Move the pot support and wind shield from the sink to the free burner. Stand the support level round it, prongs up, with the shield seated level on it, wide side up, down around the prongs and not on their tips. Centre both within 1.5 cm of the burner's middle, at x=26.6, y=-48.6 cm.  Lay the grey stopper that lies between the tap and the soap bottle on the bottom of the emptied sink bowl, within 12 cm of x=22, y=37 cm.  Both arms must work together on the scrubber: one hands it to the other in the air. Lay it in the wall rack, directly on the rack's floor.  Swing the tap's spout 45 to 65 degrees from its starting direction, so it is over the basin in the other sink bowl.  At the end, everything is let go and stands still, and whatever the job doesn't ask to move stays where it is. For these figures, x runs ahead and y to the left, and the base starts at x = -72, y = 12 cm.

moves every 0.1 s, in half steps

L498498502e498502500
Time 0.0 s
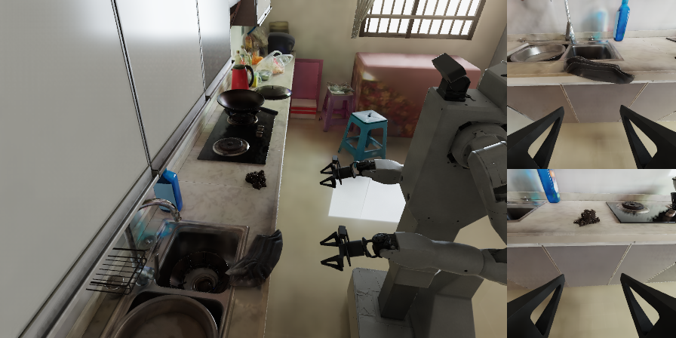C535 R586740575410539519520498598089e740726539 L563735448408535515517501599090e720726427 E500538

L495492507e493504497
L488486512503502504500e487506494
L482476522505504507500e480508491
L477466529504504509500e472510489
L473458531504502509500e465512484
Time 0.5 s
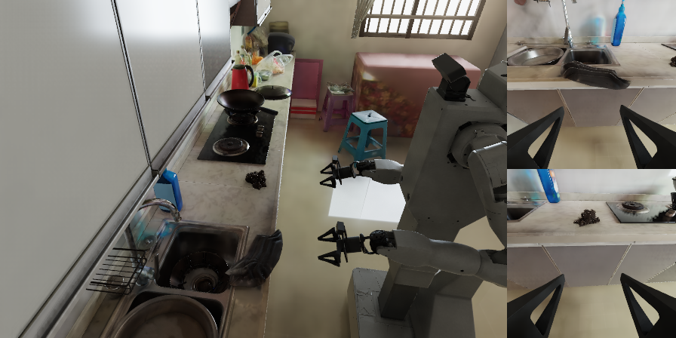C535 R586740575410539519520498598089e740726539 L560732452407532517518499598090e717727426 E500538

L470452538506504509500e458514481
L467444543508506511500e454516480
L466438547508506513500e447516479
L466436551506506513500e443514476
L469432552506508513500e438514475
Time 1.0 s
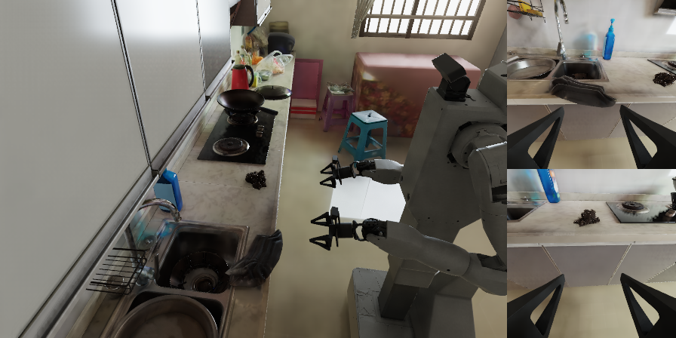C535 R586740575410539519520498598089e740726539 L553719464405523523522493597090e706730421 E500538

L469428552508508513500e434512471
L473426554508508513500e432510470
L476424557508508513500e427508468
L478426557506508511500e423506467
L482426556506510511500e421504468
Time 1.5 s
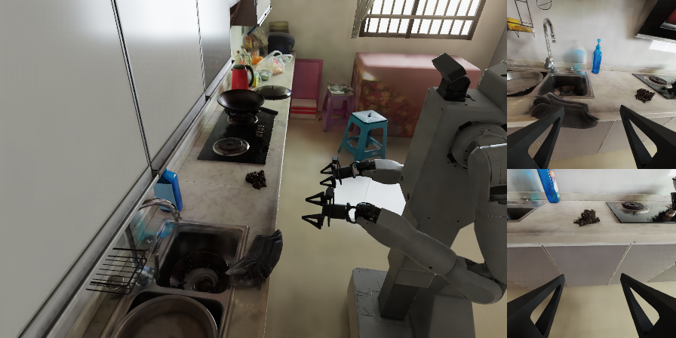C535 R586740575410539519520498598089e740726539 L547703479406513531529487595090e690732414 E500538

L485428553506510511500e421500466
L489434553506510509500e420496464
L493438552503510508500e418492464
L494440548501508508500e416488462
L498442545501508506500e416484462
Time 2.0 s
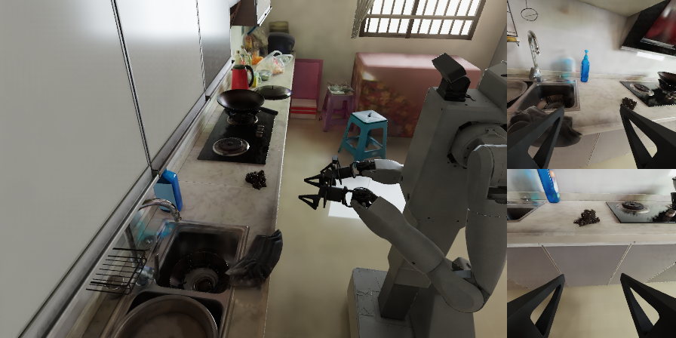C535 R586740575410539519520498598089e740726539 L546690492408507538537484592090e671731406 E500538

L499450541501508506500e418480462
L500454536499508504500e422476461
L504462532496508503500e424474461
L503466528496506503500e426470463
L504472522496504503500e428466462
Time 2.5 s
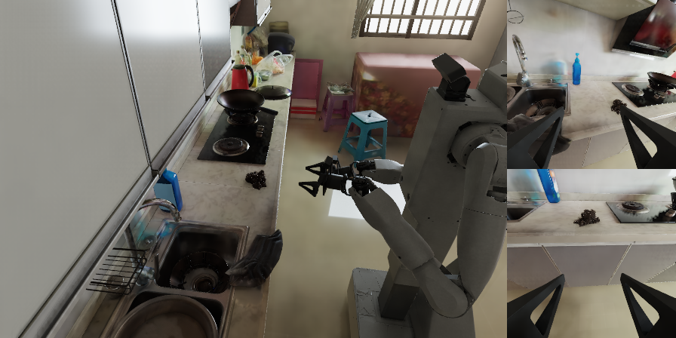C535 R586740575410539519520498598089e740726539 L548683501410507544542484589090e653725397 E500538

L503478518494504501500e430464464
L502480512492504499500e434462463
L502484510492502499500e437460467
L501488506492502499500e441460466
L500492500492500499500e447458467
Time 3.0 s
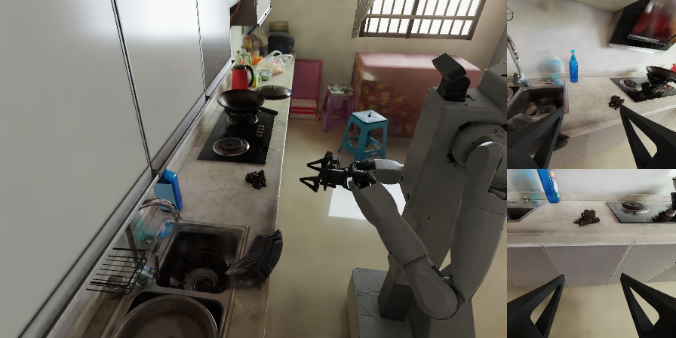C535 R586740575410539519520498598089e740726539 L549682505412513545544488589090e639716389 E500538

L499492492490498500500e452458468
L499494492490500500500e456460469
L498496490491498497500e461460473
L498500486491496497500e465462474
L498498488492498499500e469464475
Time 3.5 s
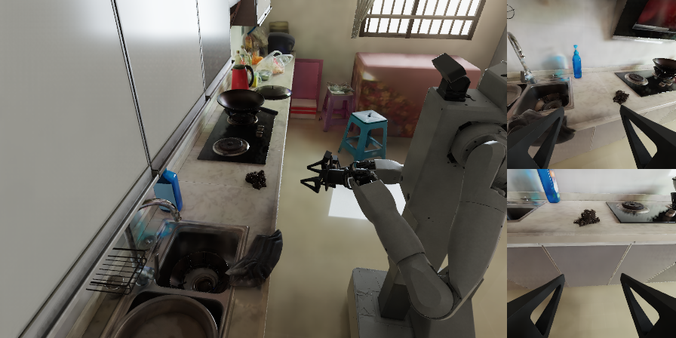C535 R586740575410539519520498598089e740726539 L550683503411520542541494591090e629707382 E500538

L498498486492498499500e473466476
L495500485492498499500e478470480
L498498486494498499500e481474483
L498500486494496499500e485478486
L498498490e486482488
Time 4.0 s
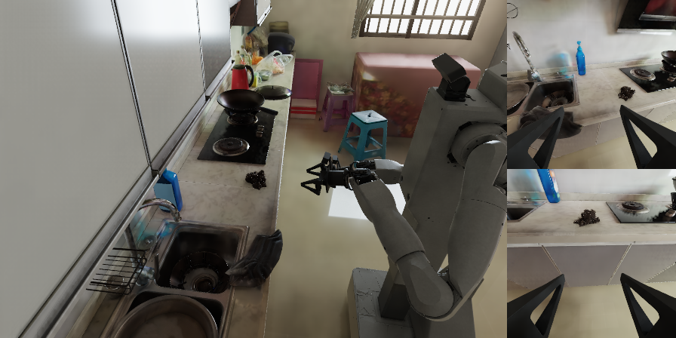C535 R586740575410539519520498598089e740726539 L549685500411524538539498592090e625701378 E500538

L499498494496500501500e490486492
L499496496e493490495
Le496496499
hold
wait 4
Le492478491
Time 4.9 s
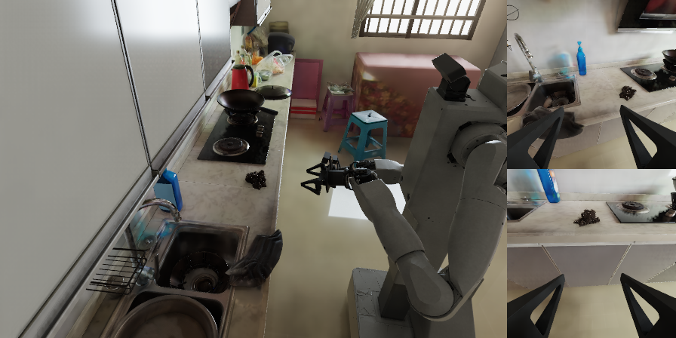C535 R586740575410539519520498598089e740725539 L549685499411524538539500592090e623698377 E500538

Le487454486
L495494497e487438484
R500494500 L491488494e487430484
R500494498 L495492497e487428486
Le487426486
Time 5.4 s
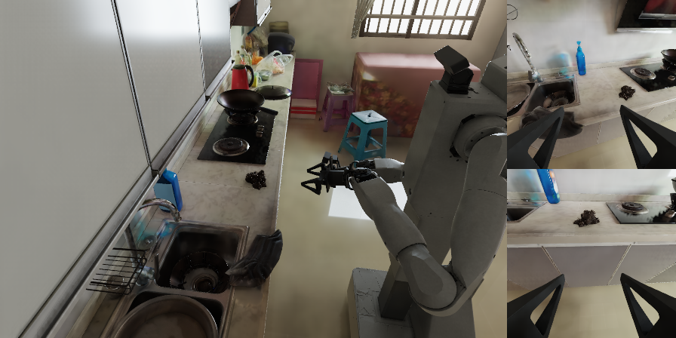C535 R586740576410539520520498598089e740720539 L550684499411524538539499592090e621689374 E500538

Le485424486
Le484422489
Le486424490
L500504498e486424492
L502506498e485426495
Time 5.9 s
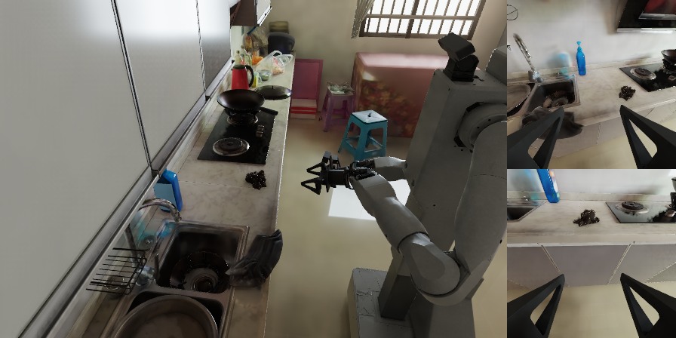C535 R586740576410539520520497598089e740709538 L550684499411525538539499592090e618674372 E500538

Le485436497
hold
R500506500 L500508498
R500508500 L504516499
R500510500 L506518499
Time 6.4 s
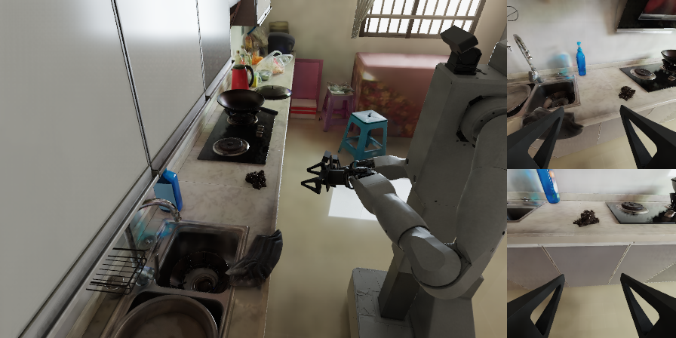C535 R586740576410539520520497598089e740705538 L550684499411524538539500592090e617667372 E500538

R500506500 L502508500
hold
hold
hold
hold
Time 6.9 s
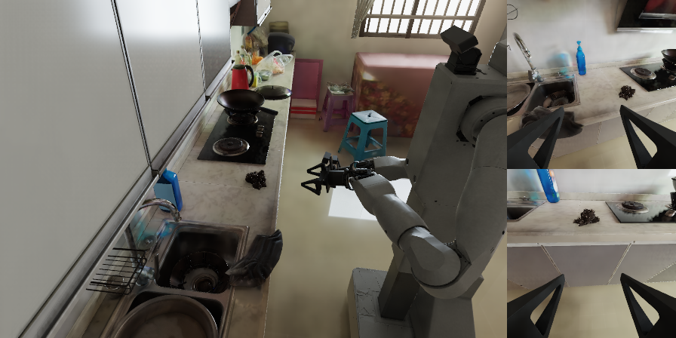C535 R586740576410539520520498598089e740705538 L550685499411524538539500592090e617667372 E500538

R498496498e498498502
R488492492498498500500e495500507
R479486484496496503500e489502516
R467480475496494503500e482506526
R460476471496490503500e476508537
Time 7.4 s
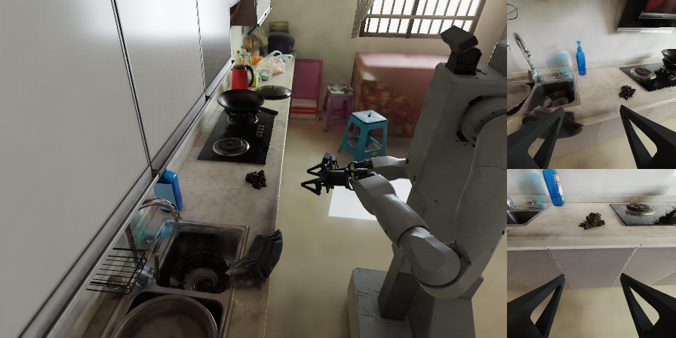C535 R582739572409538517518500598089e738706540 L550685499411524538539500592090e617667372 E500538

R453472464494488503500e469510544
R448468459494488503500e465510551
R445466453494486501500e457510556
R444464447494482501500e453510563
R446462447496482501500e449508568
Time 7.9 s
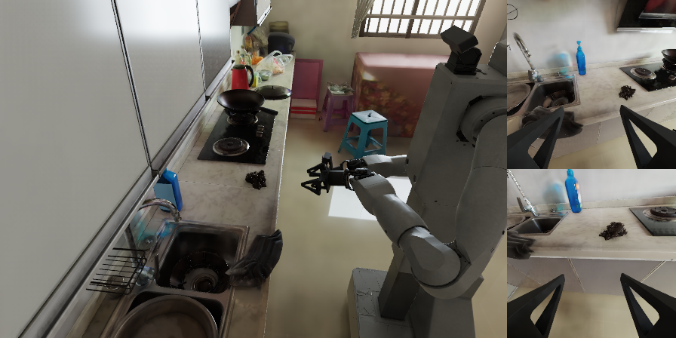C535 R568731557407537501504507600089e728709554 L550685499411524538539500592090e617667372 E500538

R450466446498482498500e446504573
R455470443499480496500e444500575
R460472446499480496500e441496580
R467476451501480494500e440492582
R474482456504480491500e440486582
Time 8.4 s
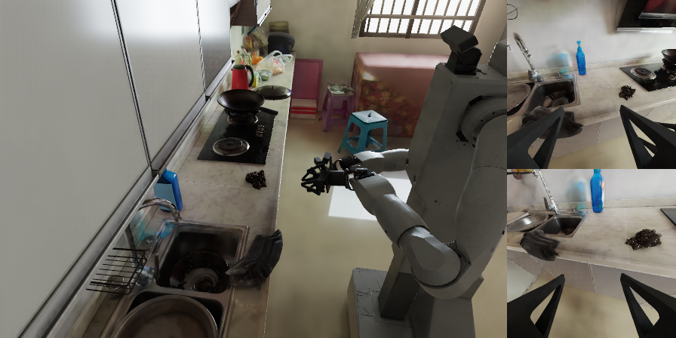C535 R559726541410540485488511599089e715710569 L550685499411524538539500592090e617667372 E500538

R479488461506480491500e440482582
R486494466506480491500e442476582
R492500477508482488500e444472581
R498506486512484486500e445468579
R501508496512484486500e449464576
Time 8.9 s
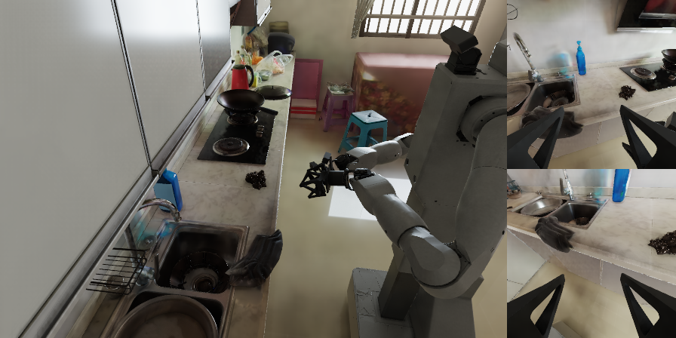C535 R558727529420551470471509595089e701704590 L550685499411524538539500592090e617667372 E500538

R505512503512486486500e452460574
R507516515514488485500e458458569
R510518521516490485500e461458564
R513518526514492485500e466458559
R513516528514494485500e471458552
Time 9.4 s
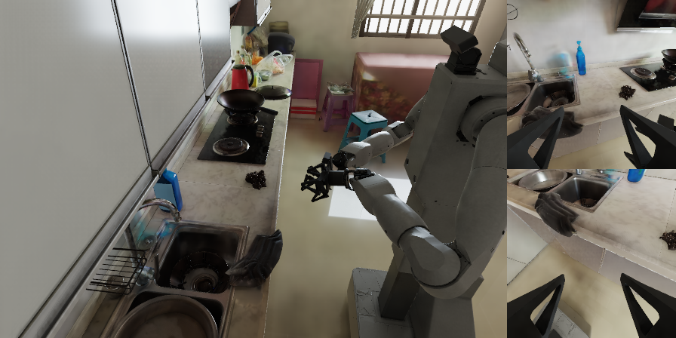C535 R561733530431565468462504592089e691696605 L550685499411524538539500592090e617667372 E500538

R512516532514494487500e476460547
R510512533512496490500e479464540
R510510533510498490500e484468535
R509508527509498492500e489472528
R506506521505498493500e491478520
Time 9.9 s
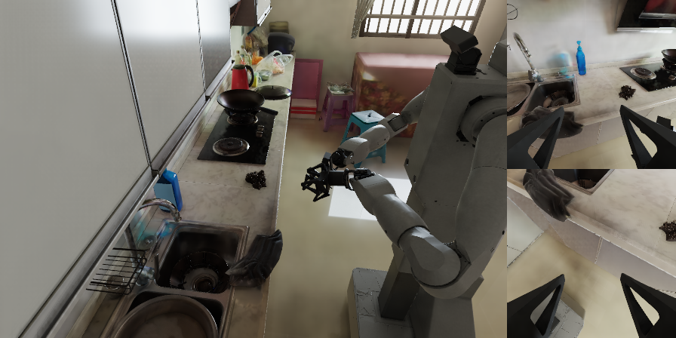C535 R564737535438573472459500591089e687689613 L550685499411524538539500592090e617667372 E500538

R505502515e496486513
R502500510e499492506
R503500504
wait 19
R500496500
hold
hold
hold
R500496500
R500496500 B505502502
B509503504
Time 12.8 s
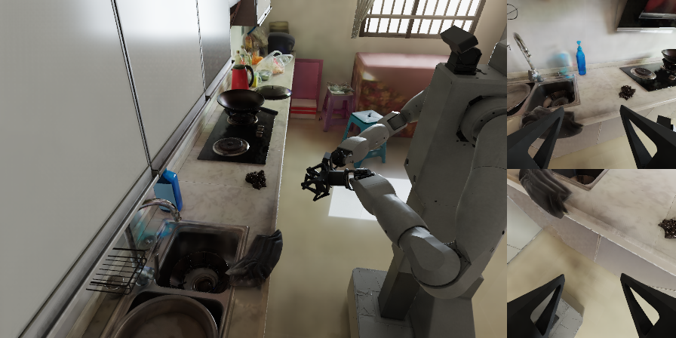C535 R564737537439574472459500591089e686688614 L549685499411524538539500592090e616667372 E500538

B514504505
B517505505
B518506506
B519506506
B519506505
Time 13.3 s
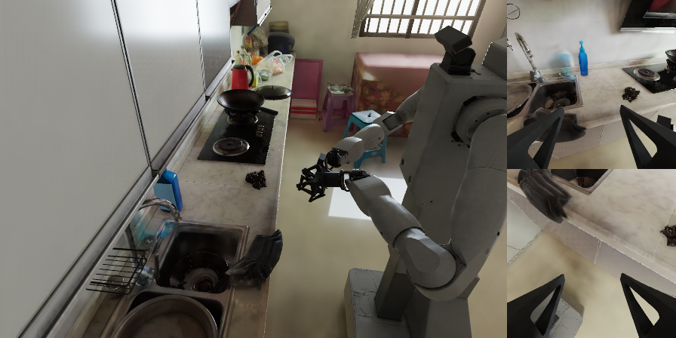C535 R559737535439574472458500591089e680688614 L545685497410524537538500592090e613667371 E500538

B519506505
B519506505
B519506505
B519506506
B519506506
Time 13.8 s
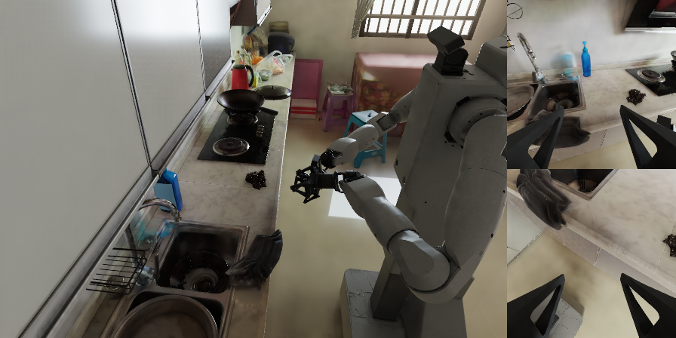C535 R552737532439574471456500590089e671688613 L538685494410524536537500593090e608667369 E500538

B519506506
B518505506
B518505506
B518505505
B519506505
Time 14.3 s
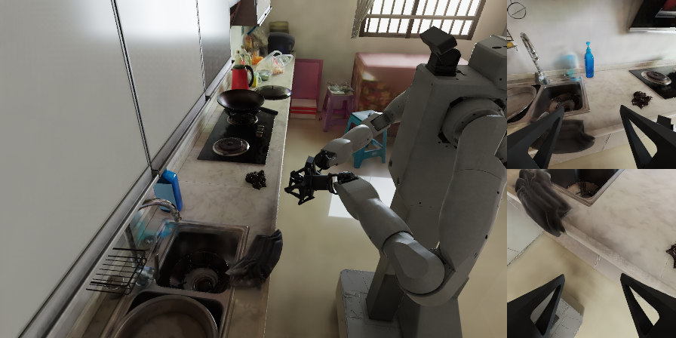C535 R545737530440574470455500589089e663688613 L532685491409524534535500594090e604667367 E500538

B519506505
B519506506
B519506506
B519506506
B519506506
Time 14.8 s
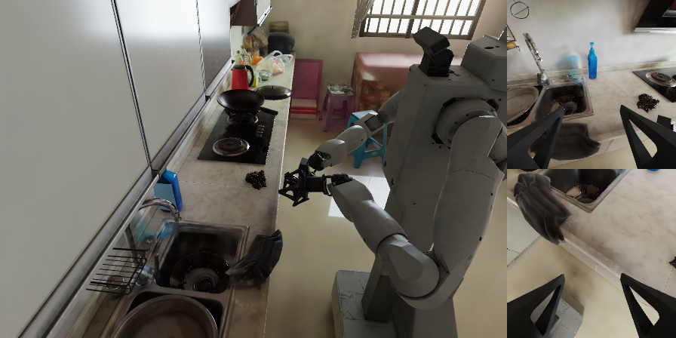C535 R539737527440574469454500589089e656688612 L526685489409524533534500594090e601667365 E500538

B519506505
B519506505
B519506506
B519506506
B519506506
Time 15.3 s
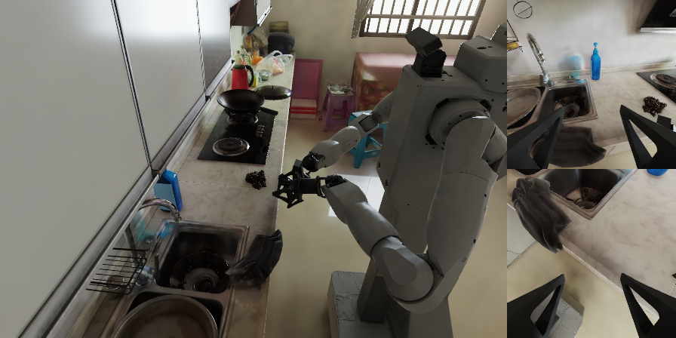C535 R532737524441574468452500588089e647688610 L520685485408524531532500595090e596667363 E500538

B518506506
B518506505
B518505505
B519505506
B519505506
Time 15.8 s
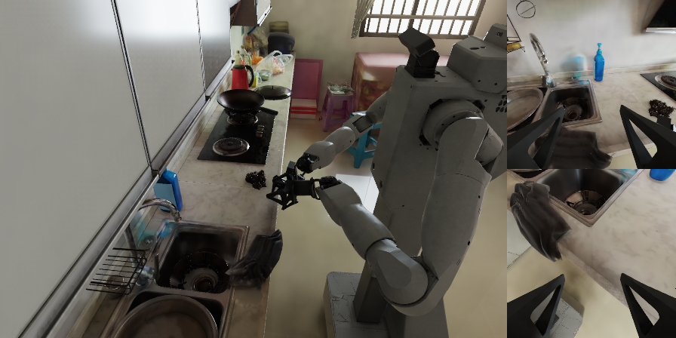C535 R526737522441574467451500587089e640688609 L514685483408524530531500595090e593667361 E500538

B519506506
B519506506
B519506505
B519506505
B519506506
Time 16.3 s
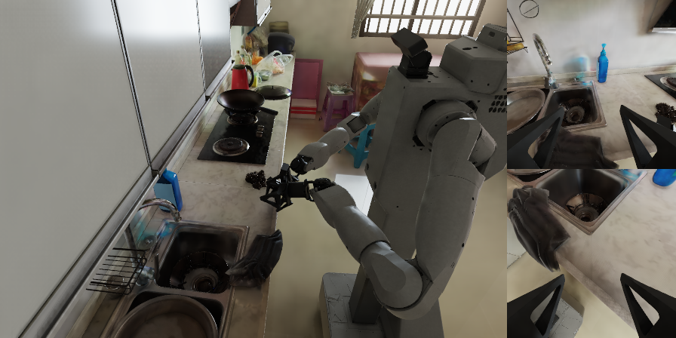C535 R519737518442574466450500586089e632688608 L508685479407524529529500596090e588667359 E500538

B519506506
B519506506
B519506506
B519506505
B519506505
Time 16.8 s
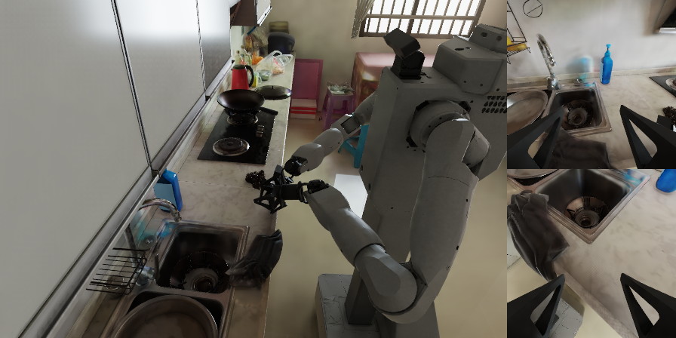C535 R512737515442574465448500585089e624688606 L502685475407524527528500596090e584667357 E500538

B519505506
B518505506
B518505506
B518506506
B519506505
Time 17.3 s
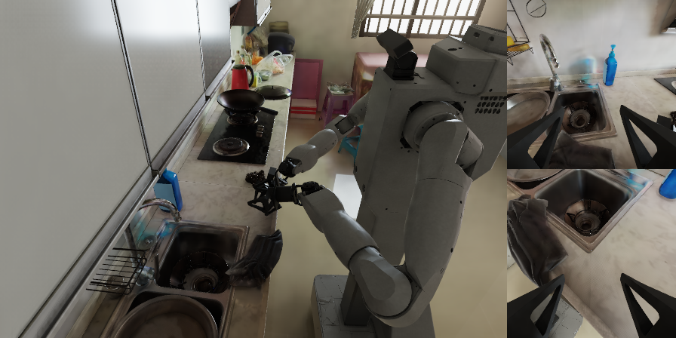C535 R506737512443574464447500585089e616688605 L496685472406524526526500596090e580667355 E500538

B519506505
B519506505
B519506506
B519506506
B519506506
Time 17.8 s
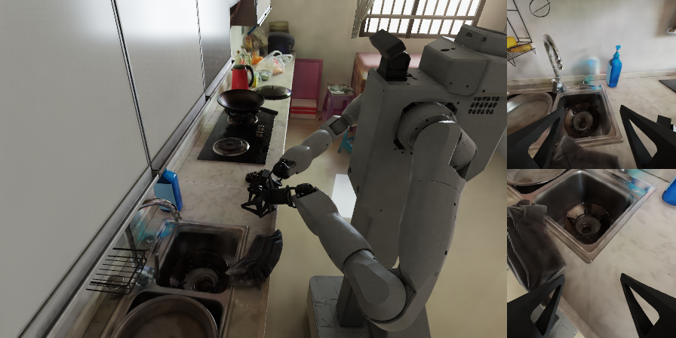C535 R500737508444574463446500584089e609688603 L491685469406524524525500597090e577667353 E500538

B519505506
B519505505
B519505505
B519506505
B519506506
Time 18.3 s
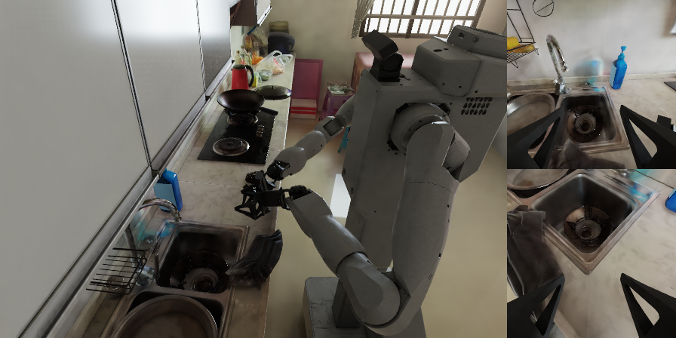C535 R494737505444574463444500583089e601688602 L485685465406524523523500597090e573667351 E500538

B519506506
B519506506
B519506506
B519506506
B519506506
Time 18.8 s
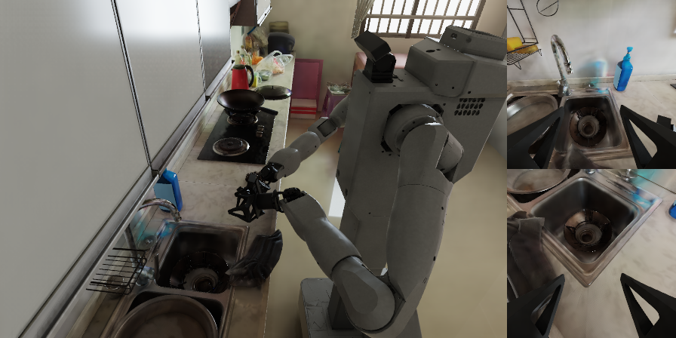C535 R487737501445574462443500582089e593688599 L479685461405524521522500598090e568667348 E500538

B518505505
B518505505
B518505505
B519506506
B519506506
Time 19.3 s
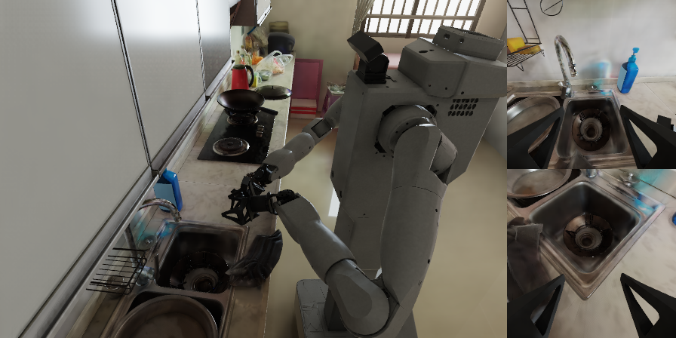C535 R481737498445574461442500581089e585688598 L474685458405524520520500598090e565667346 E500538

B519506506
B519506506
B519506505
B519506505
B519505506
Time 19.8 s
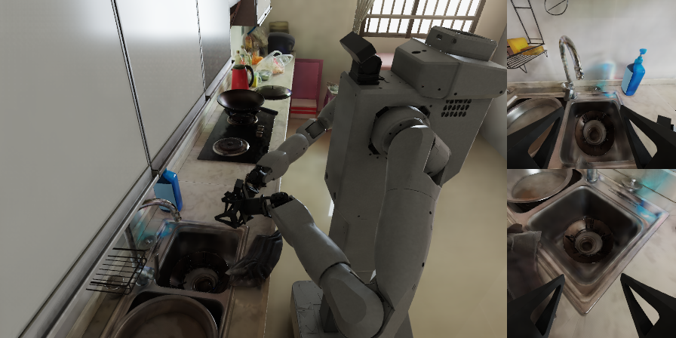C535 R475737494446574460440500580089e577688595 L468685454405524518519500598090e561667343 E500538

B519505506
B519505506
B519506506
B519506505
B519506505
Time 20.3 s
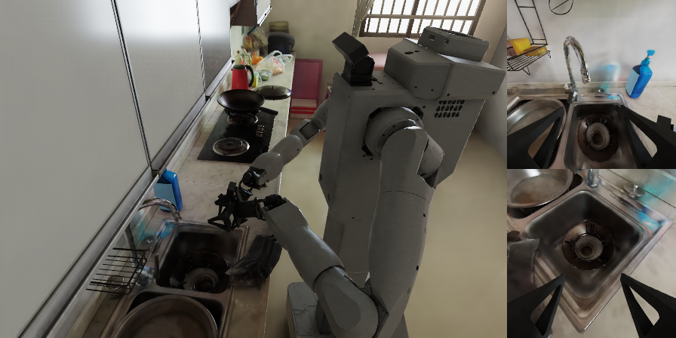C535 R469737490447574459439500579089e570688593 L463685450404524517517500598090e558667341 E500538

B519506506
B519506506
B514504504
B509503502
hold
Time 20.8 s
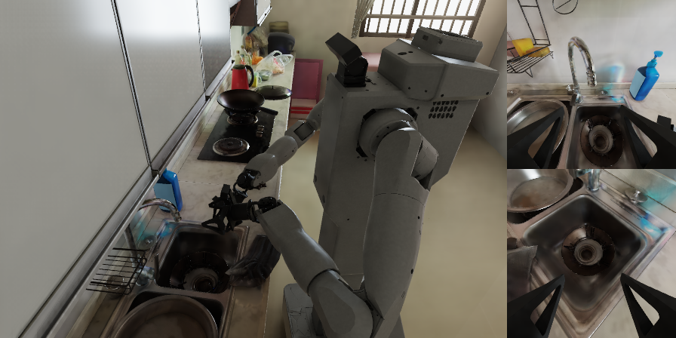C535 R464737487447574458438500579089e564688591 L458685446404524516516500599090e554667339 E500538

hold
hold
hold
L479504519502500504460
L457510539501498510460
L455514547501500510460e484554559
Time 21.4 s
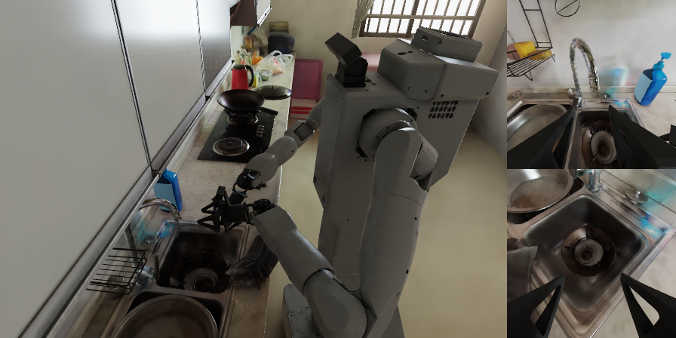C535 R464737486447574458438500579089e563688591 L453686446403521513514501599053e552669341 E500538

L460512560503502508460e490562565
L460524556503502508462
L463530550502500506480
L455514545504500506500e490544561
L449506539e496544562
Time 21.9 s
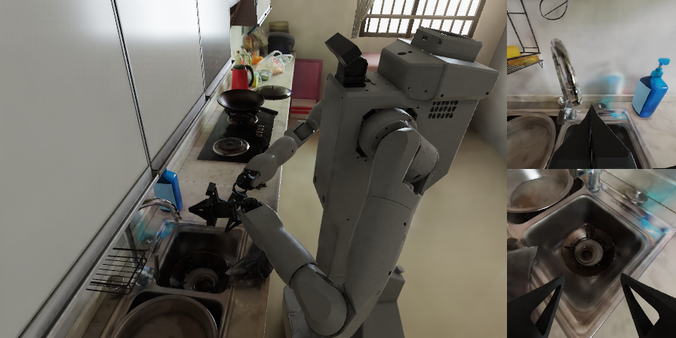C535 R464737486447574458438500579089e563688591 L440688458401511513513500599000e548681356 E500538

L456512533
L468518526
L469504510500502496500e502518530
L470496502e508520527
L478500499500498496500
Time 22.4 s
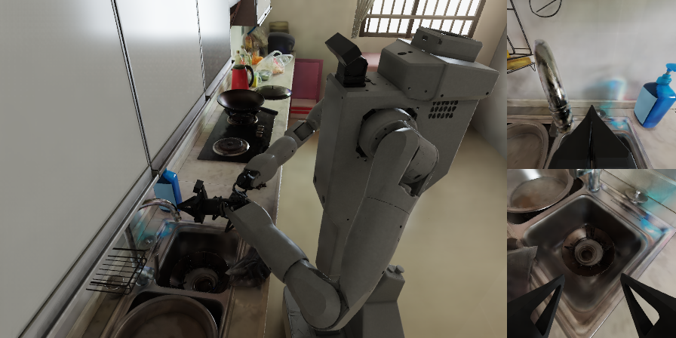C535 R464737486447574458438500579089e563688591 L431689461402512513513500599000e547687365 E500538

L489512509498502494500
L489504509
L486498505e510518525
L484498503500500498500e514522527
L490504505
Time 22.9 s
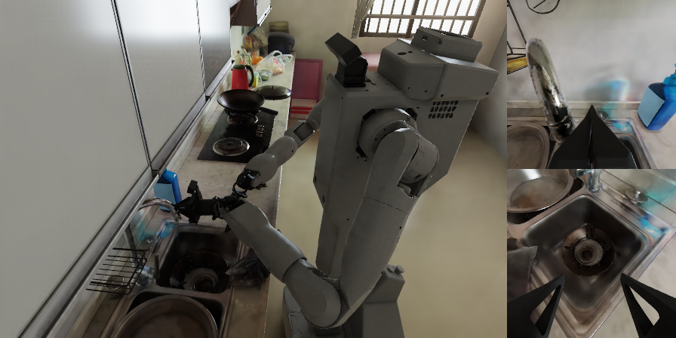C535 R464737486447574458438500579089e563688591 L426689460402513513513500599000e548690368 E500538

L499512512500502494500
L500504506
Le509508509
L502498504e509508509
L504502504
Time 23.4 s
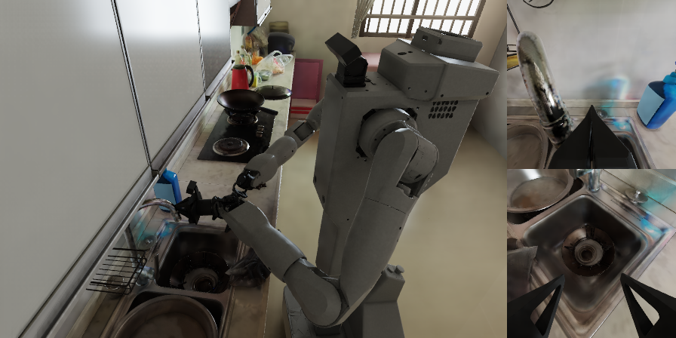C535 R464737486447574458438500579089e563688591 L426690461402515513513500599000e548691370 E500538

L504502504
hold
L500494500
L500496502
L500496500
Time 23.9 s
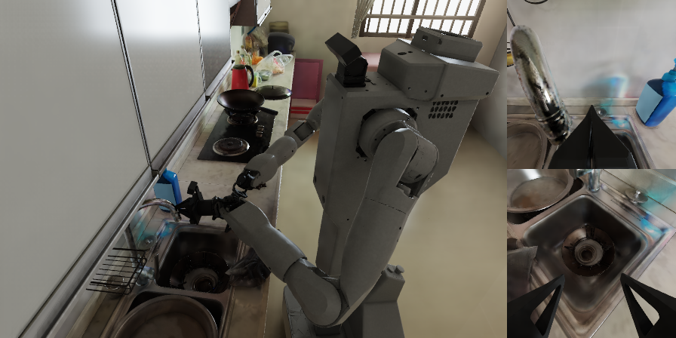C535 R464737486447574458438500579089e563688590 L427691462402516514514500599000e549691370 E500538

L500494500
L500496500
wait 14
R483506483500498500490 L496498476498500494500
R466516464502494500490 L493498451499502488500
R455518451500494502485 L502494440499504492500
R451510447498494502490 L511496427498502500500e537482446
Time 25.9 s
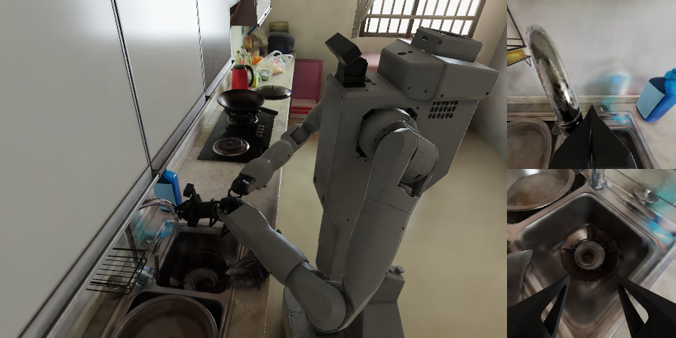C535 R459742481449575457436500577071e558690585 L427691456404521518518499598000e550689365 E500538

R453512451498494502484e440498464 L516500429498504500500e544482445
R455516455500494502490e440494468 L517502425498502500500
R452514459500496502490 L509502424498504500500
R448514461500496504500 L503500420498502500500
R459524457 L495500418498500500500
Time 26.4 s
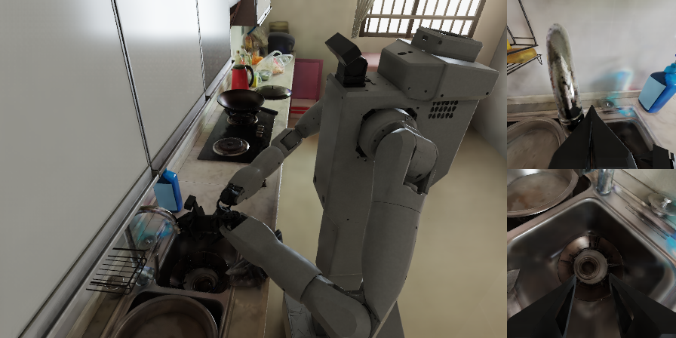C535 R449748472450574455432499574052e547691577 L430691443405521523524498597000e558685353 E500538

R467530458498494500500 L493498421498502500500
R468530462e460496461 L488498429498502500500
R468534466500496500500e460496461 L484498431498502502500
R460526467500496502495 L480498437
R460524463500496502495 L480500439498502500500
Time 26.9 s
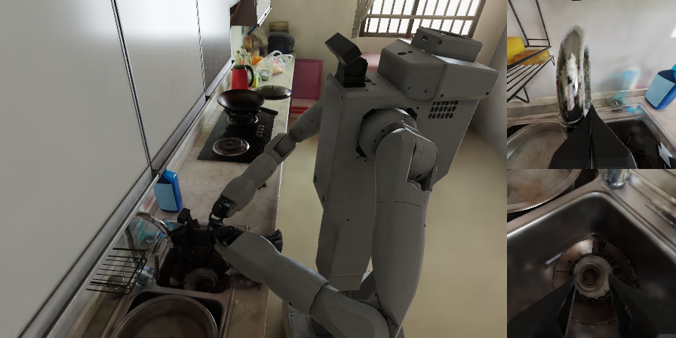C535 R441759463453575453429500571048e538692566 L427691427406520528528499596000e563677343 E500538

R464528462500496502495 L489498445
R468532460500494502500 L497498450498500500500
R482518473 L526498470
R491500487 L553498485
R496492496 L573502491
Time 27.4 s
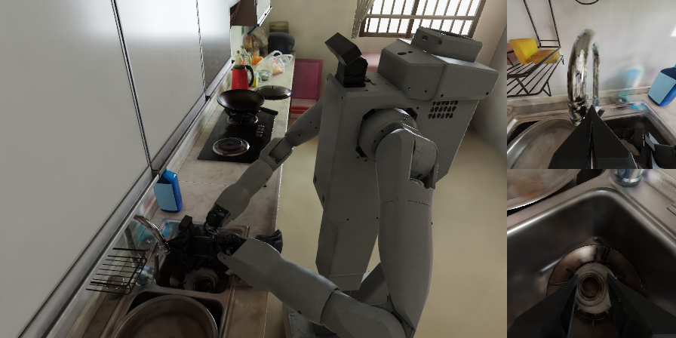C535 R437765456454575452427500568045e534693558 L433690420406520528528500596000e568673337 E500538

R496492502 L577504487500498498500
R498494500 L557506484
R500496502 L555502481500496498500
L560500478500494498500
L563498484e536458466
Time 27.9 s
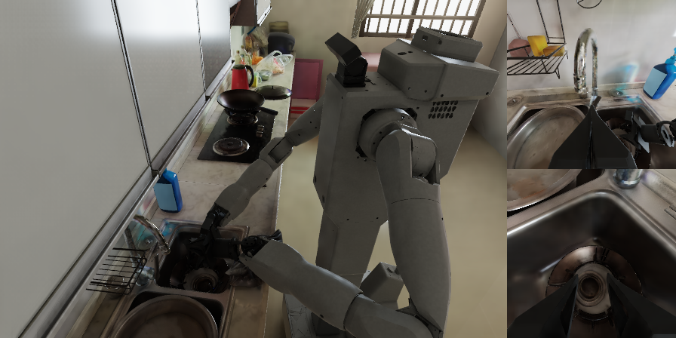C535 R437764456454575452427499568045e534693558 L446691417405521525526499597000e578668330 E500538

L541504485e522466475
L531502486498496498500
L529496486
L532496494
L528500494
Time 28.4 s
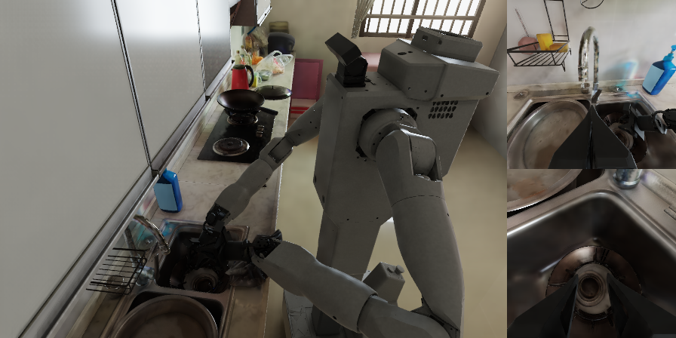C535 R437764456454575452427499568045e534693558 L456691414405522523524500597000e583662326 E500538

L523500489500498498500
L518498493
L516500495
L516500493500498500500
L516498493
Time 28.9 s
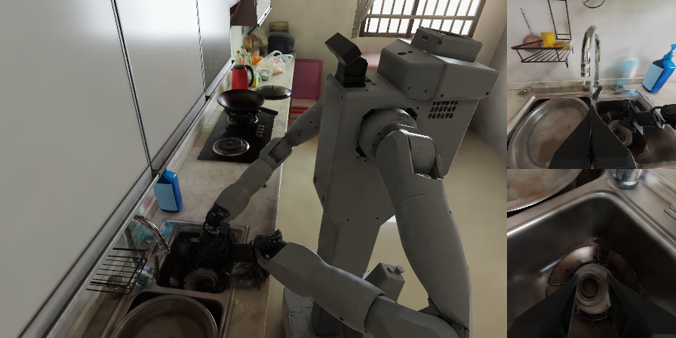C535 R437764456454575452427499568045e534693558 L460692412405522522522499597000e586659324 E500538

L514498497
L508498497
L502498496
hold
hold
L500496498
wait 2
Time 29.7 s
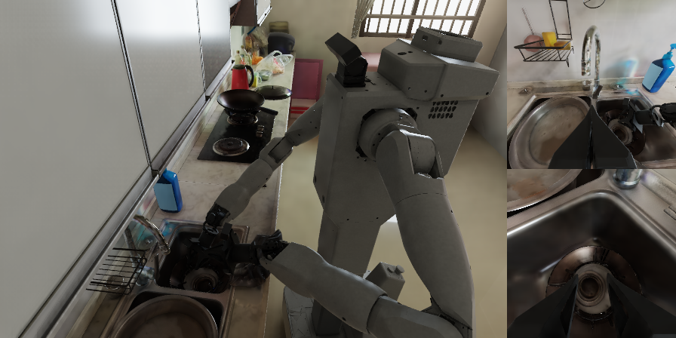C535 R437764456454575452427499568045e534693558 L461692412405522522522499597000e587658323 E500538

hold
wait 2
R487518491498504498500
R473538482
R472552474500506498500
R472544464
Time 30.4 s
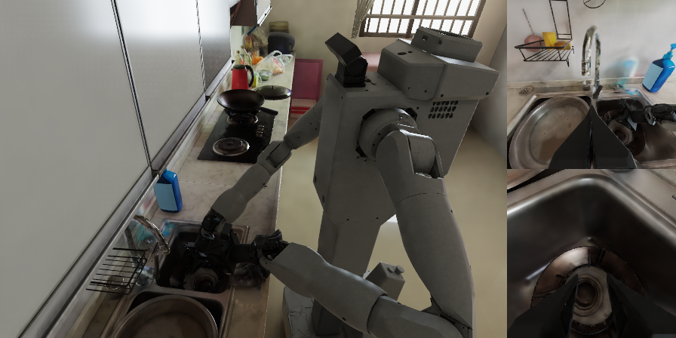C535 R431772456452575453430500571045e532694551 L461692412405522522522499597000e587658323 E500538

R476544462498504500500
R476544468
R479542477
R483538479500502498500
R487534479
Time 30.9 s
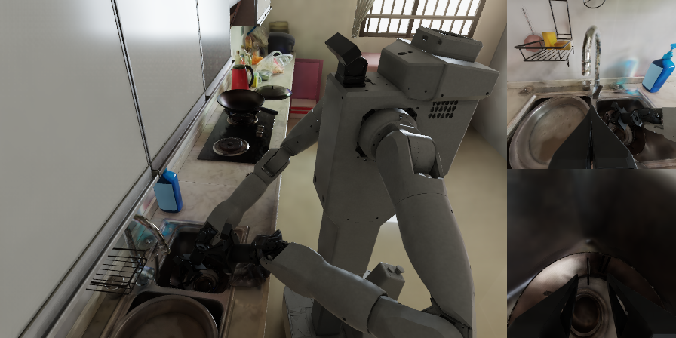C535 R426784451451574454432501573045e529695537 L461692412405522522522499597000e587658323 E500538

R489536477
R497520482500498500460
R501504488500498500460
R500494494500498500471
R496494500500500500492
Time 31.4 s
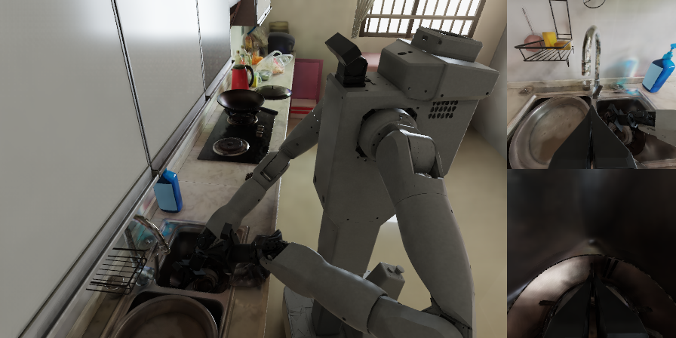C535 R425788448452574454431501573004e528695531 L461692412405522522522499597000e587658323 E500538

R498496498
R498496498
R498496498
R498468500
R498442500
R498422502
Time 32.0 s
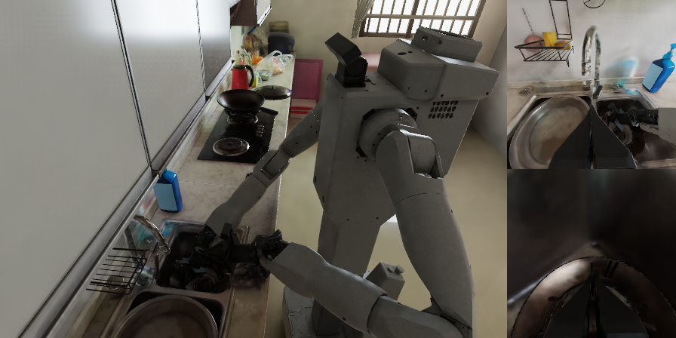C535 R426784447453575454430501572004e528695534 L461692412405522522522499597000e587658323 E500538

R495418510498502504497
R499412514
R503406514496502504497
R503400514496504504497
R505400514496504504497
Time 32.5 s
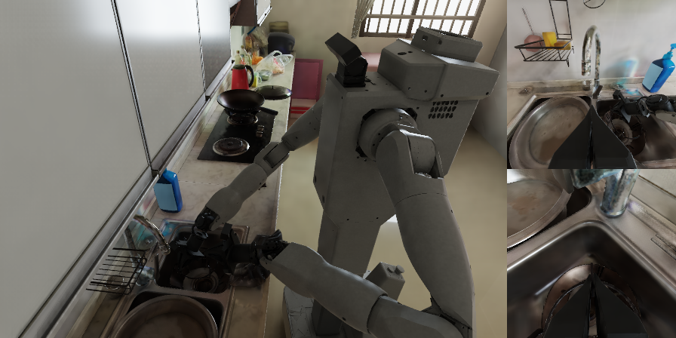C535 R425758450449572453432500574004e528693549 L461692412405522522522499597000e587658323 E500538

R507402514496502504497
R505400512496502506497
R503398514496502506497
R503398512494502504497
R503438508
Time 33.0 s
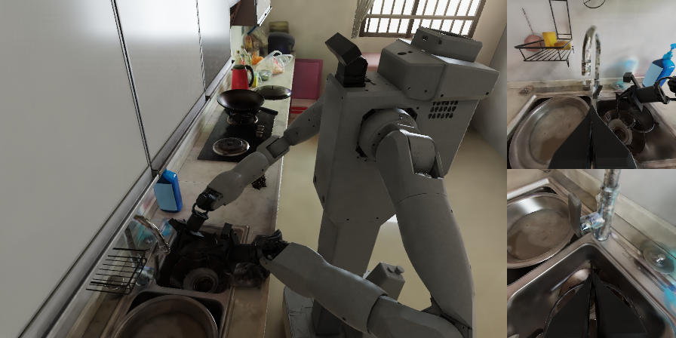C535 R426734452446568451434501575004e530690558 L461692412405522522522499597000e587658323 E500538

R502480504
hold
R504502500
R504500498
R502496498
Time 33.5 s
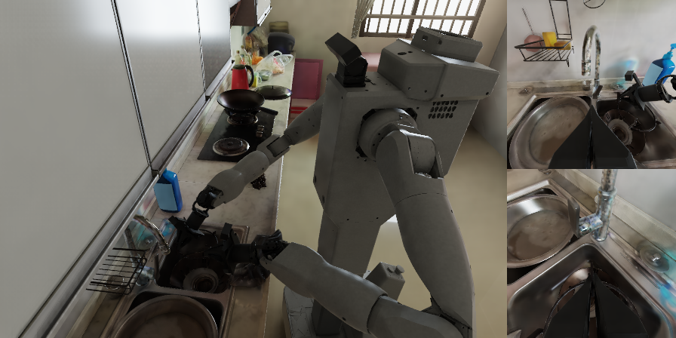C535 R426734453446569452434501575004e531690560 L461692412405522522522499597000e587658323 E500538

R500494498
R500496500
hold
hold
R500496500
R498496500
R498496500
hold
hold
hold
hold
R500496500
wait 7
R506484526500508504497
R511474555498516506497
R516476567498516504497
R521490574500516502497
R523488570500516504497e537492555
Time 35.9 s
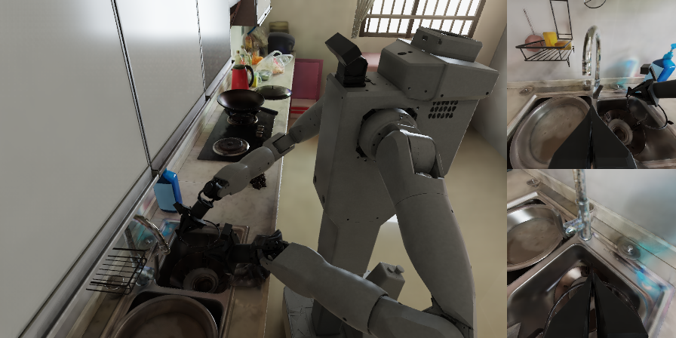C535 R428727466436565458444499583004e537691567 L461692411405522522522499598000e587658323 E500538

R524482562498516504497e533488552
R518476565498516504497
R515474571498516506497
R518478565498516506497
R520484567500516504497
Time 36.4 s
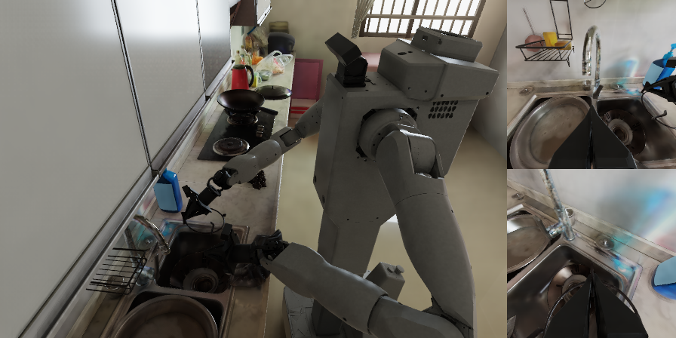C535 R431720482427560467458499591004e546690578 L461692411405522522522499598000e587658323 E500538

R522486568500516502497
R522488562498514502497
R518488567498516502497
R518490569500516502497
R516488565500514502497
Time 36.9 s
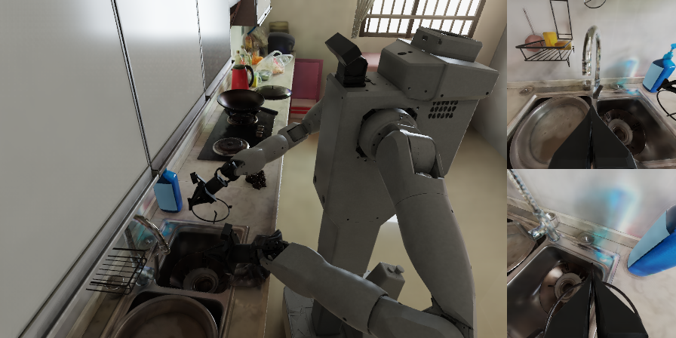C535 R435716498422558477471500596004e555688586 L461692411405522522522499598000e587658323 E500538

R518492567500514502497
R517494571500516502497
R518496567500514500497
R518500567500514498497
R517500571500514498497
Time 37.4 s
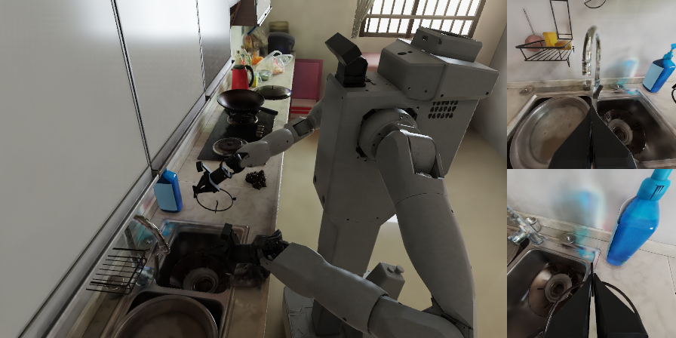C535 R437713513419557486483501599004e562685593 L461692411405522522522499598000e587658323 E500538

R514500569502514500497
R513502571502514498497
R515504571500514498497
R514504569500512498497
R513504573502514498497
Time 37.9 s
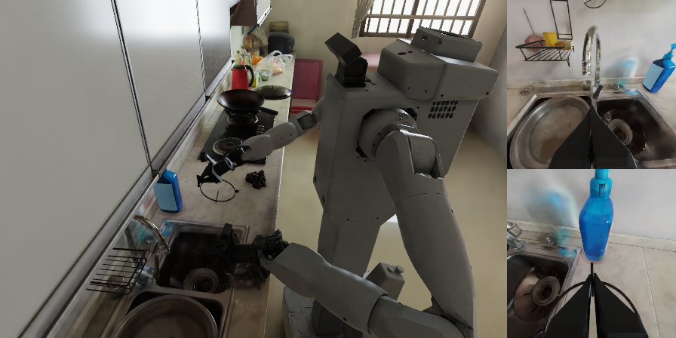C535 R439713533418557497497501600004e570680601 L461692411405522522522499598000e587658323 E500538

R515506575502514498497e535484520
R515502571502512498497e535486516
R517508569500514496497
R520512567500514496497
R516506567502512498497
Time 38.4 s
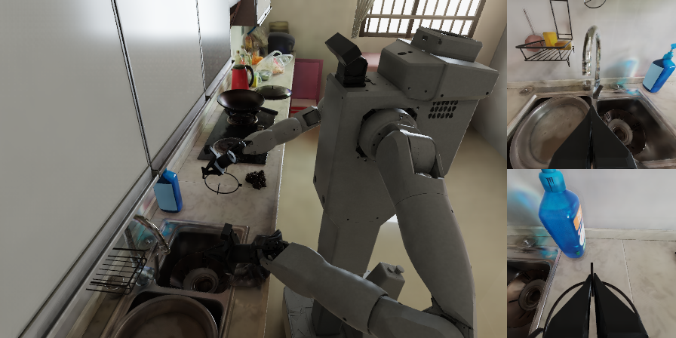C535 R443713550419559507510501600004e577676606 L461692411405522522522499598000e587658323 E500538

R513502573502514498497
R513502577502514498497
R513504573502514498497
R513506573502514496497e529488510
R515508575500514496497e530490508
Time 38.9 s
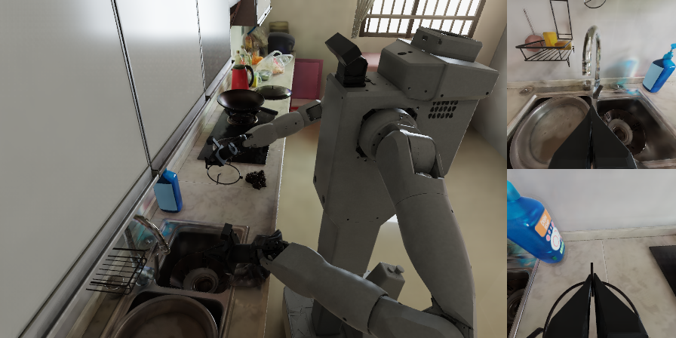C535 R444712567421559516521501598004e581671611 L461692411405522522522499598000e587658323 E500538

R516512569500512496497
R520516565500512496497
R517508573502514496497
R513502573502514498497
R513504573500512498497e522488505
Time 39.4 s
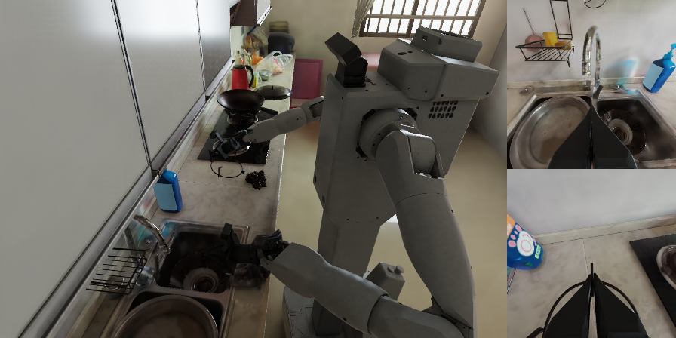C535 R447713584425561526533501594004e587667614 L461692411405522522522499598000e587658323 E500538

R515508573500512496497e524490504
R517514569500512494497
R520518565500510494497
R519514569500510494497
R515508571500510496497
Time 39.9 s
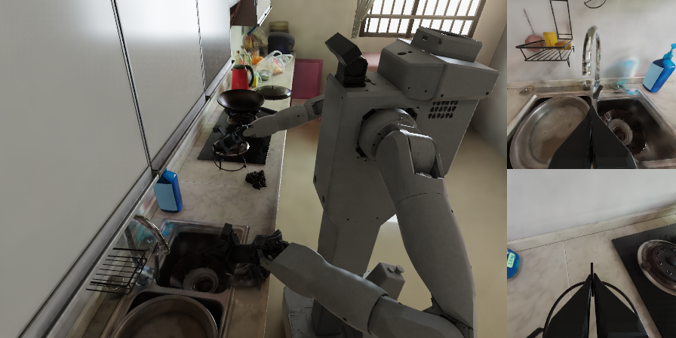C535 R450714603430563533543501590004e592664615 L461692411405522522522499598000e587658323 E500538

R515508571500508496497
R517512573500508496497
R517512571500508496497e518494501
R520514567498508494497e518496499
R521518570496508494497
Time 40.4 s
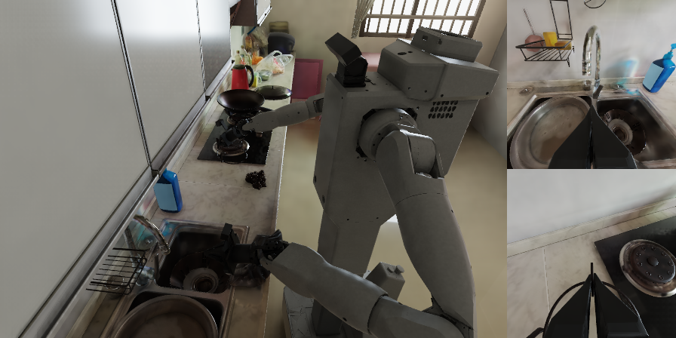C535 R453715620433564538549500587004e595662617 L461692411405522522522499598000e587658323 E500538

R520518567498506494497
R519516569498506494497
R519514571498506494497
R517512569500506496497
R519514571500506494497
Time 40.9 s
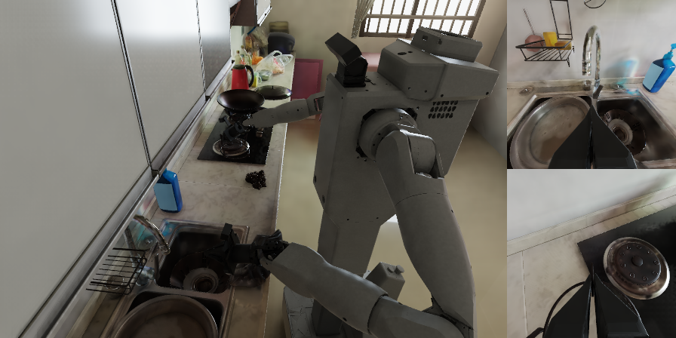C535 R457718638438567540555501583004e597660618 L461692411405522522522499598000e587658323 E500538

R519514573498506494497
R517510571498506494497
R517508571498506494497
R517510571498506494497e498496500
R515508569498506496497e498498500
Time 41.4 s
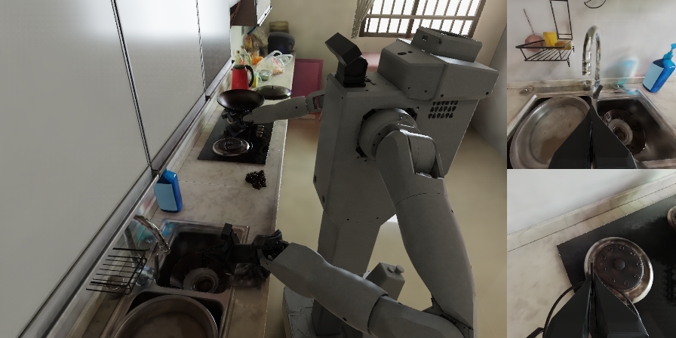C535 R461721655443571541559501581004e597658619 L461692411405522522522499598000e587658323 E500538

R515510569498506496497
R515508571498506496497
R516508567498506496497
R507498543
R504498534
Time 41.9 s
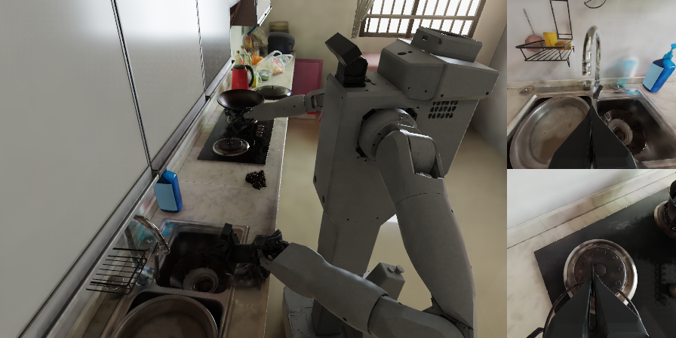C535 R465724669447573544563500577004e596657619 L461692411405522522522499598000e587658323 E500538

R504500530500500498497
R508500537500504496497
R506498530
R503498522
R503498518500500498497
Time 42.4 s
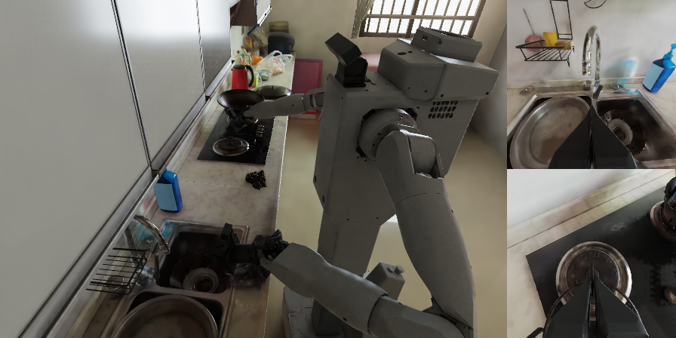C535 R466725675448573543564500577004e594656620 L461692411405522522522499598000e587658323 E500538

R503500518
R503498518500502498497
R503496518
R503498514
R501498508
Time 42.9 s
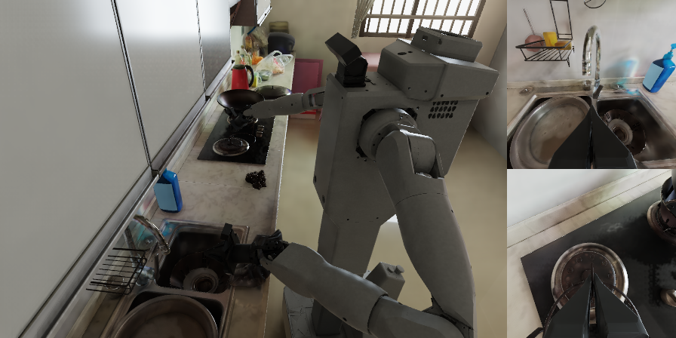C535 R466725678449574544565500576004e593656620 L461692411405522522522499598000e587658323 E500538

hold
hold
R500496502
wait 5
R485502509498500498497
R477504517
R467496522498502500497
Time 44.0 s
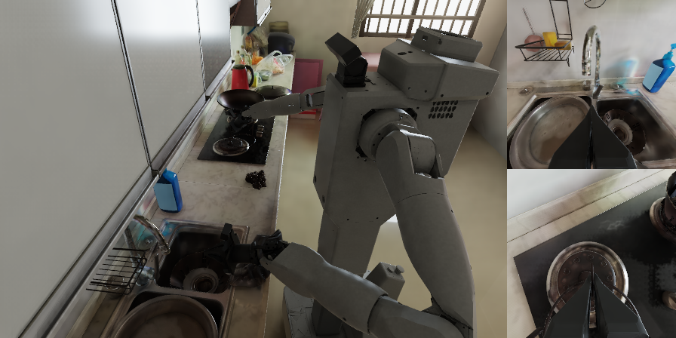C535 R465729681451576543565499576004e589656620 L461692412405522522522499598000e587658323 E500538

R462490524
R461488522498500500497
R463490522
R464490524
R462492524498502500497
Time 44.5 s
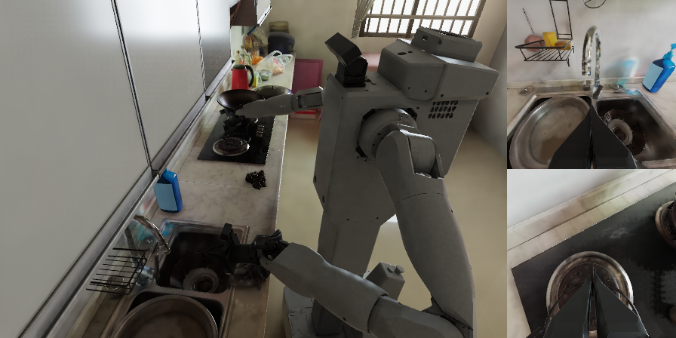C535 R457729685452577542565499576004e578657619 L461692412405522522522499598000e587658323 E500538

R452502527494502498497
R440508534494502498497
R444522528e402522464
R448532525e402522462
R457542515e414522462
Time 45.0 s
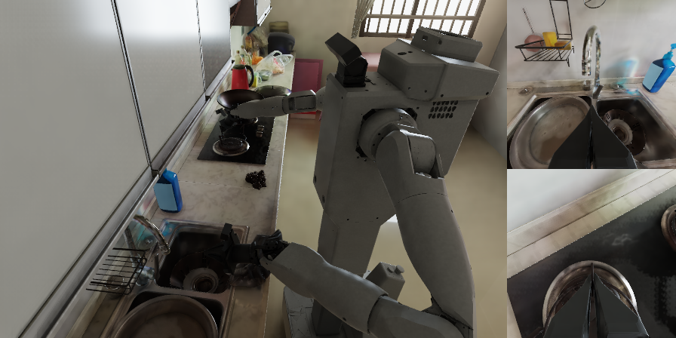C535 R451732690454579541565499576004e567660615 L461692412405522522522499598000e587658323 E500538

R467548508e428522463
R476542502e444518470
R484532497e463514478
R490520495
R494514498
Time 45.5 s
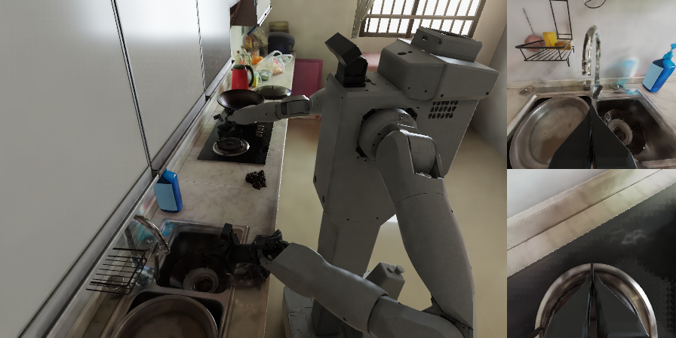C535 R448741690454580539565500576004e558664610 L461692412405522522522499598000e587658323 E500538

R498504502500500500533
R498500498500500500533
R498500496500500500524
R500504498500500498505
R500504498
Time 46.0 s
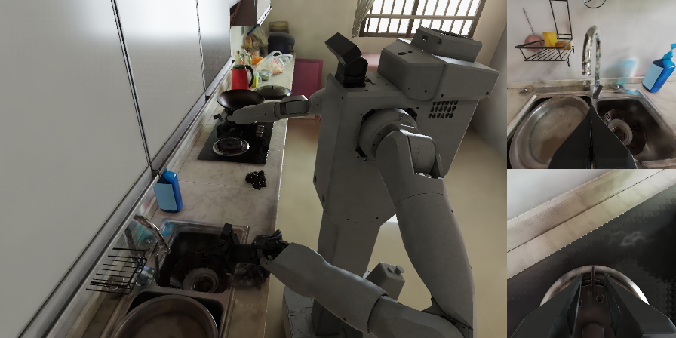C535 R447741691453579540565500576035e557664609 L461692412405522522522499598000e587658323 E500538

hold
R502502496
R502474498
R502446498
R514434493502498502500
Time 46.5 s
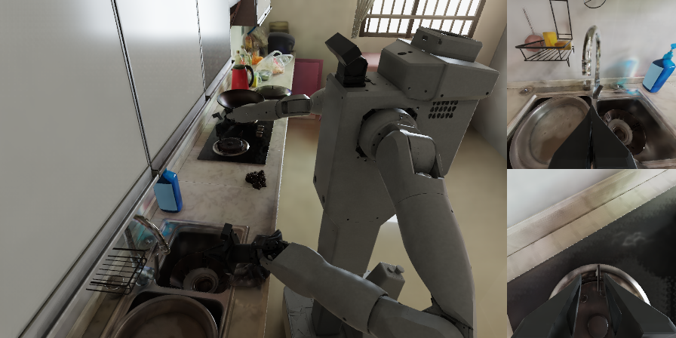C535 R446736689453579539565501576035e560663611 L461692411405522522522499598000e587658323 E500538

R530430494506498504500
R554454473506498502500e603456547
R556472468506498502500e597458543
R555480460e594460536
R546482465e576464531
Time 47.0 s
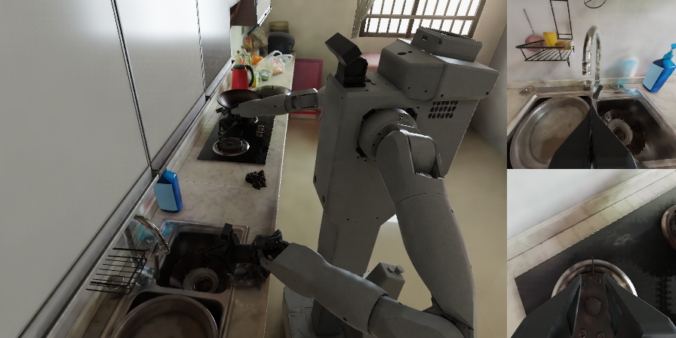C535 R452729687451577540565501576035e572658617 L461692411405522522522499598000e587658323 E500538

R546480469504498502500e572462529
R542476473506496502500e565462524
R542482471506496502500e563464522
R544488467e561466518
R540494473e551472513
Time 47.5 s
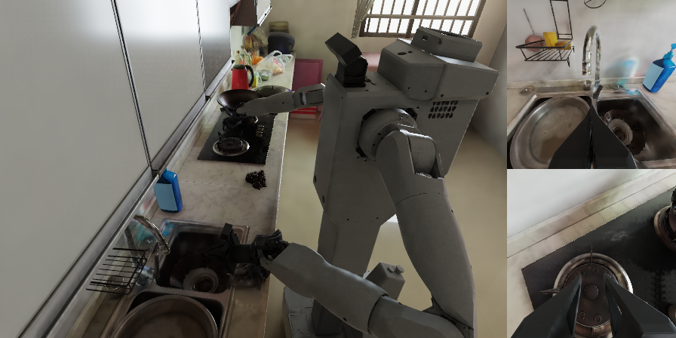C535 R458725683449575542564501577035e583653621 L461692411405522522522499598000e587658323 E500538

R540494473504498500500e551476511
R542490473e551480509
R542492471504498502500e556484506
R540494473e552490501
R546496469504498502500e558496498
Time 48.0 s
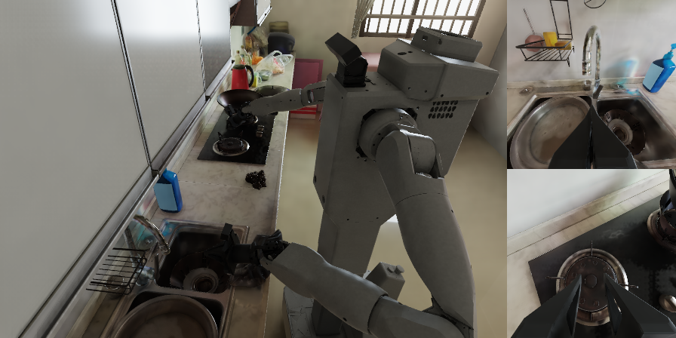C535 R464720678446572543563501577035e593650623 L461692411405522522522499598000e587658323 E500538

R546502473
R556502466502500500500
R559498464504500502500
R544504473
R539508479e544536475
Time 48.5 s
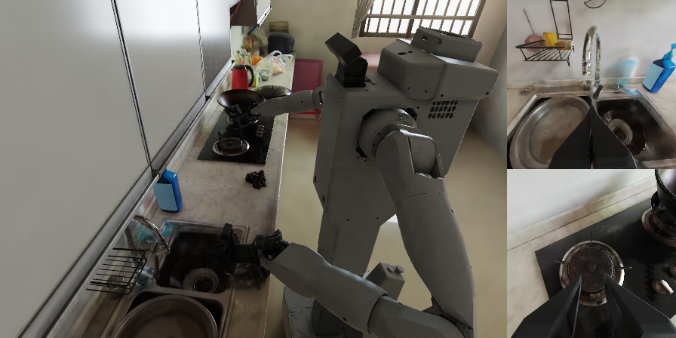C535 R474718672444570545563500578035e606652620 L461692411405522522522499598000e587658323 E500538

R533498482502500500500e542542469
R526490478
R523498481500500504500
R521496487e526528476
R519494491e522534473
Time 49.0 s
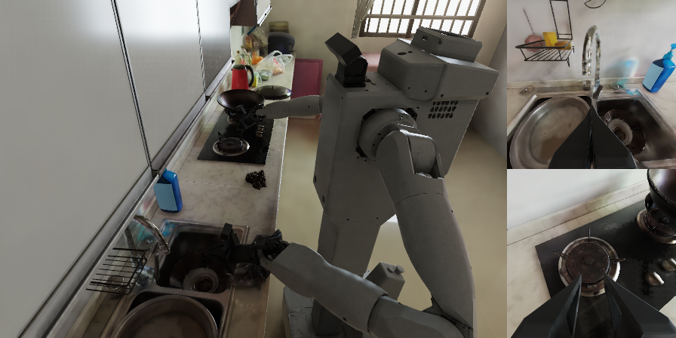C535 R480716668443568546563499578035e613659615 L461692411405522522522499598000e587658323 E500538

R515500489
R511498489500500502500
R511494489e515522479
R510492493e514528477
R508502495
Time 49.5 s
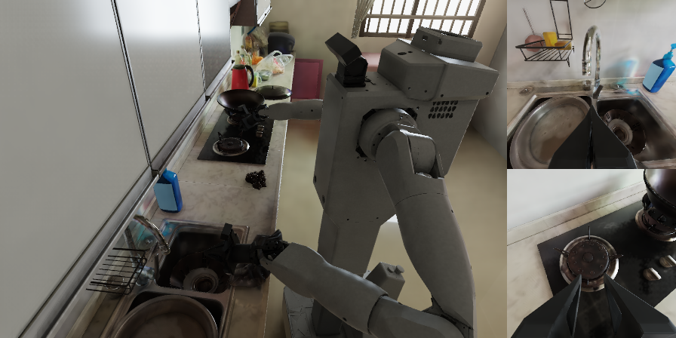C535 R483715667443568546563500578035e617665610 L461692411405522522522499598000e587658323 E500538

R502502496
hold
R498496500
R498496500
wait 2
R496500472502496502500
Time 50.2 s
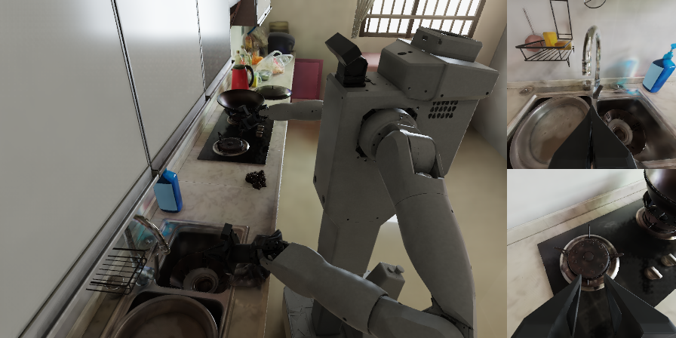C535 R483715666442568546563500578035e617666610 L461692411405522522522499598000e587658323 E500538

R488502441502490504500
R485506427502488504500
R491508429502490502505e512528475
R490506431502490502505e510532471
R487506429498490504500
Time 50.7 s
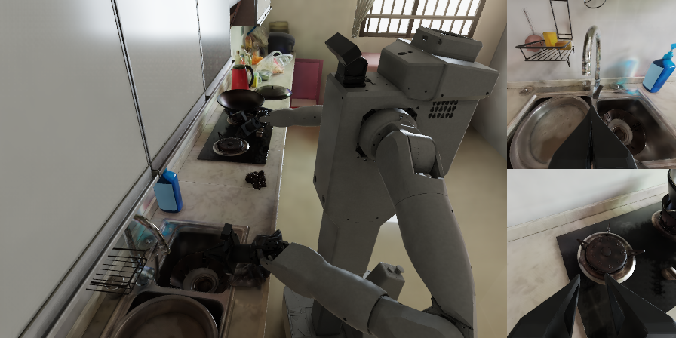C535 R479716651437565542555499583039e619671606 L461692411405522522522499598000e587658323 E500538

R485504429500490504500
R485500431502490506500
R484496435502490506500
R486500435502490504500e503520480
R485504431502490504500e501522480
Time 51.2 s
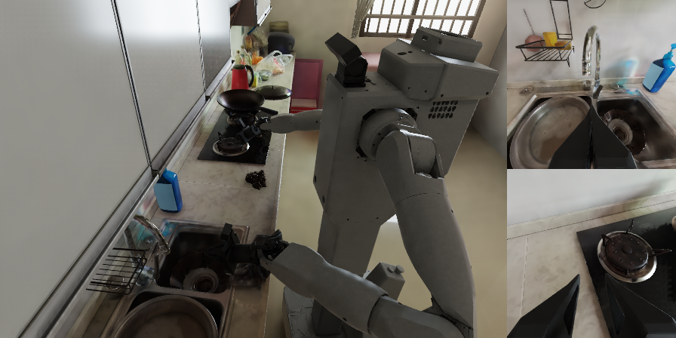C535 R475718631430562536546500589040e620674603 L461692411405522522522499598000e587658323 E500538

R485504429500490504500
R485502431500490504506
R482496433502490506506
R482494435502490506500
R484498433502490504500
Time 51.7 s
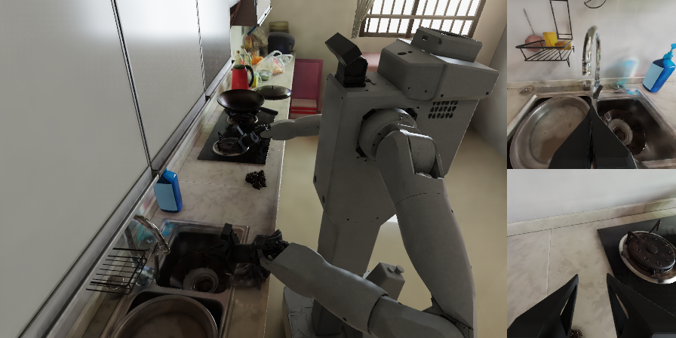C535 R471720613425560529537501593045e619677600 L461692411405522522522499598000e587658323 E500538

R484500433502490504500
R482498435502490504500
R482496435502490504505
R482494433502490506505e489514489
R482494435502490506500e487514489
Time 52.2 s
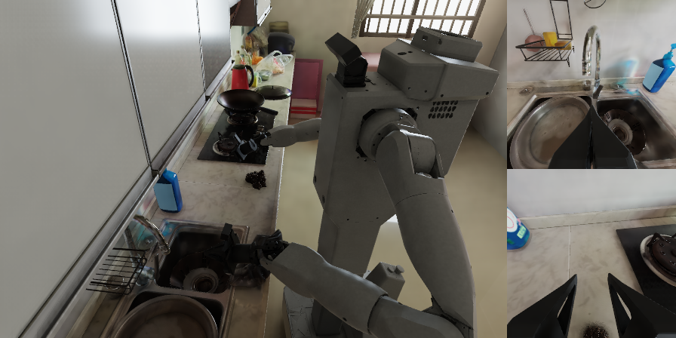C535 R467722595421557522527500596049e617679599 L461692411405522522522499598000e587658323 E500538

R482496433500490504500
R485500429500490502500
R486498435500492502500
R486496435500492502505
R486496433500490502505
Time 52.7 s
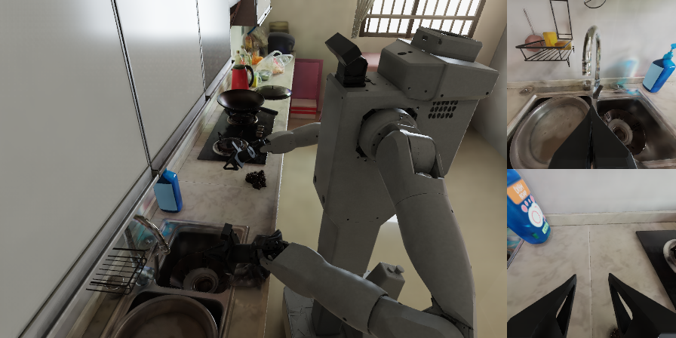C535 R464723578419556515519500598052e613683597 L461692411405522522522499598000e587658323 E500538

R486498431500490502500
R488498433500490500500
R488498431500492500500
R488498433500492500500
R488500431498492500500
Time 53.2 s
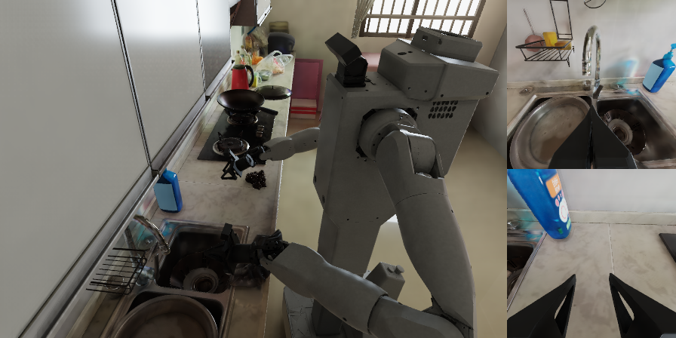C535 R462725560418557508510500600053e607687594 L461692411405522522522499598000e587658323 E500538

R490500431498490498500
R490498433500492498500
R492496433500492498500
R493498429498492498500
R492500431498492496500
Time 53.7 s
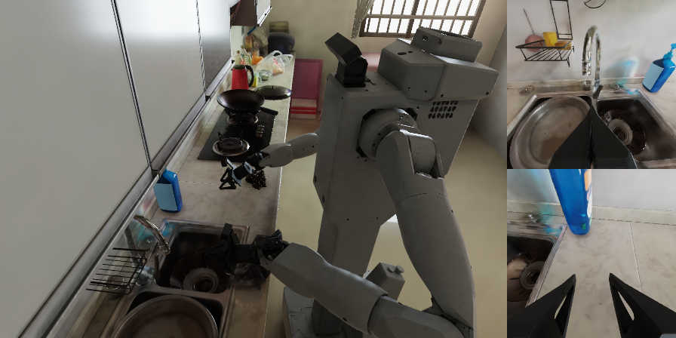C535 R461727542420560501501500600053e602692589 L461692411405522522522499598000e587658323 E500538

R492498431498492496500
R490496431498492498500
R492498433498492498500
R493500429498492496500
R493502429498492496500
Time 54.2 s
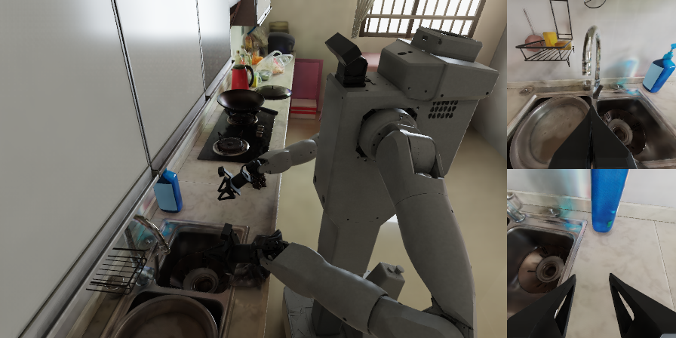C535 R460728524423563493493501600053e595697583 L461692411405522522522499598000e587658323 E500538

R492500431496492496500
R492502433498492496500e463510480
R492502431498492496500e459510481
R490500431498492496500
R490498435498492496500
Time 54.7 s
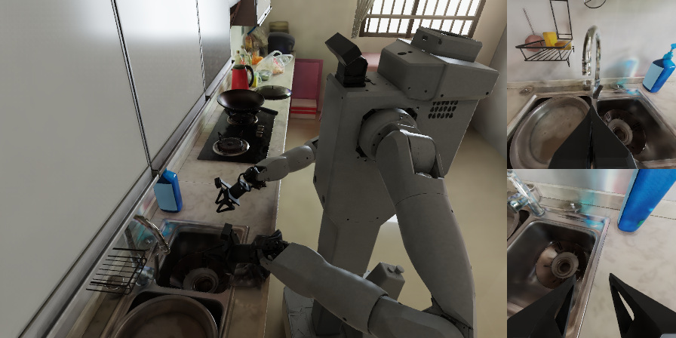C535 R459730506426566487485503599053e587701576 L461692411405522522522499598000e587658323 E500538

R491500429498492496500
R495502429498492496500
R495504428498492494500e460508473
R493502429498492494500e453504477
R488498433498492496500
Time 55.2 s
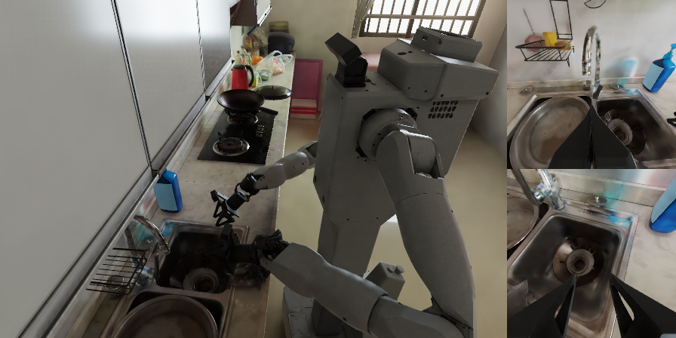C535 R459733487432570479476505597053e579705568 L461692411405522522522499598000e587658323 E500538

R486504439498494498500
R488512431498492496500
R494518433498492494500
R488520437498494494500e456500473
R484528439499494492500e450496475
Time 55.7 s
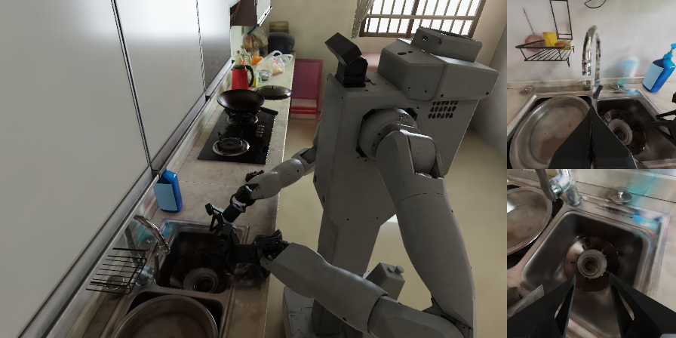C535 R457738471437573475470507595053e570707559 L461692411405522522522499598000e587658323 E500538

R479524451498494494500
R475526456498498494500
R481538451498496494500
R485542447499494492500e458494473
R485546451499496492500e453490477
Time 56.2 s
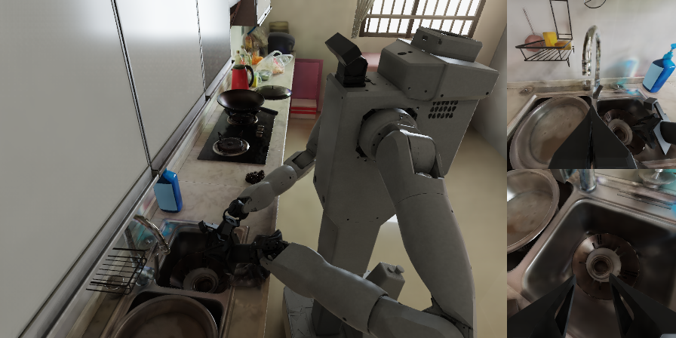C535 R454749459444577471466510593053e561707552 L461692411405522522522499598000e587658323 E500538

R473542458498498494500
R470536466498500494500
R484520473
R492520473498498496500e471490490
R494522476e468486494
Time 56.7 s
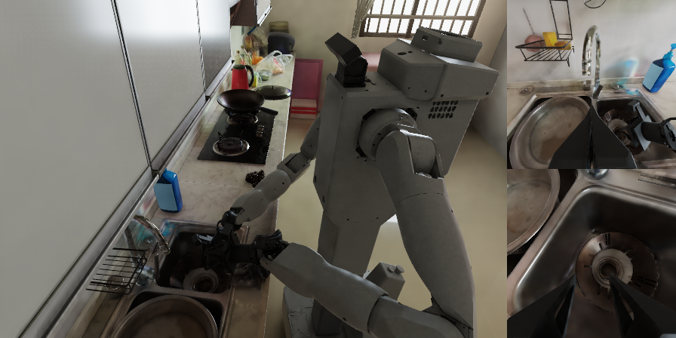C535 R450757452447579470465512593053e554706547 L461692411405522522522499598000e587658323 E500538

R487520481500498496500
R483510491
R487508489
R495508484498498498500
R497508486e480490497
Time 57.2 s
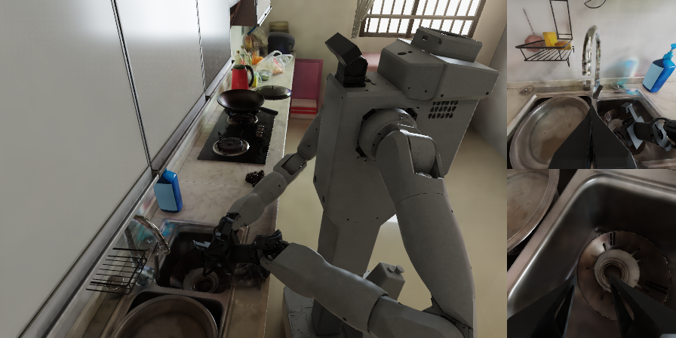C535 R448761448450581469464513592053e549705544 L461692411405522522522499598000e587658323 E500538

R495508490e480488499
R490504493498500498500
R490506497
R494502498
hold
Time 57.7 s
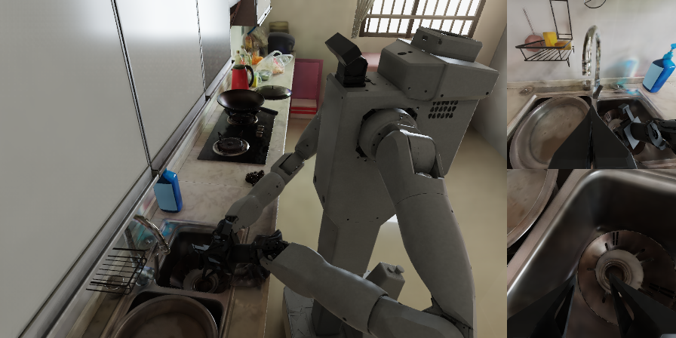C535 R448764447451581468463514592053e546704543 L461692411405522522522499598000e587658323 E500538

R500496496
R500496498
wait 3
R497520488495502492500
R493544478489506483500
R490556471489506479500
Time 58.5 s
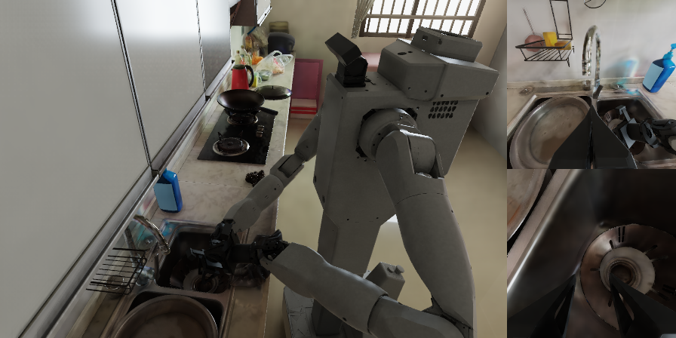C535 R447770444457583465467521592053e545704539 L461692411405522522522499598000e587658323 E500538

R490552469489506479500
R488548471489506481500
R490546473489506483500
R497544482495504488500
R503540488498502494500e485490479
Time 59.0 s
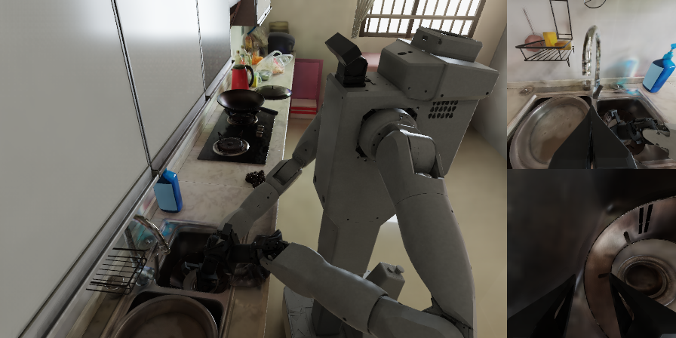C535 R446783438467585459475533591053e542704528 L461692411405522522522499598000e587658323 E500538

R509536491e491492489
R510534495
R510532497
R512534497
R510522499500500500460
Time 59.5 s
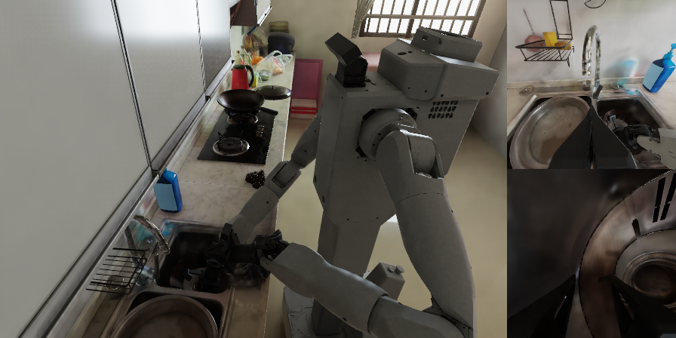C535 R448792436468585459475534591046e541703525 L461692411405522522522499598000e587658323 E500538

R504506498500500500460
R500500502500500500462
R502500500498500498468
R502500500498500498468
R502500502498500498468
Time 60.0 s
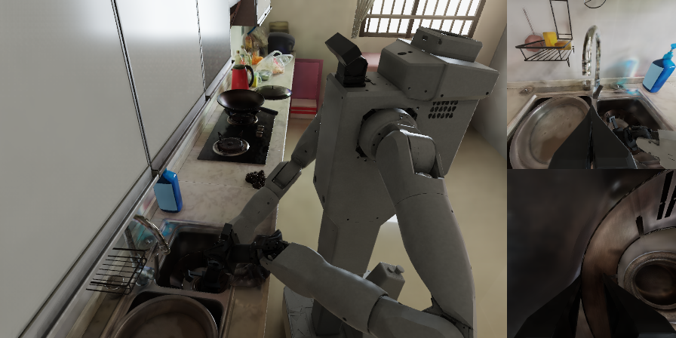C535 R448792436467585460475533591032e541703525 L461692411405522522522499598000e587658323 E500538

R504474502502498496490
R506448504506498494490
R504430502506498494470
R504428504506498494477
R508430507506496496482
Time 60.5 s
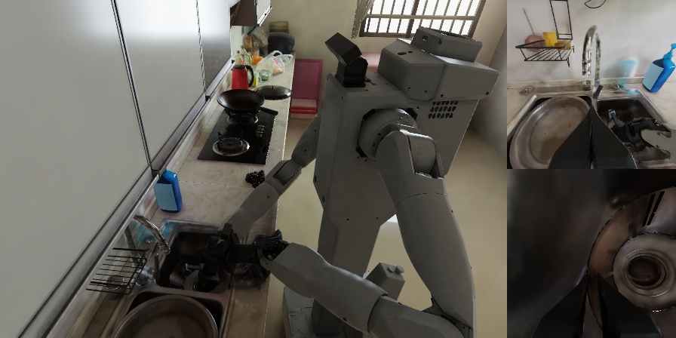C535 R449778436471590466474527593015e541703528 L461692411405522522522499598000e587658323 E500538

R510432507508496501485
R513434511508496505488e495492540
R519432511507496509490e493490550
R520434525509494517492
R518430531509494523494
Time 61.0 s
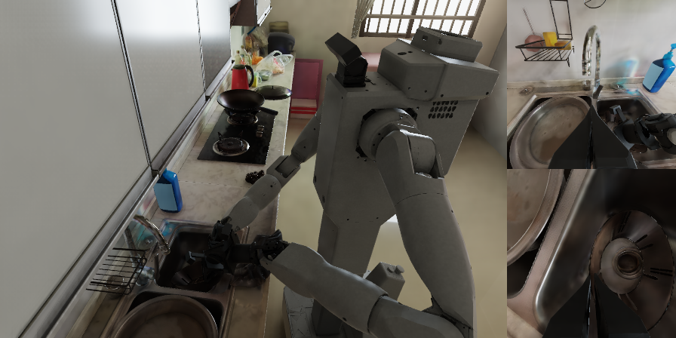C535 R453763438467590471470519593005e541703536 L461692411405522522522499598000e587658323 E500538

R528432534508492527495
R538438537510492531500
R540440533510492533500e517488575
R534436536510492533500e513484571
R520428529510490535500
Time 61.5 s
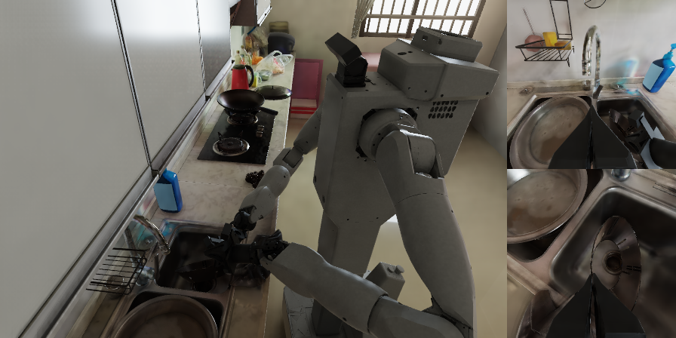C535 R463747445445579474459502591002e546702553 L461692411405522522522499598000e587658323 E500538

R506420526512492537498
R507426512514488535498
R506426502512486533498
R498422496512486533498e499492512
R492420493514486533498e500494506
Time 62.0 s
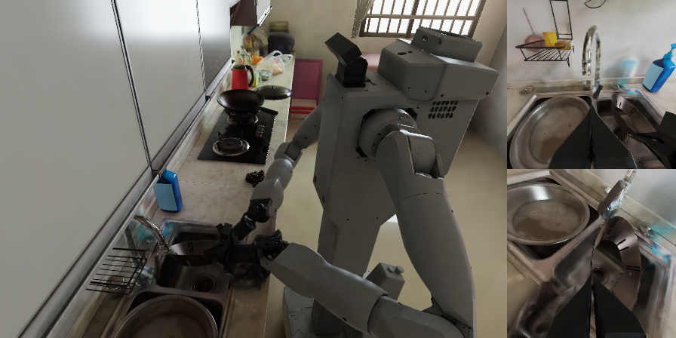C535 R465731446429565473451481585002e546699560 L461692411405522522522499598000e587658323 E500538

R495422492516486531498
R499426488516484531498
R494448494509490521498
R488470505503500510498e502498502
R487484511e510502499
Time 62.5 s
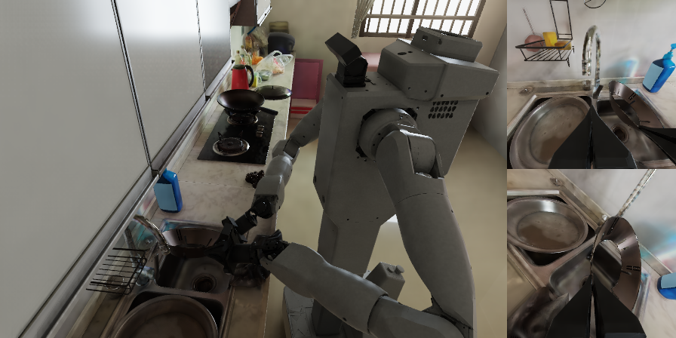C535 R465719443421553471448465578002e543697561 L461692411405522522522499598000e587658323 E500538

R495492508
hold
R500494500
R498494502
R496492502
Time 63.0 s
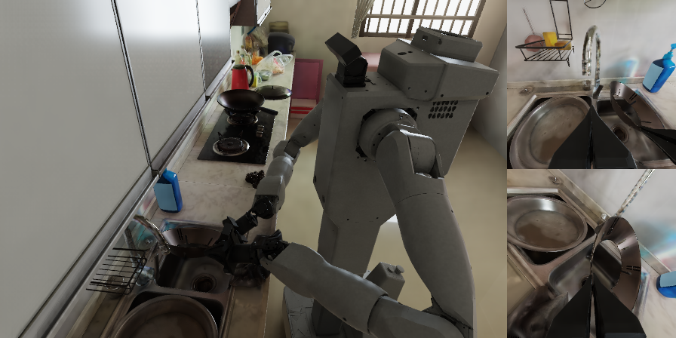C535 R465719444420553472449464578002e544698561 L461692411405522522522499598000e587658323 E500538

R496492502
R498492500
R498494500
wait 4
R506496530502498500498
R514494559506498502498
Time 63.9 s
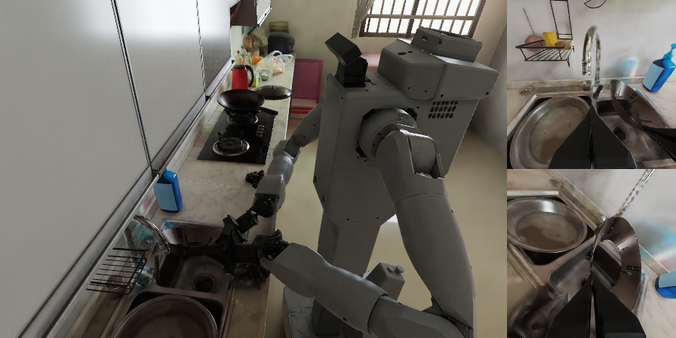C535 R465718444420553471448464578002e544697562 L461692411405522522522499598000e587658323 E500538

R515496577508500503498
R512502583510500503499e540484565
R519502577508498503499e546484563
R523504574508500503499
R525506572508498501499
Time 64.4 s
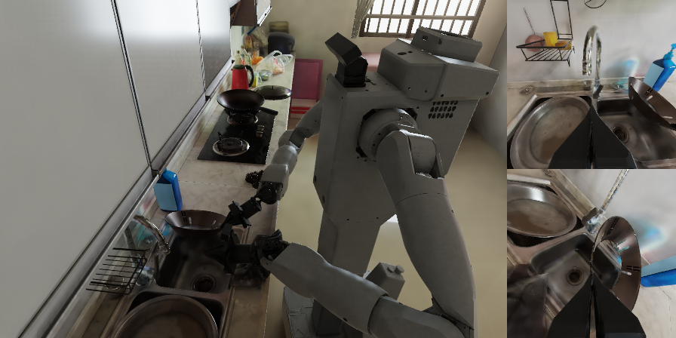C535 R468716462418551474449457575002e551693578 L461692411405522521522499598000e587658323 E500538

R519500575508498501499
R513494575508500503499
R515494577508500505499e538464561
R519496575506500504499e544462561
R523500574506500502499
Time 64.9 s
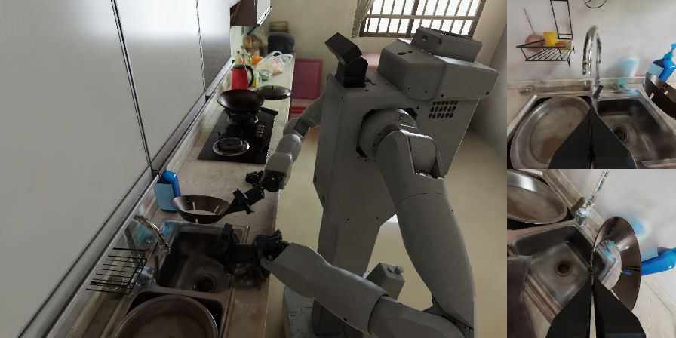C535 R471714480416549476451451572002e558684593 L461692411405522521522499598000e587658323 E500538

R523506576508498499499
R519498575508498501499
R513492577508500505499
R515494575508500505499e537444553 L494504530498502496514
R517496575508500503499e539442553 L488512557497504490510
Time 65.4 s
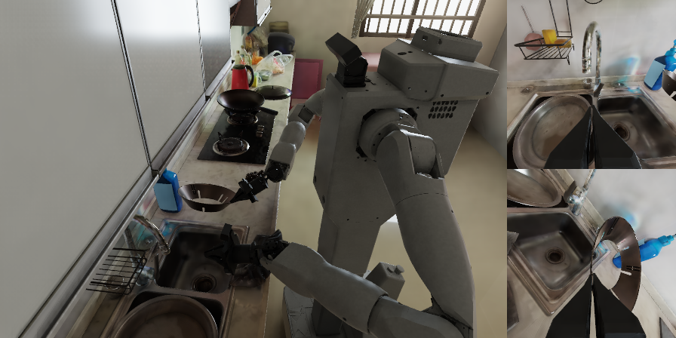C535 R476714497416549478450446568002e565672607 L461693411405524521522501598003e587658323 E500538

R521500574508500501499 L485510573499506490507
R523504576508498501499 L481508577501508492509
R515494579508500503499 L477512571499508490509
R513494577508500503499 L476512564499506490506
R513496575506500500499 L472512562499504492512
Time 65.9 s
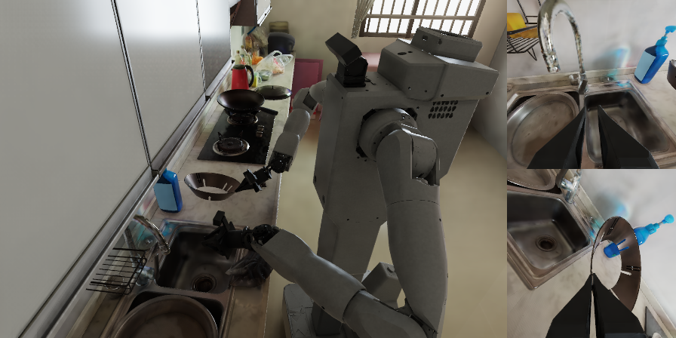C535 R480714516415549480451441564002e572654619 L457698430410535526528501596022e577672334 E500538

R513496577506500500499 L468518562499504490511
R511496577508502501499 L466520556499504490505
R511496579508502499499 L460518551499502490512
R511496579506502498499 L455522549497502490512
R509494577506502498499 L453522545497500490506
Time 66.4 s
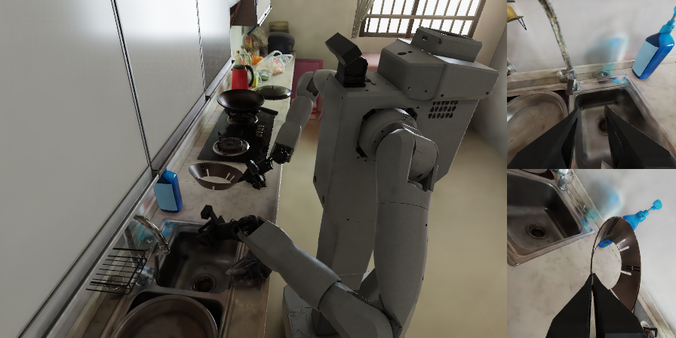C535 R483713533415550483452438562002e576637627 L448705442415544527531501595040e566681345 E500538

R505496578508502499499 L451524545497500490512
R505498580506502498499 L445528542497500488512
R505496578506504498499 L445528538497500488506
R504498582508504497499 L445524538499500490512
R504500582506504494499 L447526540499500490512
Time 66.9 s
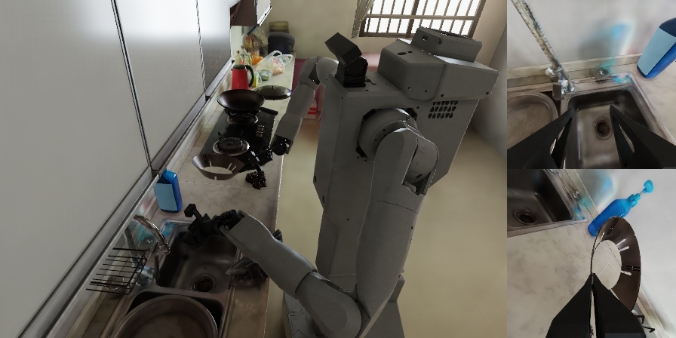C535 R483712550415551486451436559002e579620630 L436713451419554525530501595060e554686358 E500538

R503498580506504496499 L449530541497500488506
R500498582506504496499 L451526539497502490510e447498548
R500498582504504496499 L449522537499502490510e449496547
R503498580504506496499 L450518531499500492505
R500496582506506496499 L450520525498498494500
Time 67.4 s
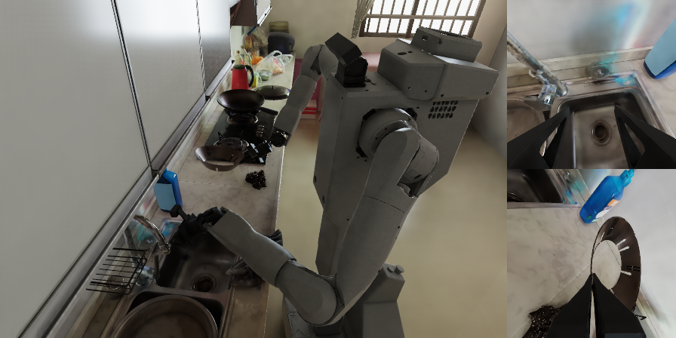C535 R483712566416554490452435559002e581608631 L425721457424561523530501595072e544687368 E500538

R500498582506504494499 L456520527498500494500
R500496582506504496499 L460522523498502494500
R500494584506506496499 L458520521498502494508
R502496582504506496499e498448496 L457518517498500496508
R503496580504504496499e496452494 L459516515
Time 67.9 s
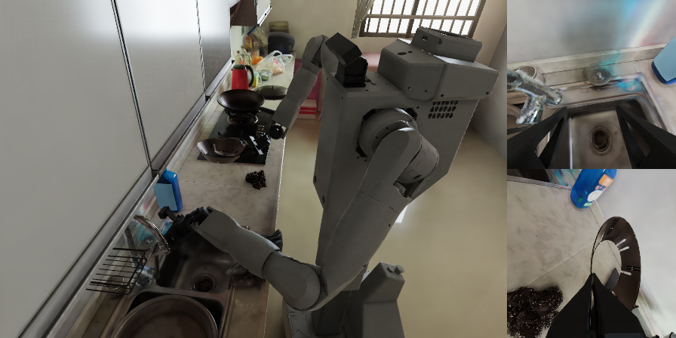C535 R483711585418557494451435558002e583597630 L414728462428565523530500595079e535686379 E500538

R506500585504504494499 L461518519500500496500
R506498587504506494499 L461520517
R502494582506506496499 L461516517498500496500
R501492580506504498499 L461516519498502496507
R500492582504504498499 L459518519498502496507
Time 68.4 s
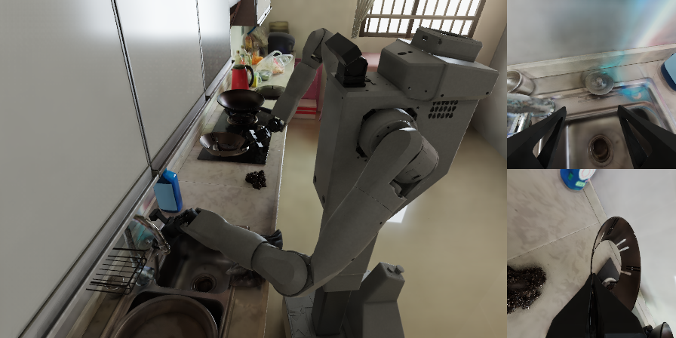C535 R484712601420559497450435557002e583590629 L406734465430568522531500595082e529685386 E500538

R502494582504504496499 L459516517
R502494582504504496499 L461516517498500496500
R502492582504504496499 L461518517
R504492582504506496499 L461516517498500496500
R504492582504506498499 L475506514
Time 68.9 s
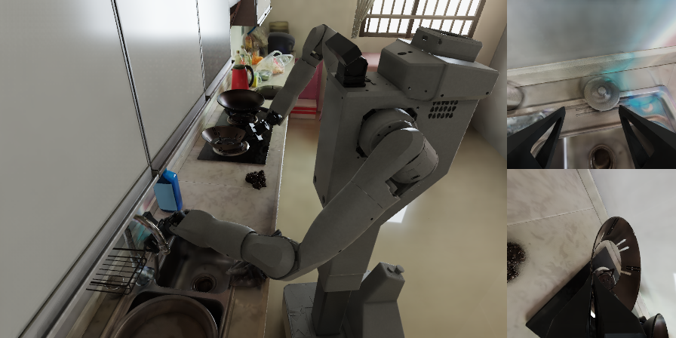C535 R484711621422562501448435555002e584585629 L396740468433571521530500595085e522682397 E500538

R504492584504504498499 L489494509
R505494580504504496499 L499494508
R504492582504504496499 L502498504
R502490582
R505490578504506498499
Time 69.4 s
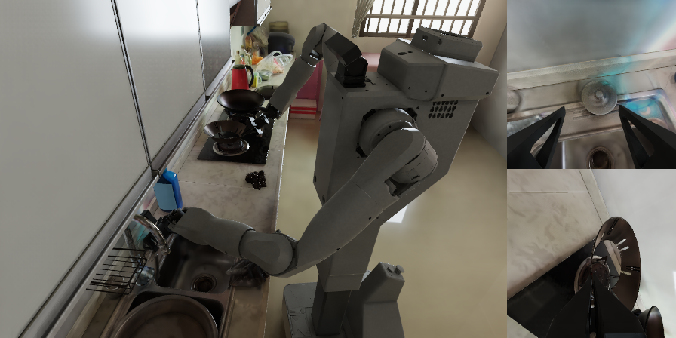C535 R485711639423564503447435554002e584584628 L395740470433571521531500595085e520681399 E500538

R504492554504506498499
R503492542
R503494540
R503494544
R503494538502504498499
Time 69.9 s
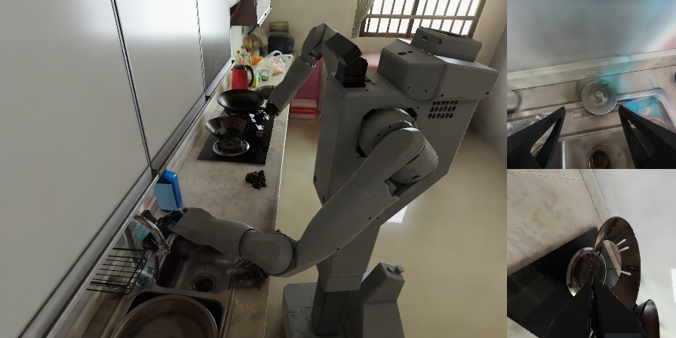C535 R485711647424565505447434554002e584584628 L395740470433571521531500595085e520681399 E500538

R502494528
R502494524
R500494524
R500494524
R502494524
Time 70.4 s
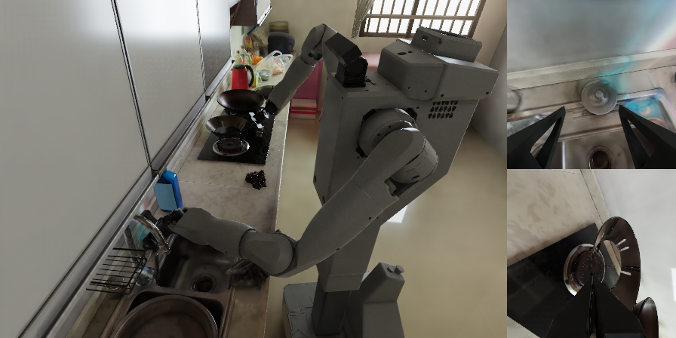C535 R485711652425566505447434553002e584585628 L395740470433571521531500595085e520681399 E500538

R502494522
R503496514
R503496510
R501496508
R501494508
R501494508
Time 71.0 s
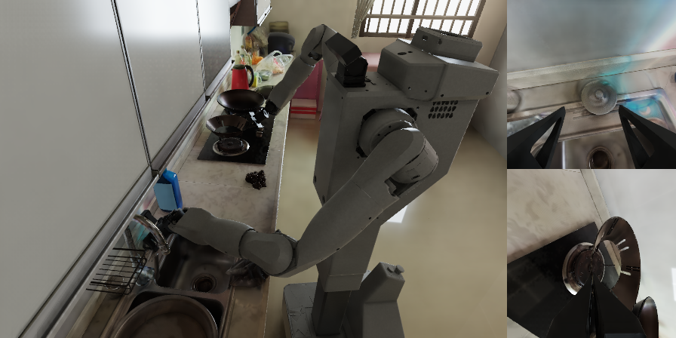C535 R485711653425566505447435554002e584585629 L395740470433571521531500595085e520681399 E500538

R501494508
R501494508
R502494506
R500494504
R500496502
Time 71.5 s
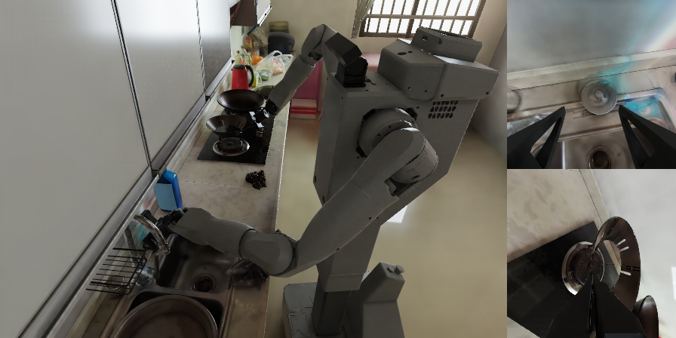C535 R485711654425565506447434554002e583585629 L395740470433571521531500595086e520681399 E500538

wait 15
R488506503503502484499
R476516506504502470499
R470516506502502468499
R474520504502502472499
R490532501501502484499
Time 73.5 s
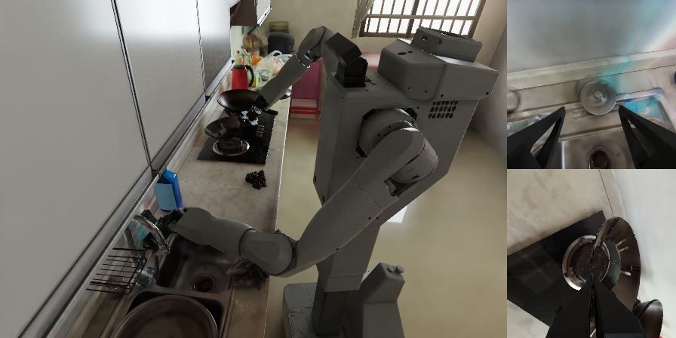C535 R479713656440580509436446554002e581588629 L395740470433571522531500595086e520681399 E500538

R502540498
R508542495
R508538495
R514526501
R518510505
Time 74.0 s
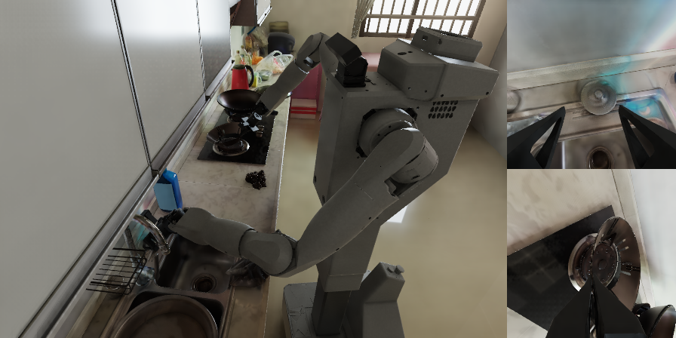C535 R482722656442581509435448555002e580595630 L395740470433571522531500595086e520681399 E500538

R524500508
R523496510
R522496507
R520500505500500502499
R518506505500500506499
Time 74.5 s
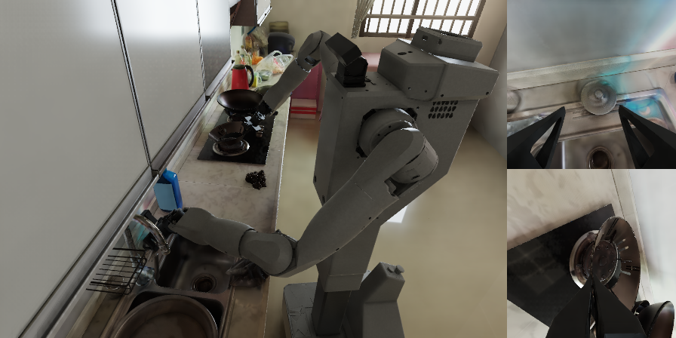C535 R485722657440580508435446554002e581592630 L395740470433571522531500595086e520681399 E500538

R518510503501500510499
R516514503501500510499
R514516501499502508499
R514518501499500508499
R516516501499500510499
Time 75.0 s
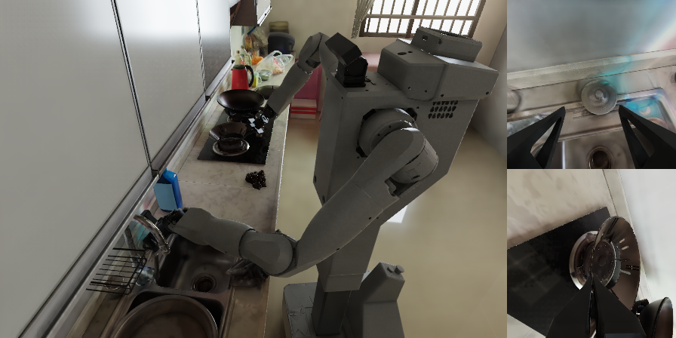C535 R488724658431572508442439554002e581594630 L395740470433571521531500595086e520681399 E500538

R516518503499500510499
R514520501499500508499
R510522501501502508499
R508524501499502508499
R508518501
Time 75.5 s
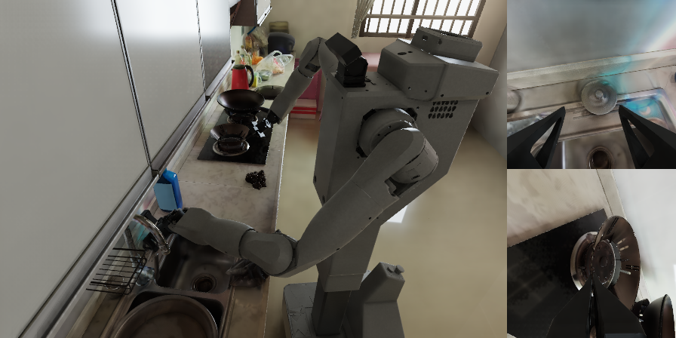C535 R489728658425566507448434555002e582599631 L395740470433571521531500595086e520681399 E500538

R506516500500500502499
R502514498
R502514498502500502499
R498512494
R494510494
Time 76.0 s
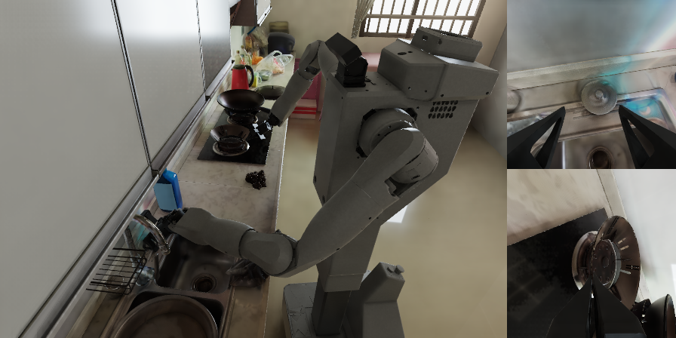C535 R489731658424564508450433555002e582602631 L395740470433571521531500595086e520681399 E500538

R495510492
R494504494
R496502496
R498500496
R498500496
R498500496
R498500496
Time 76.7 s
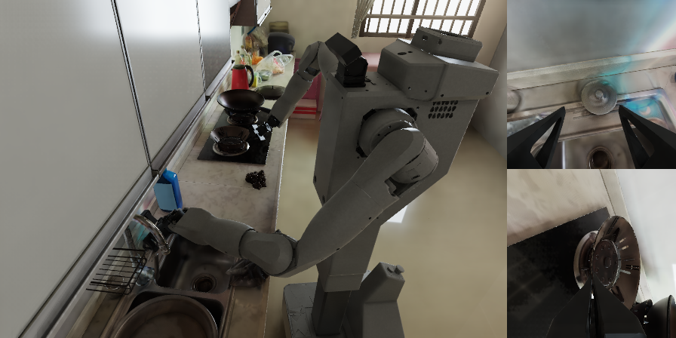C535 R489732657424565508449433555002e582603631 L395740470433571521531500595086e520681399 E500538

R498500496
hold
hold
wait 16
R500496500500500500535
R500496500500500500535
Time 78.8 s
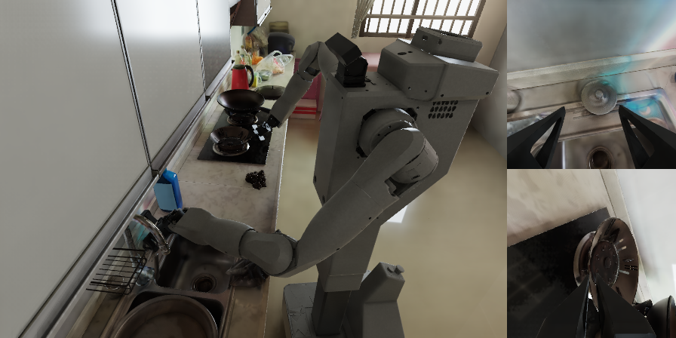C535 R488732657424564508449433554021e582603631 L395740470433571521531500595086e520681399 E500538

R502498500500500500525
R506502500500500498505
R506502500
R506502500
hold
R520482499
R538466497
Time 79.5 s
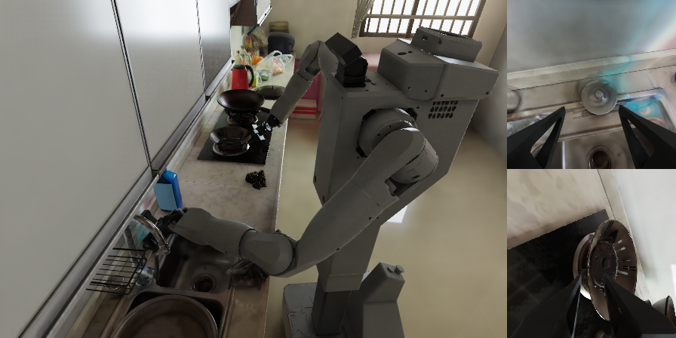C535 R489731656424564508450433554035e582603631 L395740470433571521531500595086e520681399 E500538

R544450495498500496500
R540444495496500494500
R524428478489496487515
R512418465483494481515
R503406460481492479521
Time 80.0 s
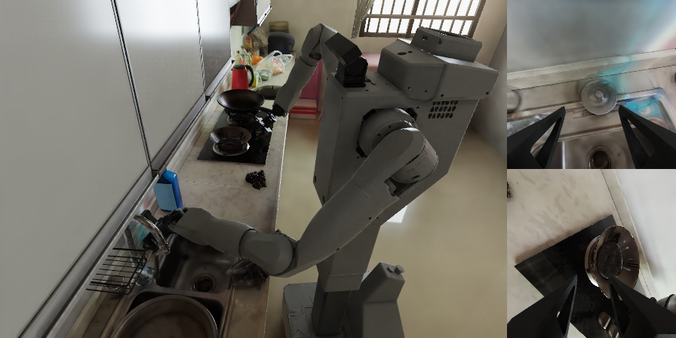C535 R499719650431573500441444558049e582584628 L395740470433571521531500595086e520681399 E500538

R499402462481492481514
R497436480491496489507
R496472500
hold
R506506496
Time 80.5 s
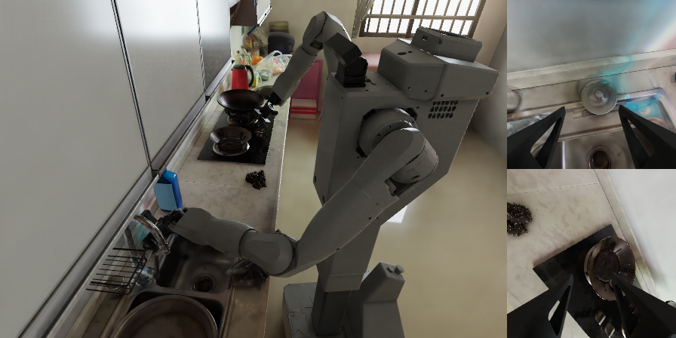C535 R497706646437577492435453560062e583571624 L395740470433571521531500595086e520681399 E500538

R504502498
hold
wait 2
L491508509
L483520521
L478528523502500500500
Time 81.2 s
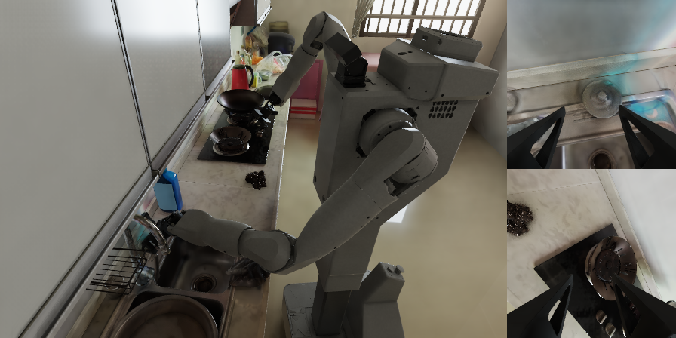C535 R497706646437577492435453560062e583571624 L393744470433571521530500595086e519680402 E500538

L480522535
L487510521
L487510509
L485514509
L486514497
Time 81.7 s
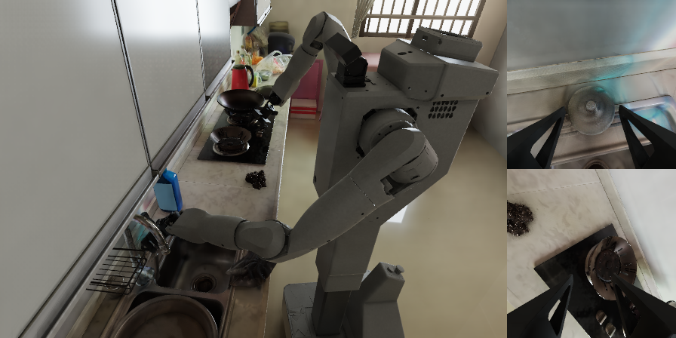C535 R497706646437577492435453560062e583571624 L390748475433571523531499595086e517679411 E500538

L490510499
L492508503
L490508503
L494504506
L496502504
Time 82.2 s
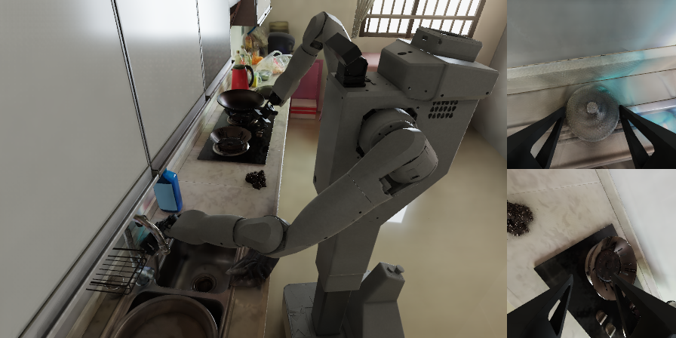C535 R497706646437577492435453560062e583571624 L388751475433571522531499595086e516678414 E500538

L496504502
L496508500
L498510500
L498502502500500502495
L498498502500500502495
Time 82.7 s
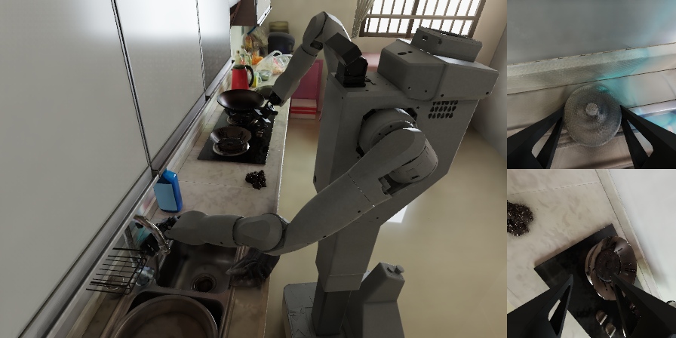C535 R497706646437577492435453560062e583571624 L388753475433571523531499595084e516678416 E500538

L498498500500500500490
L500498500500500500490
L500498500500500500490
L500498500498500500495
L500498500498500500495
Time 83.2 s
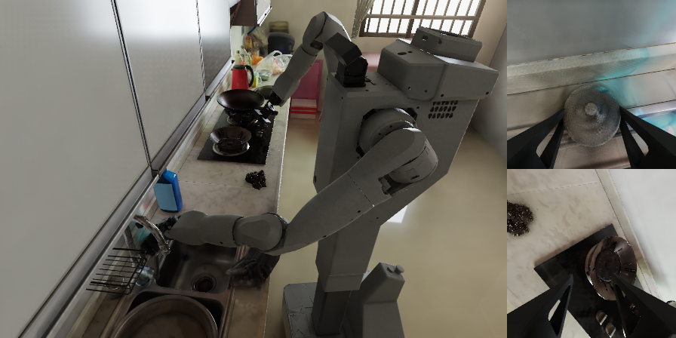C535 R497706646437577492435453560062e583571624 L388753475433571523531499595077e516678416 E500538

L500498500500500500495
L500496500500500500505
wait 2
R501502486496486494500 L506470498
R502506474491474487500 L512444497
R498506472491470485508 L526434502
R492502473493470487508 L533446482500498500500
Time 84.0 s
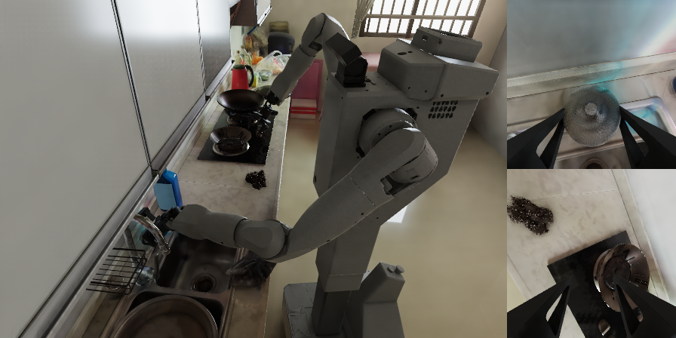C535 R499708640448582478422464551067e582573625 L391742478433570523532500595077e517680409 E500538

R498504476493472489508 L556476476500498496500
R499506478493476491500 L574500477498500494500
R499506482495480492500 L571506481498500494500
R499504482495480492500 L569504480
R497502480495480492500 L569498480500500496500
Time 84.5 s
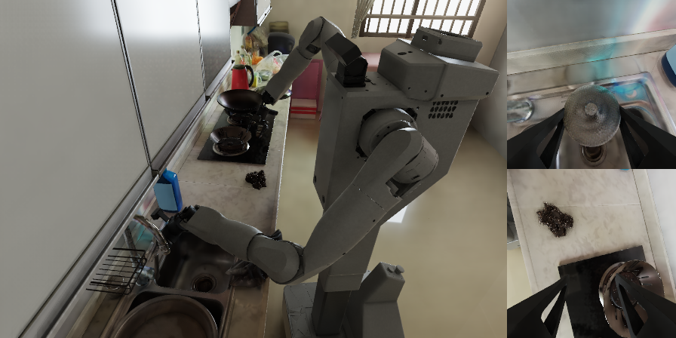C535 R499710635462585463410475535073e579577626 L408742474436574522532500595077e526686395 E500538

R497504482495480492500 L565496482500500494500
R497504480495478490507 L564506478498498494500
R499506478493476490507 L567514480498498494500e533506452
R497504482494482494500 L557516488e523500459
R499506482495480492505 L545528485496502496500
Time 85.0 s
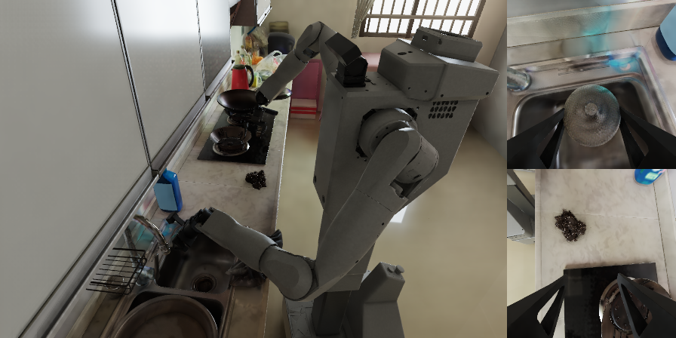C535 R499712629478585453403485518080e578583628 L423745471440577521532499595077e534689385 E500538

R502504476493474488505 L539536481496498494500
R495504484494482494500 L533530490
R495506482496484496500e505534508 L528544496498500494500
R503510480497480492500e505538508 L524560498499500492500
R492506475494482496500 L518558495499500492500e498498506
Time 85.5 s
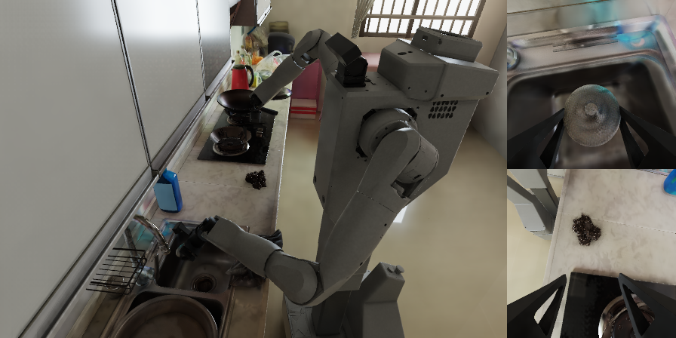C535 R500714623495585447400494500083e577591629 L430757467444581518531500595077e537691384 E500538

R490506473496482498507 L514560495496500494500e495498508
R498512474500478496507 L514562501498500494500
R500514474500478496500 L506554500498498494500
R498518468500478498500 L512560499499500492500
R500520466500478498500 L516568501499500492500
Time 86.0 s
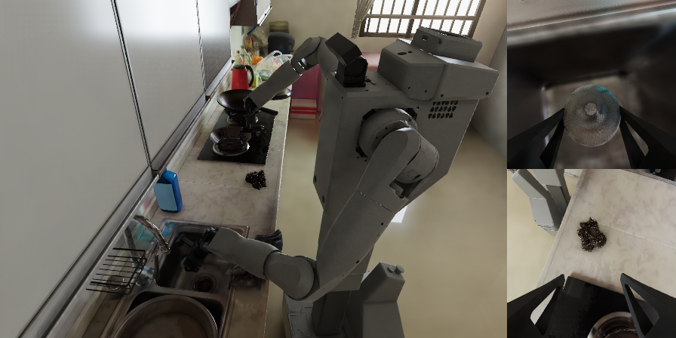C535 R500718617508585448402498482089e576600630 L433773466450585517531500595077e537692388 E500538

R498518466500480498500 L516564501498500494500
R499526456504474500500 L514566503498500494500
R499534448508470503500 L510566505
R498538438508468505500 L504560504
R498540436508466505500 L504552504
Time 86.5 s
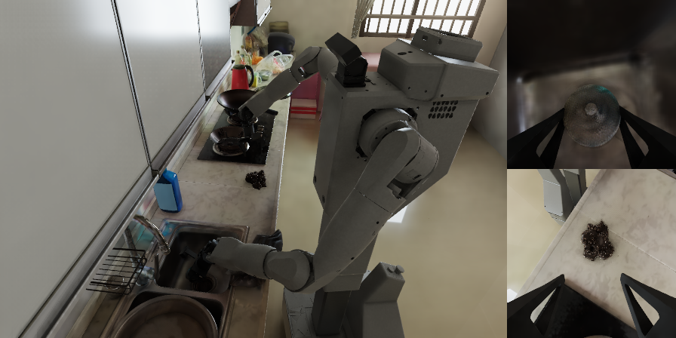C535 R500726606520588457410500457089e576612630 L436790466453587516531500595077e537694396 E500538

R496538438508466505500 L502540504
R492536435508468507500 L500530504
R493520457504482504500 L500522506
R493504480 L500520504
R492494503 L500510504500500500514
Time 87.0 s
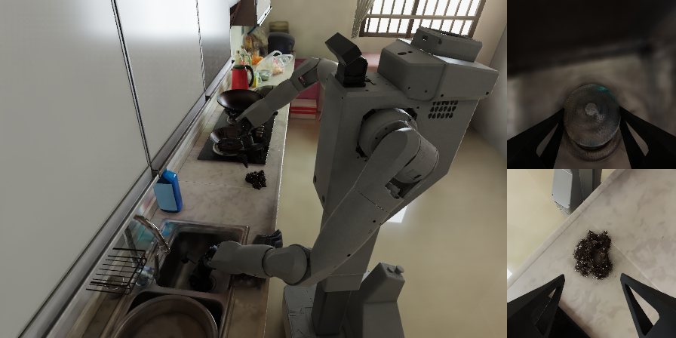C535 R501733595525590465419500442089e576624629 L436797466453587515531500595079e537695401 E500538

R491490507 L500502502500500500513
R492492505 L500498502500500500509
R494492506
R496494502
R498494502 L500496502
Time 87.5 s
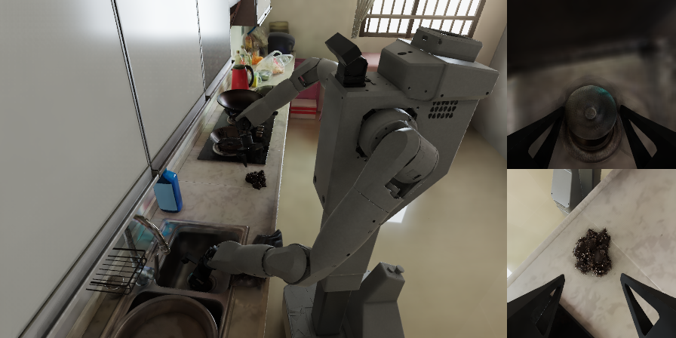C535 R500733596525590465419500442089e576623629 L436798466453587515531500595089e537695402 E500538

R498496502 L510468501500500502500
L518444499502500504500
L522436505506502504500
L511468483
L509478479
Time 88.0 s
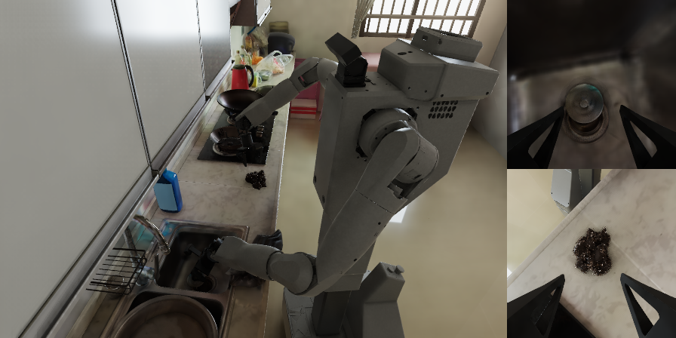C535 R500732596525590465419500442089e576623629 L439788467451585517532499595089e540695393 E500538

L511472489500498502500
L512466501
L510474499
L508480497
L507482492
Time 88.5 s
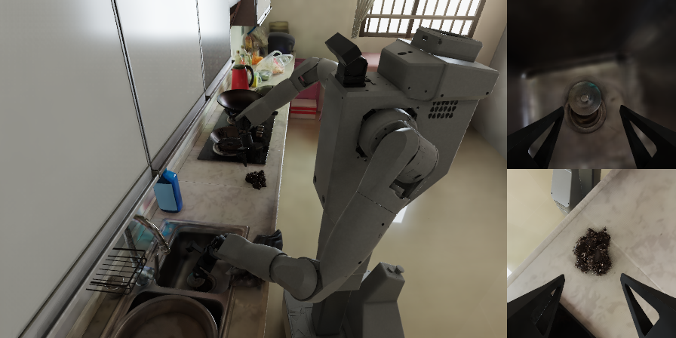C535 R500732596525590465419500442089e576623629 L441782468450585518532499595089e542695389 E500538

L503482492500498502500
L504484494
L506484496
L506486496
L502492494
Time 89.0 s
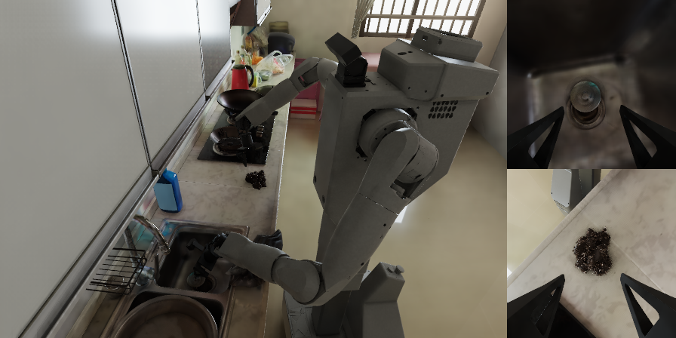C535 R500732596525590465419500442089e576623629 L442779468449584518532499595089e543695387 E500538

L500496494
L500498494
L500498496
L500496496
L500496496
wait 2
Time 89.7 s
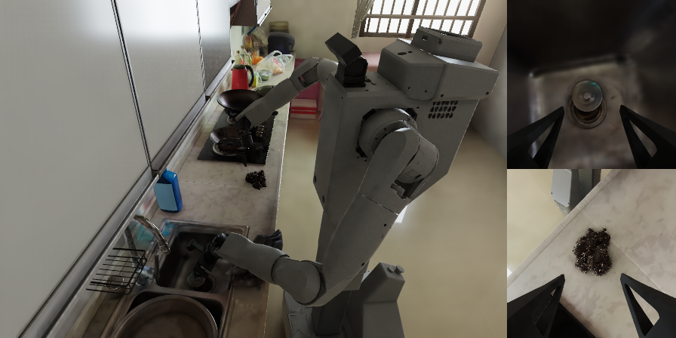C535 R500732596525591465419500442089e576623629 L442779467449584517531499595089e543695386 E500538

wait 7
R500504498
R498508500
R498510498
R500512496
R500514496
R498512498
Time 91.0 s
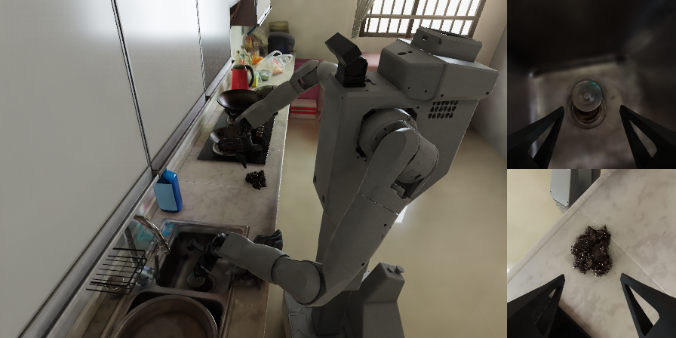C535 R499735596524591465419500442089e576627629 L442779467449584517531499595089e543695386 E500538

R498512498
R498512498
R498510498500498500500
R500510498
R500512496
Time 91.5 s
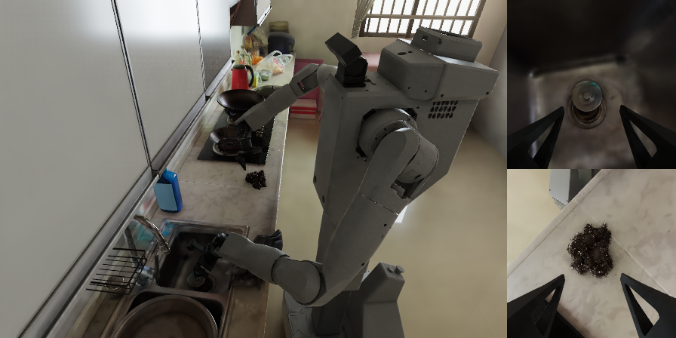C535 R499739596524591466419500442089e576631628 L442779467449584517531499595089e543695386 E500538

R500510498
R500512496
R502514496
R502512494
R502510494
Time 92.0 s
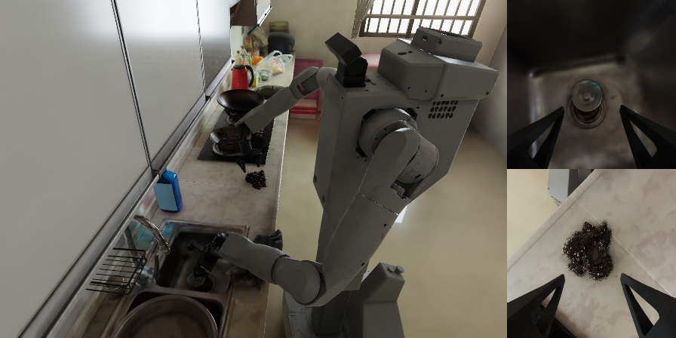C535 R498741595524591466419500441089e576634627 L442779467449584517531499595089e543695386 E500538

R504510494
R504510494
R504510494
R507512492
R507512492498498500500
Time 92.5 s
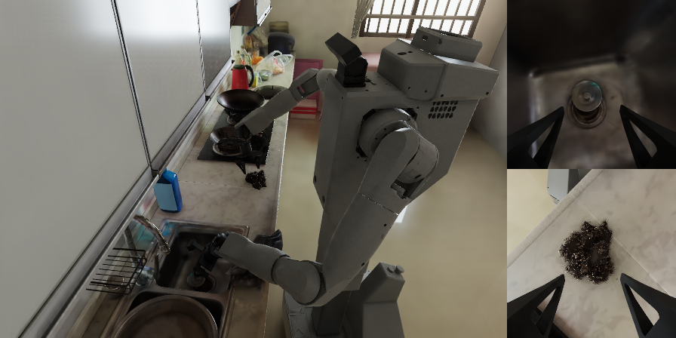C535 R498744594524591466419499441089e576636627 L442779467449584517531499595089e543695386 E500538

R509512493
R509514493
R509512493
R509512491
R509514493
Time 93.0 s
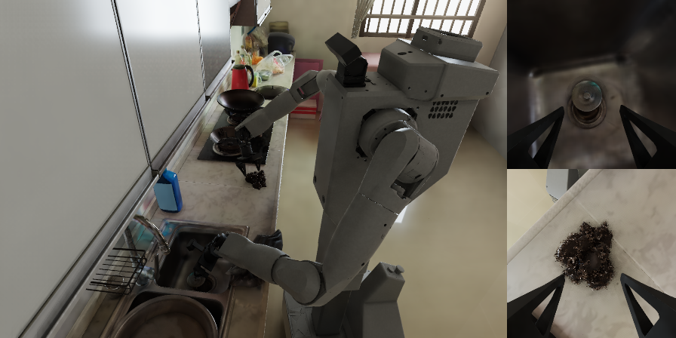C535 R499746593524591465420498440089e576638626 L442779467449584517531499595089e543695386 E500538

R509512493
R511514493
R511514493
R511514493
R508512495
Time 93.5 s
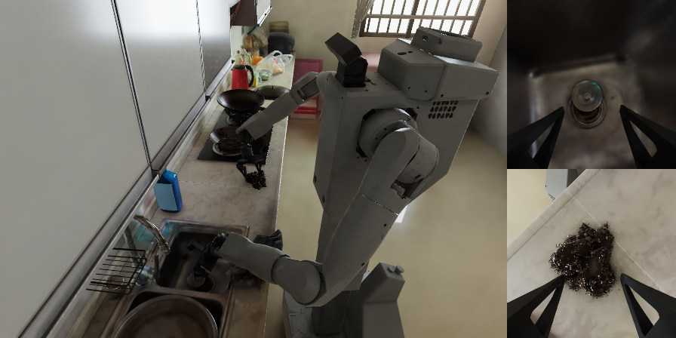C535 R500749592524591465420498440089e577640626 L442779467449584517531499595089e543695386 E500538

R508512497
R506512496
R506512498
R506512498
R504510498
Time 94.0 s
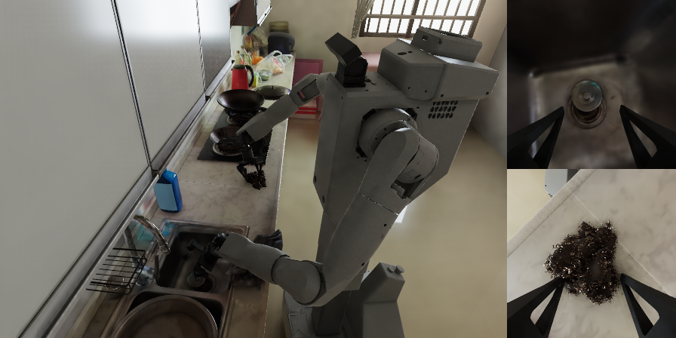C535 R500751592524591465420499440089e577642625 L442779467449584517531499595089e543695386 E500538

R502510498
R504510498
R506510496
R504510496
R502510498
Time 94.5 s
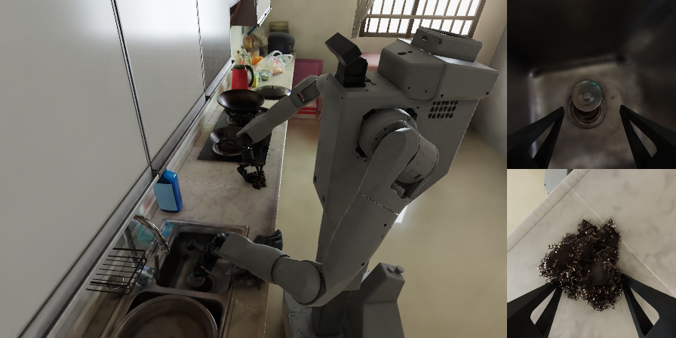C535 R501753592525591466420499440089e577644624 L442779467449584517531499595089e543695386 E500538

R502510498
R500500500
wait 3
R500500500
R500498500
R500496500500500500495
R500498500500500500495
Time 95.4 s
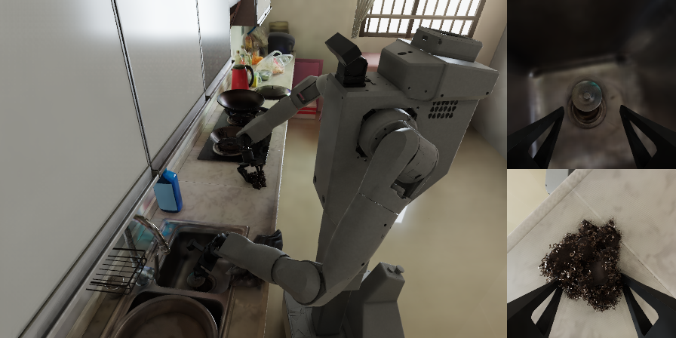C535 R501754592525590466420499440086e577644624 L442779467449584517531499595089e543695386 E500538

R500498500500500500494
R498496498500500500494
R498496498500500500494
R496496496500500502494
R500498498500500500494
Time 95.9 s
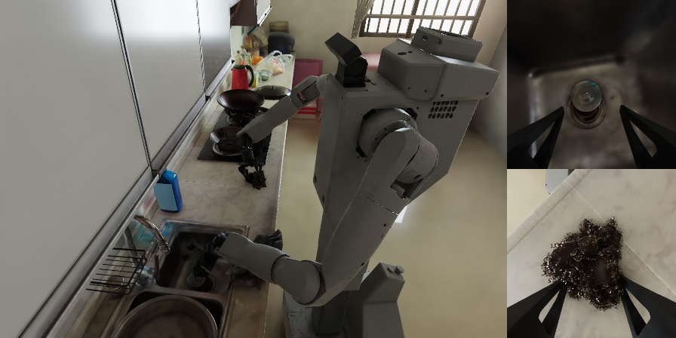C535 R501754592525591466420500440075e577644624 L442779467449584518531499595089e543695386 E500538

R500498500500500500494
R500498498500500500494
R500496498500500500494
R500496498500500500494
R500498500500500500494
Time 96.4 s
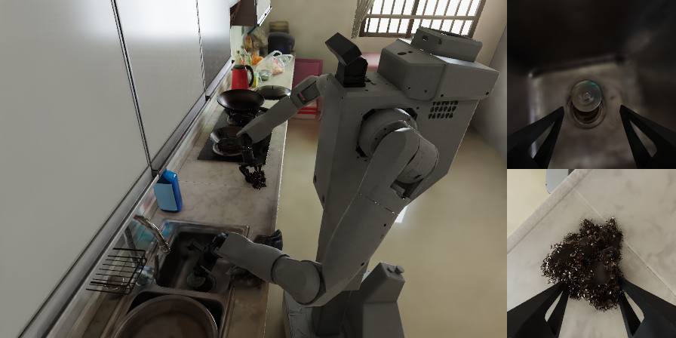C535 R501754592525591466420500440067e577644624 L442779467449584518531499595089e543695386 E500538

R500498500500500500495
R500498500500500500495
R500498498500500500507
hold
hold
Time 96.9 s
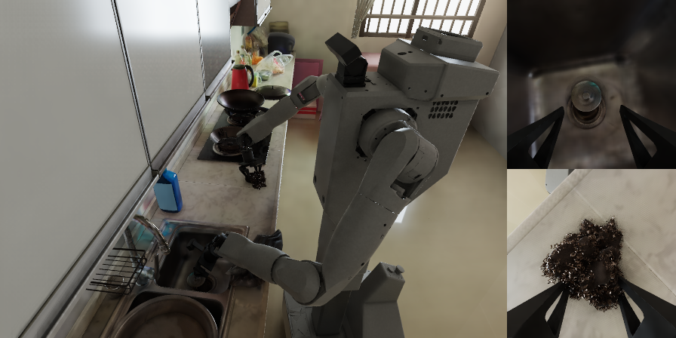C535 R501754592525591466420500440067e577644624 L442779467449584518531499595089e543695386 E500538

hold
R500470500 L502456500503504508500
R500440500 L506412500505506516500
R502424504 L506388498507508522500
R495420514502500502500 L504390492507506522500
R490430495498504506500 L508404495507510520500
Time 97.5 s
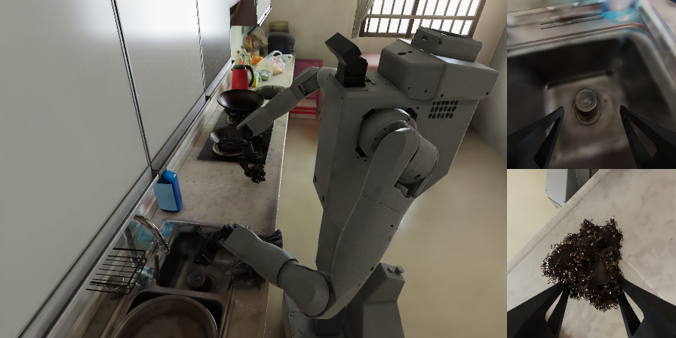C535 R500741590522590464419497442067e577633628 L444757468438575525537500593089e546692374 E500538

R487438479494506508500 L510412499505514520500
R480452463489510511500 L510428501503518518500
R475462452485514515500 L508440502501520518500
R486474465489508509500 L502460500501514514500
R486476465491508509500 L504468502499516512500
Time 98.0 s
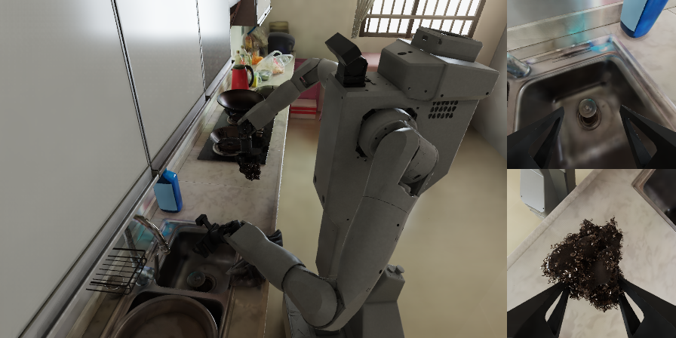C535 R493732579507588452415480452067e577624629 L446743468432564535549504587089e547687364 E500538

R475472454487514515500 L507470508499522514500
R479474459487512513500 L507474508499520514500
R482476461489510511500 L502472502499518514500
R475474452487512513500 L506472506499522516500
R481476457489510511500 L506474506499520514500
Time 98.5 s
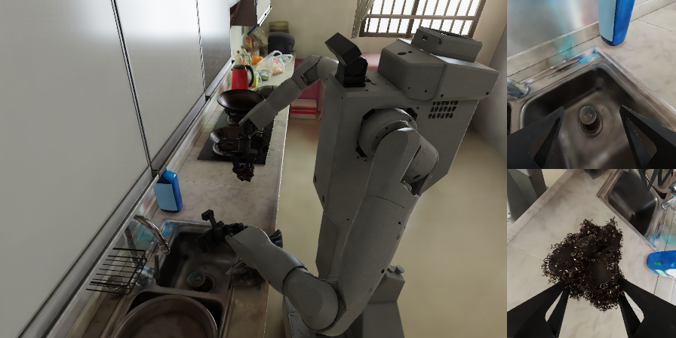C535 R485726567488581442414463466067e577621630 L448738471432556548564512576089e546682358 E500538

R481480455489510511500 L504474504497520514500
R471478448487512513500 L506470506497522516500
R479480453489510509500 L504474506499520514500
R479484447489508509500 L504474506499520514500
R472482442487510511500 L506474506497522516500
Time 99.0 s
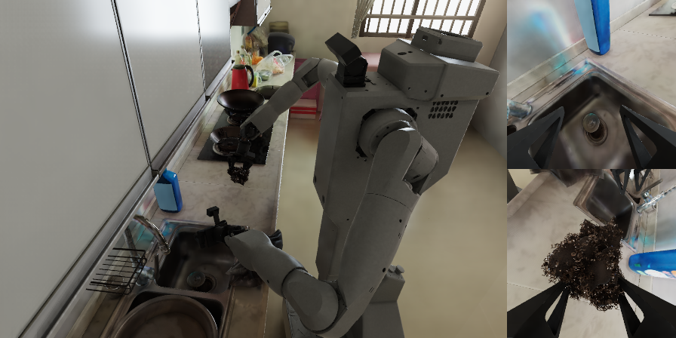C535 R478722556473573437415451480067e577625629 L450732473436549559574522563089e544677354 E500538

R471482446487508511500 L506476506497520512500
R472484442489506511500 L504474506499520512500
R466486440489508511500 L505470508499522516500
R468486440489508509500 L508474504499520514500
R472490438490506507500 L508476504499520514500
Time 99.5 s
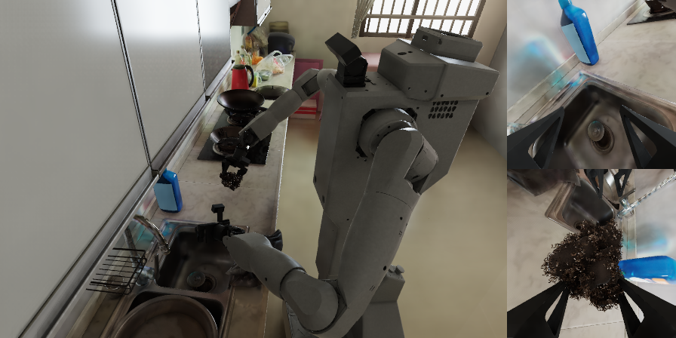C535 R470720542461564434419442492067e577638626 L452727475442542570581532549089e542672351 E500538

R466490436491506509500 L508474506497522514500
R464488436491506509500 L506476506497520514500
R466490434489506509500 L504474506499520514500
R464492434491506509500 L507474508499522514500
R466494436492506507500 L508478506497520514500
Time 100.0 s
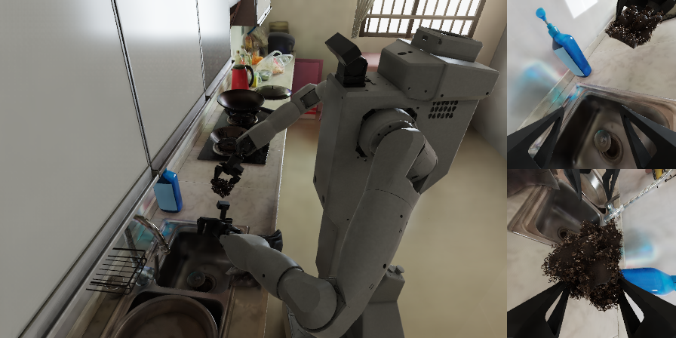C535 R460718527451555433425434502067e575654620 L455721478451536580584543533089e540668349 E500538

R466492434492506507500 L504478504497520514500
R464494438492506507500 L504478504497520514500
R468494442492504507500 L504480502497518514500
R478494461494502504500 L502486500498512508500
R493496484 L506484502497518510500
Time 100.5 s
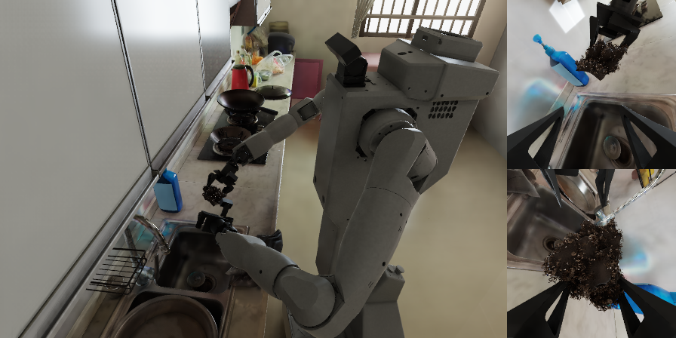C535 R454718513445548432428431510067e571668611 L456716479460532586583552519089e538665348 E500538

L510476507497528518500
R500498506 L508470506497528520500
R500498504 L502470506497522516500
R500496504 L504478506497520512500
R500496504 L502490502499512508500
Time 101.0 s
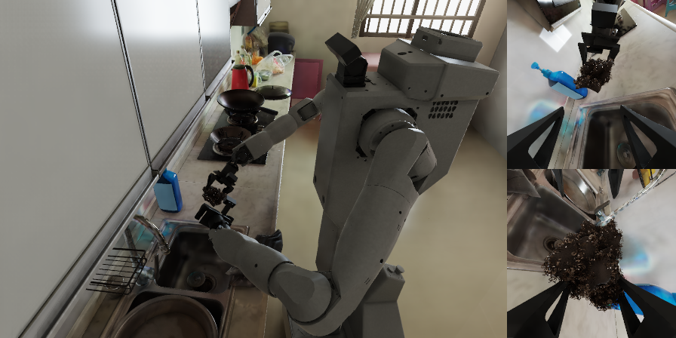C535 R454718513445548432428431509067e571668611 L458711481474529592577563502089e535661348 E500538

R500496502 L502492500500510506500
R500496502 L506490504497512508500
L506488504497514510500
L502484504497514510500
L502488502497512508500
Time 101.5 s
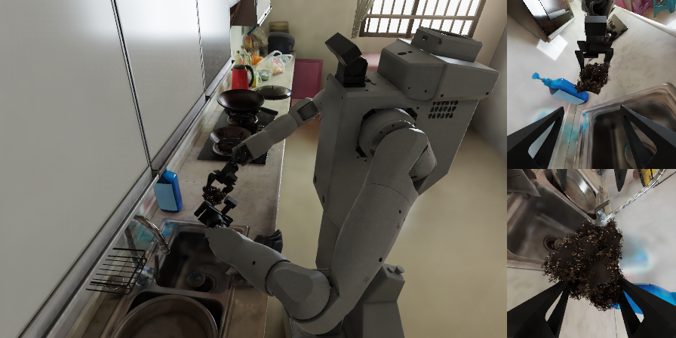C535 R454718514445548432428431509067e571668611 L459708481481528594573568494089e534660348 E500538

L502494504498506504500e500502504
L502498502e504506502
L504502502
L506504500
hold
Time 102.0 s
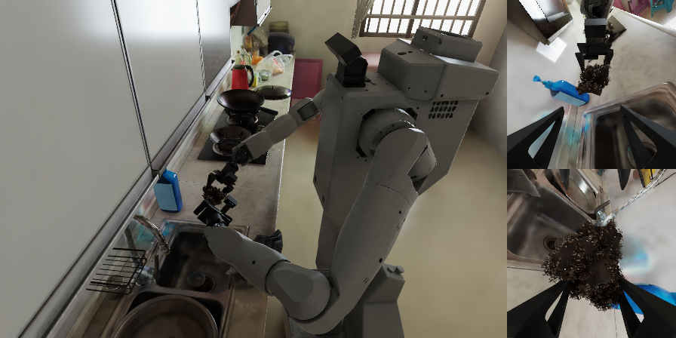C535 R454718514445548432428431509067e571668611 L459707481482529594571570492089e533660348 E500538

hold
hold
L496506528
L492514556
L493516574
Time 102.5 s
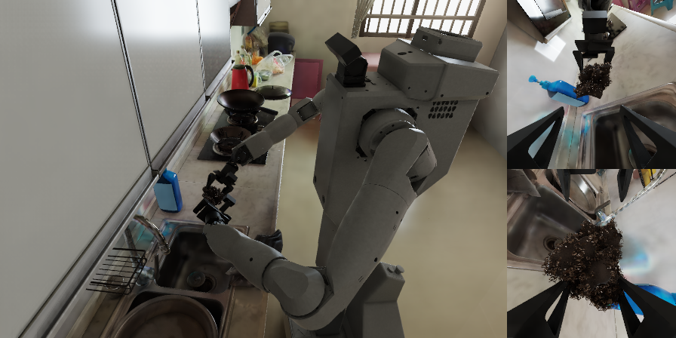C535 R454718513445548432428431509067e571668611 L458710486482530594571569492089e531662352 E500538

L497514576504502498500
L496514566
L492514554
L496508534
L496504528
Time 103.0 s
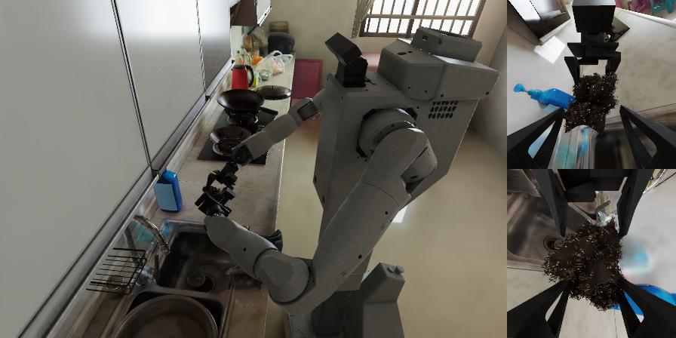C535 R454718513445548432428431509067e571668611 L457713499484528595572569492089e526667362 E500538

L494504528
L492508526
L495506516
L501504516
L499504514
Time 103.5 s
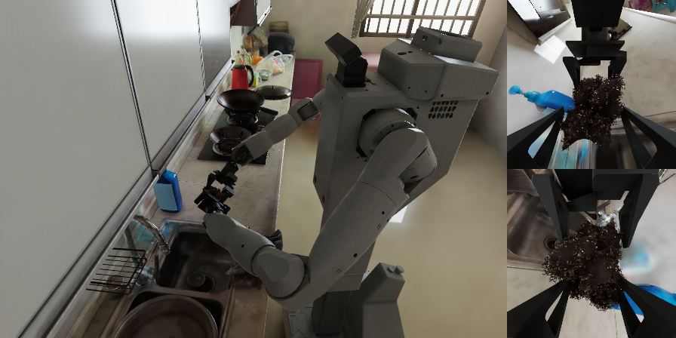C535 R454719514446549432428431508067e571668611 L456714504483528594572569492089e524669366 E500538

L499504514
L499504516
L499504516
L499504514
L499502508500500500495
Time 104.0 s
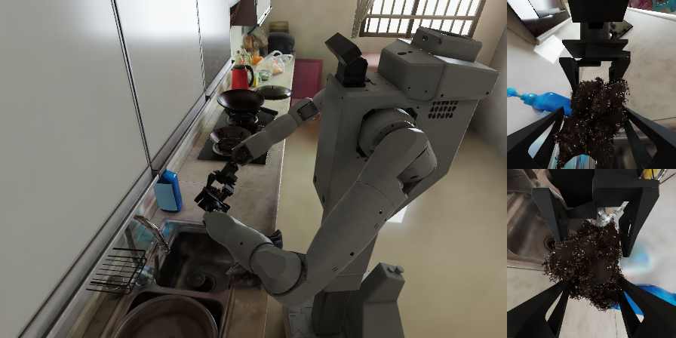C535 R454719514446549432428431508067e571668611 L455715507483528594572569492088e523669369 E500538

L500502502500500500495
L500500500500500500494
L500500500500500500494
L500502500500500500494
L500500500500500500494
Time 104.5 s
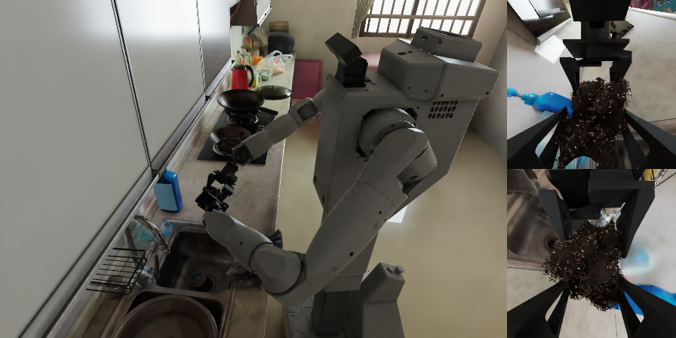C535 R454719514446549432428431508067e571668611 L455715507483528595572569493078e523670369 E500538

L502500500498500500494
L502500500498500500494
L502500500500500500495e506504500
L502500500500500500495e506504500
L504500500500500498507
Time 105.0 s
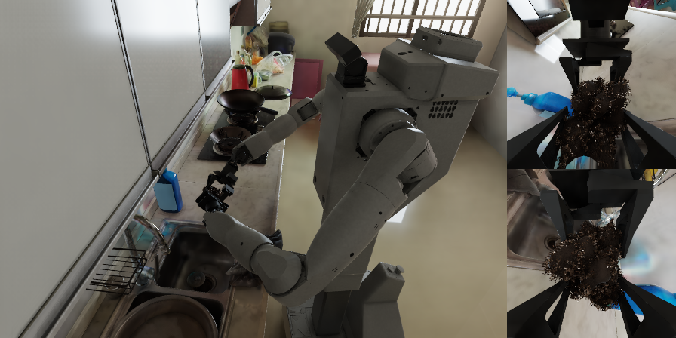C535 R454719514446549432428431508067e571668611 L455715507483528594571570493076e524670369 E500538

R500496500
hold
hold
R498496500
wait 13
R500498500500500500524
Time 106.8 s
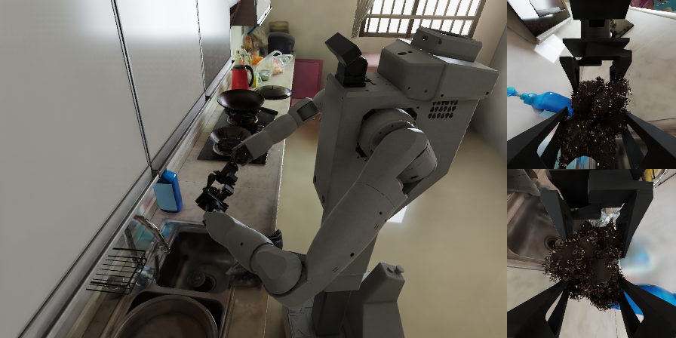C535 R454719514445549432428431509071e571667611 L455715507483528594572569492076e524670369 E500538

R500498500500500500524
R504500500502498500513 L498496500
R506504498 L494492500
R506504498 L494492502
R504502498 L496492502
R517486517 L498494500
R532474536 L498494500
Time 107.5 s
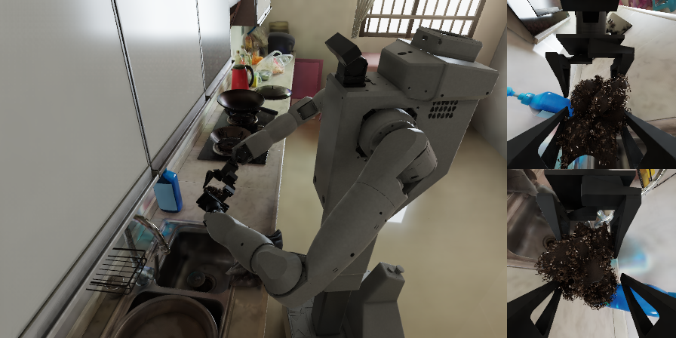C535 R455716515445548431429430508089e571665613 L456716507483529594572569492074e524670368 E500538

R535472544 L504486472
R533480542 L510478445500498500507
R530484534 L511472431
R538480537 L499472422500488494500
R541478545 L497460428503480490507
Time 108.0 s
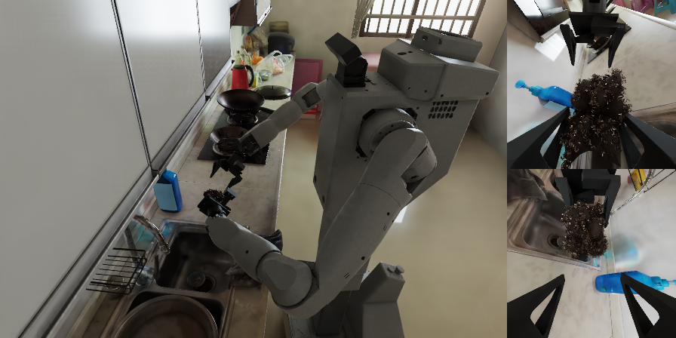C535 R462710525444547432429430509089e576650622 L458711496480528594574567495071e528667359 E500538

R534484538 L503464450502484492500
R536488540 L505468456504482492500
R527492524 L502482470502486494507
R536494530 L506474468505484490500
R524492526 L501480478502488494500
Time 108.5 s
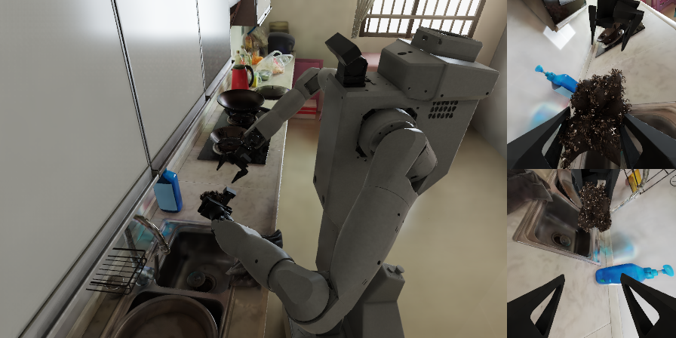C535 R468707532444547432429430509089e578635627 L458706487470528591579561507069e534665351 E500538

R526492528 L503474480502492496500
R530488534 L500474464503484492500
R530492526 L498476470503486492500
R534492534 L502474466503486492500
R526492526 L500484476502490494500
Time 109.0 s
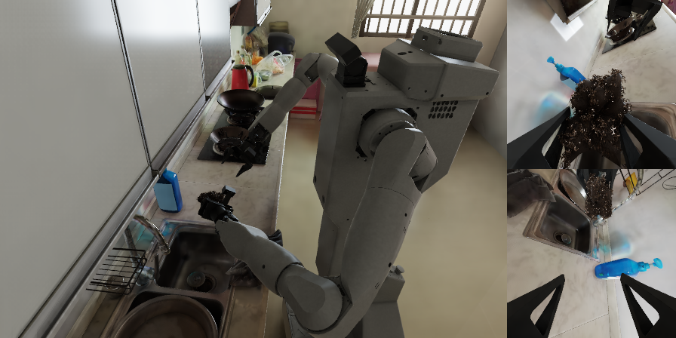C535 R474703540444547432430429509089e577617630 L458701480461529588581556518069e540662344 E500538

R534494530 L505476478504490494500
R519494521 L503466460505480490500
R511498509 L505452446505472486500
R504502500 L503466452503480490500
R504500498 L503470452503480490500
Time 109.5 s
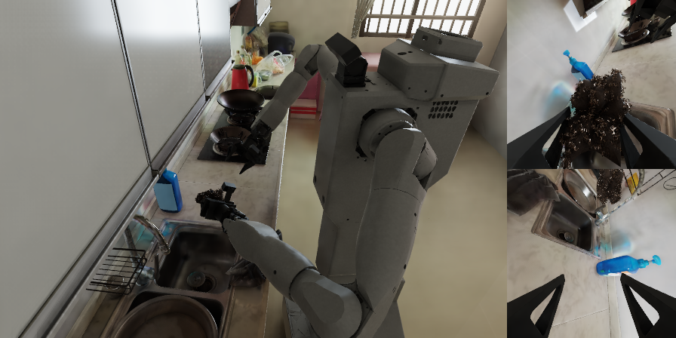C535 R476702543444548432430429508089e575608630 L459693472451529582581549532069e546659338 E500538

R504502498 L502464444505472486500
R504500498 L508464462505482490500
L507466458503482490500
L500464442503472484500
L505464456505480490500
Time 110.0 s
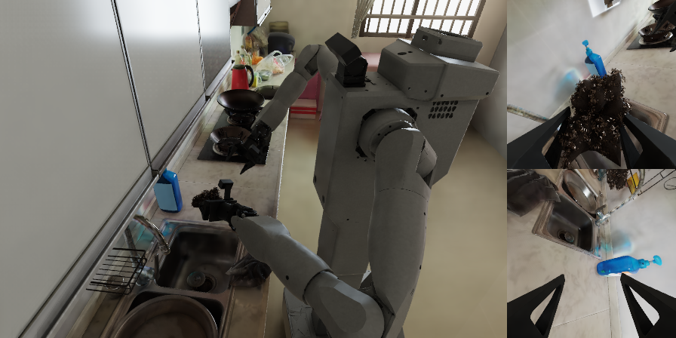C535 R477702543445548432429430508089e575608630 L459684460437533570577537552069e553655332 E500538

L503466456502482492500
L500466444505474486500
L503466456505480490500
L501464452502482492500
L494466439503476486500
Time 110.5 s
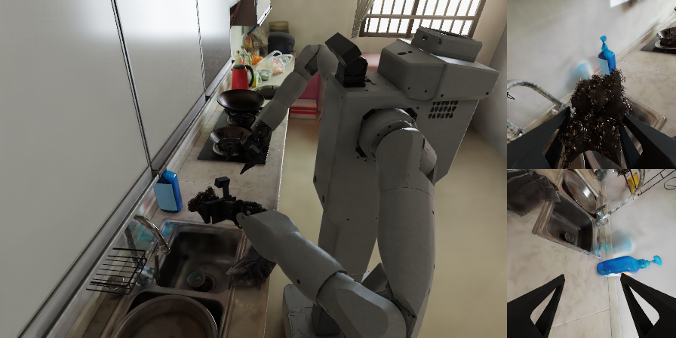C535 R477702543445548432429430508089e575608630 L458677448428537559569527567069e559651327 E500538

L495466448505480490500
L495466448504480492500
L494464439505476488500
L495464448503480490500
L492464443502480492500
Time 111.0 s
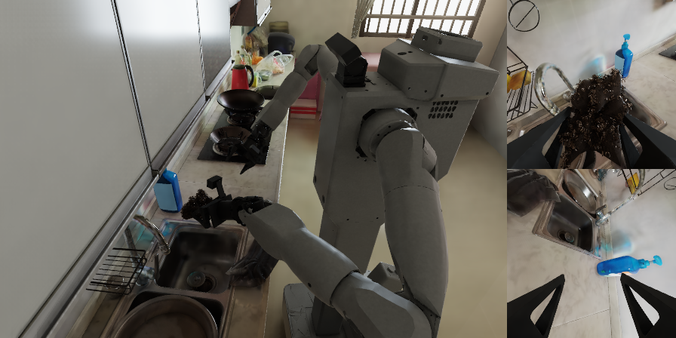C535 R477702543445548432429430508089e575608630 L457670435422542546557517581068e564645322 E500538

L490464439505476490500
L490462443504478492500
L488462441502480492500
L488460437505478488500
L488458441505478490500
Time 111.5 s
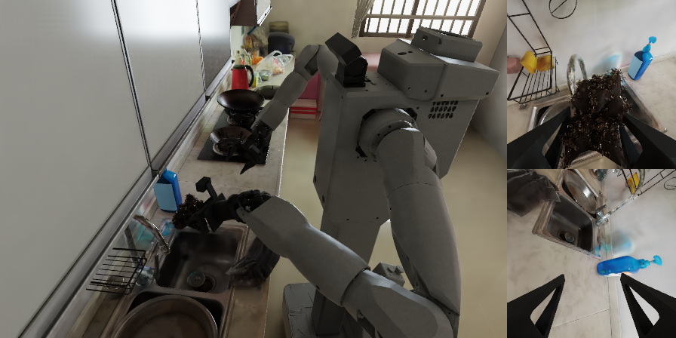C535 R477702543445548432429430508089e575608630 L454662420419549532540508591068e567639319 E500538

L488458441502478492500
L490460439503478490500
L490462443504480492500
L480464437504480494500
L474472432502480494500
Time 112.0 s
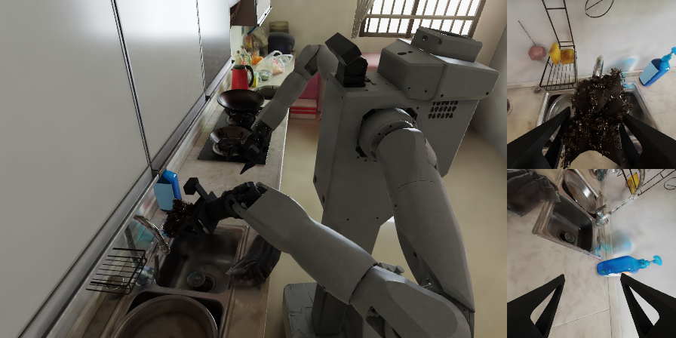C535 R477702543445548432429430508089e575608630 L451655408419554521526502597068e569634317 E500538

L476476440502484496500
L469486446502490498500
L461498447502492500500
L459502447500492502500
L464504460
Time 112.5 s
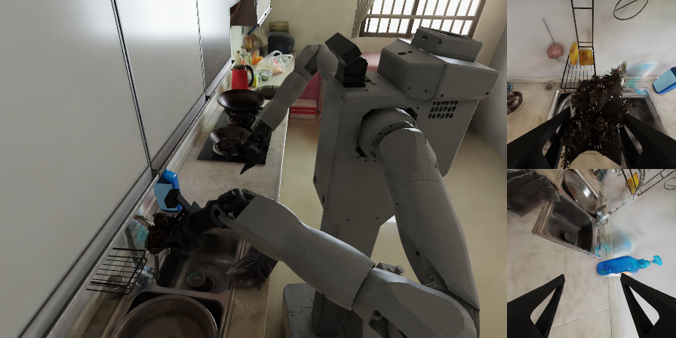C535 R477702543445548432429430508089e575608630 L442654393418555512515500599068e570632317 E500538

L472506472
L475504476502500502500
L481504481
L485502483
L487502487500500502500
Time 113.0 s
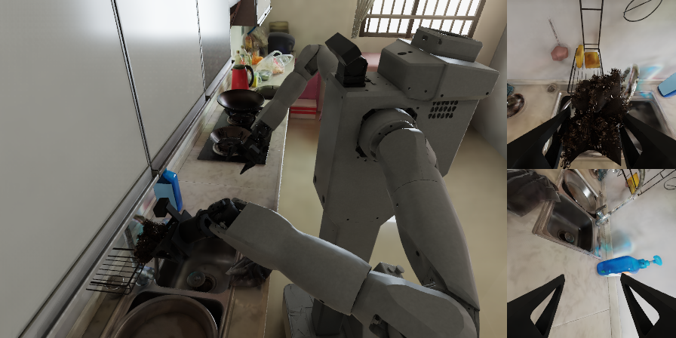C535 R477702543445548432429430508089e575608630 L437655388417554512514500599068e570632317 E500538

L489502489
L489502489
L489502489
L491502491
L494500496
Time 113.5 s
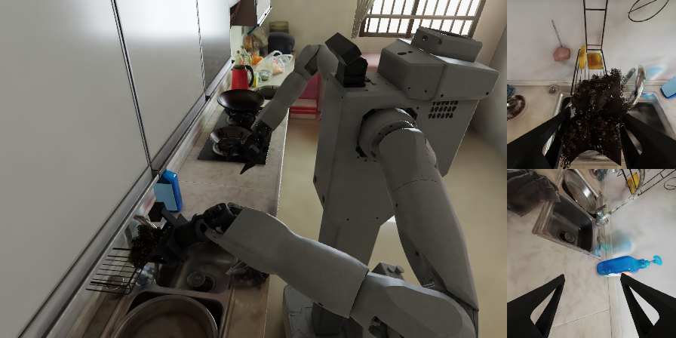C535 R477702543445548432429430508089e575608630 L435656385416554512514500599068e569633317 E500538

hold
hold
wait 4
L474500502500500504500
L448504505502498506500
L435508510502498506500
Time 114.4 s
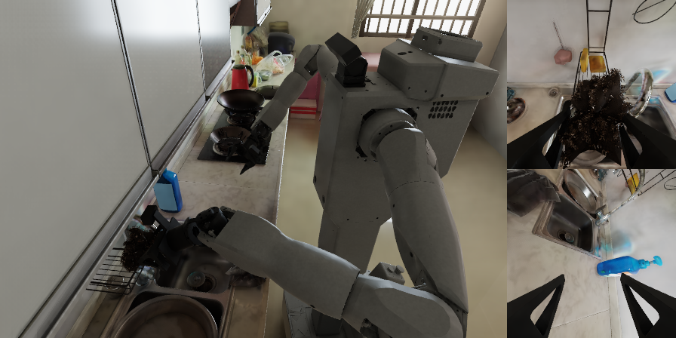C535 R477702543445548432429430508089e575608630 L428658384415552511513501599068e565636319 E500538

L435504516501500508500
L435500512501500508500
L433500510503498508500
L433502510503498508500
L435502512502498506500
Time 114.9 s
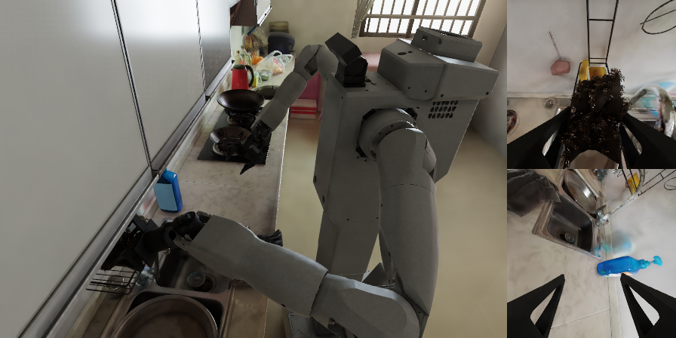C535 R477702543445548432429430508089e575608630 L414660386412546511512500599068e555642325 E500538

L447512511502500504500
L457518509502500506500
L474536504
L486550501
L494548500
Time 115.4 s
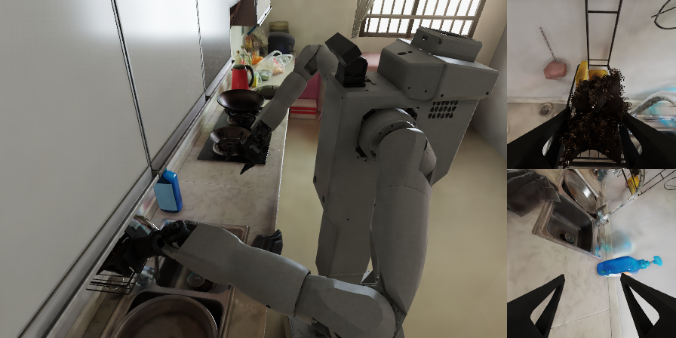C535 R477702543445548432429430508089e575608630 L404668387410543511512500599068e549647330 E500538

L498540500
L500524504
L500518502
L500516500
L500516500
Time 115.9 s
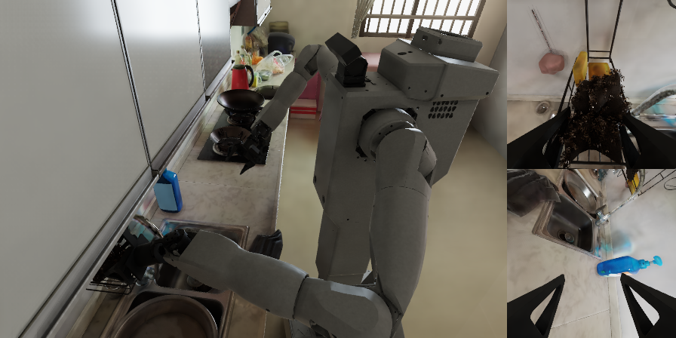C535 R477702543445548432429430508089e575608630 L404674387410543511512500599068e549649331 E500538

L500512500500500498514
L500504500500500498511
L500500498500500500505
hold
L502502496
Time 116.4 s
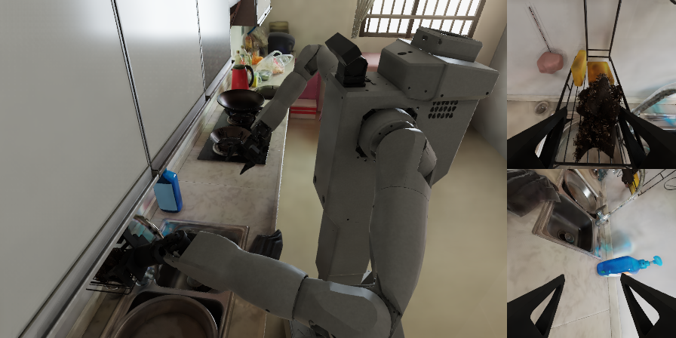C535 R477702543445548432429430508089e575608630 L404675388410543511512500599079e549650331 E500538

hold
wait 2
L514476499
L526452498
L540434499500500496500
L545422487498498496500
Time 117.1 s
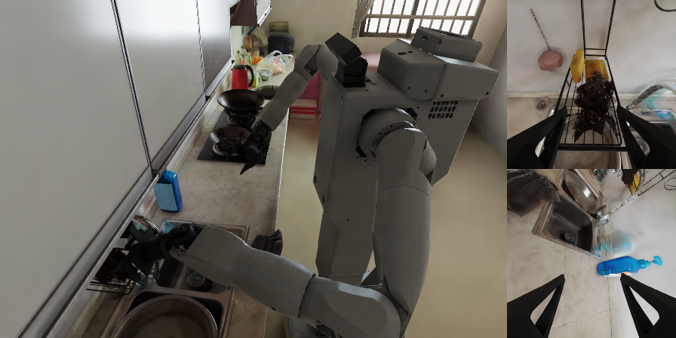C535 R477702543445548432429430508089e575608630 L409672389412546512513499599079e551648329 E500538

L561420486497500490506
L577426487497500482506
L585428485495500480509
L585428483495500480506
L551448489497500490500
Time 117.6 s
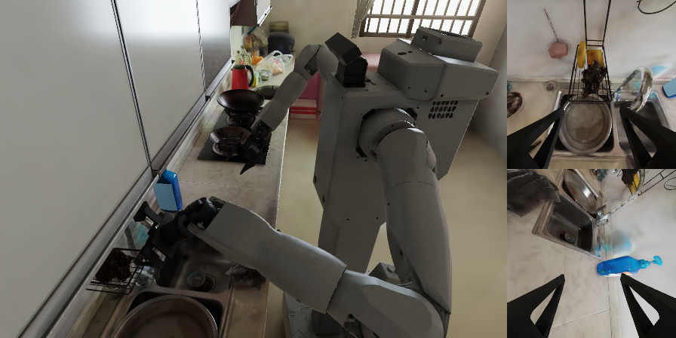C535 R477702543445548432429430508089e575608630 L429656386422562511513499599089e560636320 E500538

L514468493
L498486494
L500496504
L500494504
L500492502
L498492502
L498492500
L500494500
L500496500
L500496498
L500496500
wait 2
L476502504
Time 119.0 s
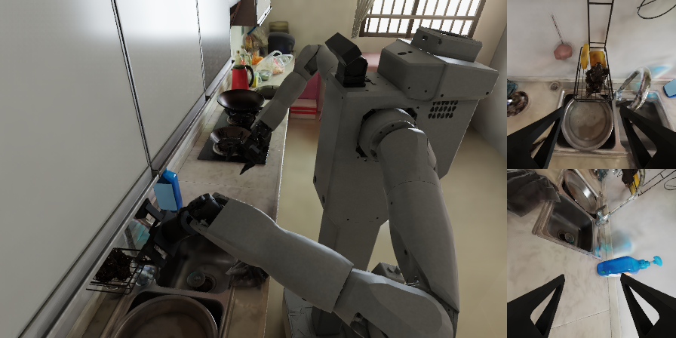C535 R477702542445548432429430508089e575608630 L429654384421561509512500599089e561635320 E500538

L449508511500500502500
L435512518502500504500
L438514524
L438514524502502504500
L437510520
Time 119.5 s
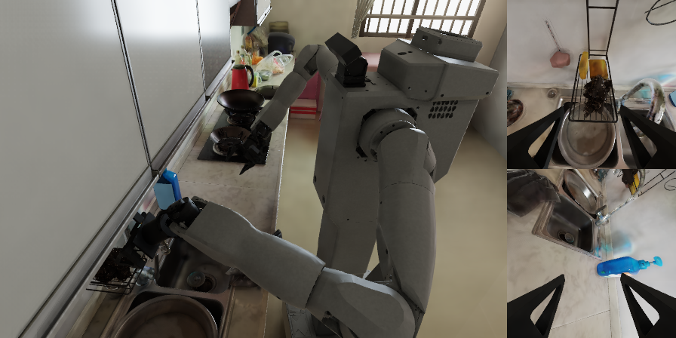C535 R476702542445548432429430508089e575608630 L415658386419559509511501599089e551640326 E500538

L447514516e458500523
L455518517502500502500e463496519
L461514511
L466514506
L482512505
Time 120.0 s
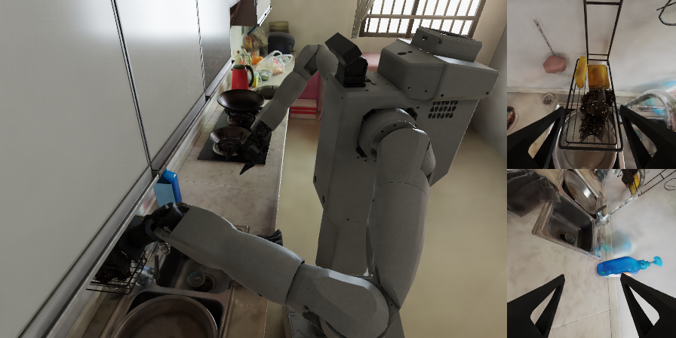C535 R477702542445548432429430508089e575608630 L405663388418557508511500599089e544642330 E500538

L487518509
L487518507
L486520505
L492514505
L494510504
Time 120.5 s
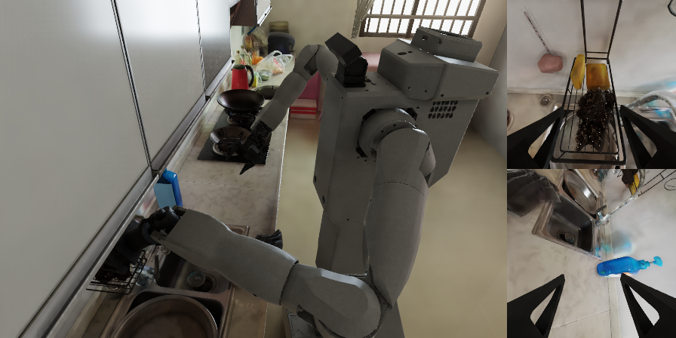C535 R477702542445548432429430508089e575608630 L402666389418557509511500599089e542643332 E500538

L492510503e494492502
L490512503e492492503
L490510503
L488500503
L492502503
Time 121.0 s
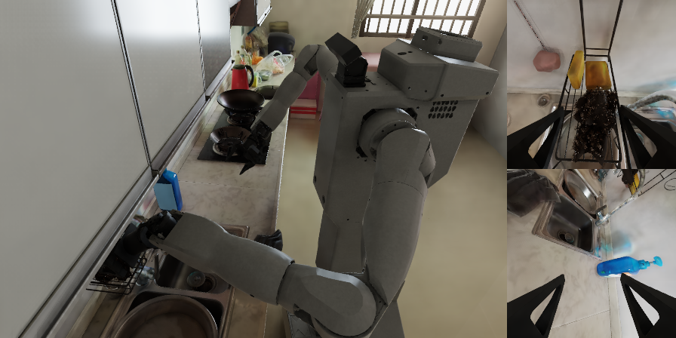C535 R477702542445548432429430508089e575608630 L401670390419558509511500599089e540643333 E500538

L496500504
hold
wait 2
L496504500
L494508498
L496508498
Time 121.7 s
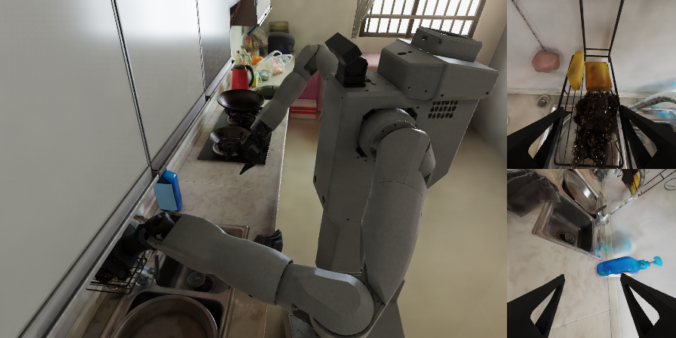C535 R477702542445548432429430508089e575608630 L400671390419557509511500599089e540644334 E500538

L496508498500502500500
L494508498
L494506496
L496502494
L495498492
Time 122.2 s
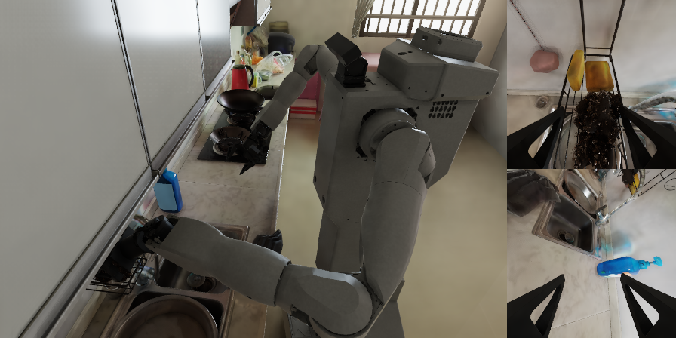C535 R477702542445548432429430508089e575608630 L398673389419557510512500599089e539644334 E500538

L495500486
L495500484
L497498490
L497496488
L495496486
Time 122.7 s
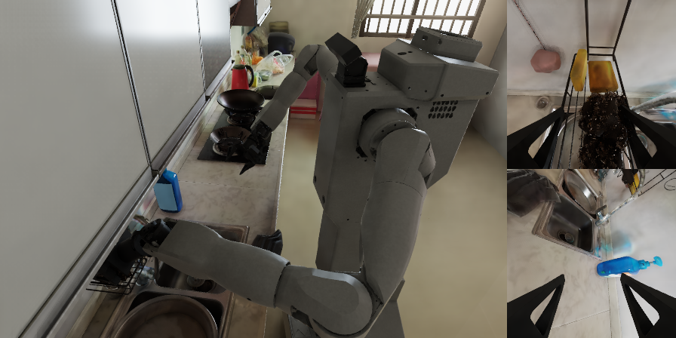C535 R477702542445548432429430508089e575608630 L397673387419557511513500599089e539644334 E500538

L497496490
L497496488
L495496488
L497496490
L495496488
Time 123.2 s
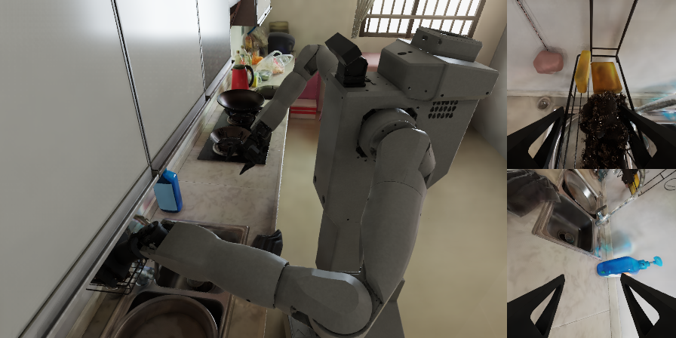C535 R477702542445548432429430508089e575608630 L396673385419557511513499599089e539643334 E500538

L497496486
L497496488
L500492498
L504488504
L506484506
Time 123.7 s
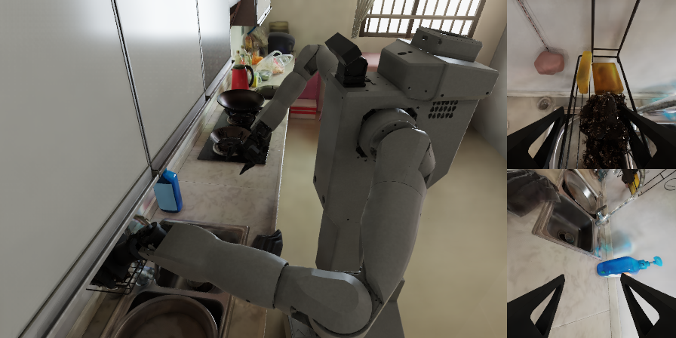C535 R477702542445548432429430508089e575608630 L396673385419557511513500599089e539643334 E500538

L505482508
L505482508
L506482506
L506480504
L506478502
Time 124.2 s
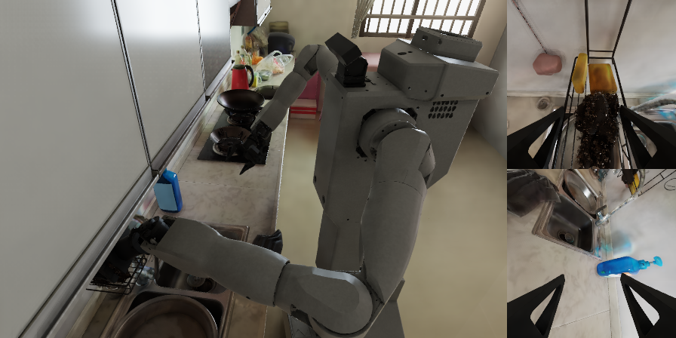C535 R477702542445548432429430508089e575608630 L397671387419558511513500599089e539643334 E500538

L508478501
L508478501
L508478501
L508478501e503480492
L508478501e503480492
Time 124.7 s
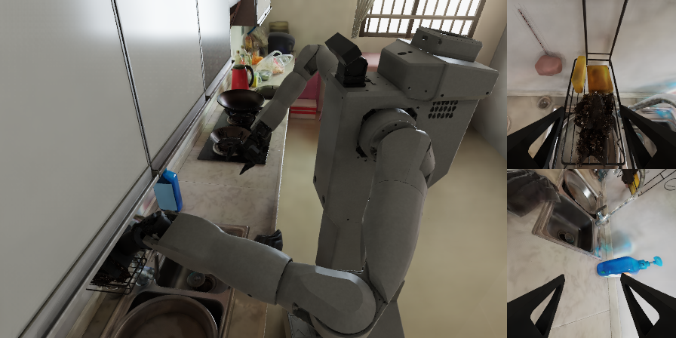C535 R477702542445548432429430508089e575608630 L399667388419558511513499599089e540641333 E500538

L506474498
L506476498
L506482500
L508482499
L510482497
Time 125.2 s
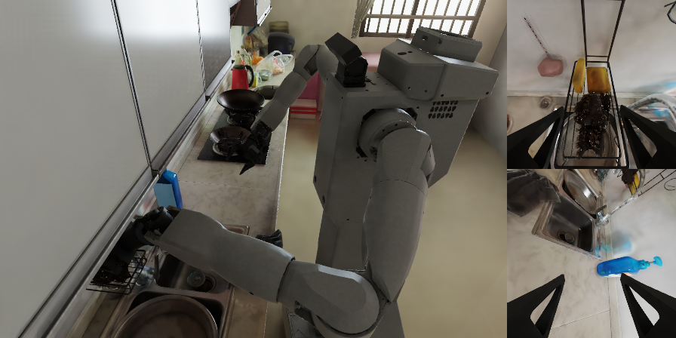C535 R477702542445548432429430508089e575608630 L400664389419557511513499599089e540639332 E500538

L514482497
L514482497
L512482497
L512484497
L512484497
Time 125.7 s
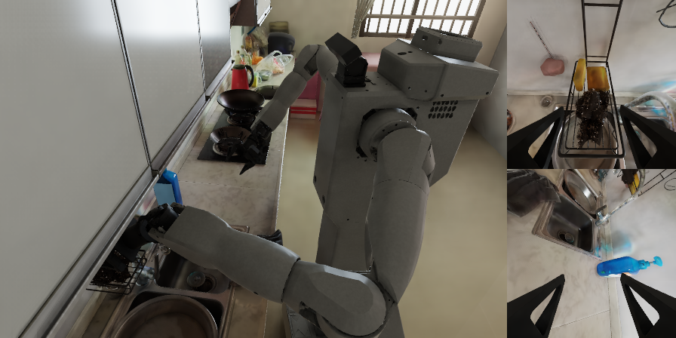C535 R477702542445548432429430508089e575608630 L403662388419557511513499599089e542638330 E500538

L514482497e509478489
L514482497e509478489
L510476495
L510478495
L512482497
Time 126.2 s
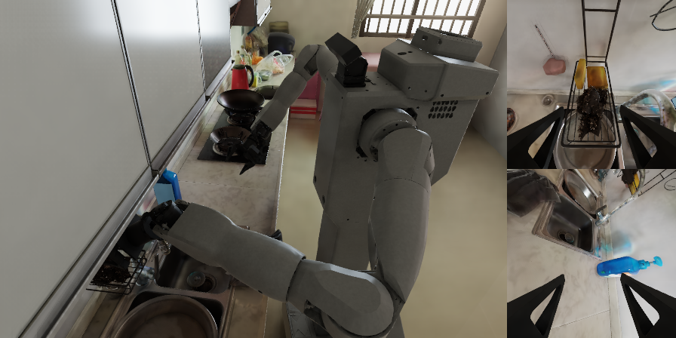C535 R477702542445548432429430508089e575608630 L406659388419558511513499599089e544636328 E500538

L510486497
L510486497
L514486497
L516488497
L516488495
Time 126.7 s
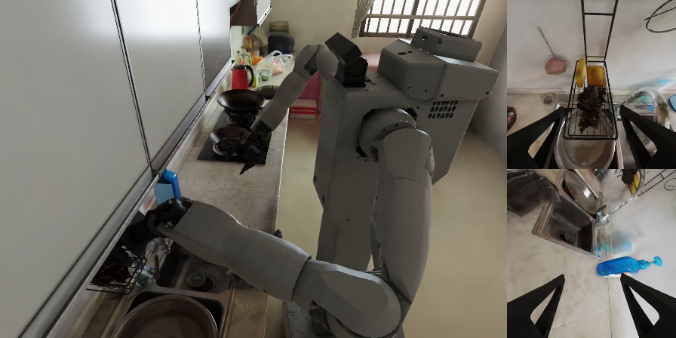C535 R477702542445548432429430508089e575608630 L409658388419557511513499599089e546635327 E500538

L517490493
L516490495
L516490495
L516492495e513482489
L516492497e513480489
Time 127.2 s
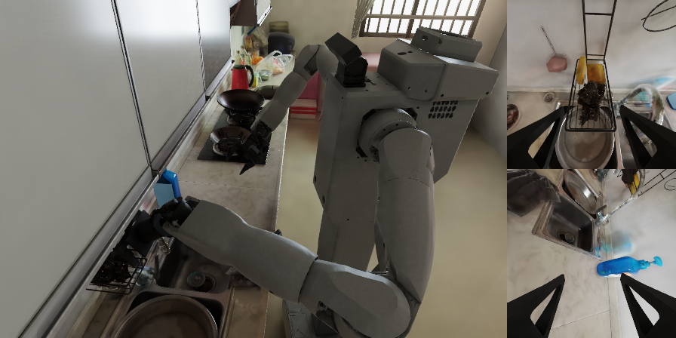C535 R477702542445548432429430508089e575608630 L413657388419558511513499599089e549633325 E500538

L514486495
L514480495
L516486495
L516488495
L514488495
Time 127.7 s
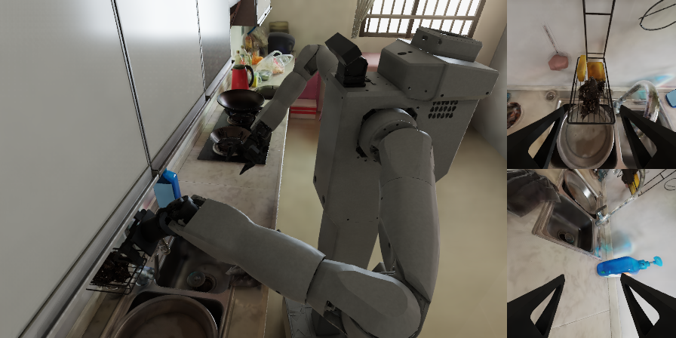C535 R477702542445548432429430508089e575608630 L416655387419558511513500599089e551631323 E500538

L510490497
L512492497
L514492497
L516492495
L516494495
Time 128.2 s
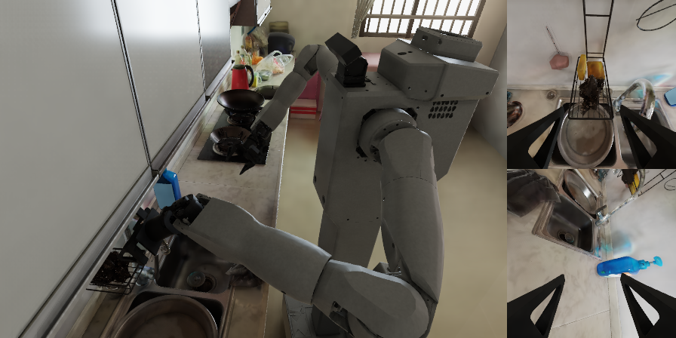C535 R477702542445548432429430508089e575608630 L419654387419557511513500599089e554630322 E500538

L516494495
L518494497
L518494495
L518494495
L516494495
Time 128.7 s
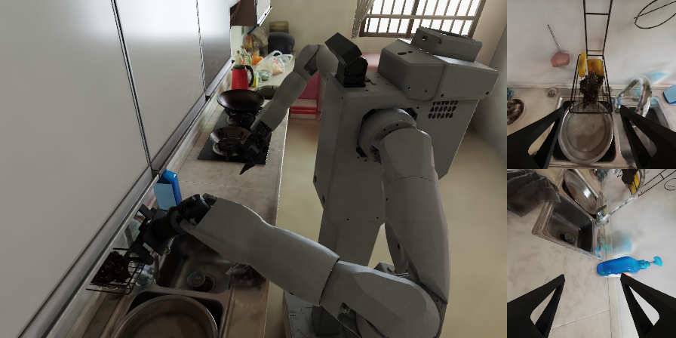C535 R476702542445548432429430508089e575608630 L423654386419557511513500599089e557629320 E500538

L516494495
L516494497
L518496497
L518494495
L516494495
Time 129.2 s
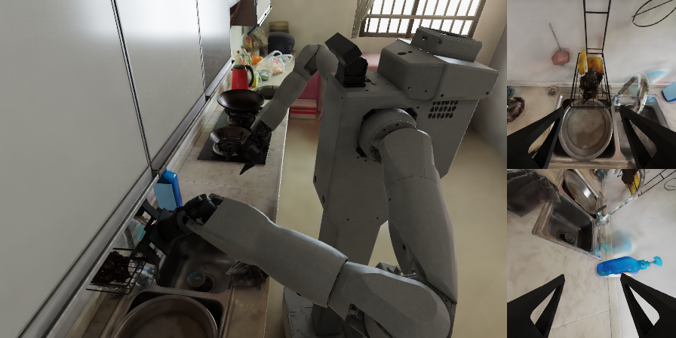C535 R476702542445548432429430508089e575608630 L426653386419557511513500599089e560628319 E500538

L510494495
L506494498
L504496500
L502496500
L502496498
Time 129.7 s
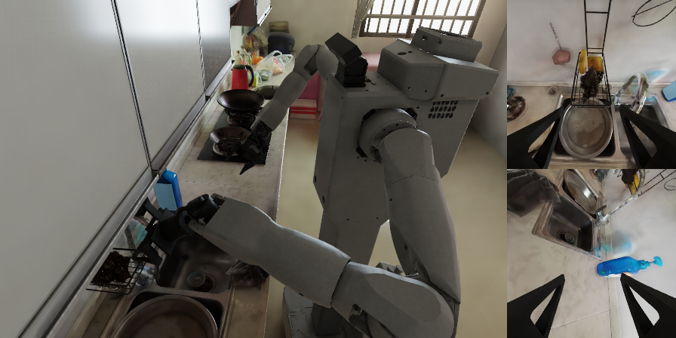C535 R476702542445548432429430508089e575608630 L427653386419557511513500599089e561628318 E500538

L502496498
L502496498
hold
hold
hold
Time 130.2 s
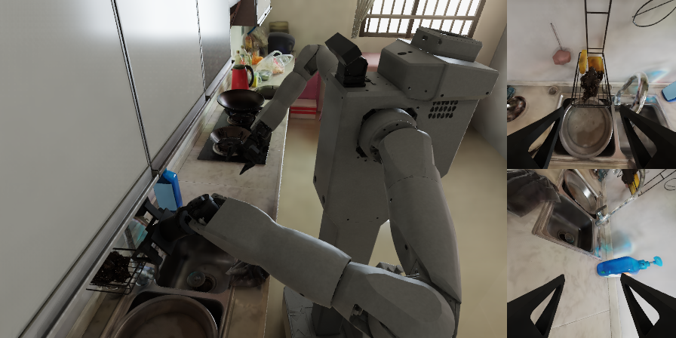C535 R476702542445548432429430508089e575608630 L427653386419557511513500599089e561628318 E500538

hold
hold
hold
hold
hold
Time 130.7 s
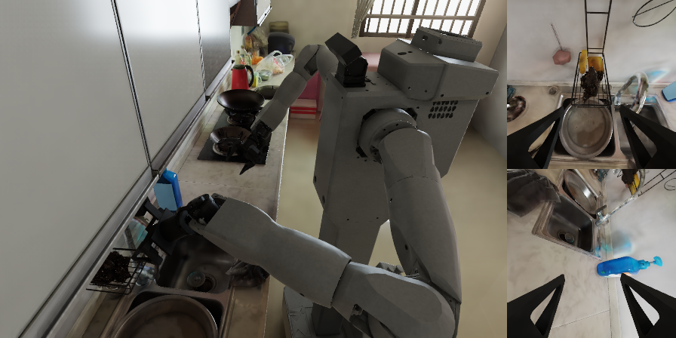C535 R476702542445548432429430508089e575608630 L427653386419557511513500599089e561628318 E500538

done
